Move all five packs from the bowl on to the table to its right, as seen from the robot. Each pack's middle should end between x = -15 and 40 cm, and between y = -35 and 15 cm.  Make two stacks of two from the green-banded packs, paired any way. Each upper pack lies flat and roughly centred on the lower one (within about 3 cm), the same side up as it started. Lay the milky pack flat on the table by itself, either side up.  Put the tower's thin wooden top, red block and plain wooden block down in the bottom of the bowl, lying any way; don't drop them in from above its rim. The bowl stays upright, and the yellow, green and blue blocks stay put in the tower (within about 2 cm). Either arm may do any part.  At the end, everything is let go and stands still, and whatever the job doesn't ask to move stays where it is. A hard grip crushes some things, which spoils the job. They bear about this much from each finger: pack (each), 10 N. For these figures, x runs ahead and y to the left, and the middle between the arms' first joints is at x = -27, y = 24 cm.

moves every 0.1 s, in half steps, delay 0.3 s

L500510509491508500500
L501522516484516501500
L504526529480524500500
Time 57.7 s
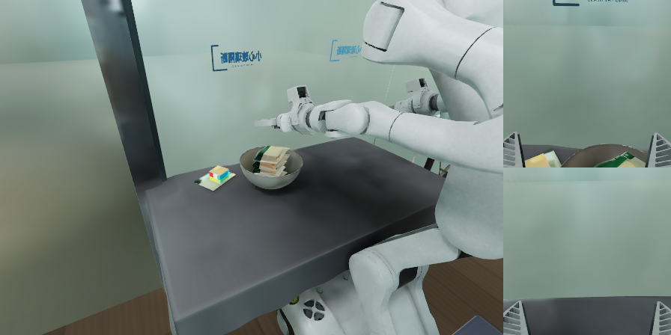C530 R635586523462537585591501541119e682534369 L515578470460531586591500542119e581534320

L504530533476528500500
L504528537475530501500
L503526539475530501500
L502524538475530501500
L499524539474530503500
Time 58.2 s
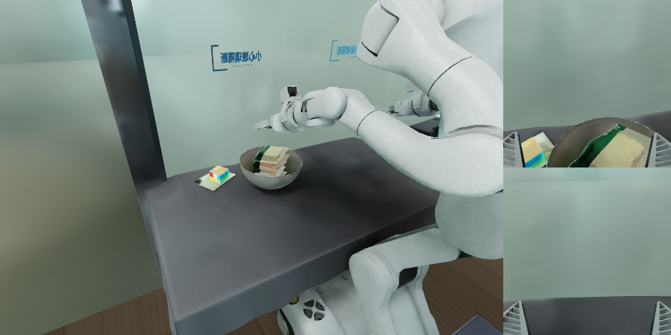C530 R635586523462537585591501541119e682534369 L515587474475547585597505525119e567545325

L495528538474528503500e333514591
L492528536474528503500e332472584
L485528533473528505500
L481528531472528507500
L479530530472528507500e365390593
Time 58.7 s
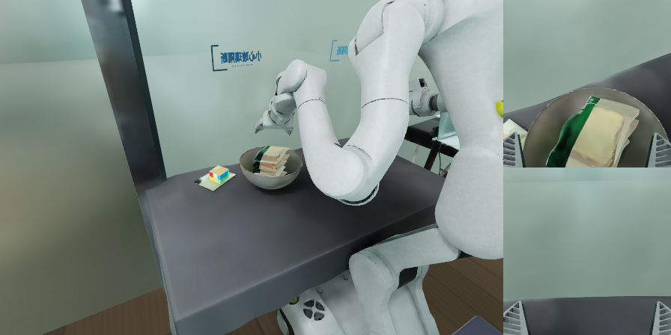C530 R635586523462537585591501541119e682534369 L518596482498567575600507497119e530555343

L479528530472528507500e388384602
L477522534474526508500
L475512535480524506500
L472494535488516506500e459416573
L470488535495508506500e474444554
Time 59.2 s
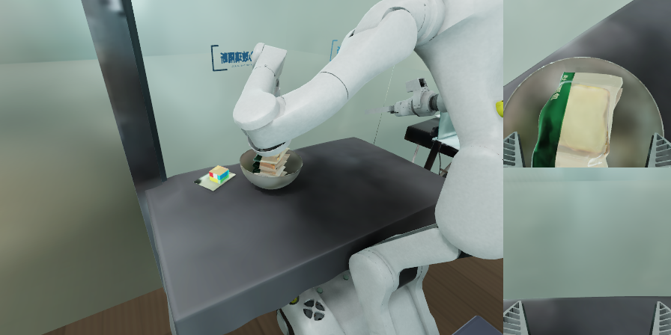C530 R635586523462537585591501541119e682534369 L519607488515584553595503470119e498534364

L478492532498506504500
L487494527499506502500
L490496522499504502500
L491496518499504502500
L493500514497504501500
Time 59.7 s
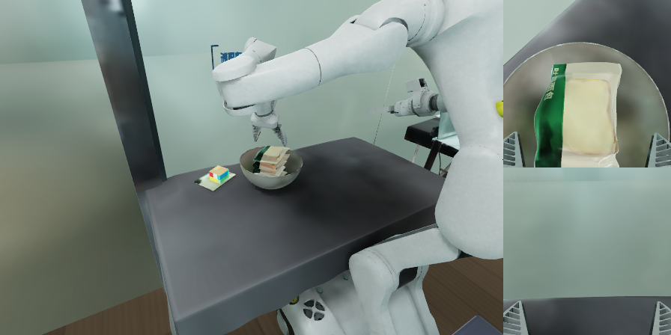C530 R635586523462537585591501541119e682534369 L517611492519590540591500458119e488520381

L493500514
L495500515
L498504510e497490507
L498502504e497486505
L492492507
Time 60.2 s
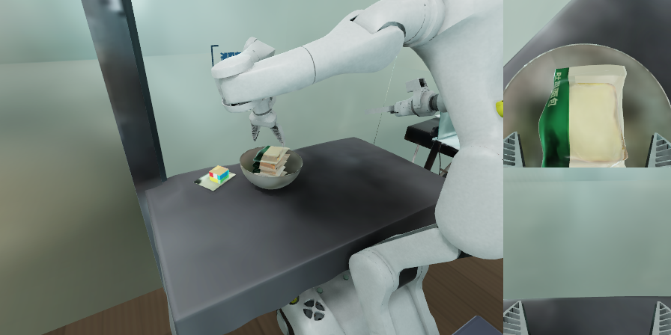C530 R635586523462537585591501541119e682534369 L516612495520590538589499455119e487519386

L496496505
hold
hold
hold
hold
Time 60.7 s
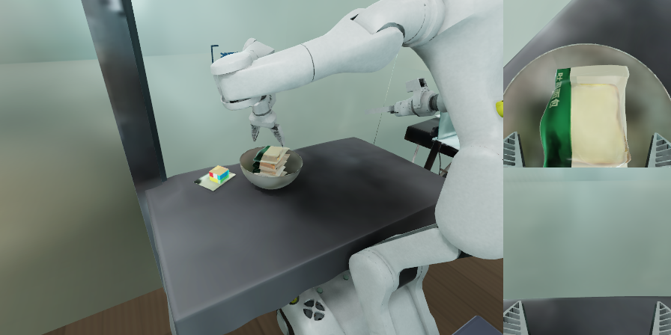C530 R635586523462537585591501541119e682534369 L515613496520590538589500455119e487518387

hold
L507514508
L513530515
L514546527
L514554531502498501500
L516550532
L510530520e500510522
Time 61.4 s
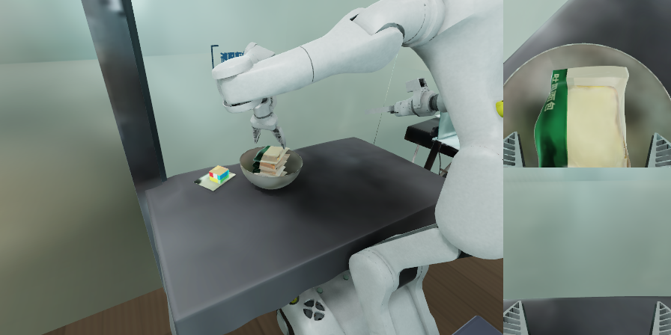C530 R635586523462537585591501541119e682534369 L517617498520591537589499455119e487521390

L506520516e498498519
L498516519
L498514513
L500508509
L497502505499500502462
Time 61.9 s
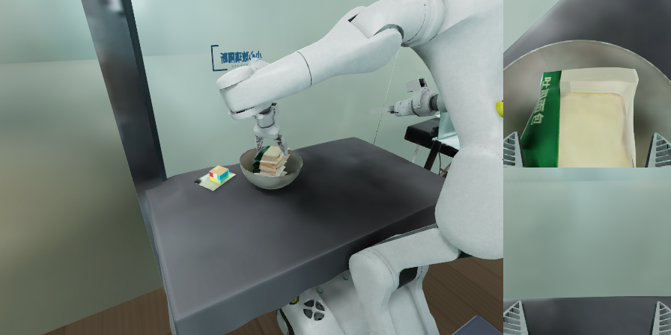C530 R635586523462537585591501541119e682534369 L520627502520590538590499455119e488527395

L498500504499500502462e497488507
L496500503501500503481e496484505
L494496504
L495498502
hold
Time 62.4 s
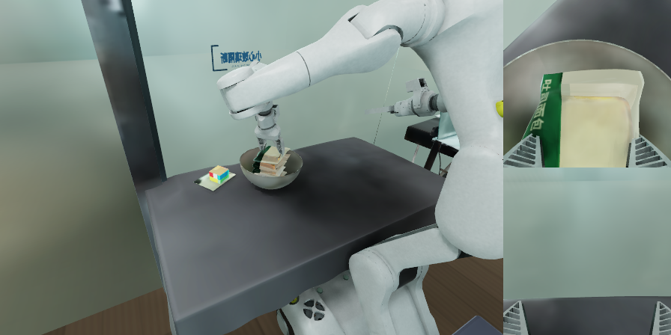C530 R635586523462537585591501541119e682534369 L521629504519591538590499455082e488527397

L503496499
L502490501
L510474507
L516460512
L515472511e496486514
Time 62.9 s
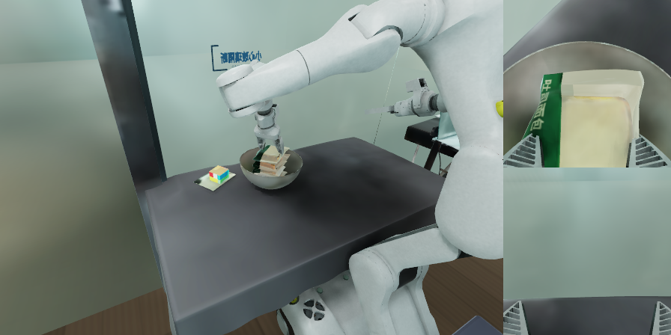C530 R635586523462537585591501541119e682534369 L520628504519590538589500455082e487526397

L508492506e496486509
L497494505
L498496504
hold
hold
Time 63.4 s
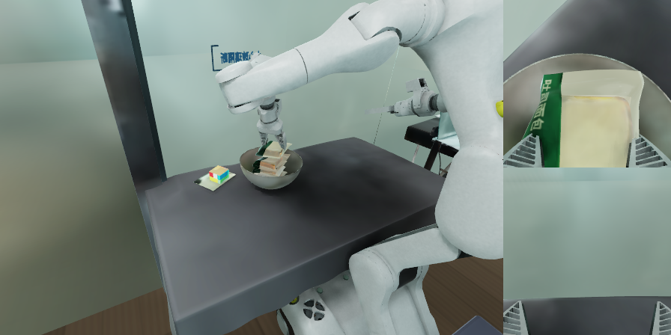C530 R635586523462537585591501541119e682534369 L523624505519591538589500455082e487524399

hold
hold
L506500505
L512498508
L532498522
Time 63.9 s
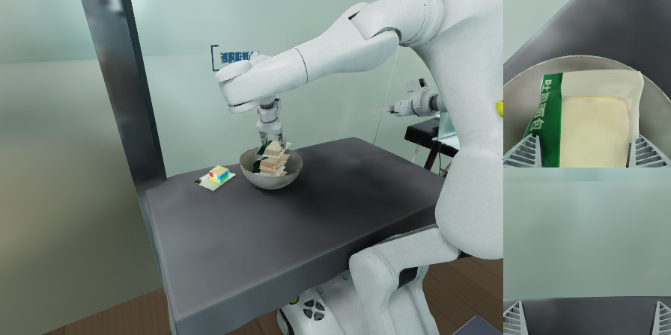C530 R635586523462537585591501541119e682534369 L522623506519590538590500455082e487524400

L546496533498504499500
L560494542499508497500e507504561
L557492547500508500500e507498565
L550480557504506502500
L557484552503506499500
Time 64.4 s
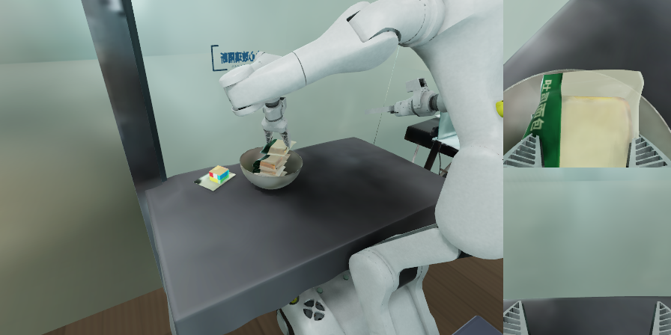C530 R635586523462537585591501541119e682534369 L530624510520591537589499454082e488528406

L564494543501508498500
L562494543500508500500e517490566
L557496547501508503500e520482569
L554490559504508502500
L558492554503508499500
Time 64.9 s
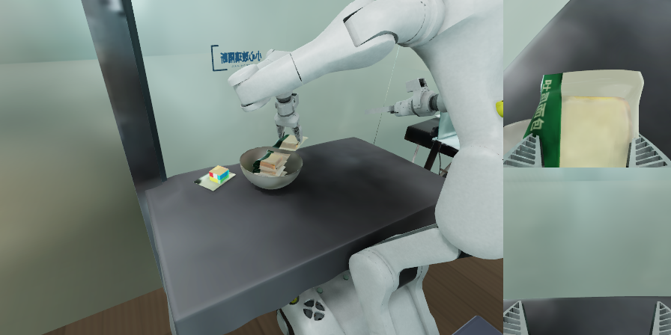C530 R635586523462537585591501541119e682534369 L545623520523591536586499448082e492529421

L558504550501508498500
L558512550503508499500
L559512548502508501500e533478560
L556520544500508500500e535474561
L549518554504506500500
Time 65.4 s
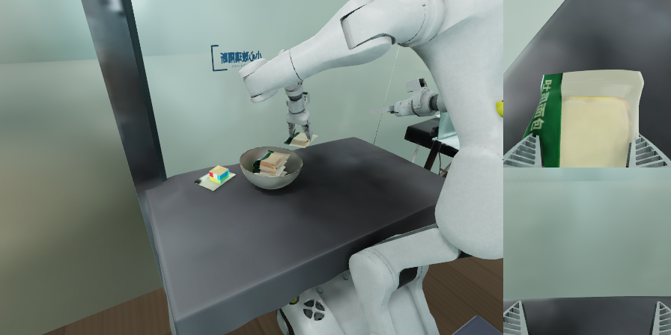C530 R635586523462537585591501541119e682534369 L558624532525591534582499443082e499528437

L548524547504506500500
L548540534500508500500
L544550534500508500500e548498543
L542548533503508499500
L532550531503506499500
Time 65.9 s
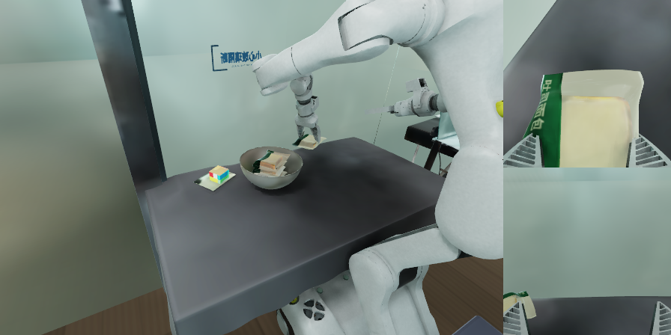C530 R635586523462537585591501541119e682534369 L571632541527591533578499438082e508526449

L526560524500506500500
L525564516500506500500
L523564511
L517562506
L514554502
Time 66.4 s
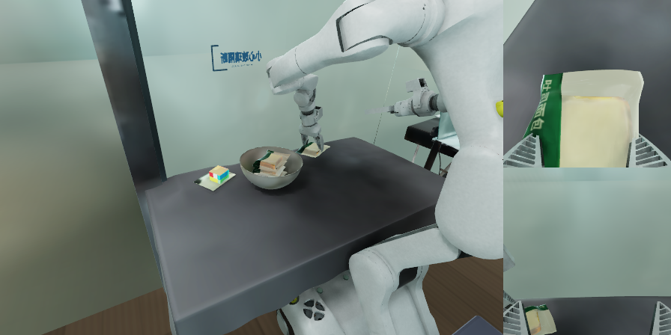C530 R635586523462537585591501541119e682534369 L578646548529590532575499434082e520528457

L513544502
L509528500
L507524499
L504524500
L504524497
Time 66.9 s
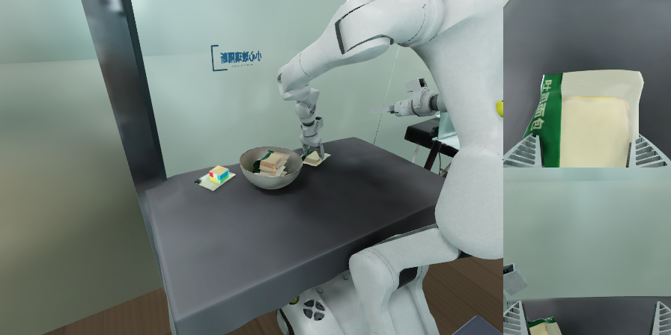C530 R635586523462537585591501541119e682534369 L581659550529590532574499433082e529533460

L504518497
L504512497
L504510497
L504510497
L504512497
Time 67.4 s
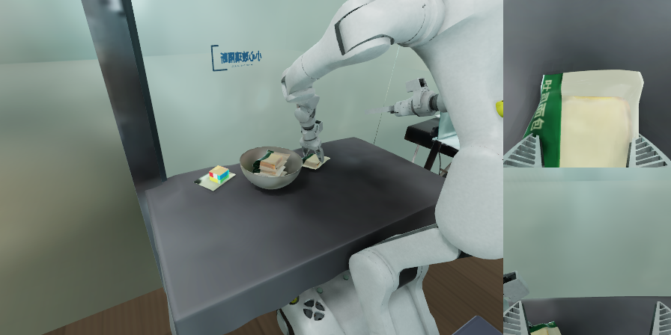C530 R635586523462537585591501541119e682534369 L581663550529590532574499433082e532535461

L504510497
L504510497
L504510497
L502506496500502500537
L502502496500502500537
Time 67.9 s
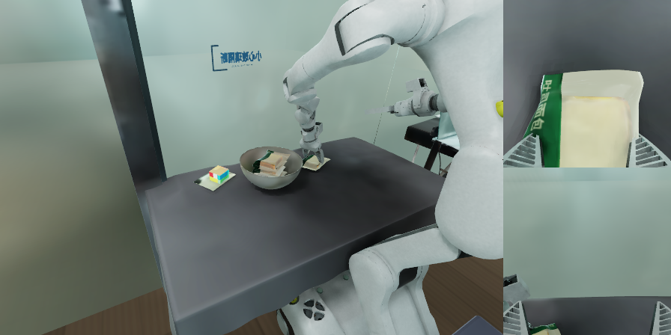C530 R635586523462537585591501541119e682534369 L582665550529590532574499433082e534536461

L501502498499500502521
hold
Le500508496
L496502498e498508495
L503506493
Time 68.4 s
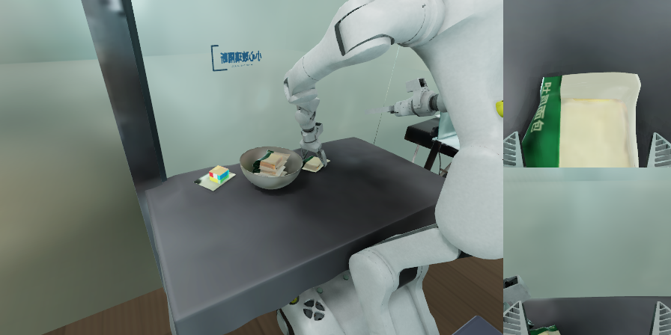C530 R635586523462537585591501541119e682534369 L582666550530590532574499433118e534536461

hold
hold
hold
hold
hold
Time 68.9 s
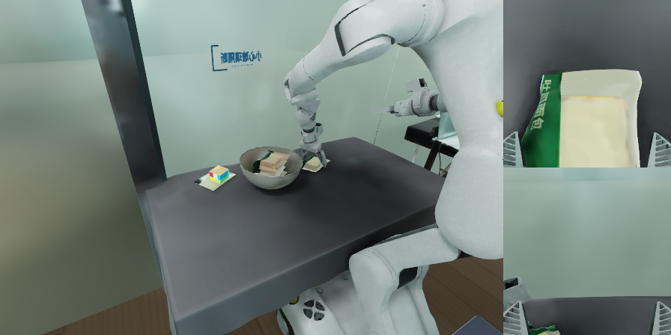C530 R635586523462537585591501541119e682534369 L582666550529591531574500433118e535537461

hold
hold
hold
L500482500
L500466500
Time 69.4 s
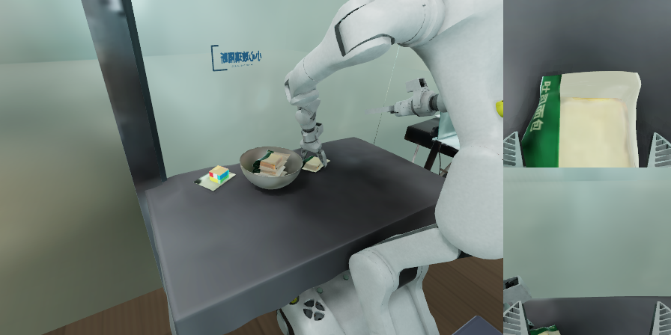C530 R635586523462537585591501541119e682534369 L582666550529590531574500433118e534537460

L494430499
L488402497
L465396481
L448402464502496501500
L438424457502492501500e416490444
L438446453500492500500
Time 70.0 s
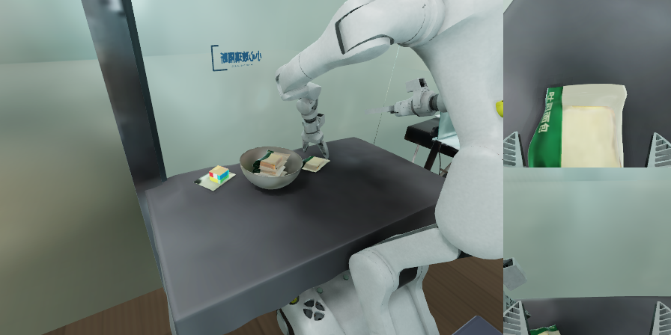C530 R635586523462537585591501541119e682534369 L582651548529590531574499433118e524533458

L443468447497492501500
L445472452497492501500
L446476450498492499500
L444480449500492500500
L444484449499492502500
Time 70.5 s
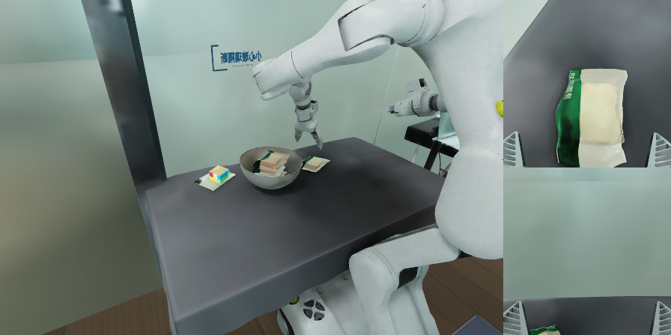C530 R635586523462537585591501541119e682534369 L568634539527590534578500437118e506529445

L445486447497494501500e458474449
L445486447498494499500e459466447
L440478458502492501500
L442480459502490501500
L445488452500492500500
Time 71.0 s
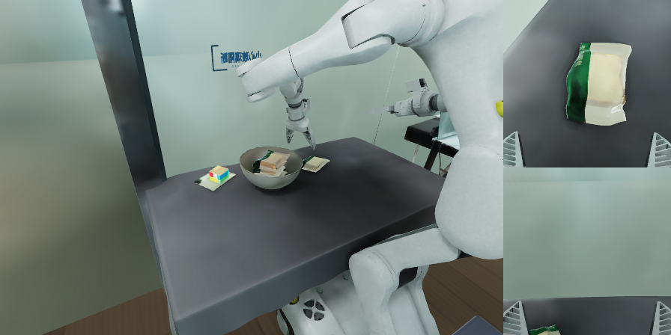C530 R635586523462537585591501541119e682534369 L556630526525591534582499442118e495526432

L446492450500492500500
L448488451501492498500
L446488450501492498500e478460439
L446490450498492499500e484458441
L443482457500492500500
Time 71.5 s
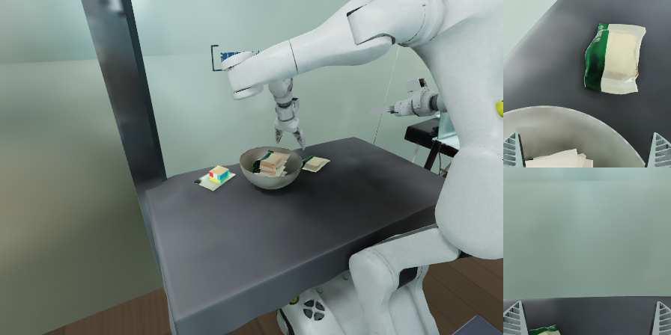C530 R635586523462537585591501541119e682534369 L541625515522590537585500448118e488520417

L445482456501492498500
L452488457501492498500
L467494471
L475494477
L475492479
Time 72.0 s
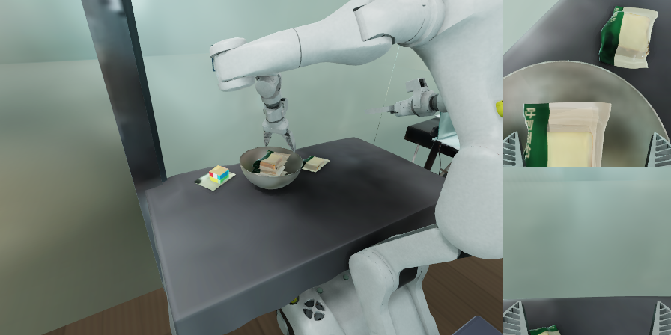C530 R635586523462537585591501541119e682534369 L528623503520590538589499454118e484512403

L474492481
L479494483
L485496486
L489496490500498500500
L493496492
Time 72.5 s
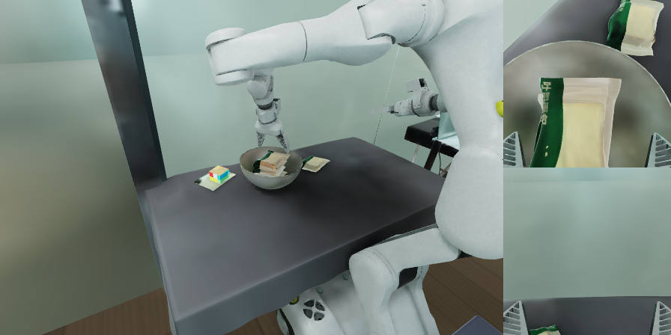C530 R635586523462537585591501541119e682534369 L521621497520590538589499455118e484507395

L494496493
L496496494
L495496496e502504486
L494496495e502504486
L500512480
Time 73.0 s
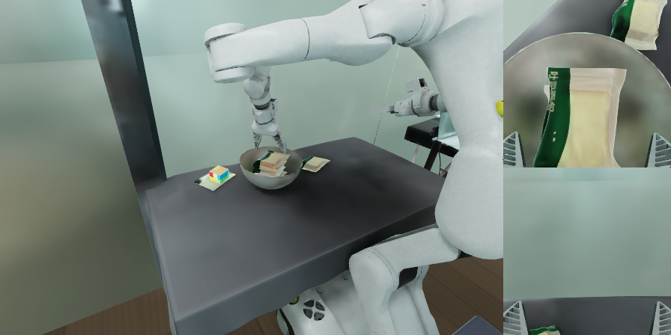C530 R635586523462537585591501541119e682534369 L518621495519591538590499456118e484505392

L502508487
hold
hold
hold
hold
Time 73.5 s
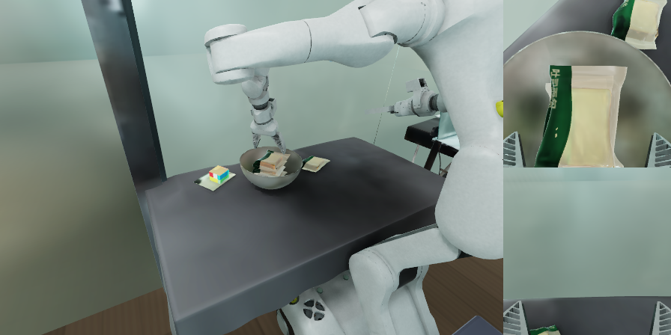C530 R635586523462537585591501541119e682534369 L517620494520590538590499456118e485506390

L505516509
L509532518
L517552526
L519562531
L520560527
L517546521
L512534517e507538514
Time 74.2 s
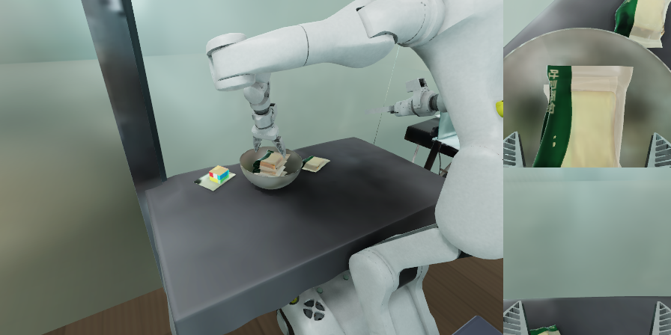C530 R635586523462537585591501541119e682534369 L518628497519591538590500456118e485511394

L508520511e506528505
L512520494
L505512494498500499462
L501504498500500500462
L500502500500500500481
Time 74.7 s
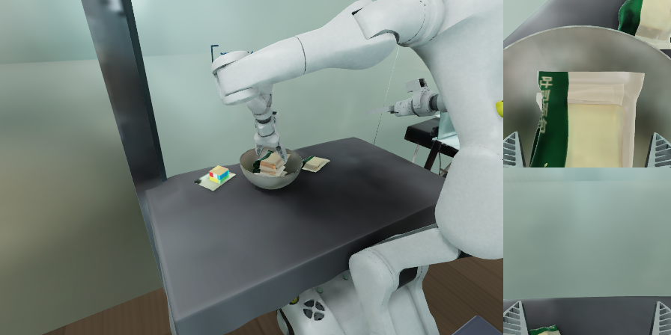C530 R635586523462537585591501541119e682534369 L521636502519590539590500456118e486519399

hold
hold
hold
L502492501
L504484502
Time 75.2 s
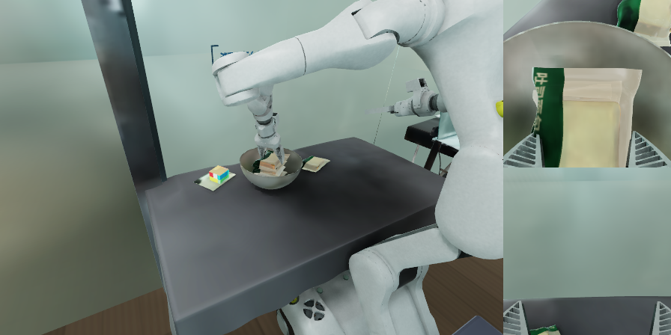C530 R635586523462537585591501541119e682534369 L521637502519590538590500456082e486520399

L514468509
L519456516
L516470512
L508488506
L504496500
L504496500
L503498499
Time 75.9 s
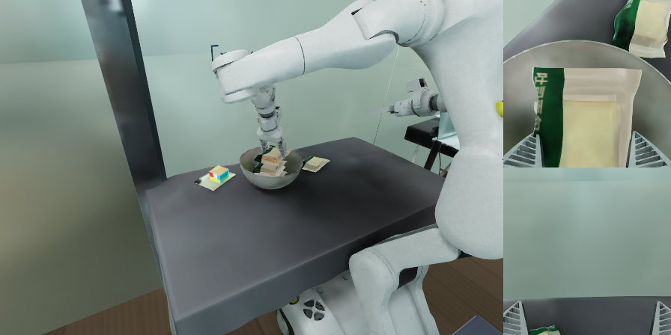C530 R635586523462537585591501541119e682534369 L523631504519590539590500456082e485519401

L503498499
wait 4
L506494505
L512490508
L532488526500502500500
L550488539500506500500
L554488545502508501500
L554490545500508500500
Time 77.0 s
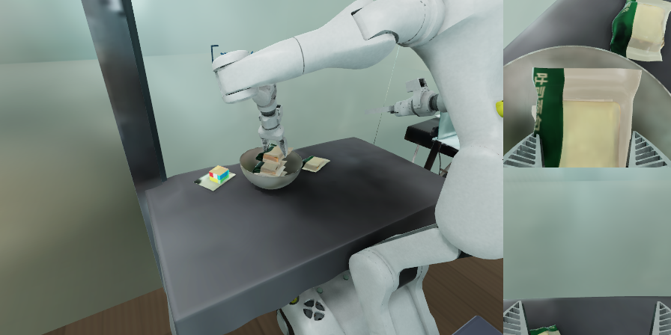C530 R635586523462537585591501541119e682534369 L525629505519590538590499456082e486519403

L558496545500508500500
L557494547500508500500
L558496545500508500500
L556496551502508501500e519496567
L555498548502508501500e521488568
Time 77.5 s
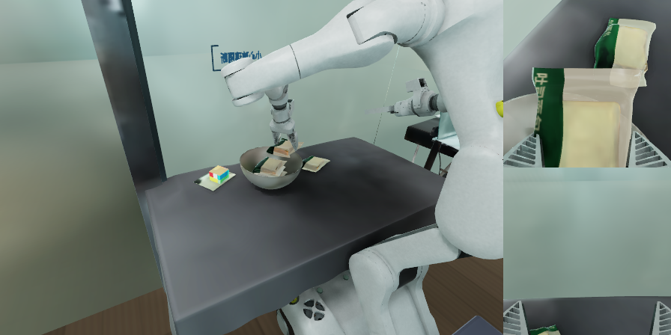C530 R635586523462537585591501541119e682534369 L539627516522590537587499450082e489524416

L552486558503506499500
L557490558502506501500
L559498548500508500500
L557506547502508501500
L554510550502508501500e539484563
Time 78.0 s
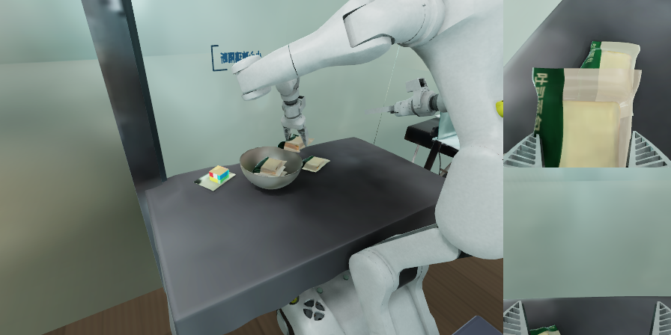C530 R635586523462537585591501541119e682534369 L553626527524590535583499445082e494525431

L557512547500508500500e542480562
L551512555503508499500
L553524552503508499500
L550532544502508501500
L544542538502508501500
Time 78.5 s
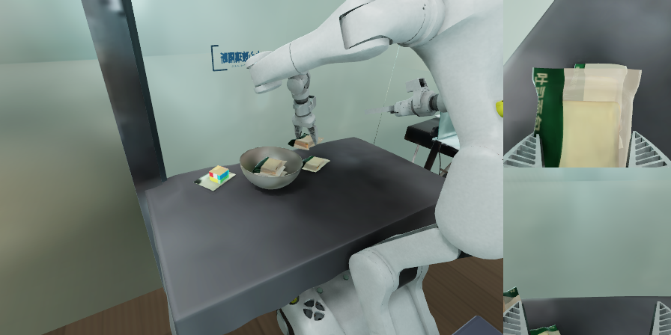C530 R635586523462537585591501541119e682534369 L567629537526591533579499439082e504524446

L537554533502506501500
L535556530502504501500
L528558520
L519558511
L510552507
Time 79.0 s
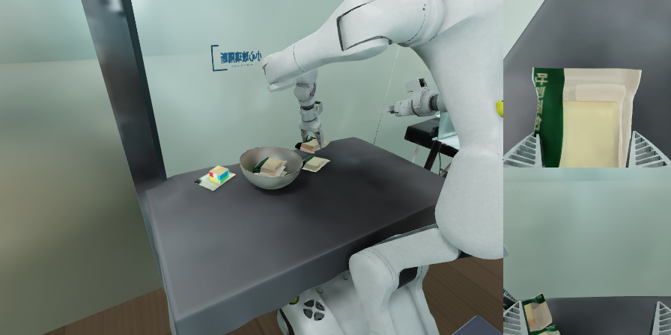C530 R635586523462537585591501541119e682534369 L577640547528591532576500434082e516525456

L509542504
L507534503
L504528502
L502524501
L500520500
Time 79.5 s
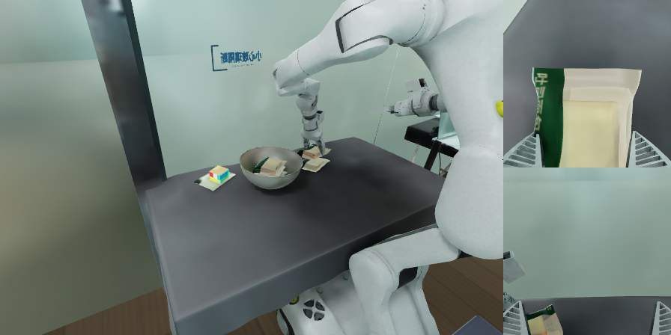C530 R635586523462537585591501541119e682534369 L581651550528590532575500434082e525530460

L500518500
L500516500
L501514498
L499514497
L498514499
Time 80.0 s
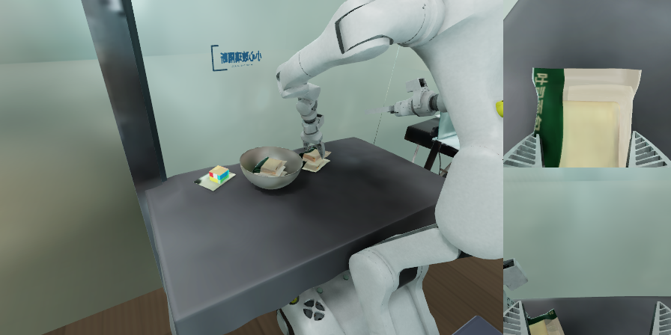C530 R635586523462537585591501541119e682534369 L582655550528590532575500434082e527531460

L498512499
L498508499500502500538
L498504499500502500538
L497502501500502500521
hold
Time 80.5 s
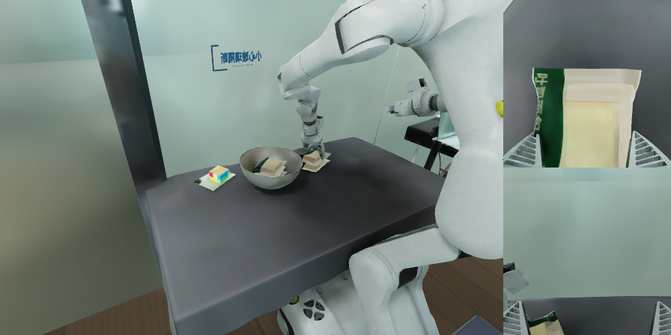C530 R635586523462537585591501541119e682534369 L582657550529590532575500434090e529532461

L495502502
hold
hold
L500484500
L500466500
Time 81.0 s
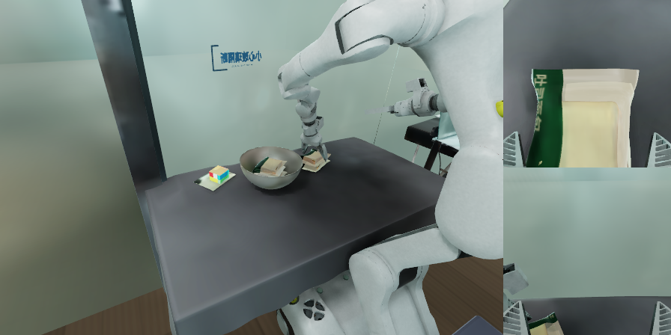C530 R635586523462537585591501541119e682534369 L582658550529590532575499433118e528532460

L490432493
L480408486
L461418475
L447440462499496502500
L440460454499492502500e432498448
L440470454500492500500e438502444
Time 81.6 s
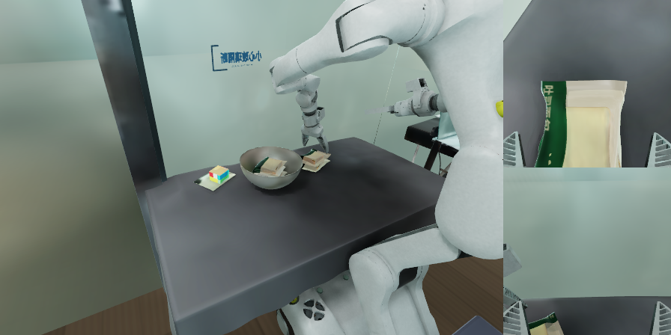C530 R635586523462537585591501541119e682534369 L580644548529590532574499433118e520527458

L446482446498492499500
L443484447497492501500
L443486447497492501500
L443486448498492499500
L441488448498492499500
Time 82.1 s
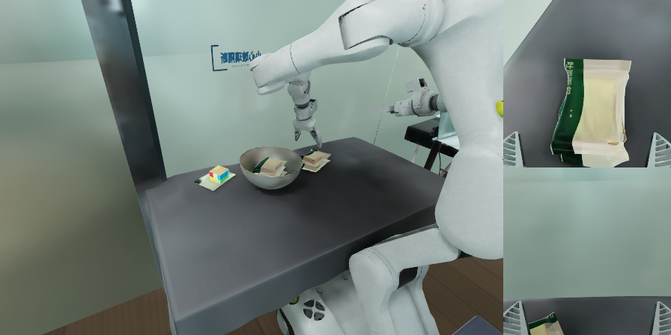C530 R635586523462537585591501541119e682534369 L567633539527590534578501437118e504525446

L439492447497490501500
L442492446497490501500
L444494445498492499500e467474444
L442494446498492499500e468470443
L438486457500490500500
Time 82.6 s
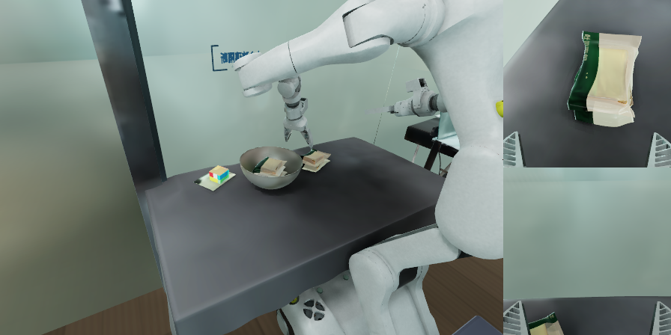C530 R635586523462537585591501541119e682534369 L553629527524590536582501443118e494523432

L441488456500490500500
L442494450498492499500
L444494449498492499500
L444492451500492500500
L444496449500492500500
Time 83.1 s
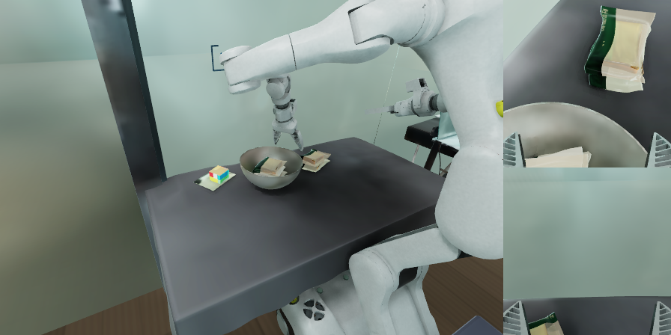C530 R635586523462537585591501541119e682534369 L539627515522590537586500449118e487517418

L445498452500492500500
L465498472
L471500477
L472502476500498500500
L471506473
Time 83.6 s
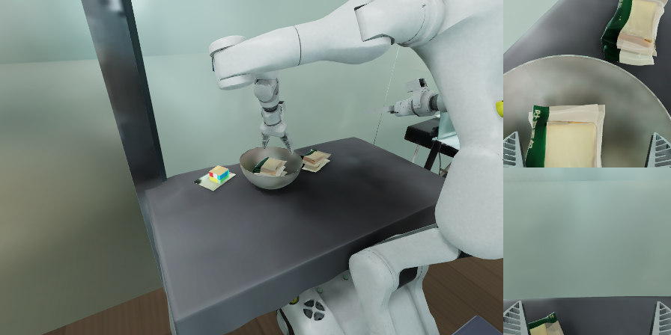C530 R635586523462537585591501541119e682534369 L526626504520590538589500454118e484511403

L478506476
L483506481
L485504484500498500500
L489504486
L493504488e502506486
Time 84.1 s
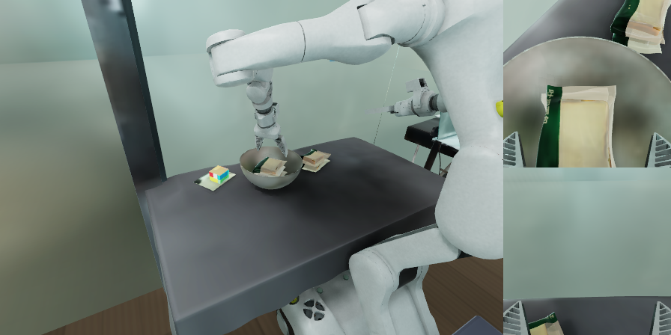C530 R635586523462537585591501541119e682534369 L519626499519590539589500455118e484509397

L496508489e502510490
L500520480
L498516486
L494510493
L496506494
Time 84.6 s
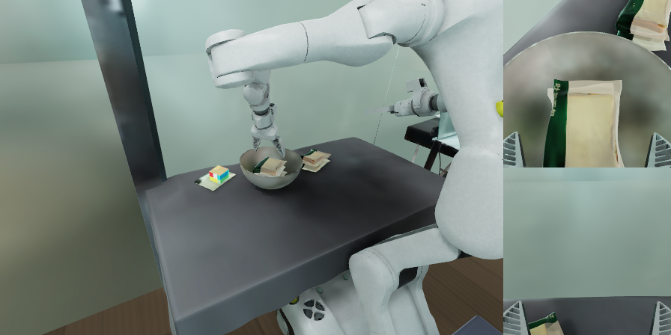C530 R635586523462537585591501541119e682534369 L517627498519590539590501456118e484509394

L498504495
L499502497
L499502497
L500502496
hold
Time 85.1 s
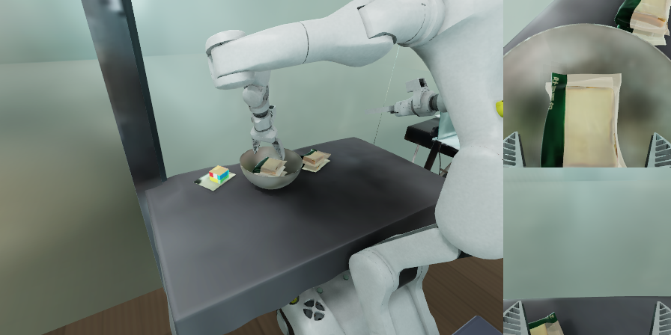C530 R635586523462537585591501541119e682534369 L516628496519590539590501456118e484509394

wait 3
L506518510
L511536519
L516554527
L519562531
L519558529
L516544523
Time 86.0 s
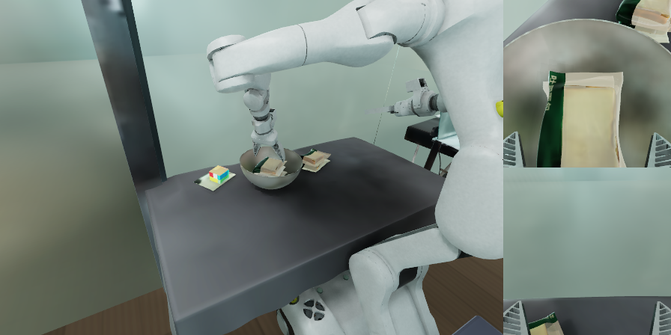C530 R635586523462537585591501541119e682534369 L517633498518590539590500456118e485512397

L512532517
L506520510
L504510506e505518503
L500504504498500499463e503514499
L503506493496500498463
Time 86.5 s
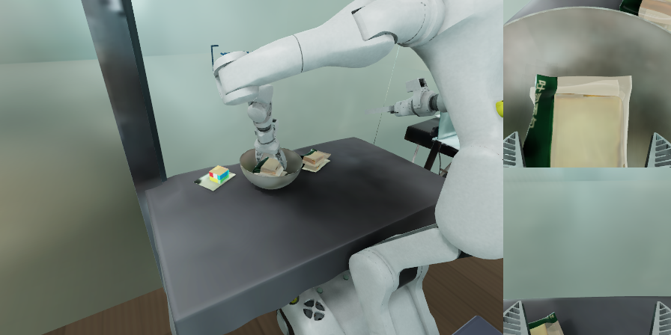C530 R635586523462537585591501541119e682534369 L520644503519590539590500456118e486521404

L502504496498500499481
hold
hold
hold
L498488499
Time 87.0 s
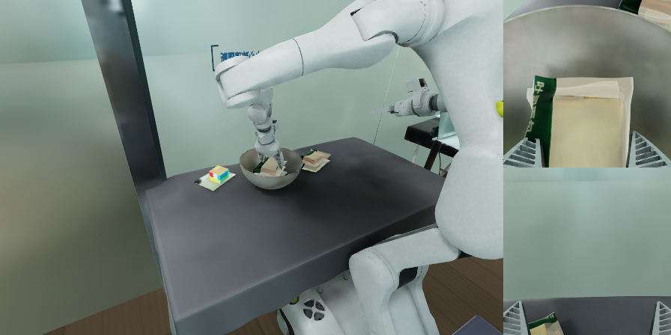C530 R635586523462537585591501541119e682534369 L521645504519590538590499456082e486522404

L500476500
L511446501
L521422503
L526430506
L532446507
L522470504
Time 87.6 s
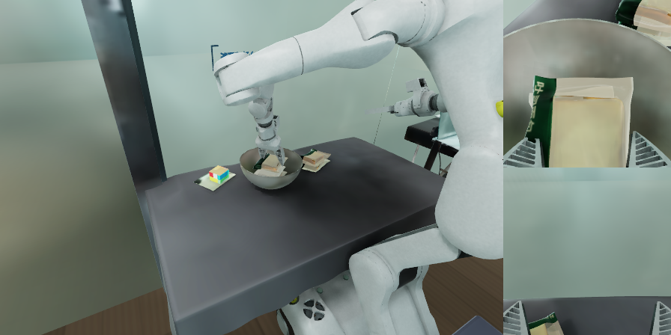C530 R635586523462537585591501541119e682534369 L522638504520590538590499456082e486520403

L510488502
L504498500
L504498500
L504498500
L504498500
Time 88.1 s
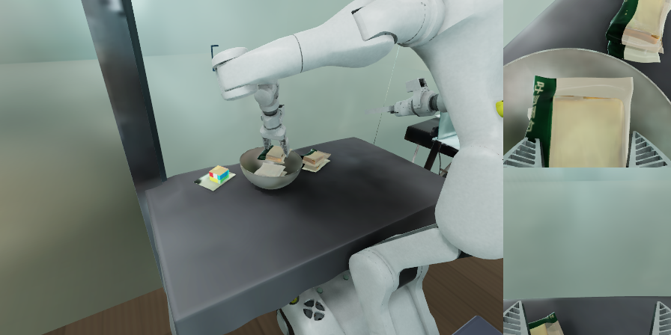C530 R635586523462537585591501541119e682534369 L526630505519591538590500456082e485517403

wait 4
L504490500
L508482502
L534480507502504501500
L559482510502506501500
L570484511500508500500
L570492511500508500500
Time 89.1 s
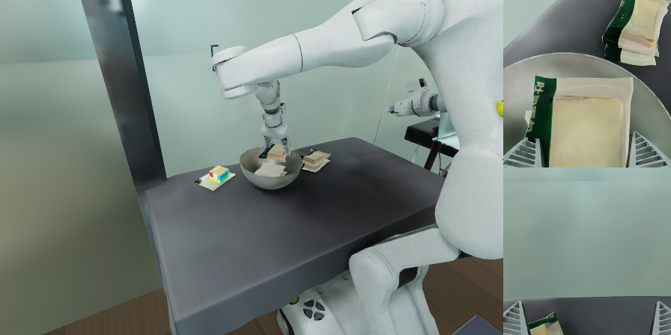C530 R635586523462537585591501541119e682534369 L528627505519590538590500456082e485517404

L574498513500508500500
L574502511500508500500
L574506511501510498500
L574508511499510497500e516512550
L571510509498508499500e516508554
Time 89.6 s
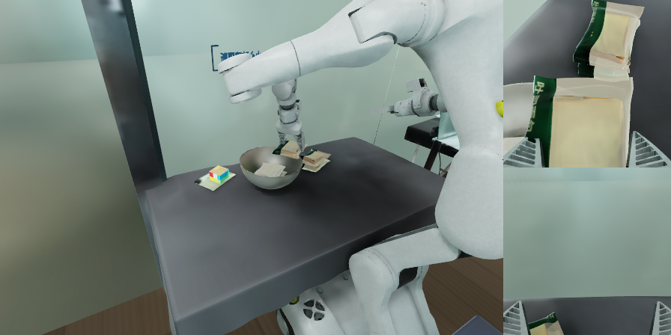C530 R635586523462537585591501541119e682534369 L545625508521590537587500450082e487522412

L569498522502506501500
L574500522503506499500
L574506511500508500500
L574510508500508500500e527504555
L575512509500508500500e528498558
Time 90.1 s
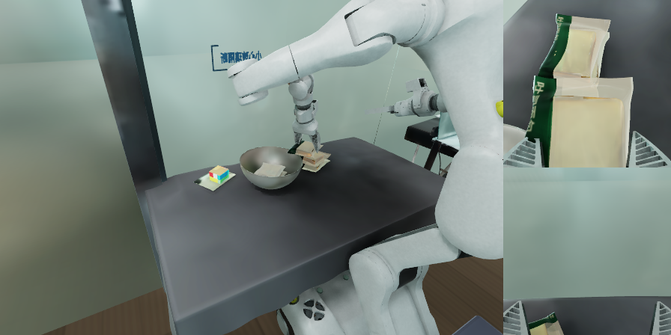C530 R635586523462537585591501541119e682534369 L563626511524590536583500444082e492526424

L568500524503506499500
L569510522503508499500
L572524512501508498500
L566528514500508500500e539506548
L558540512500508500500e538506542
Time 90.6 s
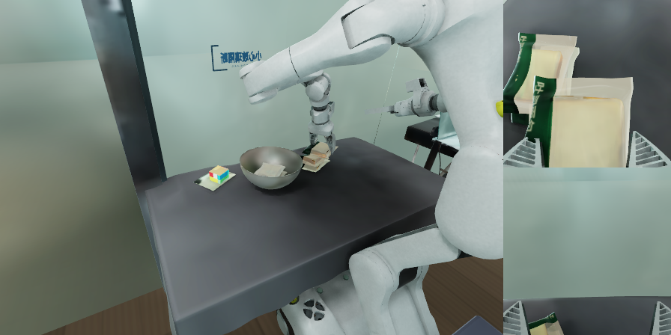C530 R635586523462537585591501541119e682534369 L581629512526591534579500439082e499529437

L548542520503506499500
L536556513503504499500
L529568505501504498500
L523570502498506499500
L514568502
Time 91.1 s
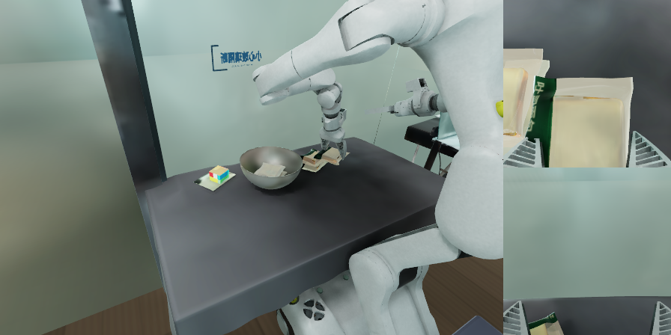C530 R635586523462537585591501541119e682534369 L595639515528590532575500434082e508533446

L507562503
L504554502
L504544502
L504528502
L503524499
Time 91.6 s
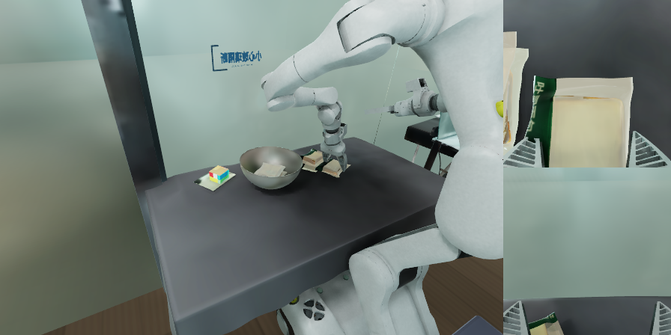C530 R635586523462537585591501541119e682534369 L598655515529591530573500431082e514538448

L502524501
L500524500
L502518501e504516491
L502516501e504514491
L502516496
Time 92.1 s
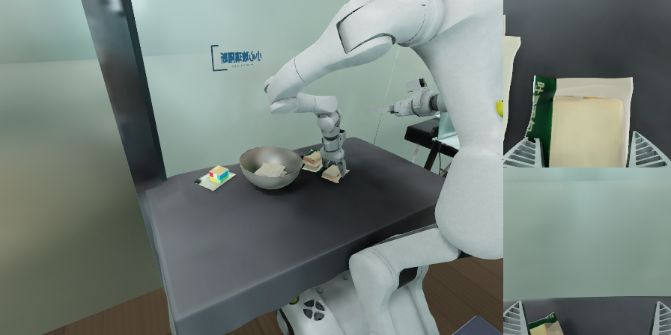C530 R635586523462537585591501541119e682534369 L599662516529591530573499431082e517541448

L499516497
L500514500
L500512500
L500506500503500499537
L501502498503500499537
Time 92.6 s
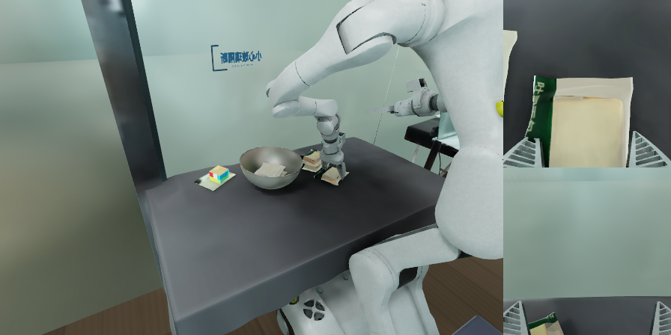C530 R635586523462537585591501541119e682534369 L599665516529591530573499431082e518543448

L501502498500500500521
hold
hold
L496502498
L496502498
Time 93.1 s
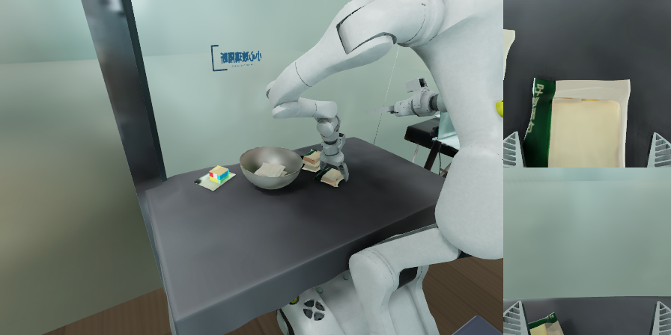C530 R635586523462537585591501541119e682534369 L599666516530590531573499431118e518544447

hold
L498476499
L497450501
L492414503
L483394499
L459396494502498501500
L439408489502494501500e442464464
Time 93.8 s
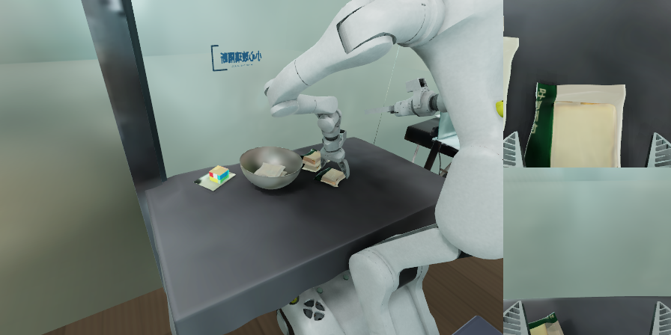C530 R635586523462537585591501541119e682534369 L599659515530590531573499432118e515542446

L429432486501492503500
L433454483499492502500
L431468483500492500500
L427472485500492500500
L430476484500492500500e461460461
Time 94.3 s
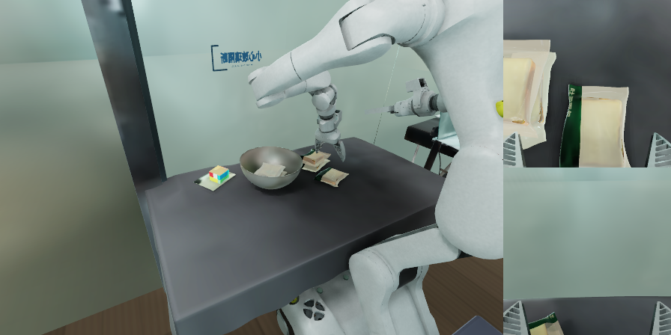C530 R635586523462537585591501541119e682534369 L588637513528590532576500435118e503533440

L431480487500492500500e463458460
L428482488500492500500
L428484488500492500500
L427488490502492501500
L425490491502492501500
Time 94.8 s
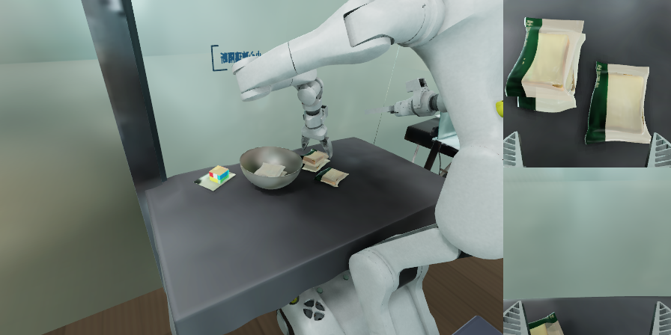C530 R635586523462537585591501541119e682534369 L571632508526591533580499440118e493525429

L427492490502492501500
L427492490503490499500
L426494487503490499500
L426496489502492501500
L428498488502492501500
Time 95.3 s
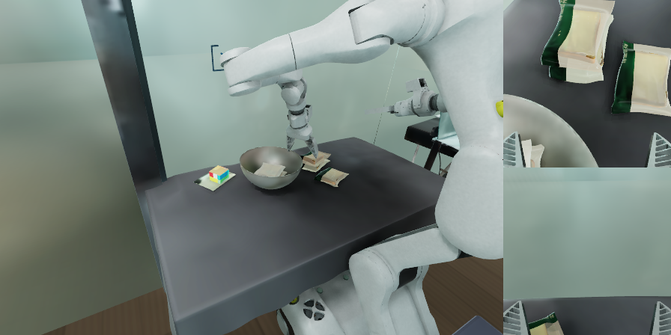C530 R635586523462537585591501541119e682534369 L553630504524591535584499445118e487518417

L427500485502492501500
L427502485500492500500
L430508484500492500500
L434510486500492500500
L444510487500494500500
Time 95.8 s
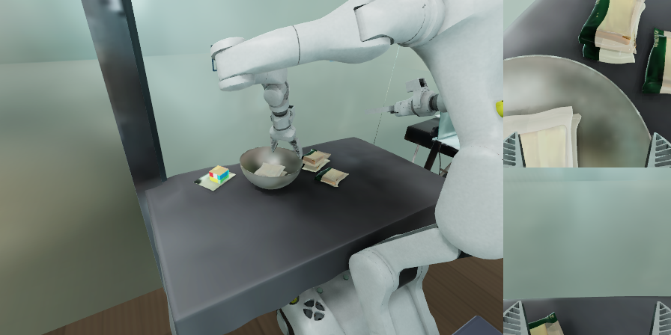C530 R635586523462537585591501541119e682534369 L535629501521590537587500451118e484513406

L453508491e501502474
L474506494e501506483
L485518486
L485518490
L482514496
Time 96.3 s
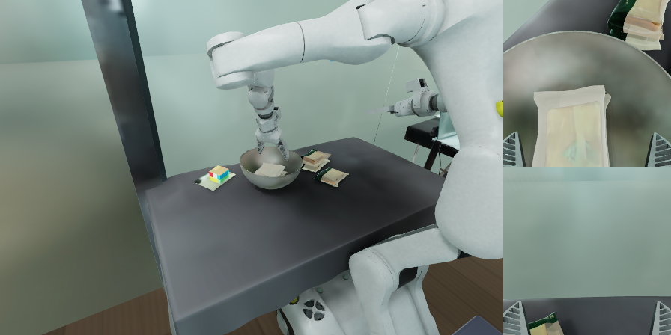C530 R635586523462537585591501541119e682534369 L521630499519590539589500455118e484510399

L486512496
L488510497
L490508498
L492506498
L494508499
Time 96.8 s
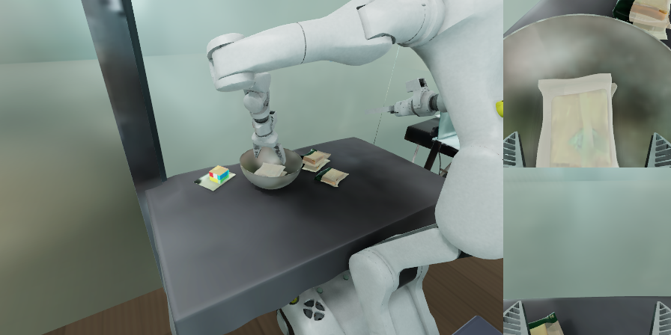C530 R635586523462537585591501541119e682534369 L518634497519590538589500455118e484511397

L496510500
L498510499
L502506501
L502504501
hold
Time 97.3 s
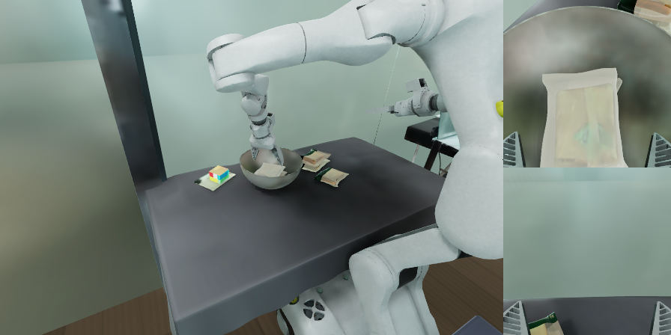C530 R635586523462537585591501541119e682534369 L515636497519591538589500455118e484511397

hold
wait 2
L507518512500498500500
L512534521
L518552526
L519562531
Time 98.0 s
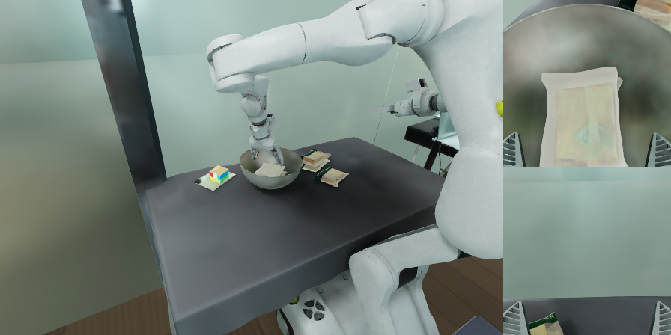C530 R635586523462537585591501541119e682534369 L515637497519591538589500455118e484513398

L517558530
L514542522
L510532516
L506520510
L504510506e504516500
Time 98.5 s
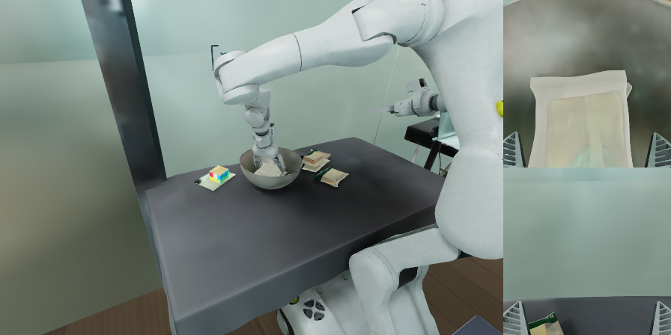C530 R635586523462537585591501541119e682534369 L519650503519591538590500456118e486521406

L500504504502500501464e503510495
L501506494498500499464
L500502496498500499482
hold
hold
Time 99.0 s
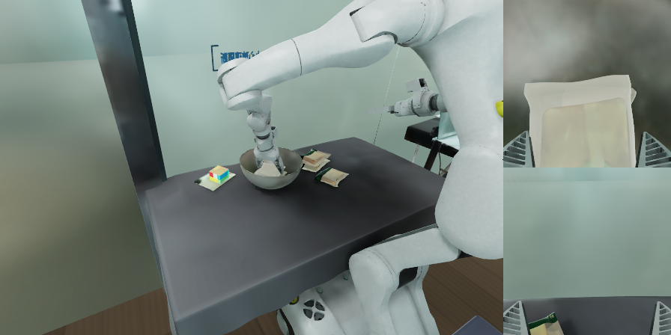C530 R635586523462537585591501541119e682534369 L520653505519590538590500456091e487525408

hold
L500494500
L500488500
L503464499
L504442500
L517422497
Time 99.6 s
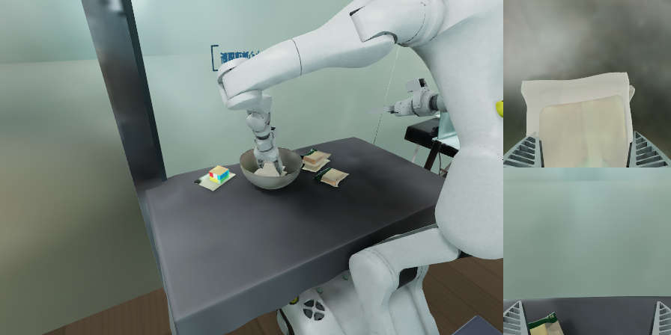C530 R635586523462537585591501541119e682534369 L520653505519591538590500456083e487524408

L530412492
L536428490
L536450489
L521476492e501502489
L506492496e502508492
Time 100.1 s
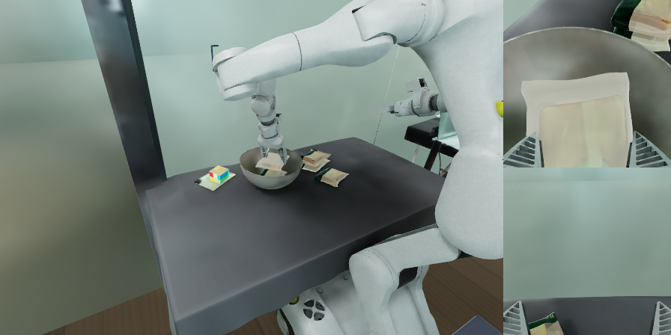C530 R635586523462537585591501541119e682534369 L525637504519590538590499456083e485518405

L505508489
L506504492
hold
hold
hold
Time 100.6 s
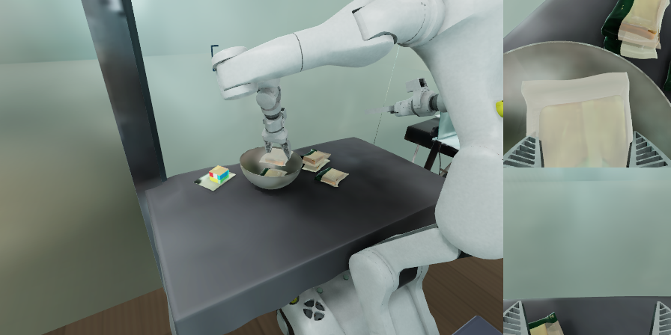C530 R635586523462537585591501541119e682534369 L528632503519590538590500456083e485517403

hold
L505490498
L510478498
L535474492500502500500
L554474488502506501500
L570484482500510500500
L573492482501510498500
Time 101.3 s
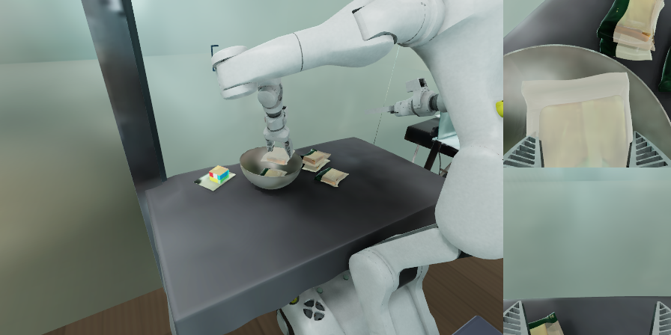C530 R635586523462537585591501541119e682534369 L530630502519591538590500456083e485517403

L575494482501510498500
L576498481498510499500
L577502481498510499500
L576502481499510497500
L577506477499510497500
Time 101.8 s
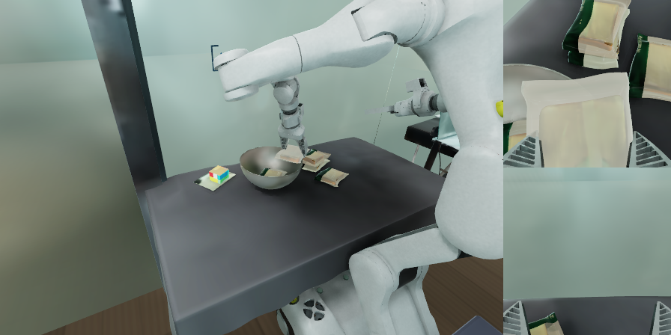C530 R635586523462537585591501541119e682534369 L546626499521590537586501449083e486519405

L577508477498510499500
L579508478498510499500
L578506480500510500500
L579508478499512497500e516518541
L577510477499512497500e517512543
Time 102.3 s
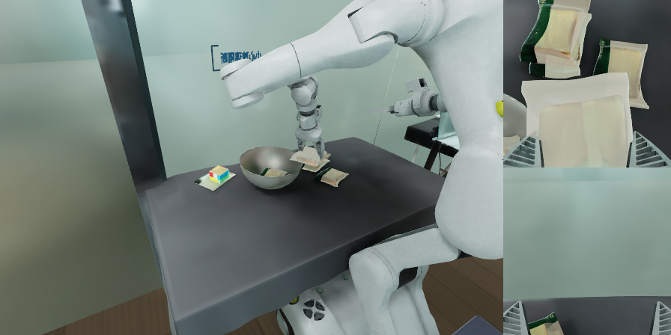C530 R635586523462537585591501541119e682534369 L564627494524590535582500443083e488525412

L570504491503508499500
L575506491501508498500
L578512484499510497500
L573520482498510499500
L572526479498510499500e532522544
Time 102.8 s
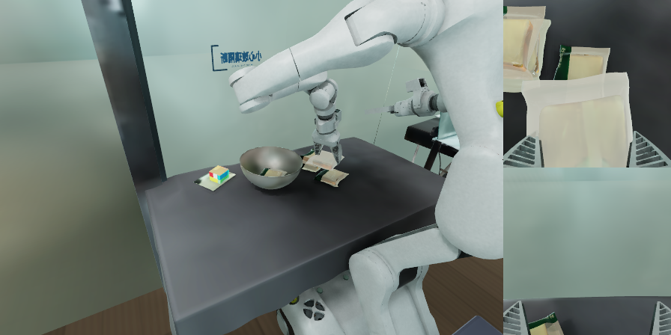C530 R635586523462537585591501541119e682534369 L581630490527590533576501436083e493532422

L569528480498510499500e532518544
L562528496503508499500
L559536497503508499500
L561540484501508498500
L555548486499506497500
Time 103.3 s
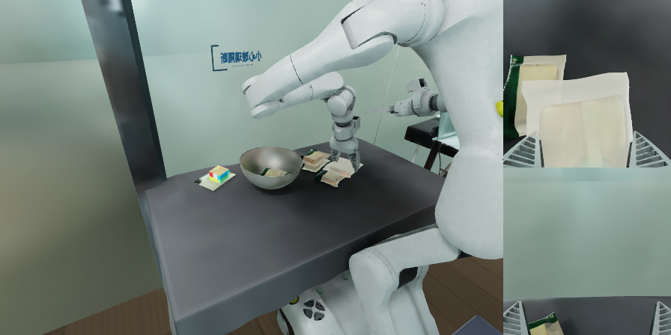C530 R635586523462537585591501541119e682534369 L599636484530591529570500429083e501539432

L551556486498504499500e536526522
L544558487498504499500e537524520
L532554498
L521552499
L516548494
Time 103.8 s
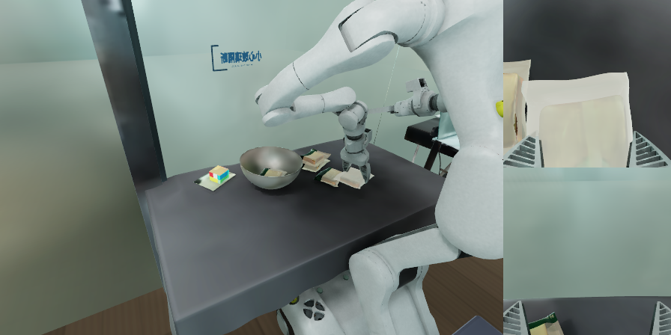C530 R635586523462537585591501541119e682534369 L611649481532591528566500425083e510547437

L514538498
L512530499
L507524499
L505522498
L503518499
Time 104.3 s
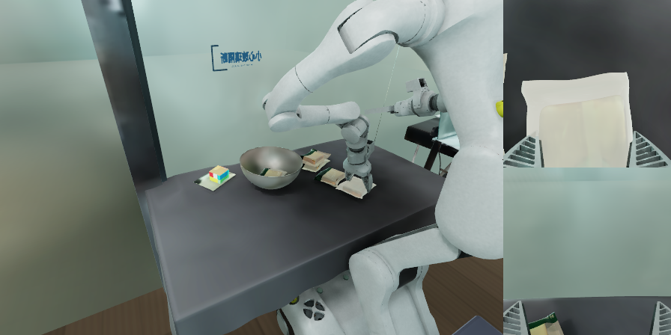C530 R635586523462537585591501541119e682534369 L616660481532590528565500424083e515551438

L503514499
L503512499
L503510499
L503508499
L503508499
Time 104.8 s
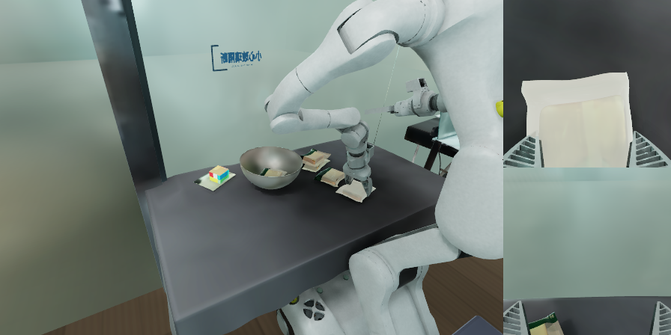C530 R635586523462537585591501541119e682534369 L616664481533590528565500424083e517553438

L503510499
L502506501500500500536
L502500501500498500536
L502500501500498500521e501506494
hold
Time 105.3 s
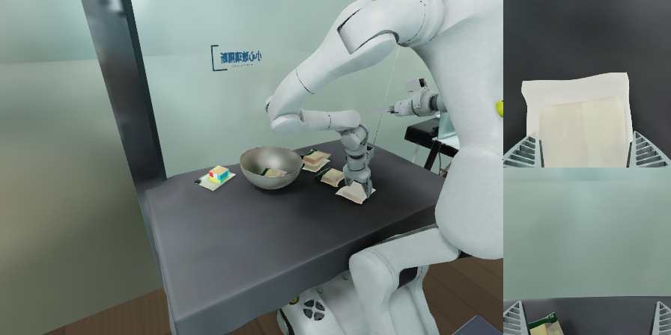C530 R635586523462537585591501541119e682534369 L616666481533590527565499424091e517553437

L500502496
hold
hold
L501490498
L501478498
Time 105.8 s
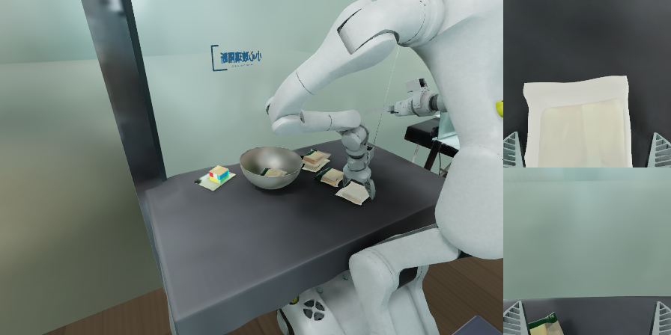C530 R635586523462537585591501541119e682534369 L617666481532590528566499425118e517554437

L496442500
L492414503
L470404508
L447404508
L431424514502498501500
L429446515502494501500
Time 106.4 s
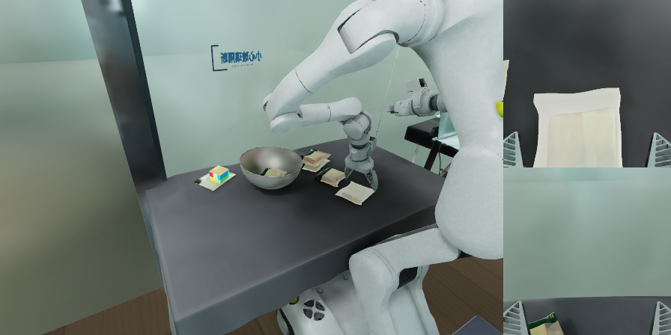C530 R635586523462537585591501541119e682534369 L616653481533590527566499425118e514551437

L427462510499492502500
L426468511501490503500
L430472511501490503500
L429476510500492500500e458446471
L428478512500492500500e458444467
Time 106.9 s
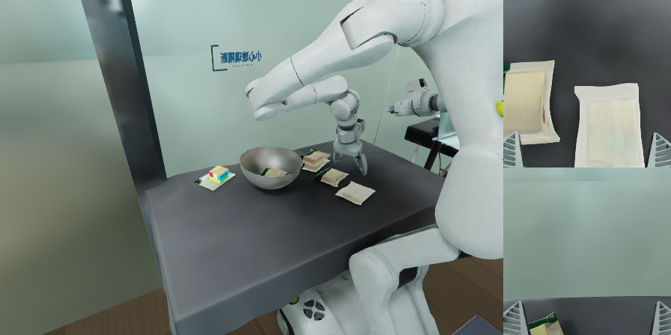C530 R635586523462537585591501541119e682534369 L601637484531590529569500428118e501539432

L422478520502490501500
L424482519502490501500
L423484519502488501500
L425484518502490501500
L423488517500490500500
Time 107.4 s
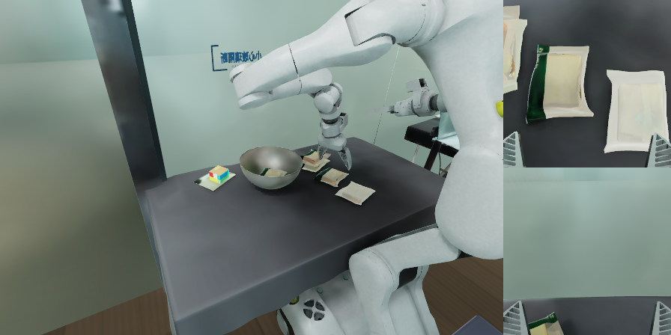C530 R635586523462537585591501541119e682534369 L584632485529591531574499432118e492528423

L421490518500490500500
L423490519502490501500
L421492518502488501500
L421494518502488501500
L421494518501490503500
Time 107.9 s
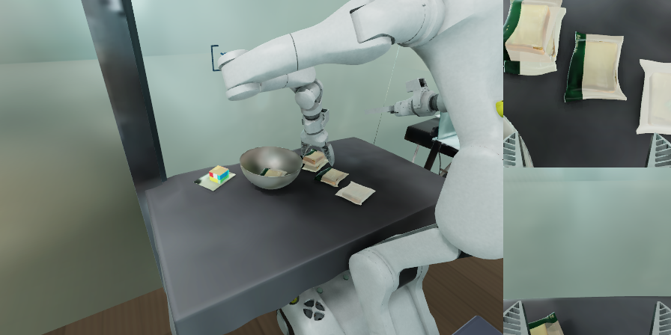C530 R635586523462537585591501541119e682534369 L566629488527590533578499438118e487520413

L421496518502490501500
L420498520502490501500
L422498516500490500500
L423502519502490501500
L420506520502488501500
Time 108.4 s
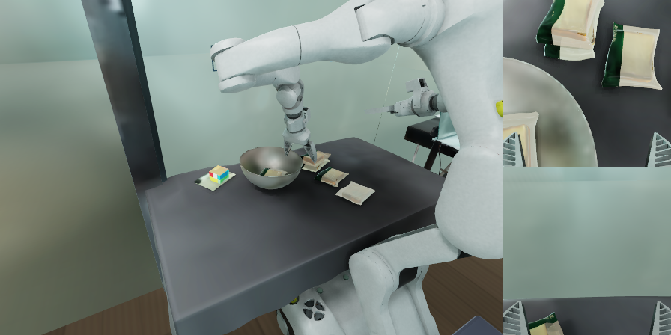C530 R635586523462537585591501541119e682534369 L548629491524590535583499444118e484513404

L424510515500490500500
L427520514502490501500
L431528514502490501500e502514487
L441532507500490500500e502518492
L467530495498494499500
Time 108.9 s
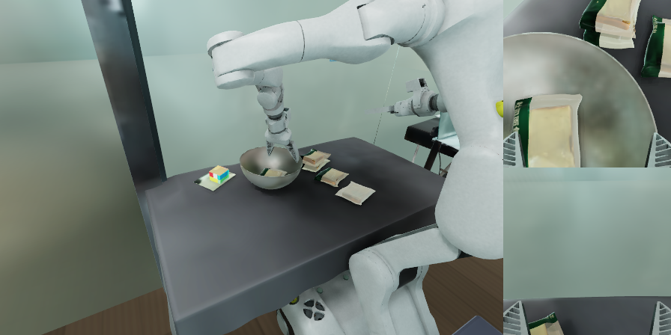C530 R635586523462537585591501541119e682534369 L530630495522590537587499451118e484510399

L481528498
L483530503
L486530502
L490524502
L493518501
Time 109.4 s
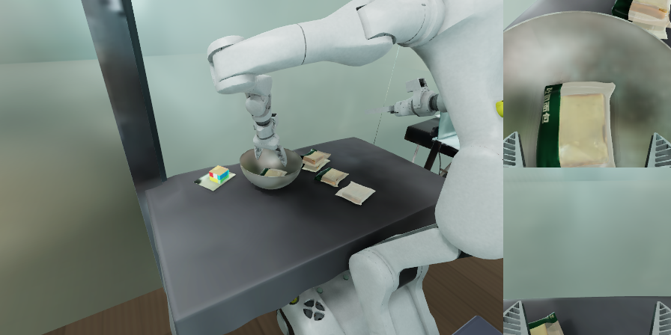C530 R635586523462537585591501541119e682534369 L519637497519590539590500455118e484512398

L495516502
L497514501
L500512500
L500512500
L497512501
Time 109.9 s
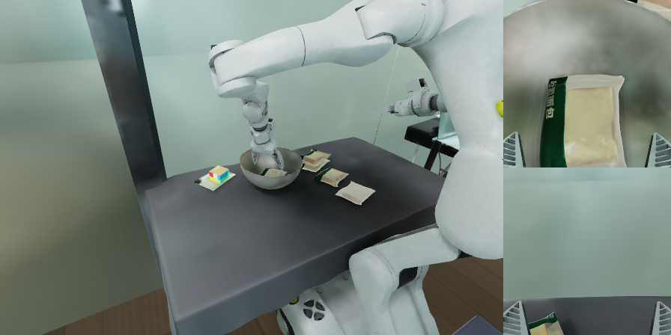C530 R635586523462537585591501541119e682534369 L516642497519590539590500456118e485515399

L497510501
L500508500
L502506501
Le502512496
Le502510496
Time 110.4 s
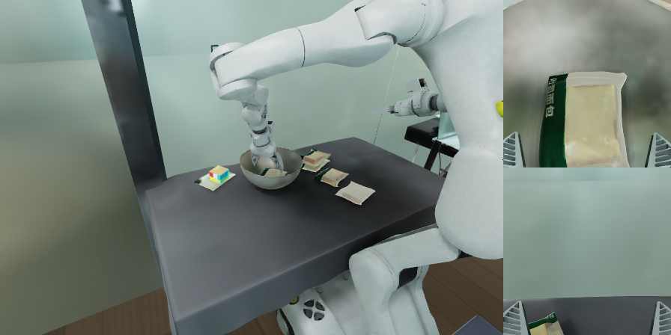C530 R635586523462537585591501541119e682534369 L516644497519590539590500456118e485516399

L501508489
L499506493
L499502497
hold
hold
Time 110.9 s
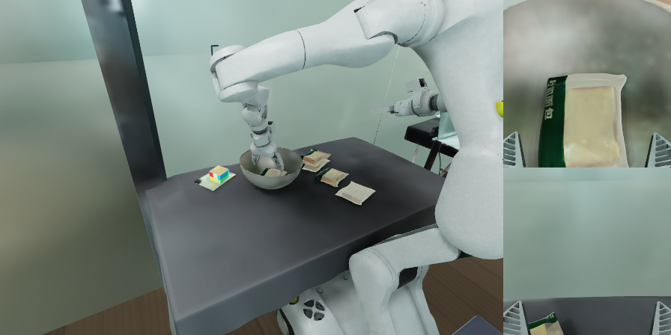C530 R635586523462537585591501541119e682534369 L517645498520590539590500455118e485517399

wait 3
L503518508
L507534519
L516552527
L520562532
L519560529
L516544523
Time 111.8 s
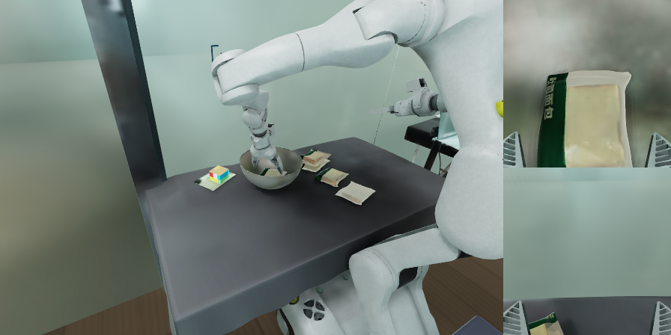C530 R635586523462537585591501541119e682534369 L516649500519590538590500456118e486520402

L514534518
L511522510
L509512504
L505504503500502500463
L504502502500502500463
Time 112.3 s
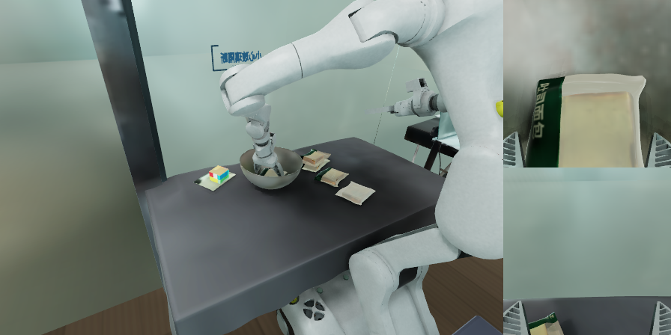C530 R635586523462537585591501541119e682534369 L519661505519590539590500456118e488529409

L504500502500500500482
hold
hold
hold
L502474501
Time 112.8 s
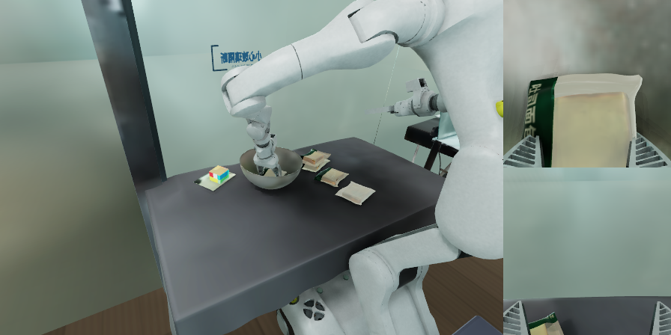C530 R635586523462537585591501541119e682534369 L520662505519590538590500455082e489529410

L502450501
L499416502
L501394503e487460467
L514390504e491468473
L536410490
L542436491
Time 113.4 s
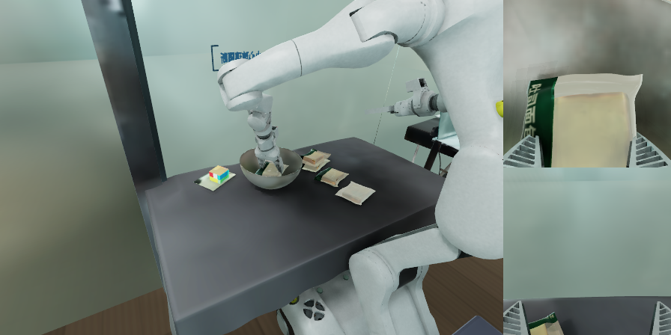C530 R635586523462537585591501541119e682534369 L521649506519590539590500455083e487524408

L536450504
L521474501
L510490502
hold
hold
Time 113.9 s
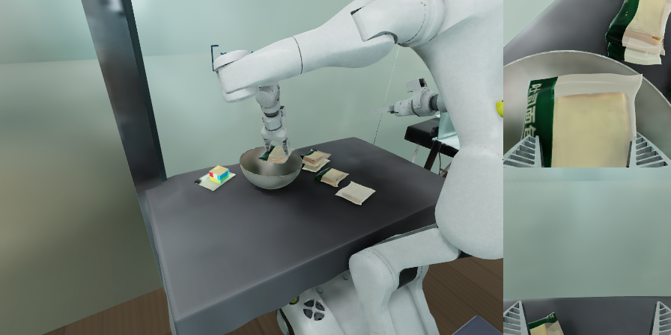C530 R635586523462537585591501541119e682534369 L528631506519590538590500456083e486519405

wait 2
L508494502
L514490502
L539488505500504500500
L558486508500508500500
L574488508500510500500
L577490510500510500500
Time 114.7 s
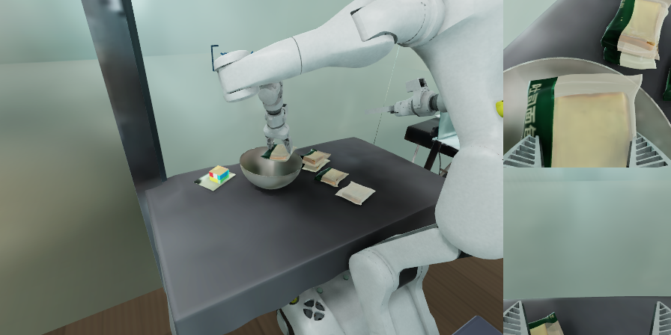C530 R635586523462537585591501541119e682534369 L531629507519590538590500456083e486520406

L577492510501510498500
L576492512501510498500
L577494510500508500500e514506551
L575496509500508500500e515500553
L568490521503508499500
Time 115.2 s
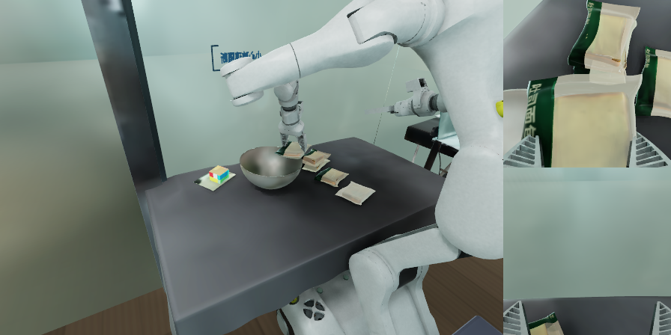C530 R635586523462537585591501541119e682534369 L548627509522590537586500449083e488524415

L572492521503510499500
L574500511500510500500
L575506509498508499500e527502555
L576512507498508499500e528496558
L570504520503508499500
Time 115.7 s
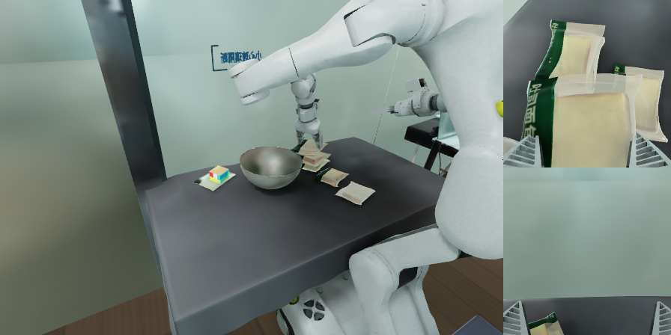C530 R635586523462537585591501541119e682534369 L566626512524590535582500443083e493527427

L568516519503508499500
L567532512501510498500
L564536510501508498500e535508543
L557546507501508498500e535508539
L543548516503506499500
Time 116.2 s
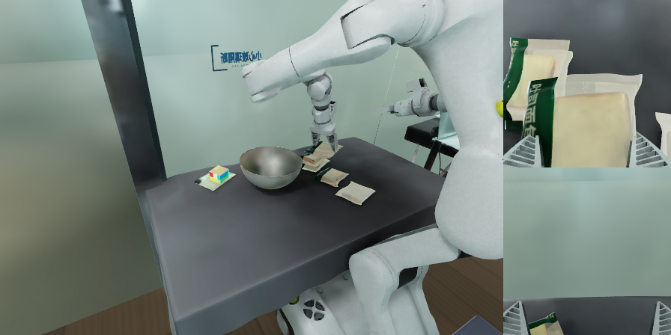C530 R635586523462537585591501541119e682534369 L583630514527591532577500436083e501529439

L541554513502506501500
L534560503
L524556500
L515548501
L511540501
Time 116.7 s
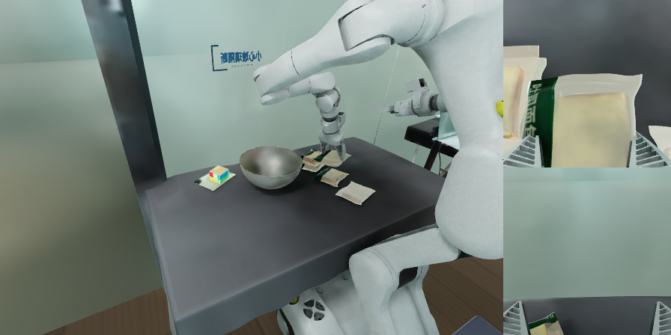C530 R635586523462537585591501541119e682534369 L595643515529591531573500432083e509533446

L509532500
L507526499
L504522500
L504520500
L503516499
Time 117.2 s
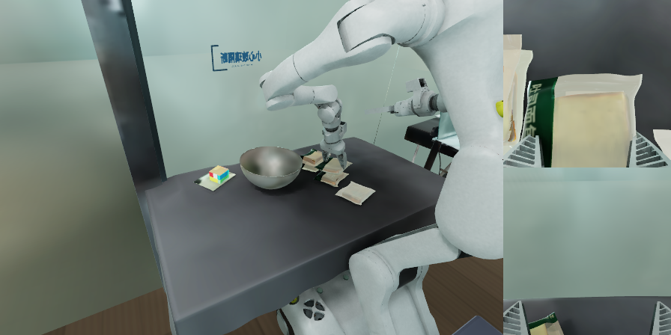C530 R635586523462537585591501541119e682534369 L598653516529591531573500432083e513538448

L503514499
L502512501
L502510501
L503510499
L503510499
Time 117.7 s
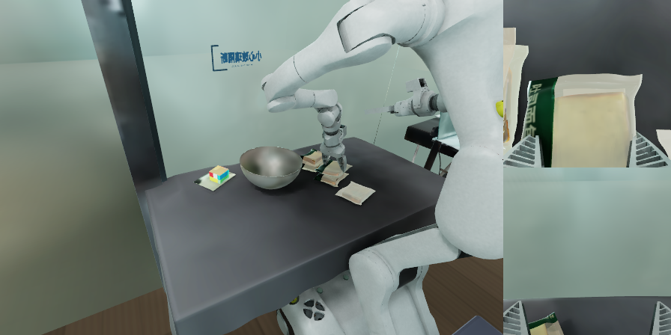C530 R635586523462537585591501541119e682534369 L598656516529591531573500432083e514539448

L501508498500500500536
L500504500500500500536
L500502500501500498521
hold
hold
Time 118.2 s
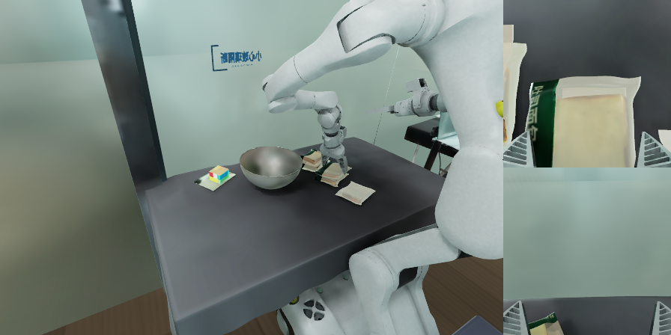C530 R635586523462537585591501541119e682534369 L598658516529591531573500432107e515540448

hold
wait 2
L500488500
L500476500
L496442500
L488412501
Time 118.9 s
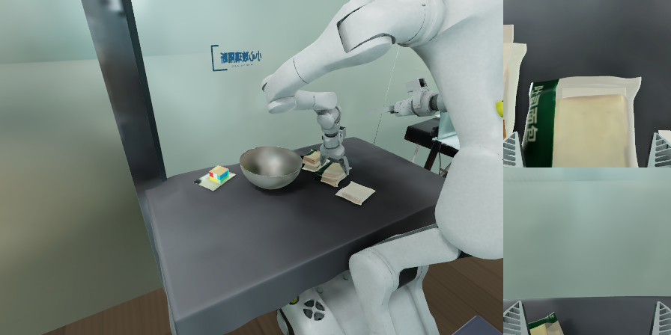C530 R635586523462537585591501541119e682534369 L598658516530590531573500432118e514539448

L462408500
L439418498
L425440500499494502473
L425458500499488502473
L427470496499486502488
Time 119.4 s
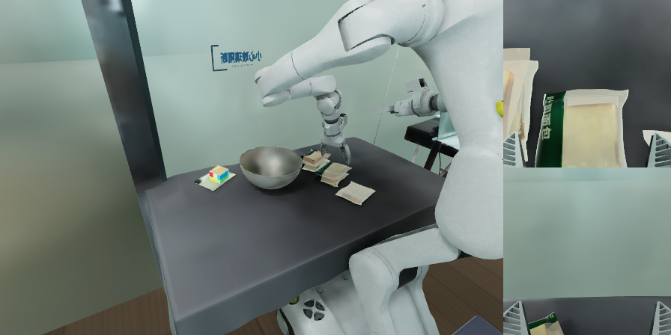C530 R635586523462537585591501541119e682534369 L595641515531590531573499431118e508533446

L427476494499478502500
L426480493499470502500
L427488490497468501500
L426490492498468499500
L426492493498468499500
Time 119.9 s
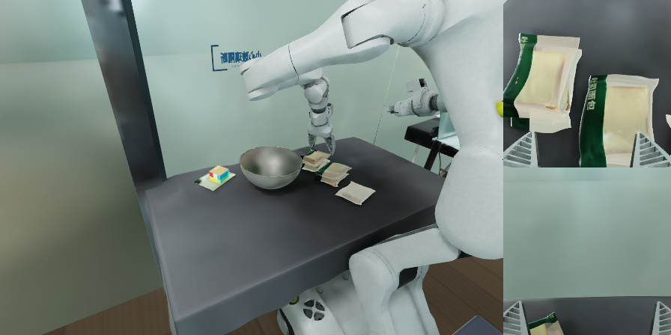C530 R635586523462537585591501541119e682534369 L577631515525590535582500442090e498527437

L426494493498468499500
L427494494498468499500
L426496493498468499500
L426498493498468499500
L426498493498468499500
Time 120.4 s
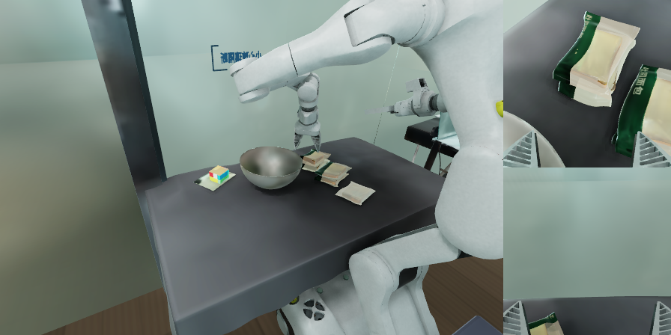C530 R635586523462537585591501541119e682534369 L559629513515591539594499467090e492526426

L426498493500468500500
L426498493500468500500
L426500492498468499500
L426500492498466499500e491480482
L426500493497466501500e492478485
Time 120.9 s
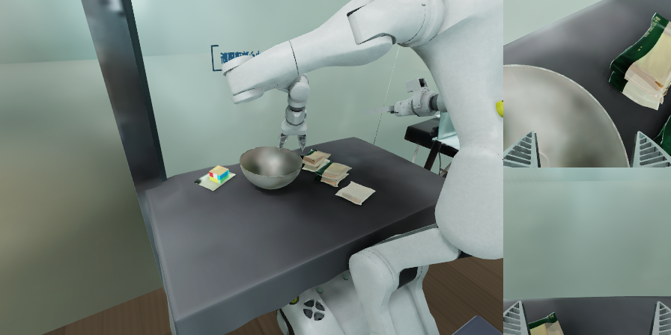C530 R635586523462537585591501541119e682534369 L540628512504591541600499495090e488523417

L420492500499466502500
L422492501500468500500
L422496496500468500500
L424500493498466499500
L424500493498466499500
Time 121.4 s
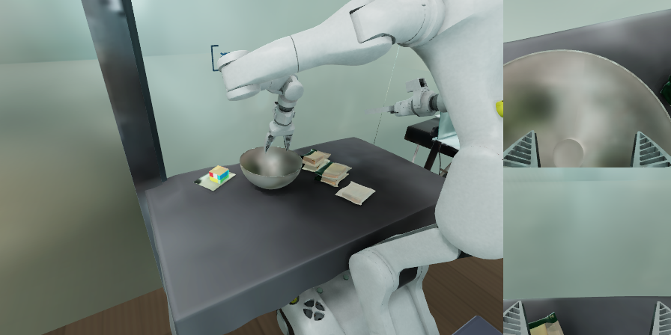C530 R635586523462537585591501541119e682534369 L523628510492592539597499523090e487520412

L423498494498468499500
L417488503502466501500
L417488503501466503500
L417486507501466503500
L415480515504466502500
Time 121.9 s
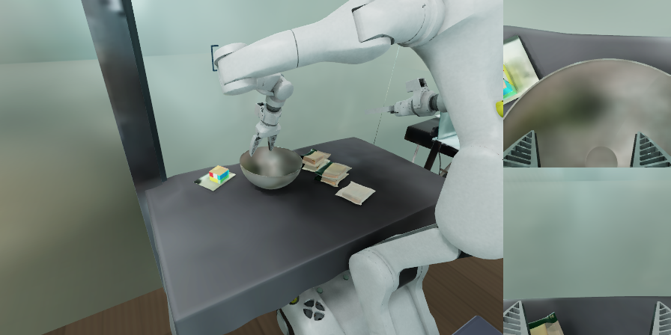C530 R635586523462537585591501541119e682534369 L505629507483593534587498549090e485515411

L420484511502468501500
L424494502500468500500
L424494506502468501500
L426500502502474501500
L432506499500480500500
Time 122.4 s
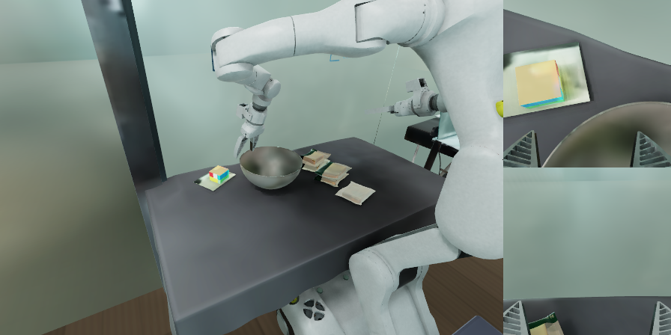C530 R635586523462537585591501541119e682534369 L486630506473593526569500572090e485508414

L445508498500484500500e502486519
L458508500500488500500e504484520
L473490514502494501500
L481496511
L484510501
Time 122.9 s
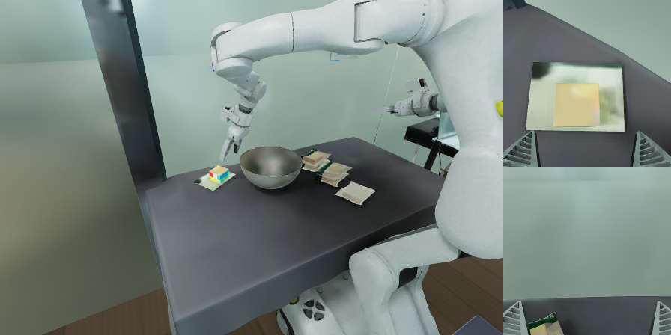C530 R635586523462537585591501541119e682534369 L469632504468593520555501584090e485506417

L483514499
L488512497e503488512
L490510498e502486514
L487492514
L490494511
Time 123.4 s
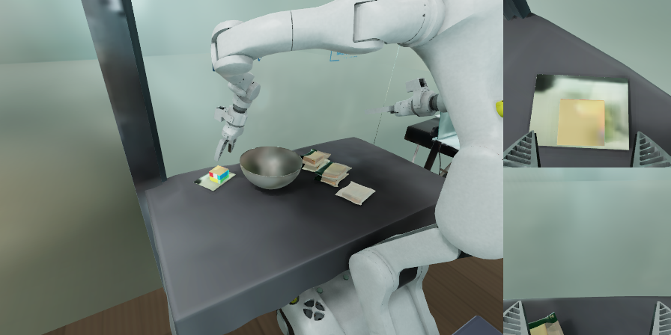C530 R635586523462537585591501541119e682534369 L464634504468593520553500585090e486505419

L497506501
L500510500
L500512500e504490515
L500506500e503488512
L498488514
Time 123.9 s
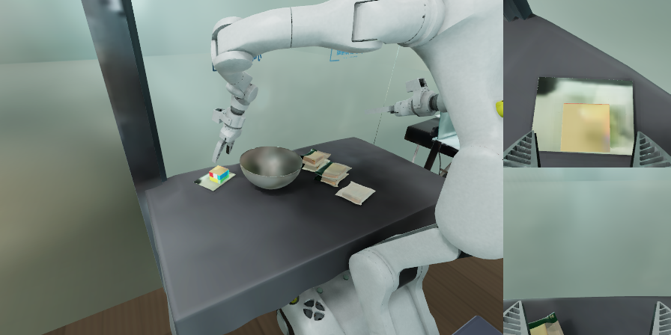C530 R635586523462537585591501541119e682534369 L462635505467592520553500585090e486504421

L499492511
L500496504
L500496504
L500496504
L501496503
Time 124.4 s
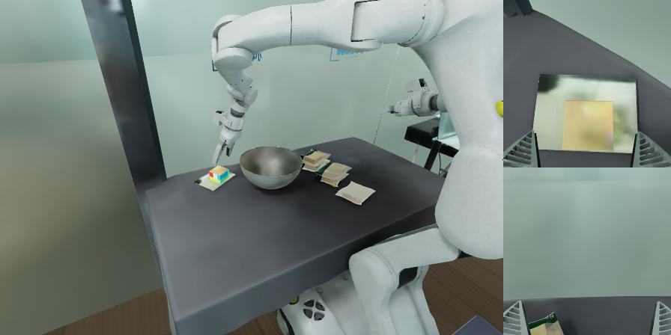C530 R635586523462537585591501541119e682534369 L462637504468593520553501585090e487503422

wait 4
L493516506
L484532510
L481554511498502499500
L481568511498504499500
L483568507
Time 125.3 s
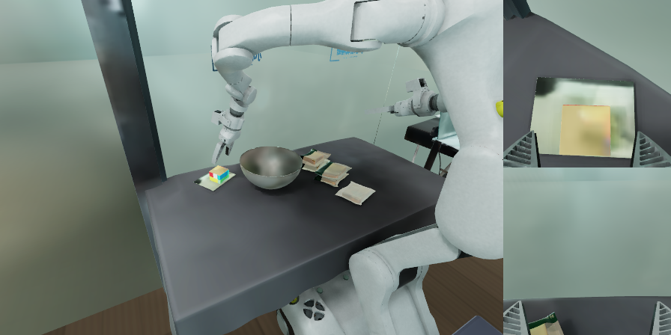C530 R635586523462537585591501541119e682534369 L460637506467592521553500585090e487504424

L490556502
L495546497
L498530495
L501518494
L501510494
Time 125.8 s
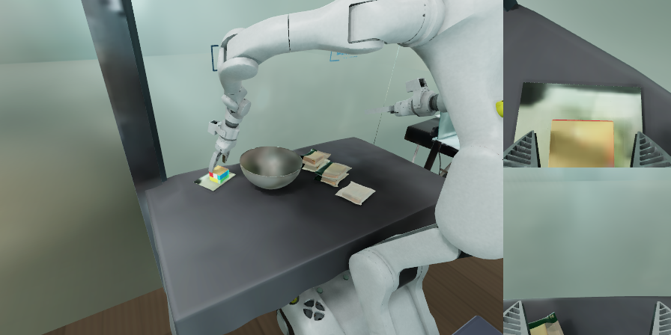C530 R635586523462537585591501541119e682534369 L456650510468592521553499585090e491511432

L501508494
L501506494
L501506494
L498506495498502499472
L498506495500502500472
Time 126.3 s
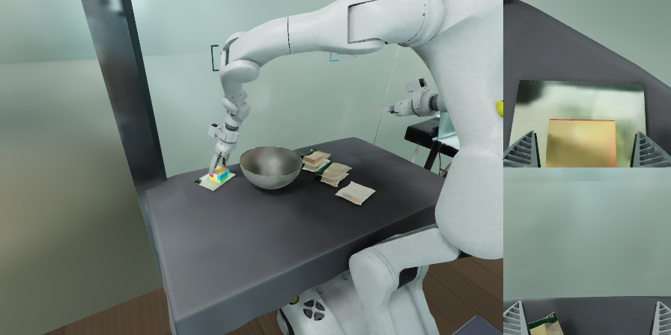C530 R635586523462537585591501541119e682534369 L456653510468592521553499585090e492513433

L497502496499502502488
L498502499
L496502500
L496502500
L496498500
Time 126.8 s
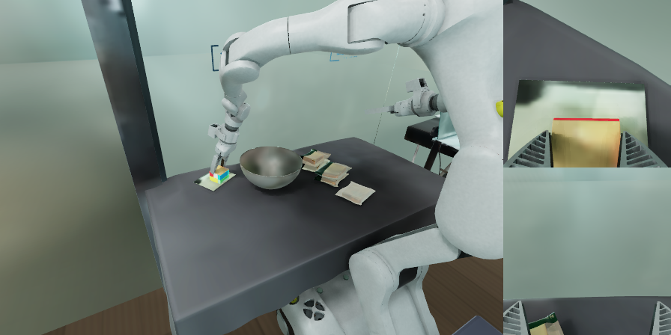C530 R635586523462537585591501541119e682534369 L456653510468592521554499584064e492513433

L495494502
L491482505
L488472506
L488454506
L493442506
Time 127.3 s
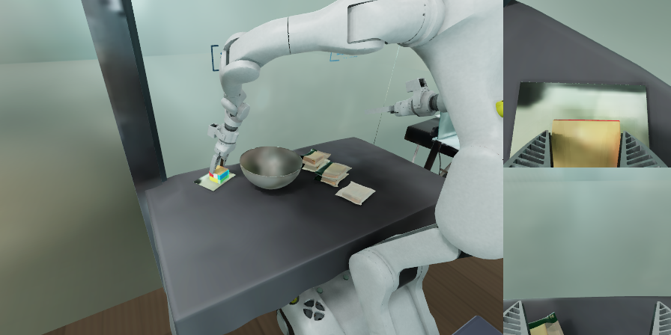C530 R635586523462537585591501541119e682534369 L455653510468592521555500584064e492513434

L501442507
L505446504
L519448502
L530448501
L521466503
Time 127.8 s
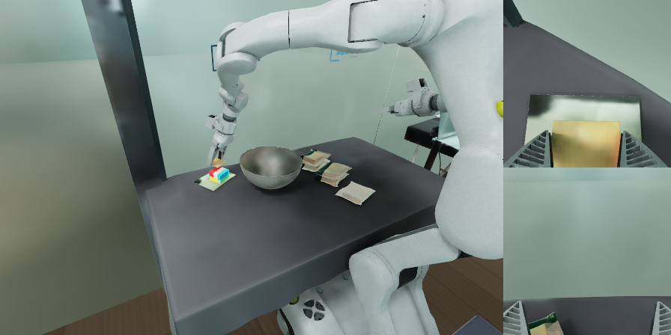C530 R635586523462537585591501541119e682534369 L453642510468592520555501584064e490507431

L505484504
L498496504
L499496502
L499496502
L498496504
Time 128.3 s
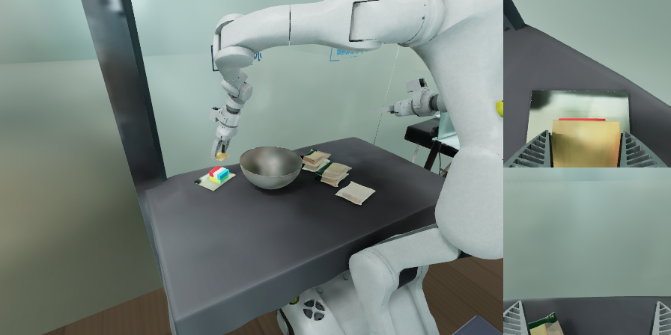C530 R635586523462537585591501541119e682534369 L458635510468592521555500584064e488503427

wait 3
L512486499500502500500
L525474499500504500500
L548474496501510498500
L564480495501516498500
L565482493500518500500
L566488492499516502500
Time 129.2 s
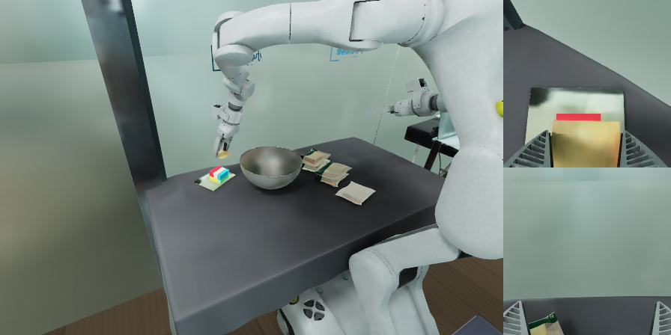C530 R635586523462537585591501541119e682534369 L462631510469593521556500583064e488501425

L568492492501516503500
L568496492502518501500e499484497
L569500491500518500500e501484503
L568488506502518501500
L572494503502518501500
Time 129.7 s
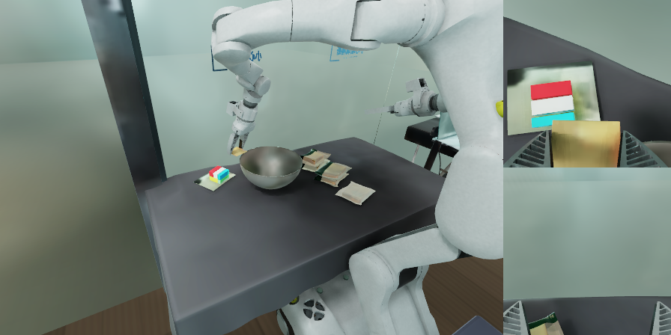C530 R635586523462537585591501541119e682534369 L479629508473593525568500574064e486499421

L571510494499518502500
L570520491499518502500
L571526490500518500500
L564540491500518500500
L560550491500520500500e513512537
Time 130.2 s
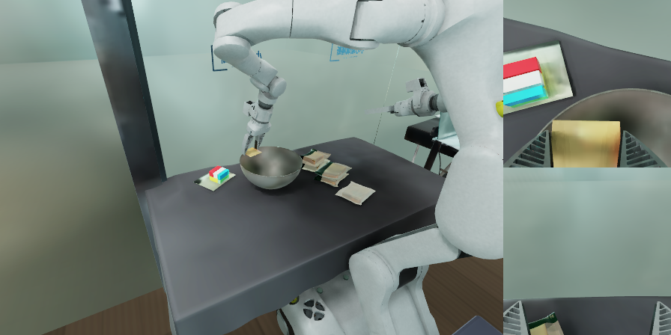C530 R635586523462537585591501541119e682534369 L496628508477593530578499563064e487498422

L558554490498520499500e516512541
L543548507502518501500
L533562505502514501500
L529574490498514499500
L522568491498508499500
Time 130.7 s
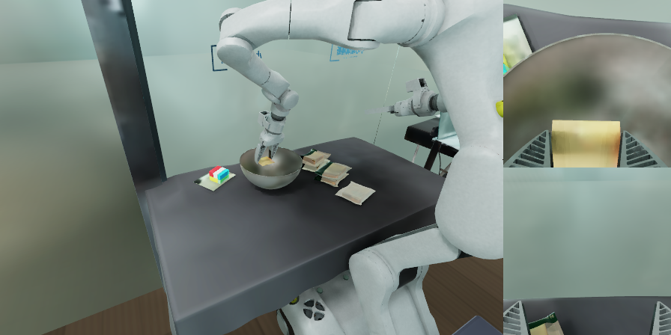C530 R635586523462537585591501541119e682534369 L511639506482593533587499550064e489502428

L512560493
L511550496
L511542496
L508534497
L505522498
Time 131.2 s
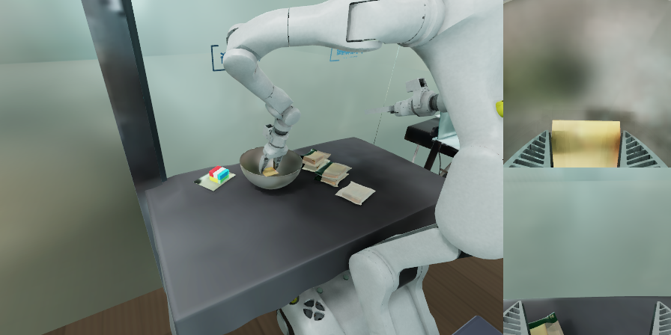C530 R635586523462537585591501541119e682534369 L516653506484593534589499545064e492510435

L503518499
L503518499
L503516499
L503514499e509504513
L503510499e507498512
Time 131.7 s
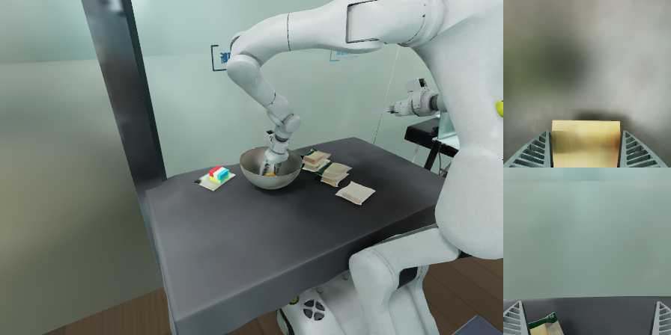C530 R635586523462537585591501541119e682534369 L516660505484593534590499545064e495514437

L503504504
L503504504
L501510498
L502512496
L503508495500502500527
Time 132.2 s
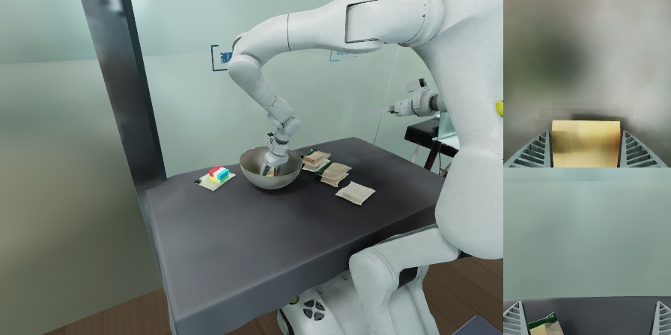C530 R635586523462537585591501541119e682534369 L517662506484593534590499544064e496515439

L503504495500502500527
L502502496500502500516
hold
hold
hold
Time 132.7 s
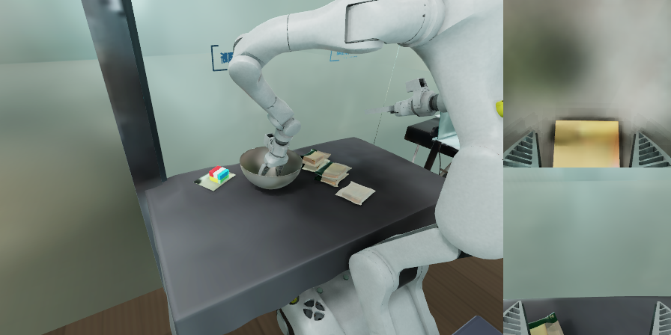C530 R635586523462537585591501541119e682534369 L517663505484593534590499544089e496516439

hold
hold
L501496498
L501490498
L503458495
L503430488
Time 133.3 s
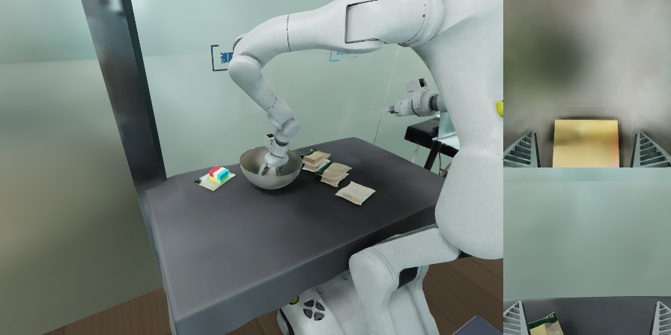C530 R635586523462537585591501541119e682534369 L517663505484593534590499543090e496515439

L494402488500498500500
L484386488500494500500
L460392492502484501500
L440404496502476501500
L433430501500478500500
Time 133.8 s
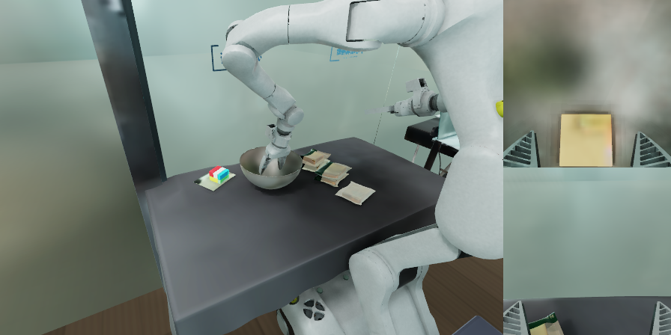C530 R635586523462537585591501541119e682534369 L518648502484593534590499544090e491507433

L432448508500482500500
L429468506500480500500
L424478510500480500500
L425482509499482502500e501476498
L427488510500482500500e505478504
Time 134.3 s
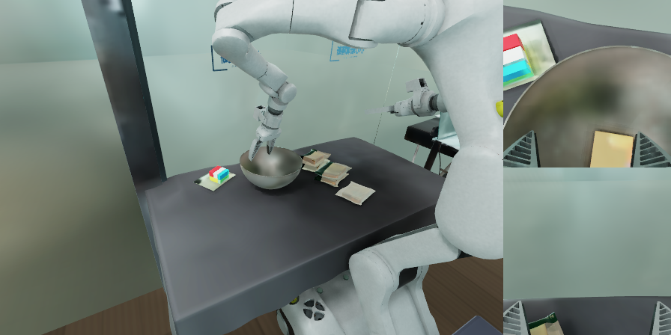C530 R635586523462537585591501541119e682534369 L504630501479593531581499558090e487495422

L425488518502482501500
L426492516502482501500
L430500511500482500500
L430504511500482500500
L431508509498484499500
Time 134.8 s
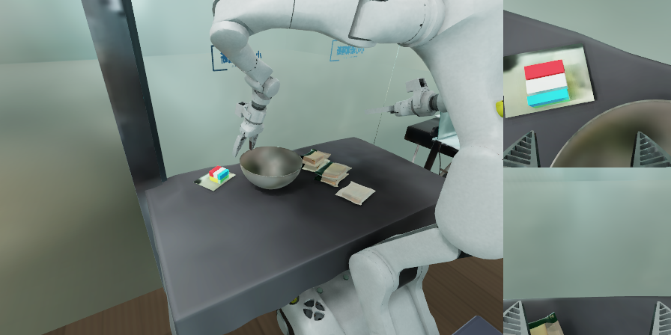C530 R635586523462537585591501541119e682534369 L485627503473592527571499571090e487492421

L437516508498484499500
L446520507500486500500
L458524504498488499500
L467520504498490499500e510504529
L479512503500494500500e510498525
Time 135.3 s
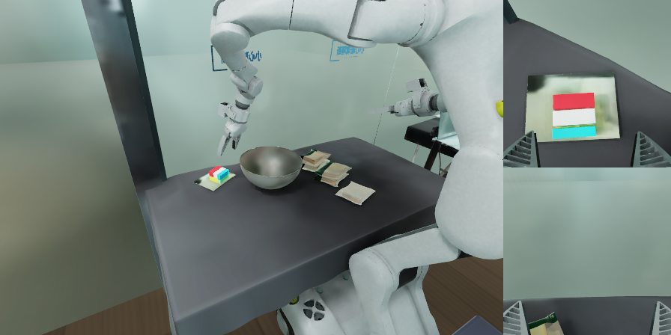C530 R635586523462537585591501541119e682534369 L467629506469592523560500580090e488492424

L484510506
L489510510
L492516503
L496516500
L496514500
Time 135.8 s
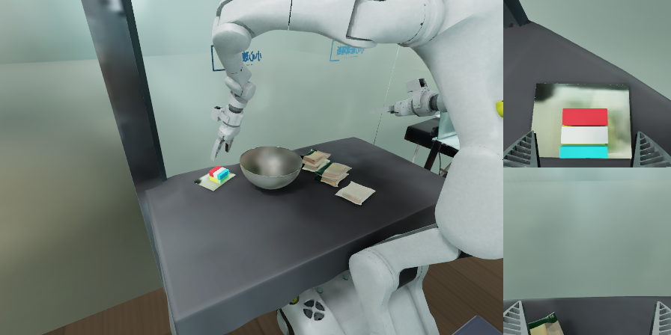C530 R635586523462537585591501541119e682534369 L460633507468592521555500583090e490494429

L497514501
L500512500
L503510499
L504512500
L504508500
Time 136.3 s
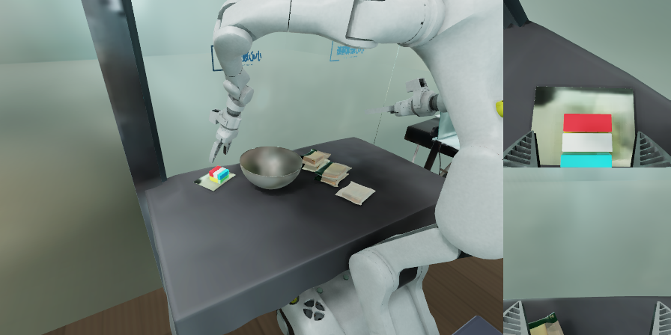C530 R635586523462537585591501541119e682534369 L458636507467592521555500584090e490496431

L502504501
hold
hold
L504500502
L504500502
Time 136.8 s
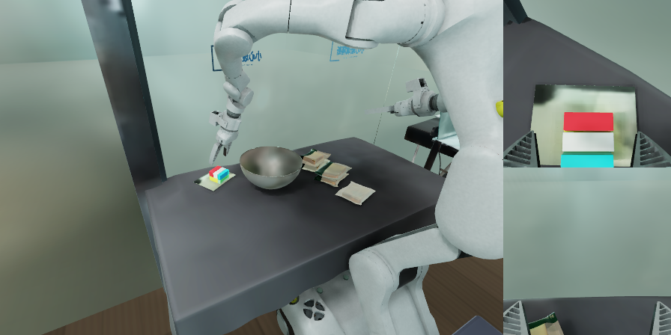C530 R635586523462537585591501541119e682534369 L458638507468592521555500584090e490497432

hold
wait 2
L489516508
L479534517
L474554517
L474564517
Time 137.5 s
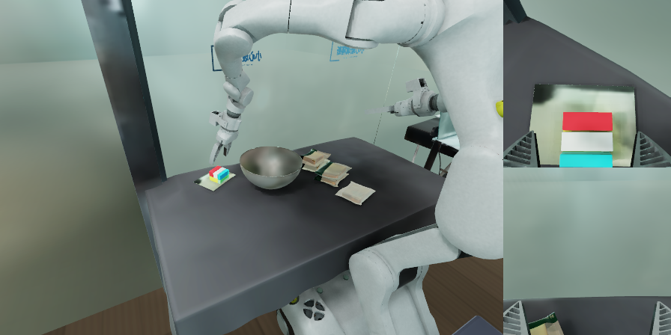C530 R635586523462537585591501541119e682534369 L458638508468592521555500584090e491498433

L478562514
L488552506
L496544500
L500528500
L502516501
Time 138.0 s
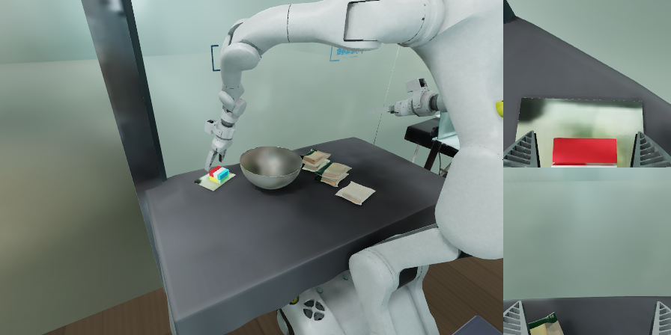C530 R635586523462537585591501541119e682534369 L451650513468592522554499584090e496507441

L502506501
hold
hold
hold
L500500500499500497474
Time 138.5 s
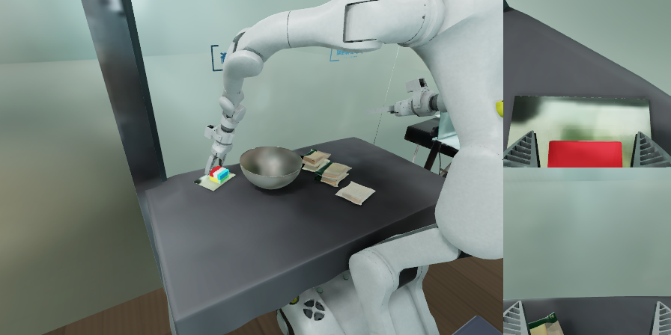C530 R635586523462537585591501541119e682534369 L451655513468592521555500584090e499512444

L500500500499500497474
L497500501500500500488e496506494
L497500501e496506494
L493504492
L492500498
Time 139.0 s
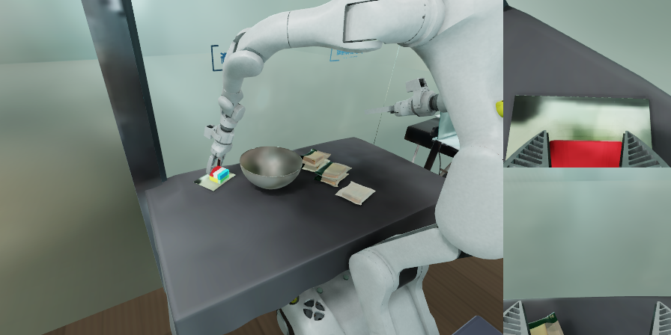C530 R635586523462537585591501541119e682534369 L451655514469593521555499584068e499512444

L490496502499502502506
L491492505
L490480506
L487470509
L488452507
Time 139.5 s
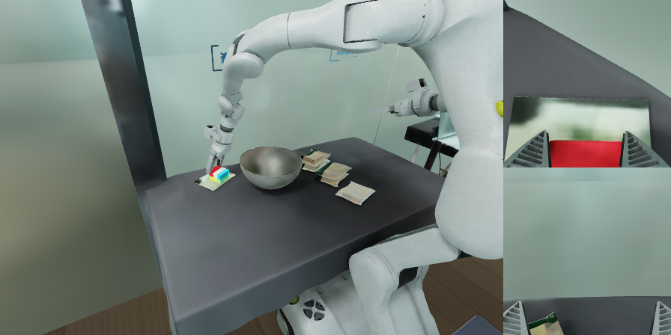C530 R635586523462537585591501541119e682534369 L450655513469593521555500584068e499512444

L489440504
L496428503
L505422503
L516430503e472460456
L521440501e476470458
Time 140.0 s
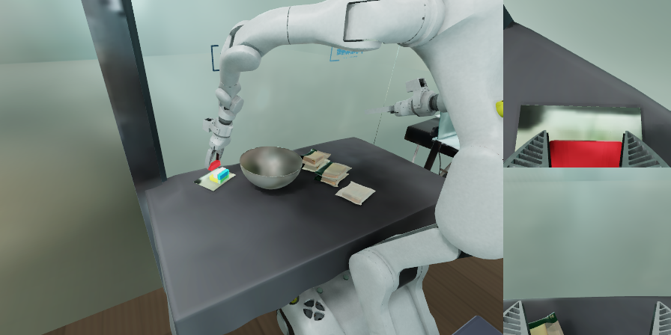C530 R635586523462537585591501541119e682534369 L450646514469593521555500584068e496507441

L512468497
L496484503
L491492505
L492494503
L492494503
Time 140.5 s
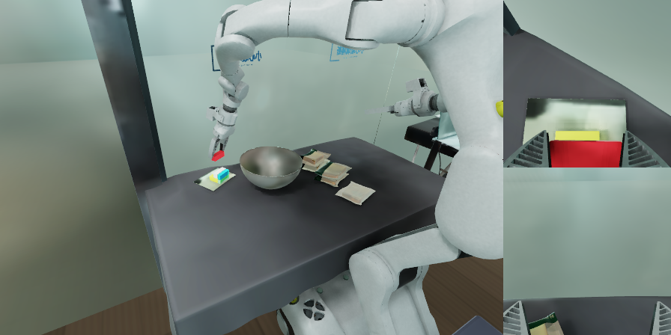C530 R635586523462537585591501541119e682534369 L455635513469593521555500583068e491498434

L492494503
L492496503
L495496502
hold
hold
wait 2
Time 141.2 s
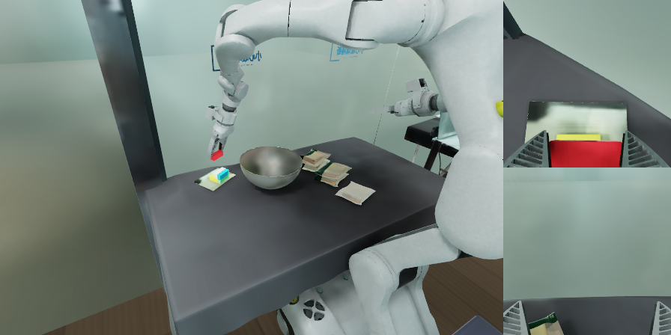C530 R635586523462537585591501541119e682534369 L454634513468593521555500584068e491498433

L502492501
L504484500
L526472497501504498500
L545466493501510498500
L557470492500514500500
L565480489500514500500
L568486488502514501500
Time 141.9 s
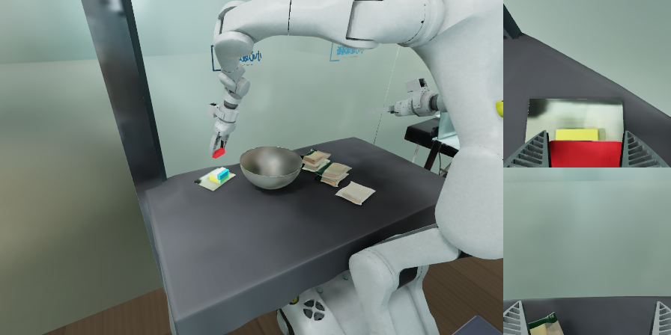C530 R635586523462537585591501541119e682534369 L457630513469593522557500582068e490496431

L568492488502514501500
L570496487501516498500
L570498487501516498500
L569502486500514500500e501488498
L571504485500514500500e504488506
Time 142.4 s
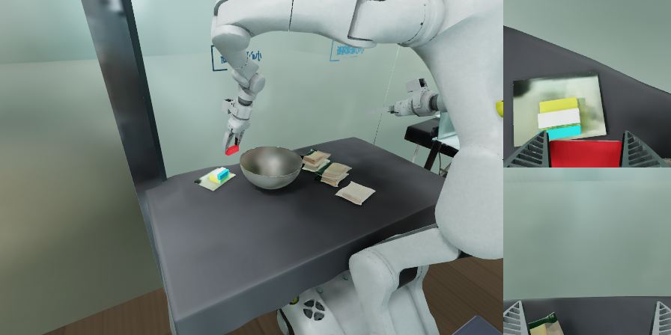C530 R635586523462537585591501541119e682534369 L474626510472593526568500573068e488492424

L572498497502516501500
L573506495502516501500
L572518488500516500500
L572522483499516497500
L568534483498516499500
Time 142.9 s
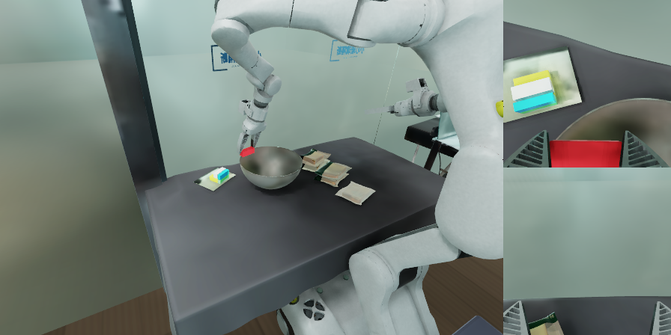C530 R635586523462537585591501541119e682534369 L491626507476592530577500563068e488491424

L564544486498516499500
L563548484498516499500
L553556485499514497500e515522538
L548566487499512497500e518528542
L539560497500512500500
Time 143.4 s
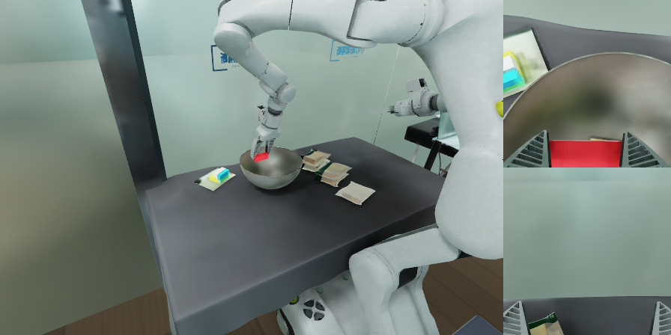C530 R635586523462537585591501541119e682534369 L507633505480592533586500552068e489495428

L530564492500508500500
L519564489
L513556491
L512544494
L511534496
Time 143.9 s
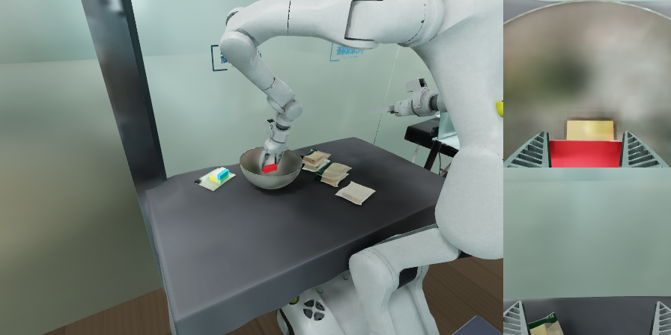C530 R635586523462537585591501541119e682534369 L516647503484592535590499544068e493502436

L507526499
L504522500
L504520500
L504516500
L504512500
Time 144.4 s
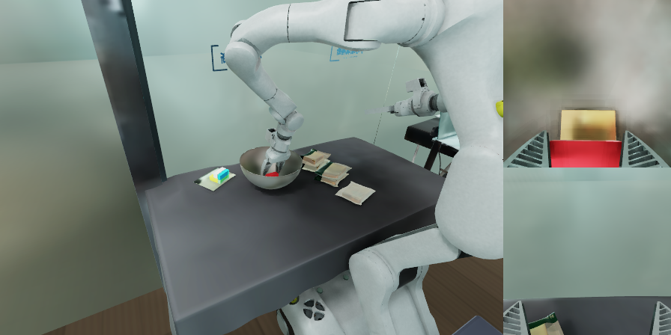C530 R635586523462537585591501541119e682534369 L518656502484593534590500543068e495508439

L504510502e509502513
L504510502e511500514
L501508503
L501508503
L501506498500498500524
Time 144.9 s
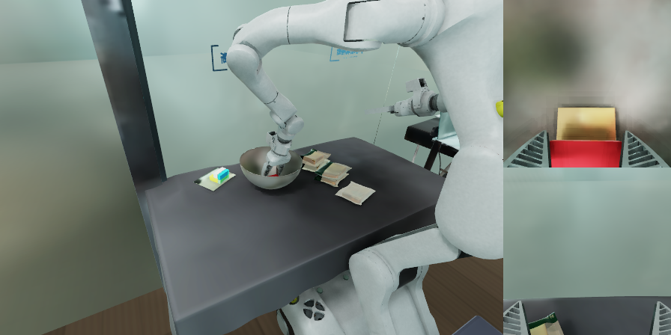C530 R635586523462537585591501541119e682534369 L519659502484593534590500543068e496510441

L503504495498498499524
L503502495498498499514
L501502494
L502502496
hold
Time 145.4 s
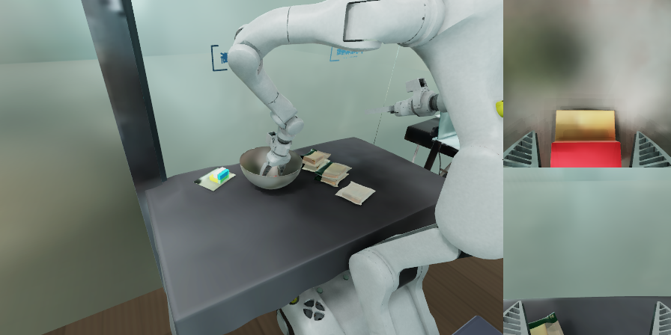C530 R635586523462537585591501541119e682534369 L518660503484592535590500543089e497511442

hold
hold
hold
L503476495
L504450491
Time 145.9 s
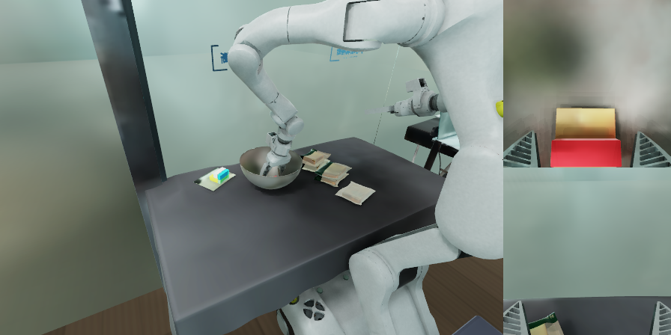C530 R635586523462537585591501541119e682534369 L519660502484593534590500544090e497510442

L494416488
L489392486
L463396494503490499500
L442408501503478499500
L431434505502476501500
L433452510502480501500
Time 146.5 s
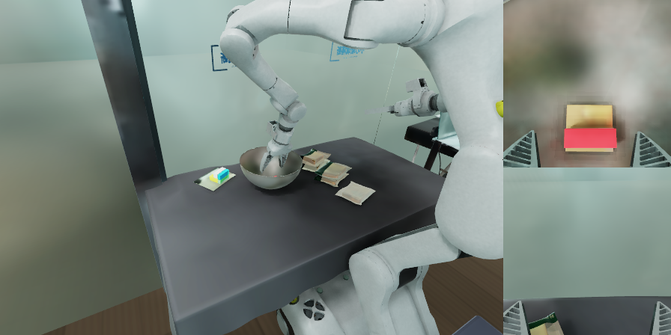C530 R635586523462537585591501541119e682534369 L518644499484593533589500545090e492499435

L431470509502482501500
L423476512502480501500
L426480511500480500500e500480491
L427486514500480500500e503482499
L424490515502482501500
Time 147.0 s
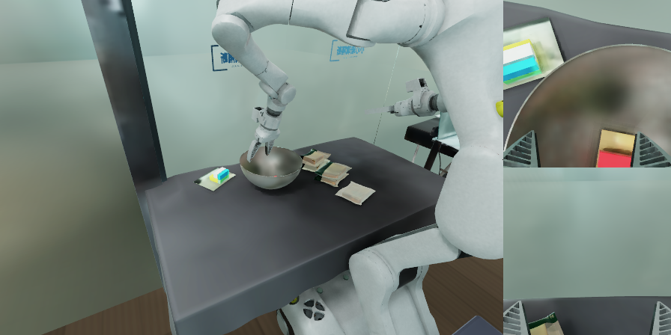C530 R635586523462537585591501541119e682534369 L502631499478593530580500560090e488491425

L428492512502482501500
L428496512500482500500
L426502511500482500500
L429508510500482500500
L460506505500490500500
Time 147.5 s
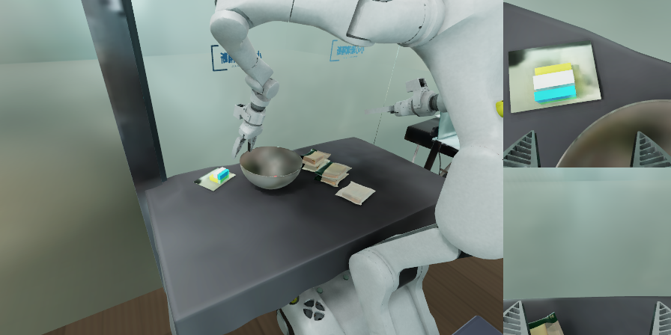C530 R635586523462537585591501541119e682534369 L483629502473593526568499573090e488488424

L470512503500492500500
L467518504500490500500e510504525
L464520505500490500500e511504528
L474510508501494503500
L484512506
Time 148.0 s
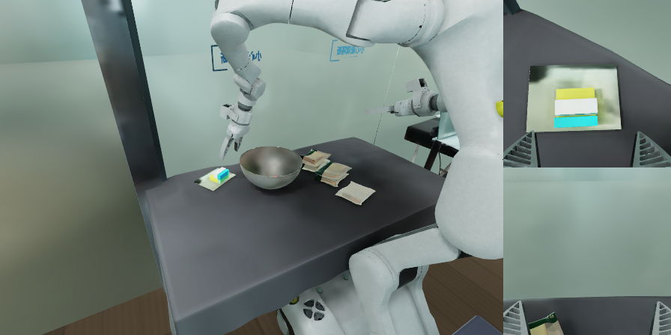C530 R635586523462537585591501541119e682534369 L470630503470593522558499581090e489489426

L490518502
L490518502
L492514503
L495512502
L496512503
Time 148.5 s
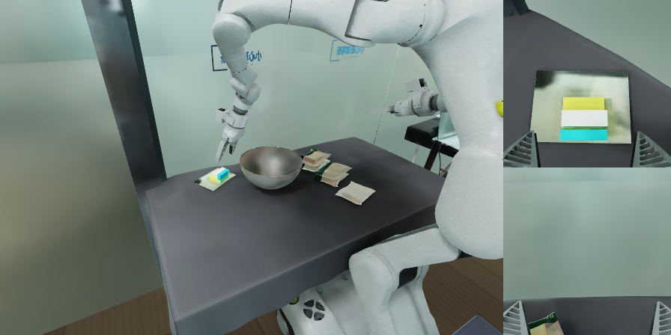C530 R635586523462537585591501541119e682534369 L465634504468592521555500583090e490491430

L497510501
L499510502
L499512502
L502508501
L503504499
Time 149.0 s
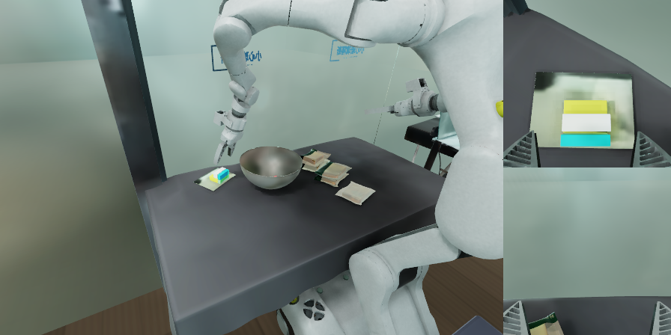C530 R635586523462537585591501541119e682534369 L463637504468592521555500584090e491493431

hold
hold
L491516509
L480532515501498498500
L475552515
L474566512
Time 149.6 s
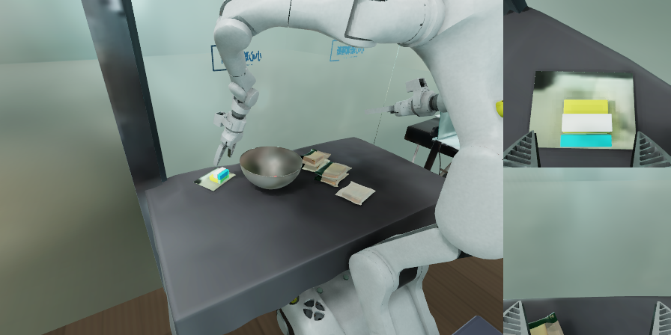C530 R635586523462537585591501541119e682534369 L463638505468592521555500583090e491495433

L478566509
L488554503e512552517
L496544500e507544508
L496532489
L499518493
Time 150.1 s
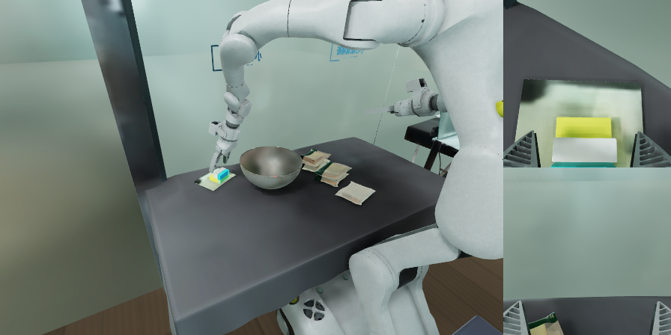C530 R635586523462537585591501541119e682534369 L457650510469592522554498584090e495504440

L499504502
hold
hold
hold
L497500501499500502474
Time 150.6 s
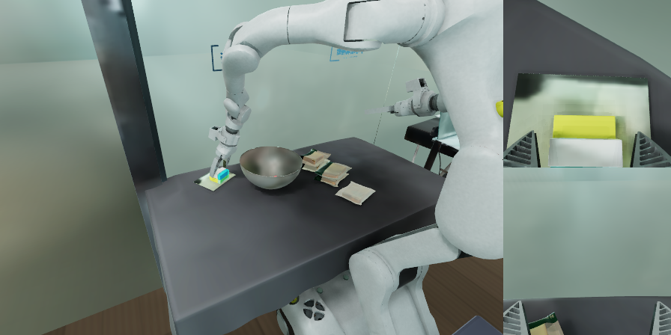C530 R635586523462537585591501541119e682534369 L457656509469593521554499584090e496509441

L497500501500500500474
L496500503500500500489
L496500503
L497500501
L497500501
L496496503500500500506
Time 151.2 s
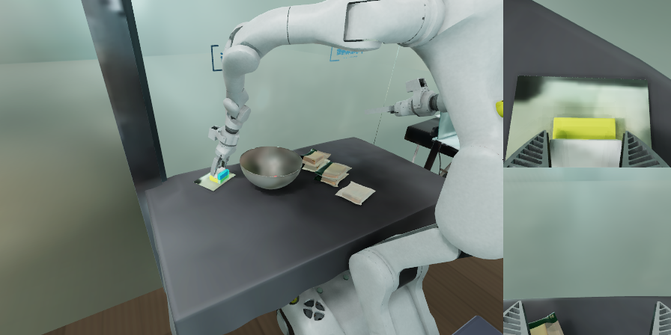C530 R635586523462537585591501541119e682534369 L456655509468593521554499584068e496509441

L496494505
L492482507
L490470511
L489454508e483478479
L494444504e479470470
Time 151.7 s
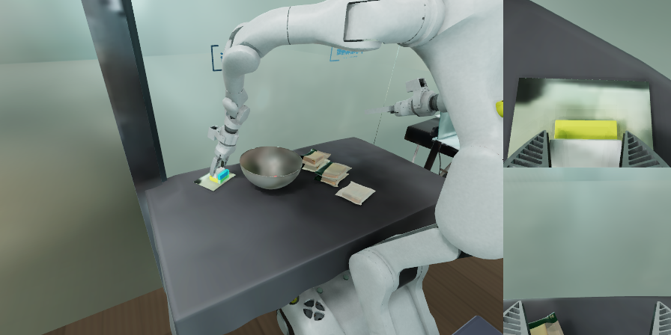C530 R635586523462537585591501541119e682534369 L455655509469593521554500584068e496509441

L494466495
L496484498
L507462499
L516432499
L523430502
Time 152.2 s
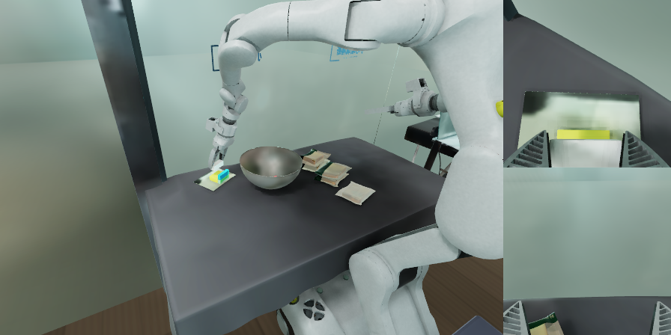C530 R635586523462537585591501541119e682534369 L454646511469593521554499584068e493503437

L528442502
L518470500
L504488500
L497498496
L497500496
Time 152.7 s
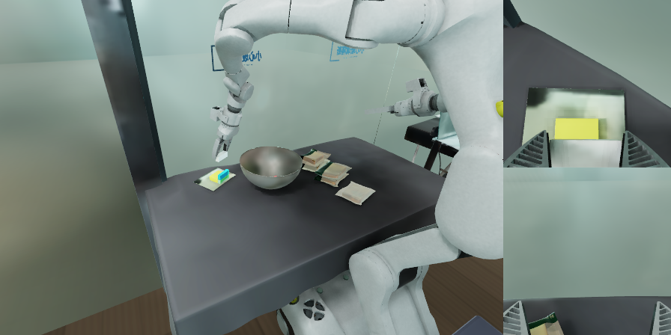C530 R635586523462537585591501541119e682534369 L460634511469593521555499584068e491496432

hold
hold
hold
hold
hold
hold
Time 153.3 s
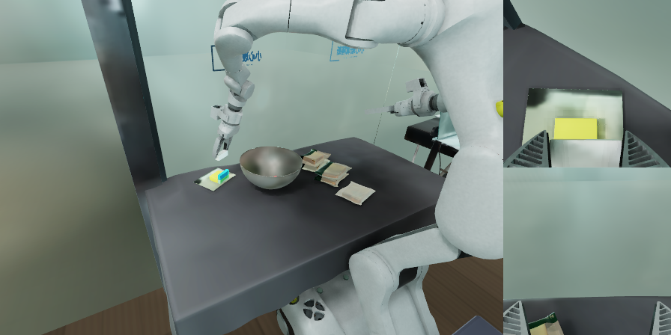C530 R635586523462537585591501541119e682534369 L460633511468592521555499584068e491495431

L511488501
L520474500500504500500
L541470502500512500500
L557474501500516500500
L567480503500518500500
L569484504502518501500
L567488503502518501500
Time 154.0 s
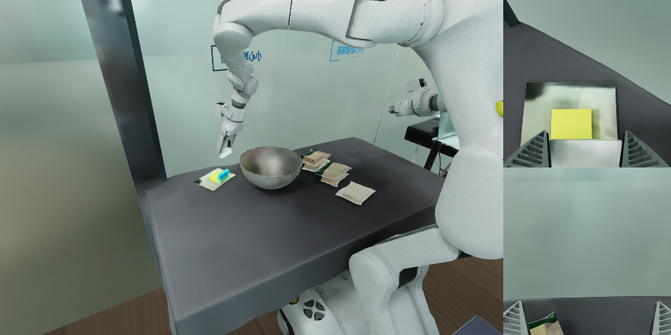C530 R635586523462537585591501541119e682534369 L466629510470593522558499581068e490492429

L568490501500518500500
L570492502500520500500e506484510
L570494502501520503500e509484513
L572498512504520502500
L571510509502520501500
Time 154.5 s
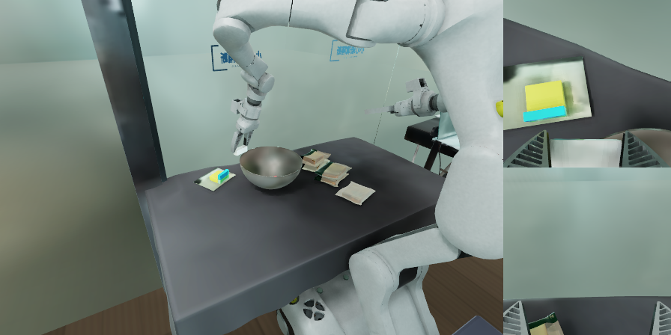C530 R635586523462537585591501541119e682534369 L484626509474593526570499572068e489490427

L570518502500520500500
L566534500500520500500
L559548501500520500500
L556554498500518500500e519522540
L545562499500518500500e519528540
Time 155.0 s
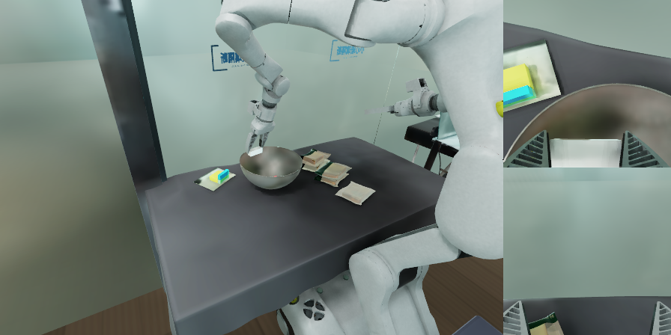C530 R635586523462537585591501541119e682534369 L501628510478593531580499559068e491489431

L533564505502518501500
L527568499500516500500
L521568497498510499500
L513558500
L511548501
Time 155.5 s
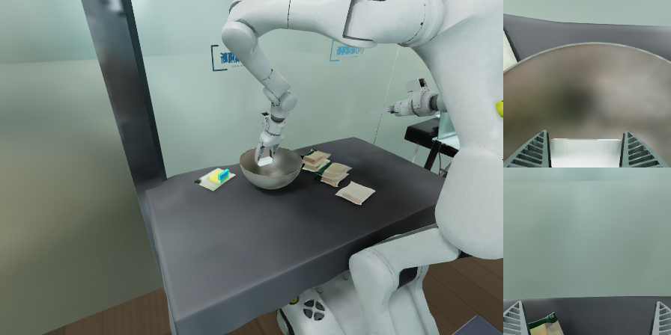C530 R635586523462537585591501541119e682534369 L512642510483592534588499547068e495496439

L509538504
L507530503
L506520505
L506516505
L504514506
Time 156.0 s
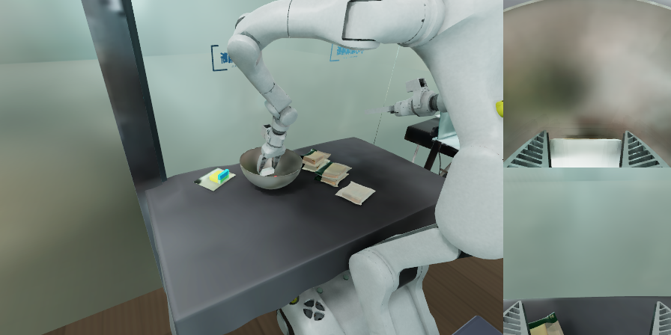C530 R635586523462537585591501541119e682534369 L514655509484593533590499545068e498505444

L504514506
L504512506
L504506506
L504504506
L503504508
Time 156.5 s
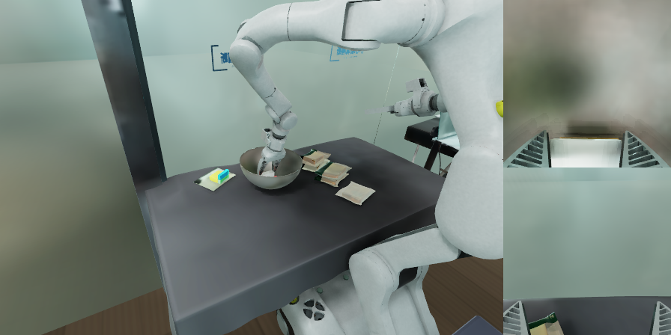C530 R635586523462537585591501541119e682534369 L514659509484593533590500545068e499508445

L503506508e499514497
L503508508e499514497
L501508498499502502523
L501502498499502502523
L502500501500502500515
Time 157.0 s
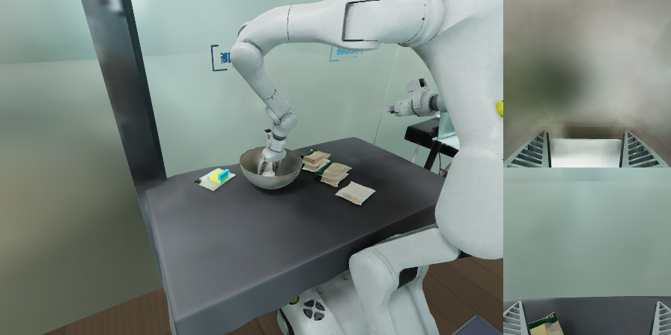C530 R635586523462537585591501541119e682534369 L515660511484593534590499544068e499509445

hold
L504500502
L504500502
hold
hold
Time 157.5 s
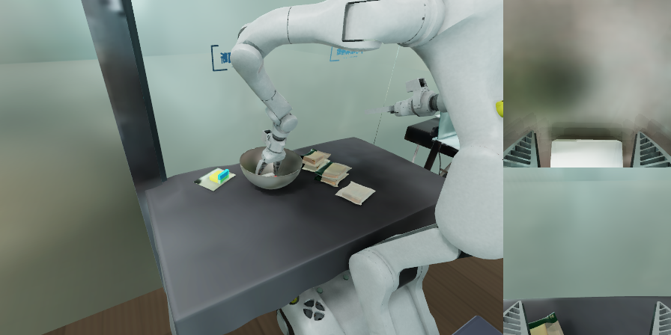C530 R635586523462537585591501541119e682534369 L514660510484593534590500544090e499510445

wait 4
L500498500
L501494498
L503468495
L504444491
L497412483
L493392477
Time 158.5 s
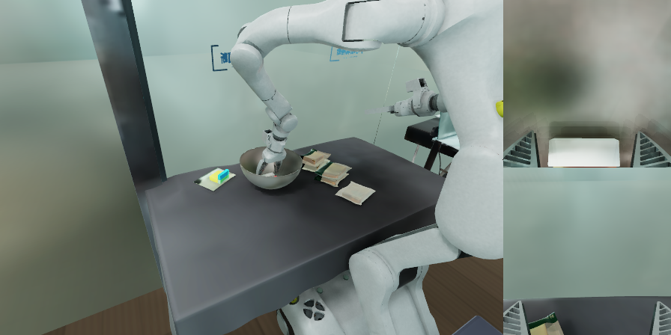C530 R635586523462537585591501541119e682534369 L515659510485593534590499544090e499508444

L479384474
L469386468e460432408
L462404469e465446406
L460420472
L466446477
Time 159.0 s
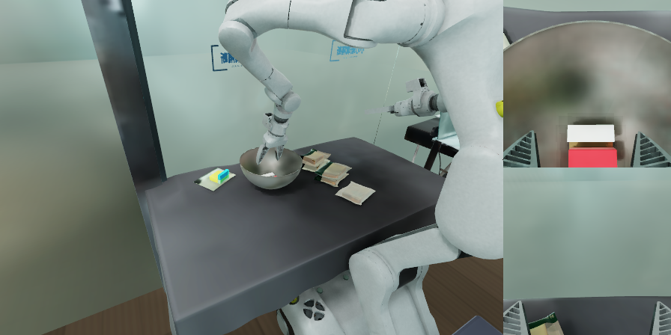C530 R635586523462537585591501541119e682534369 L514637504485593533590500543090e492494433

L477462489
L487482494
L495492497
L497500496
L497502496
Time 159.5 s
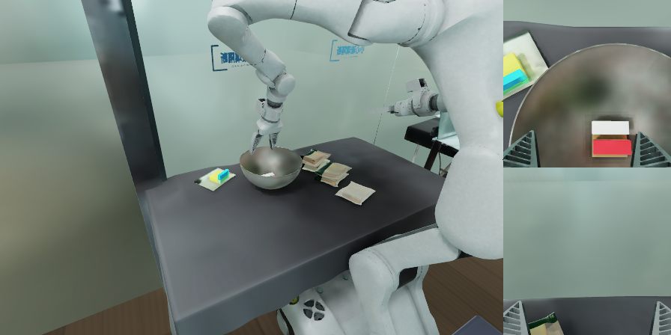C530 R635586523462537585591501541119e682534369 L507622498485593534590499544090e487486417

L497500496
L499500497
L499500497
hold
hold
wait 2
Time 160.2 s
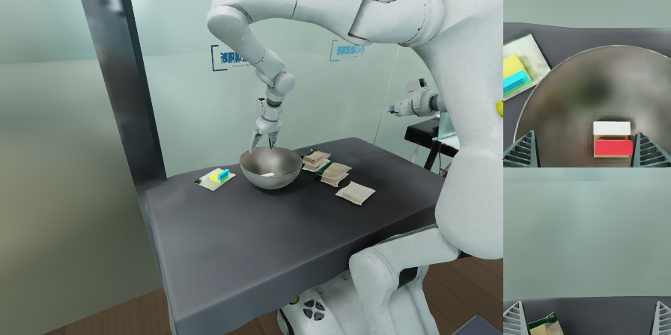C530 R635586523462537585591501541119e682534369 L507622498484593534590499544091e487485416

hold
hold
hold
hold
hold
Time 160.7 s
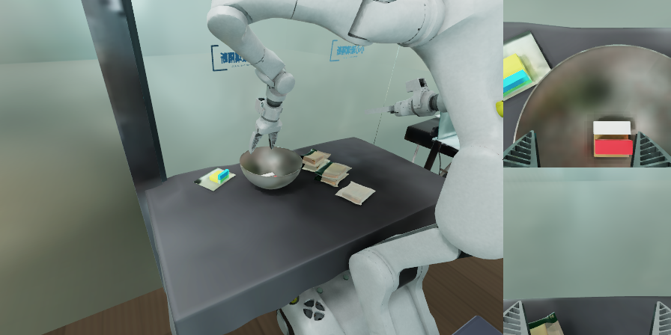C530 R635586523462537585591501541119e682534369 L507622498484593534590499544091e487485416

hold
hold
hold
hold
hold
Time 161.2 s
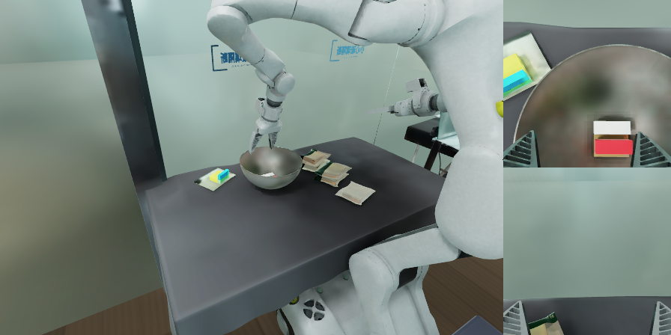C530 R635586523462537585591501541119e682534369 L507622498484593534590499544091e487485416

done
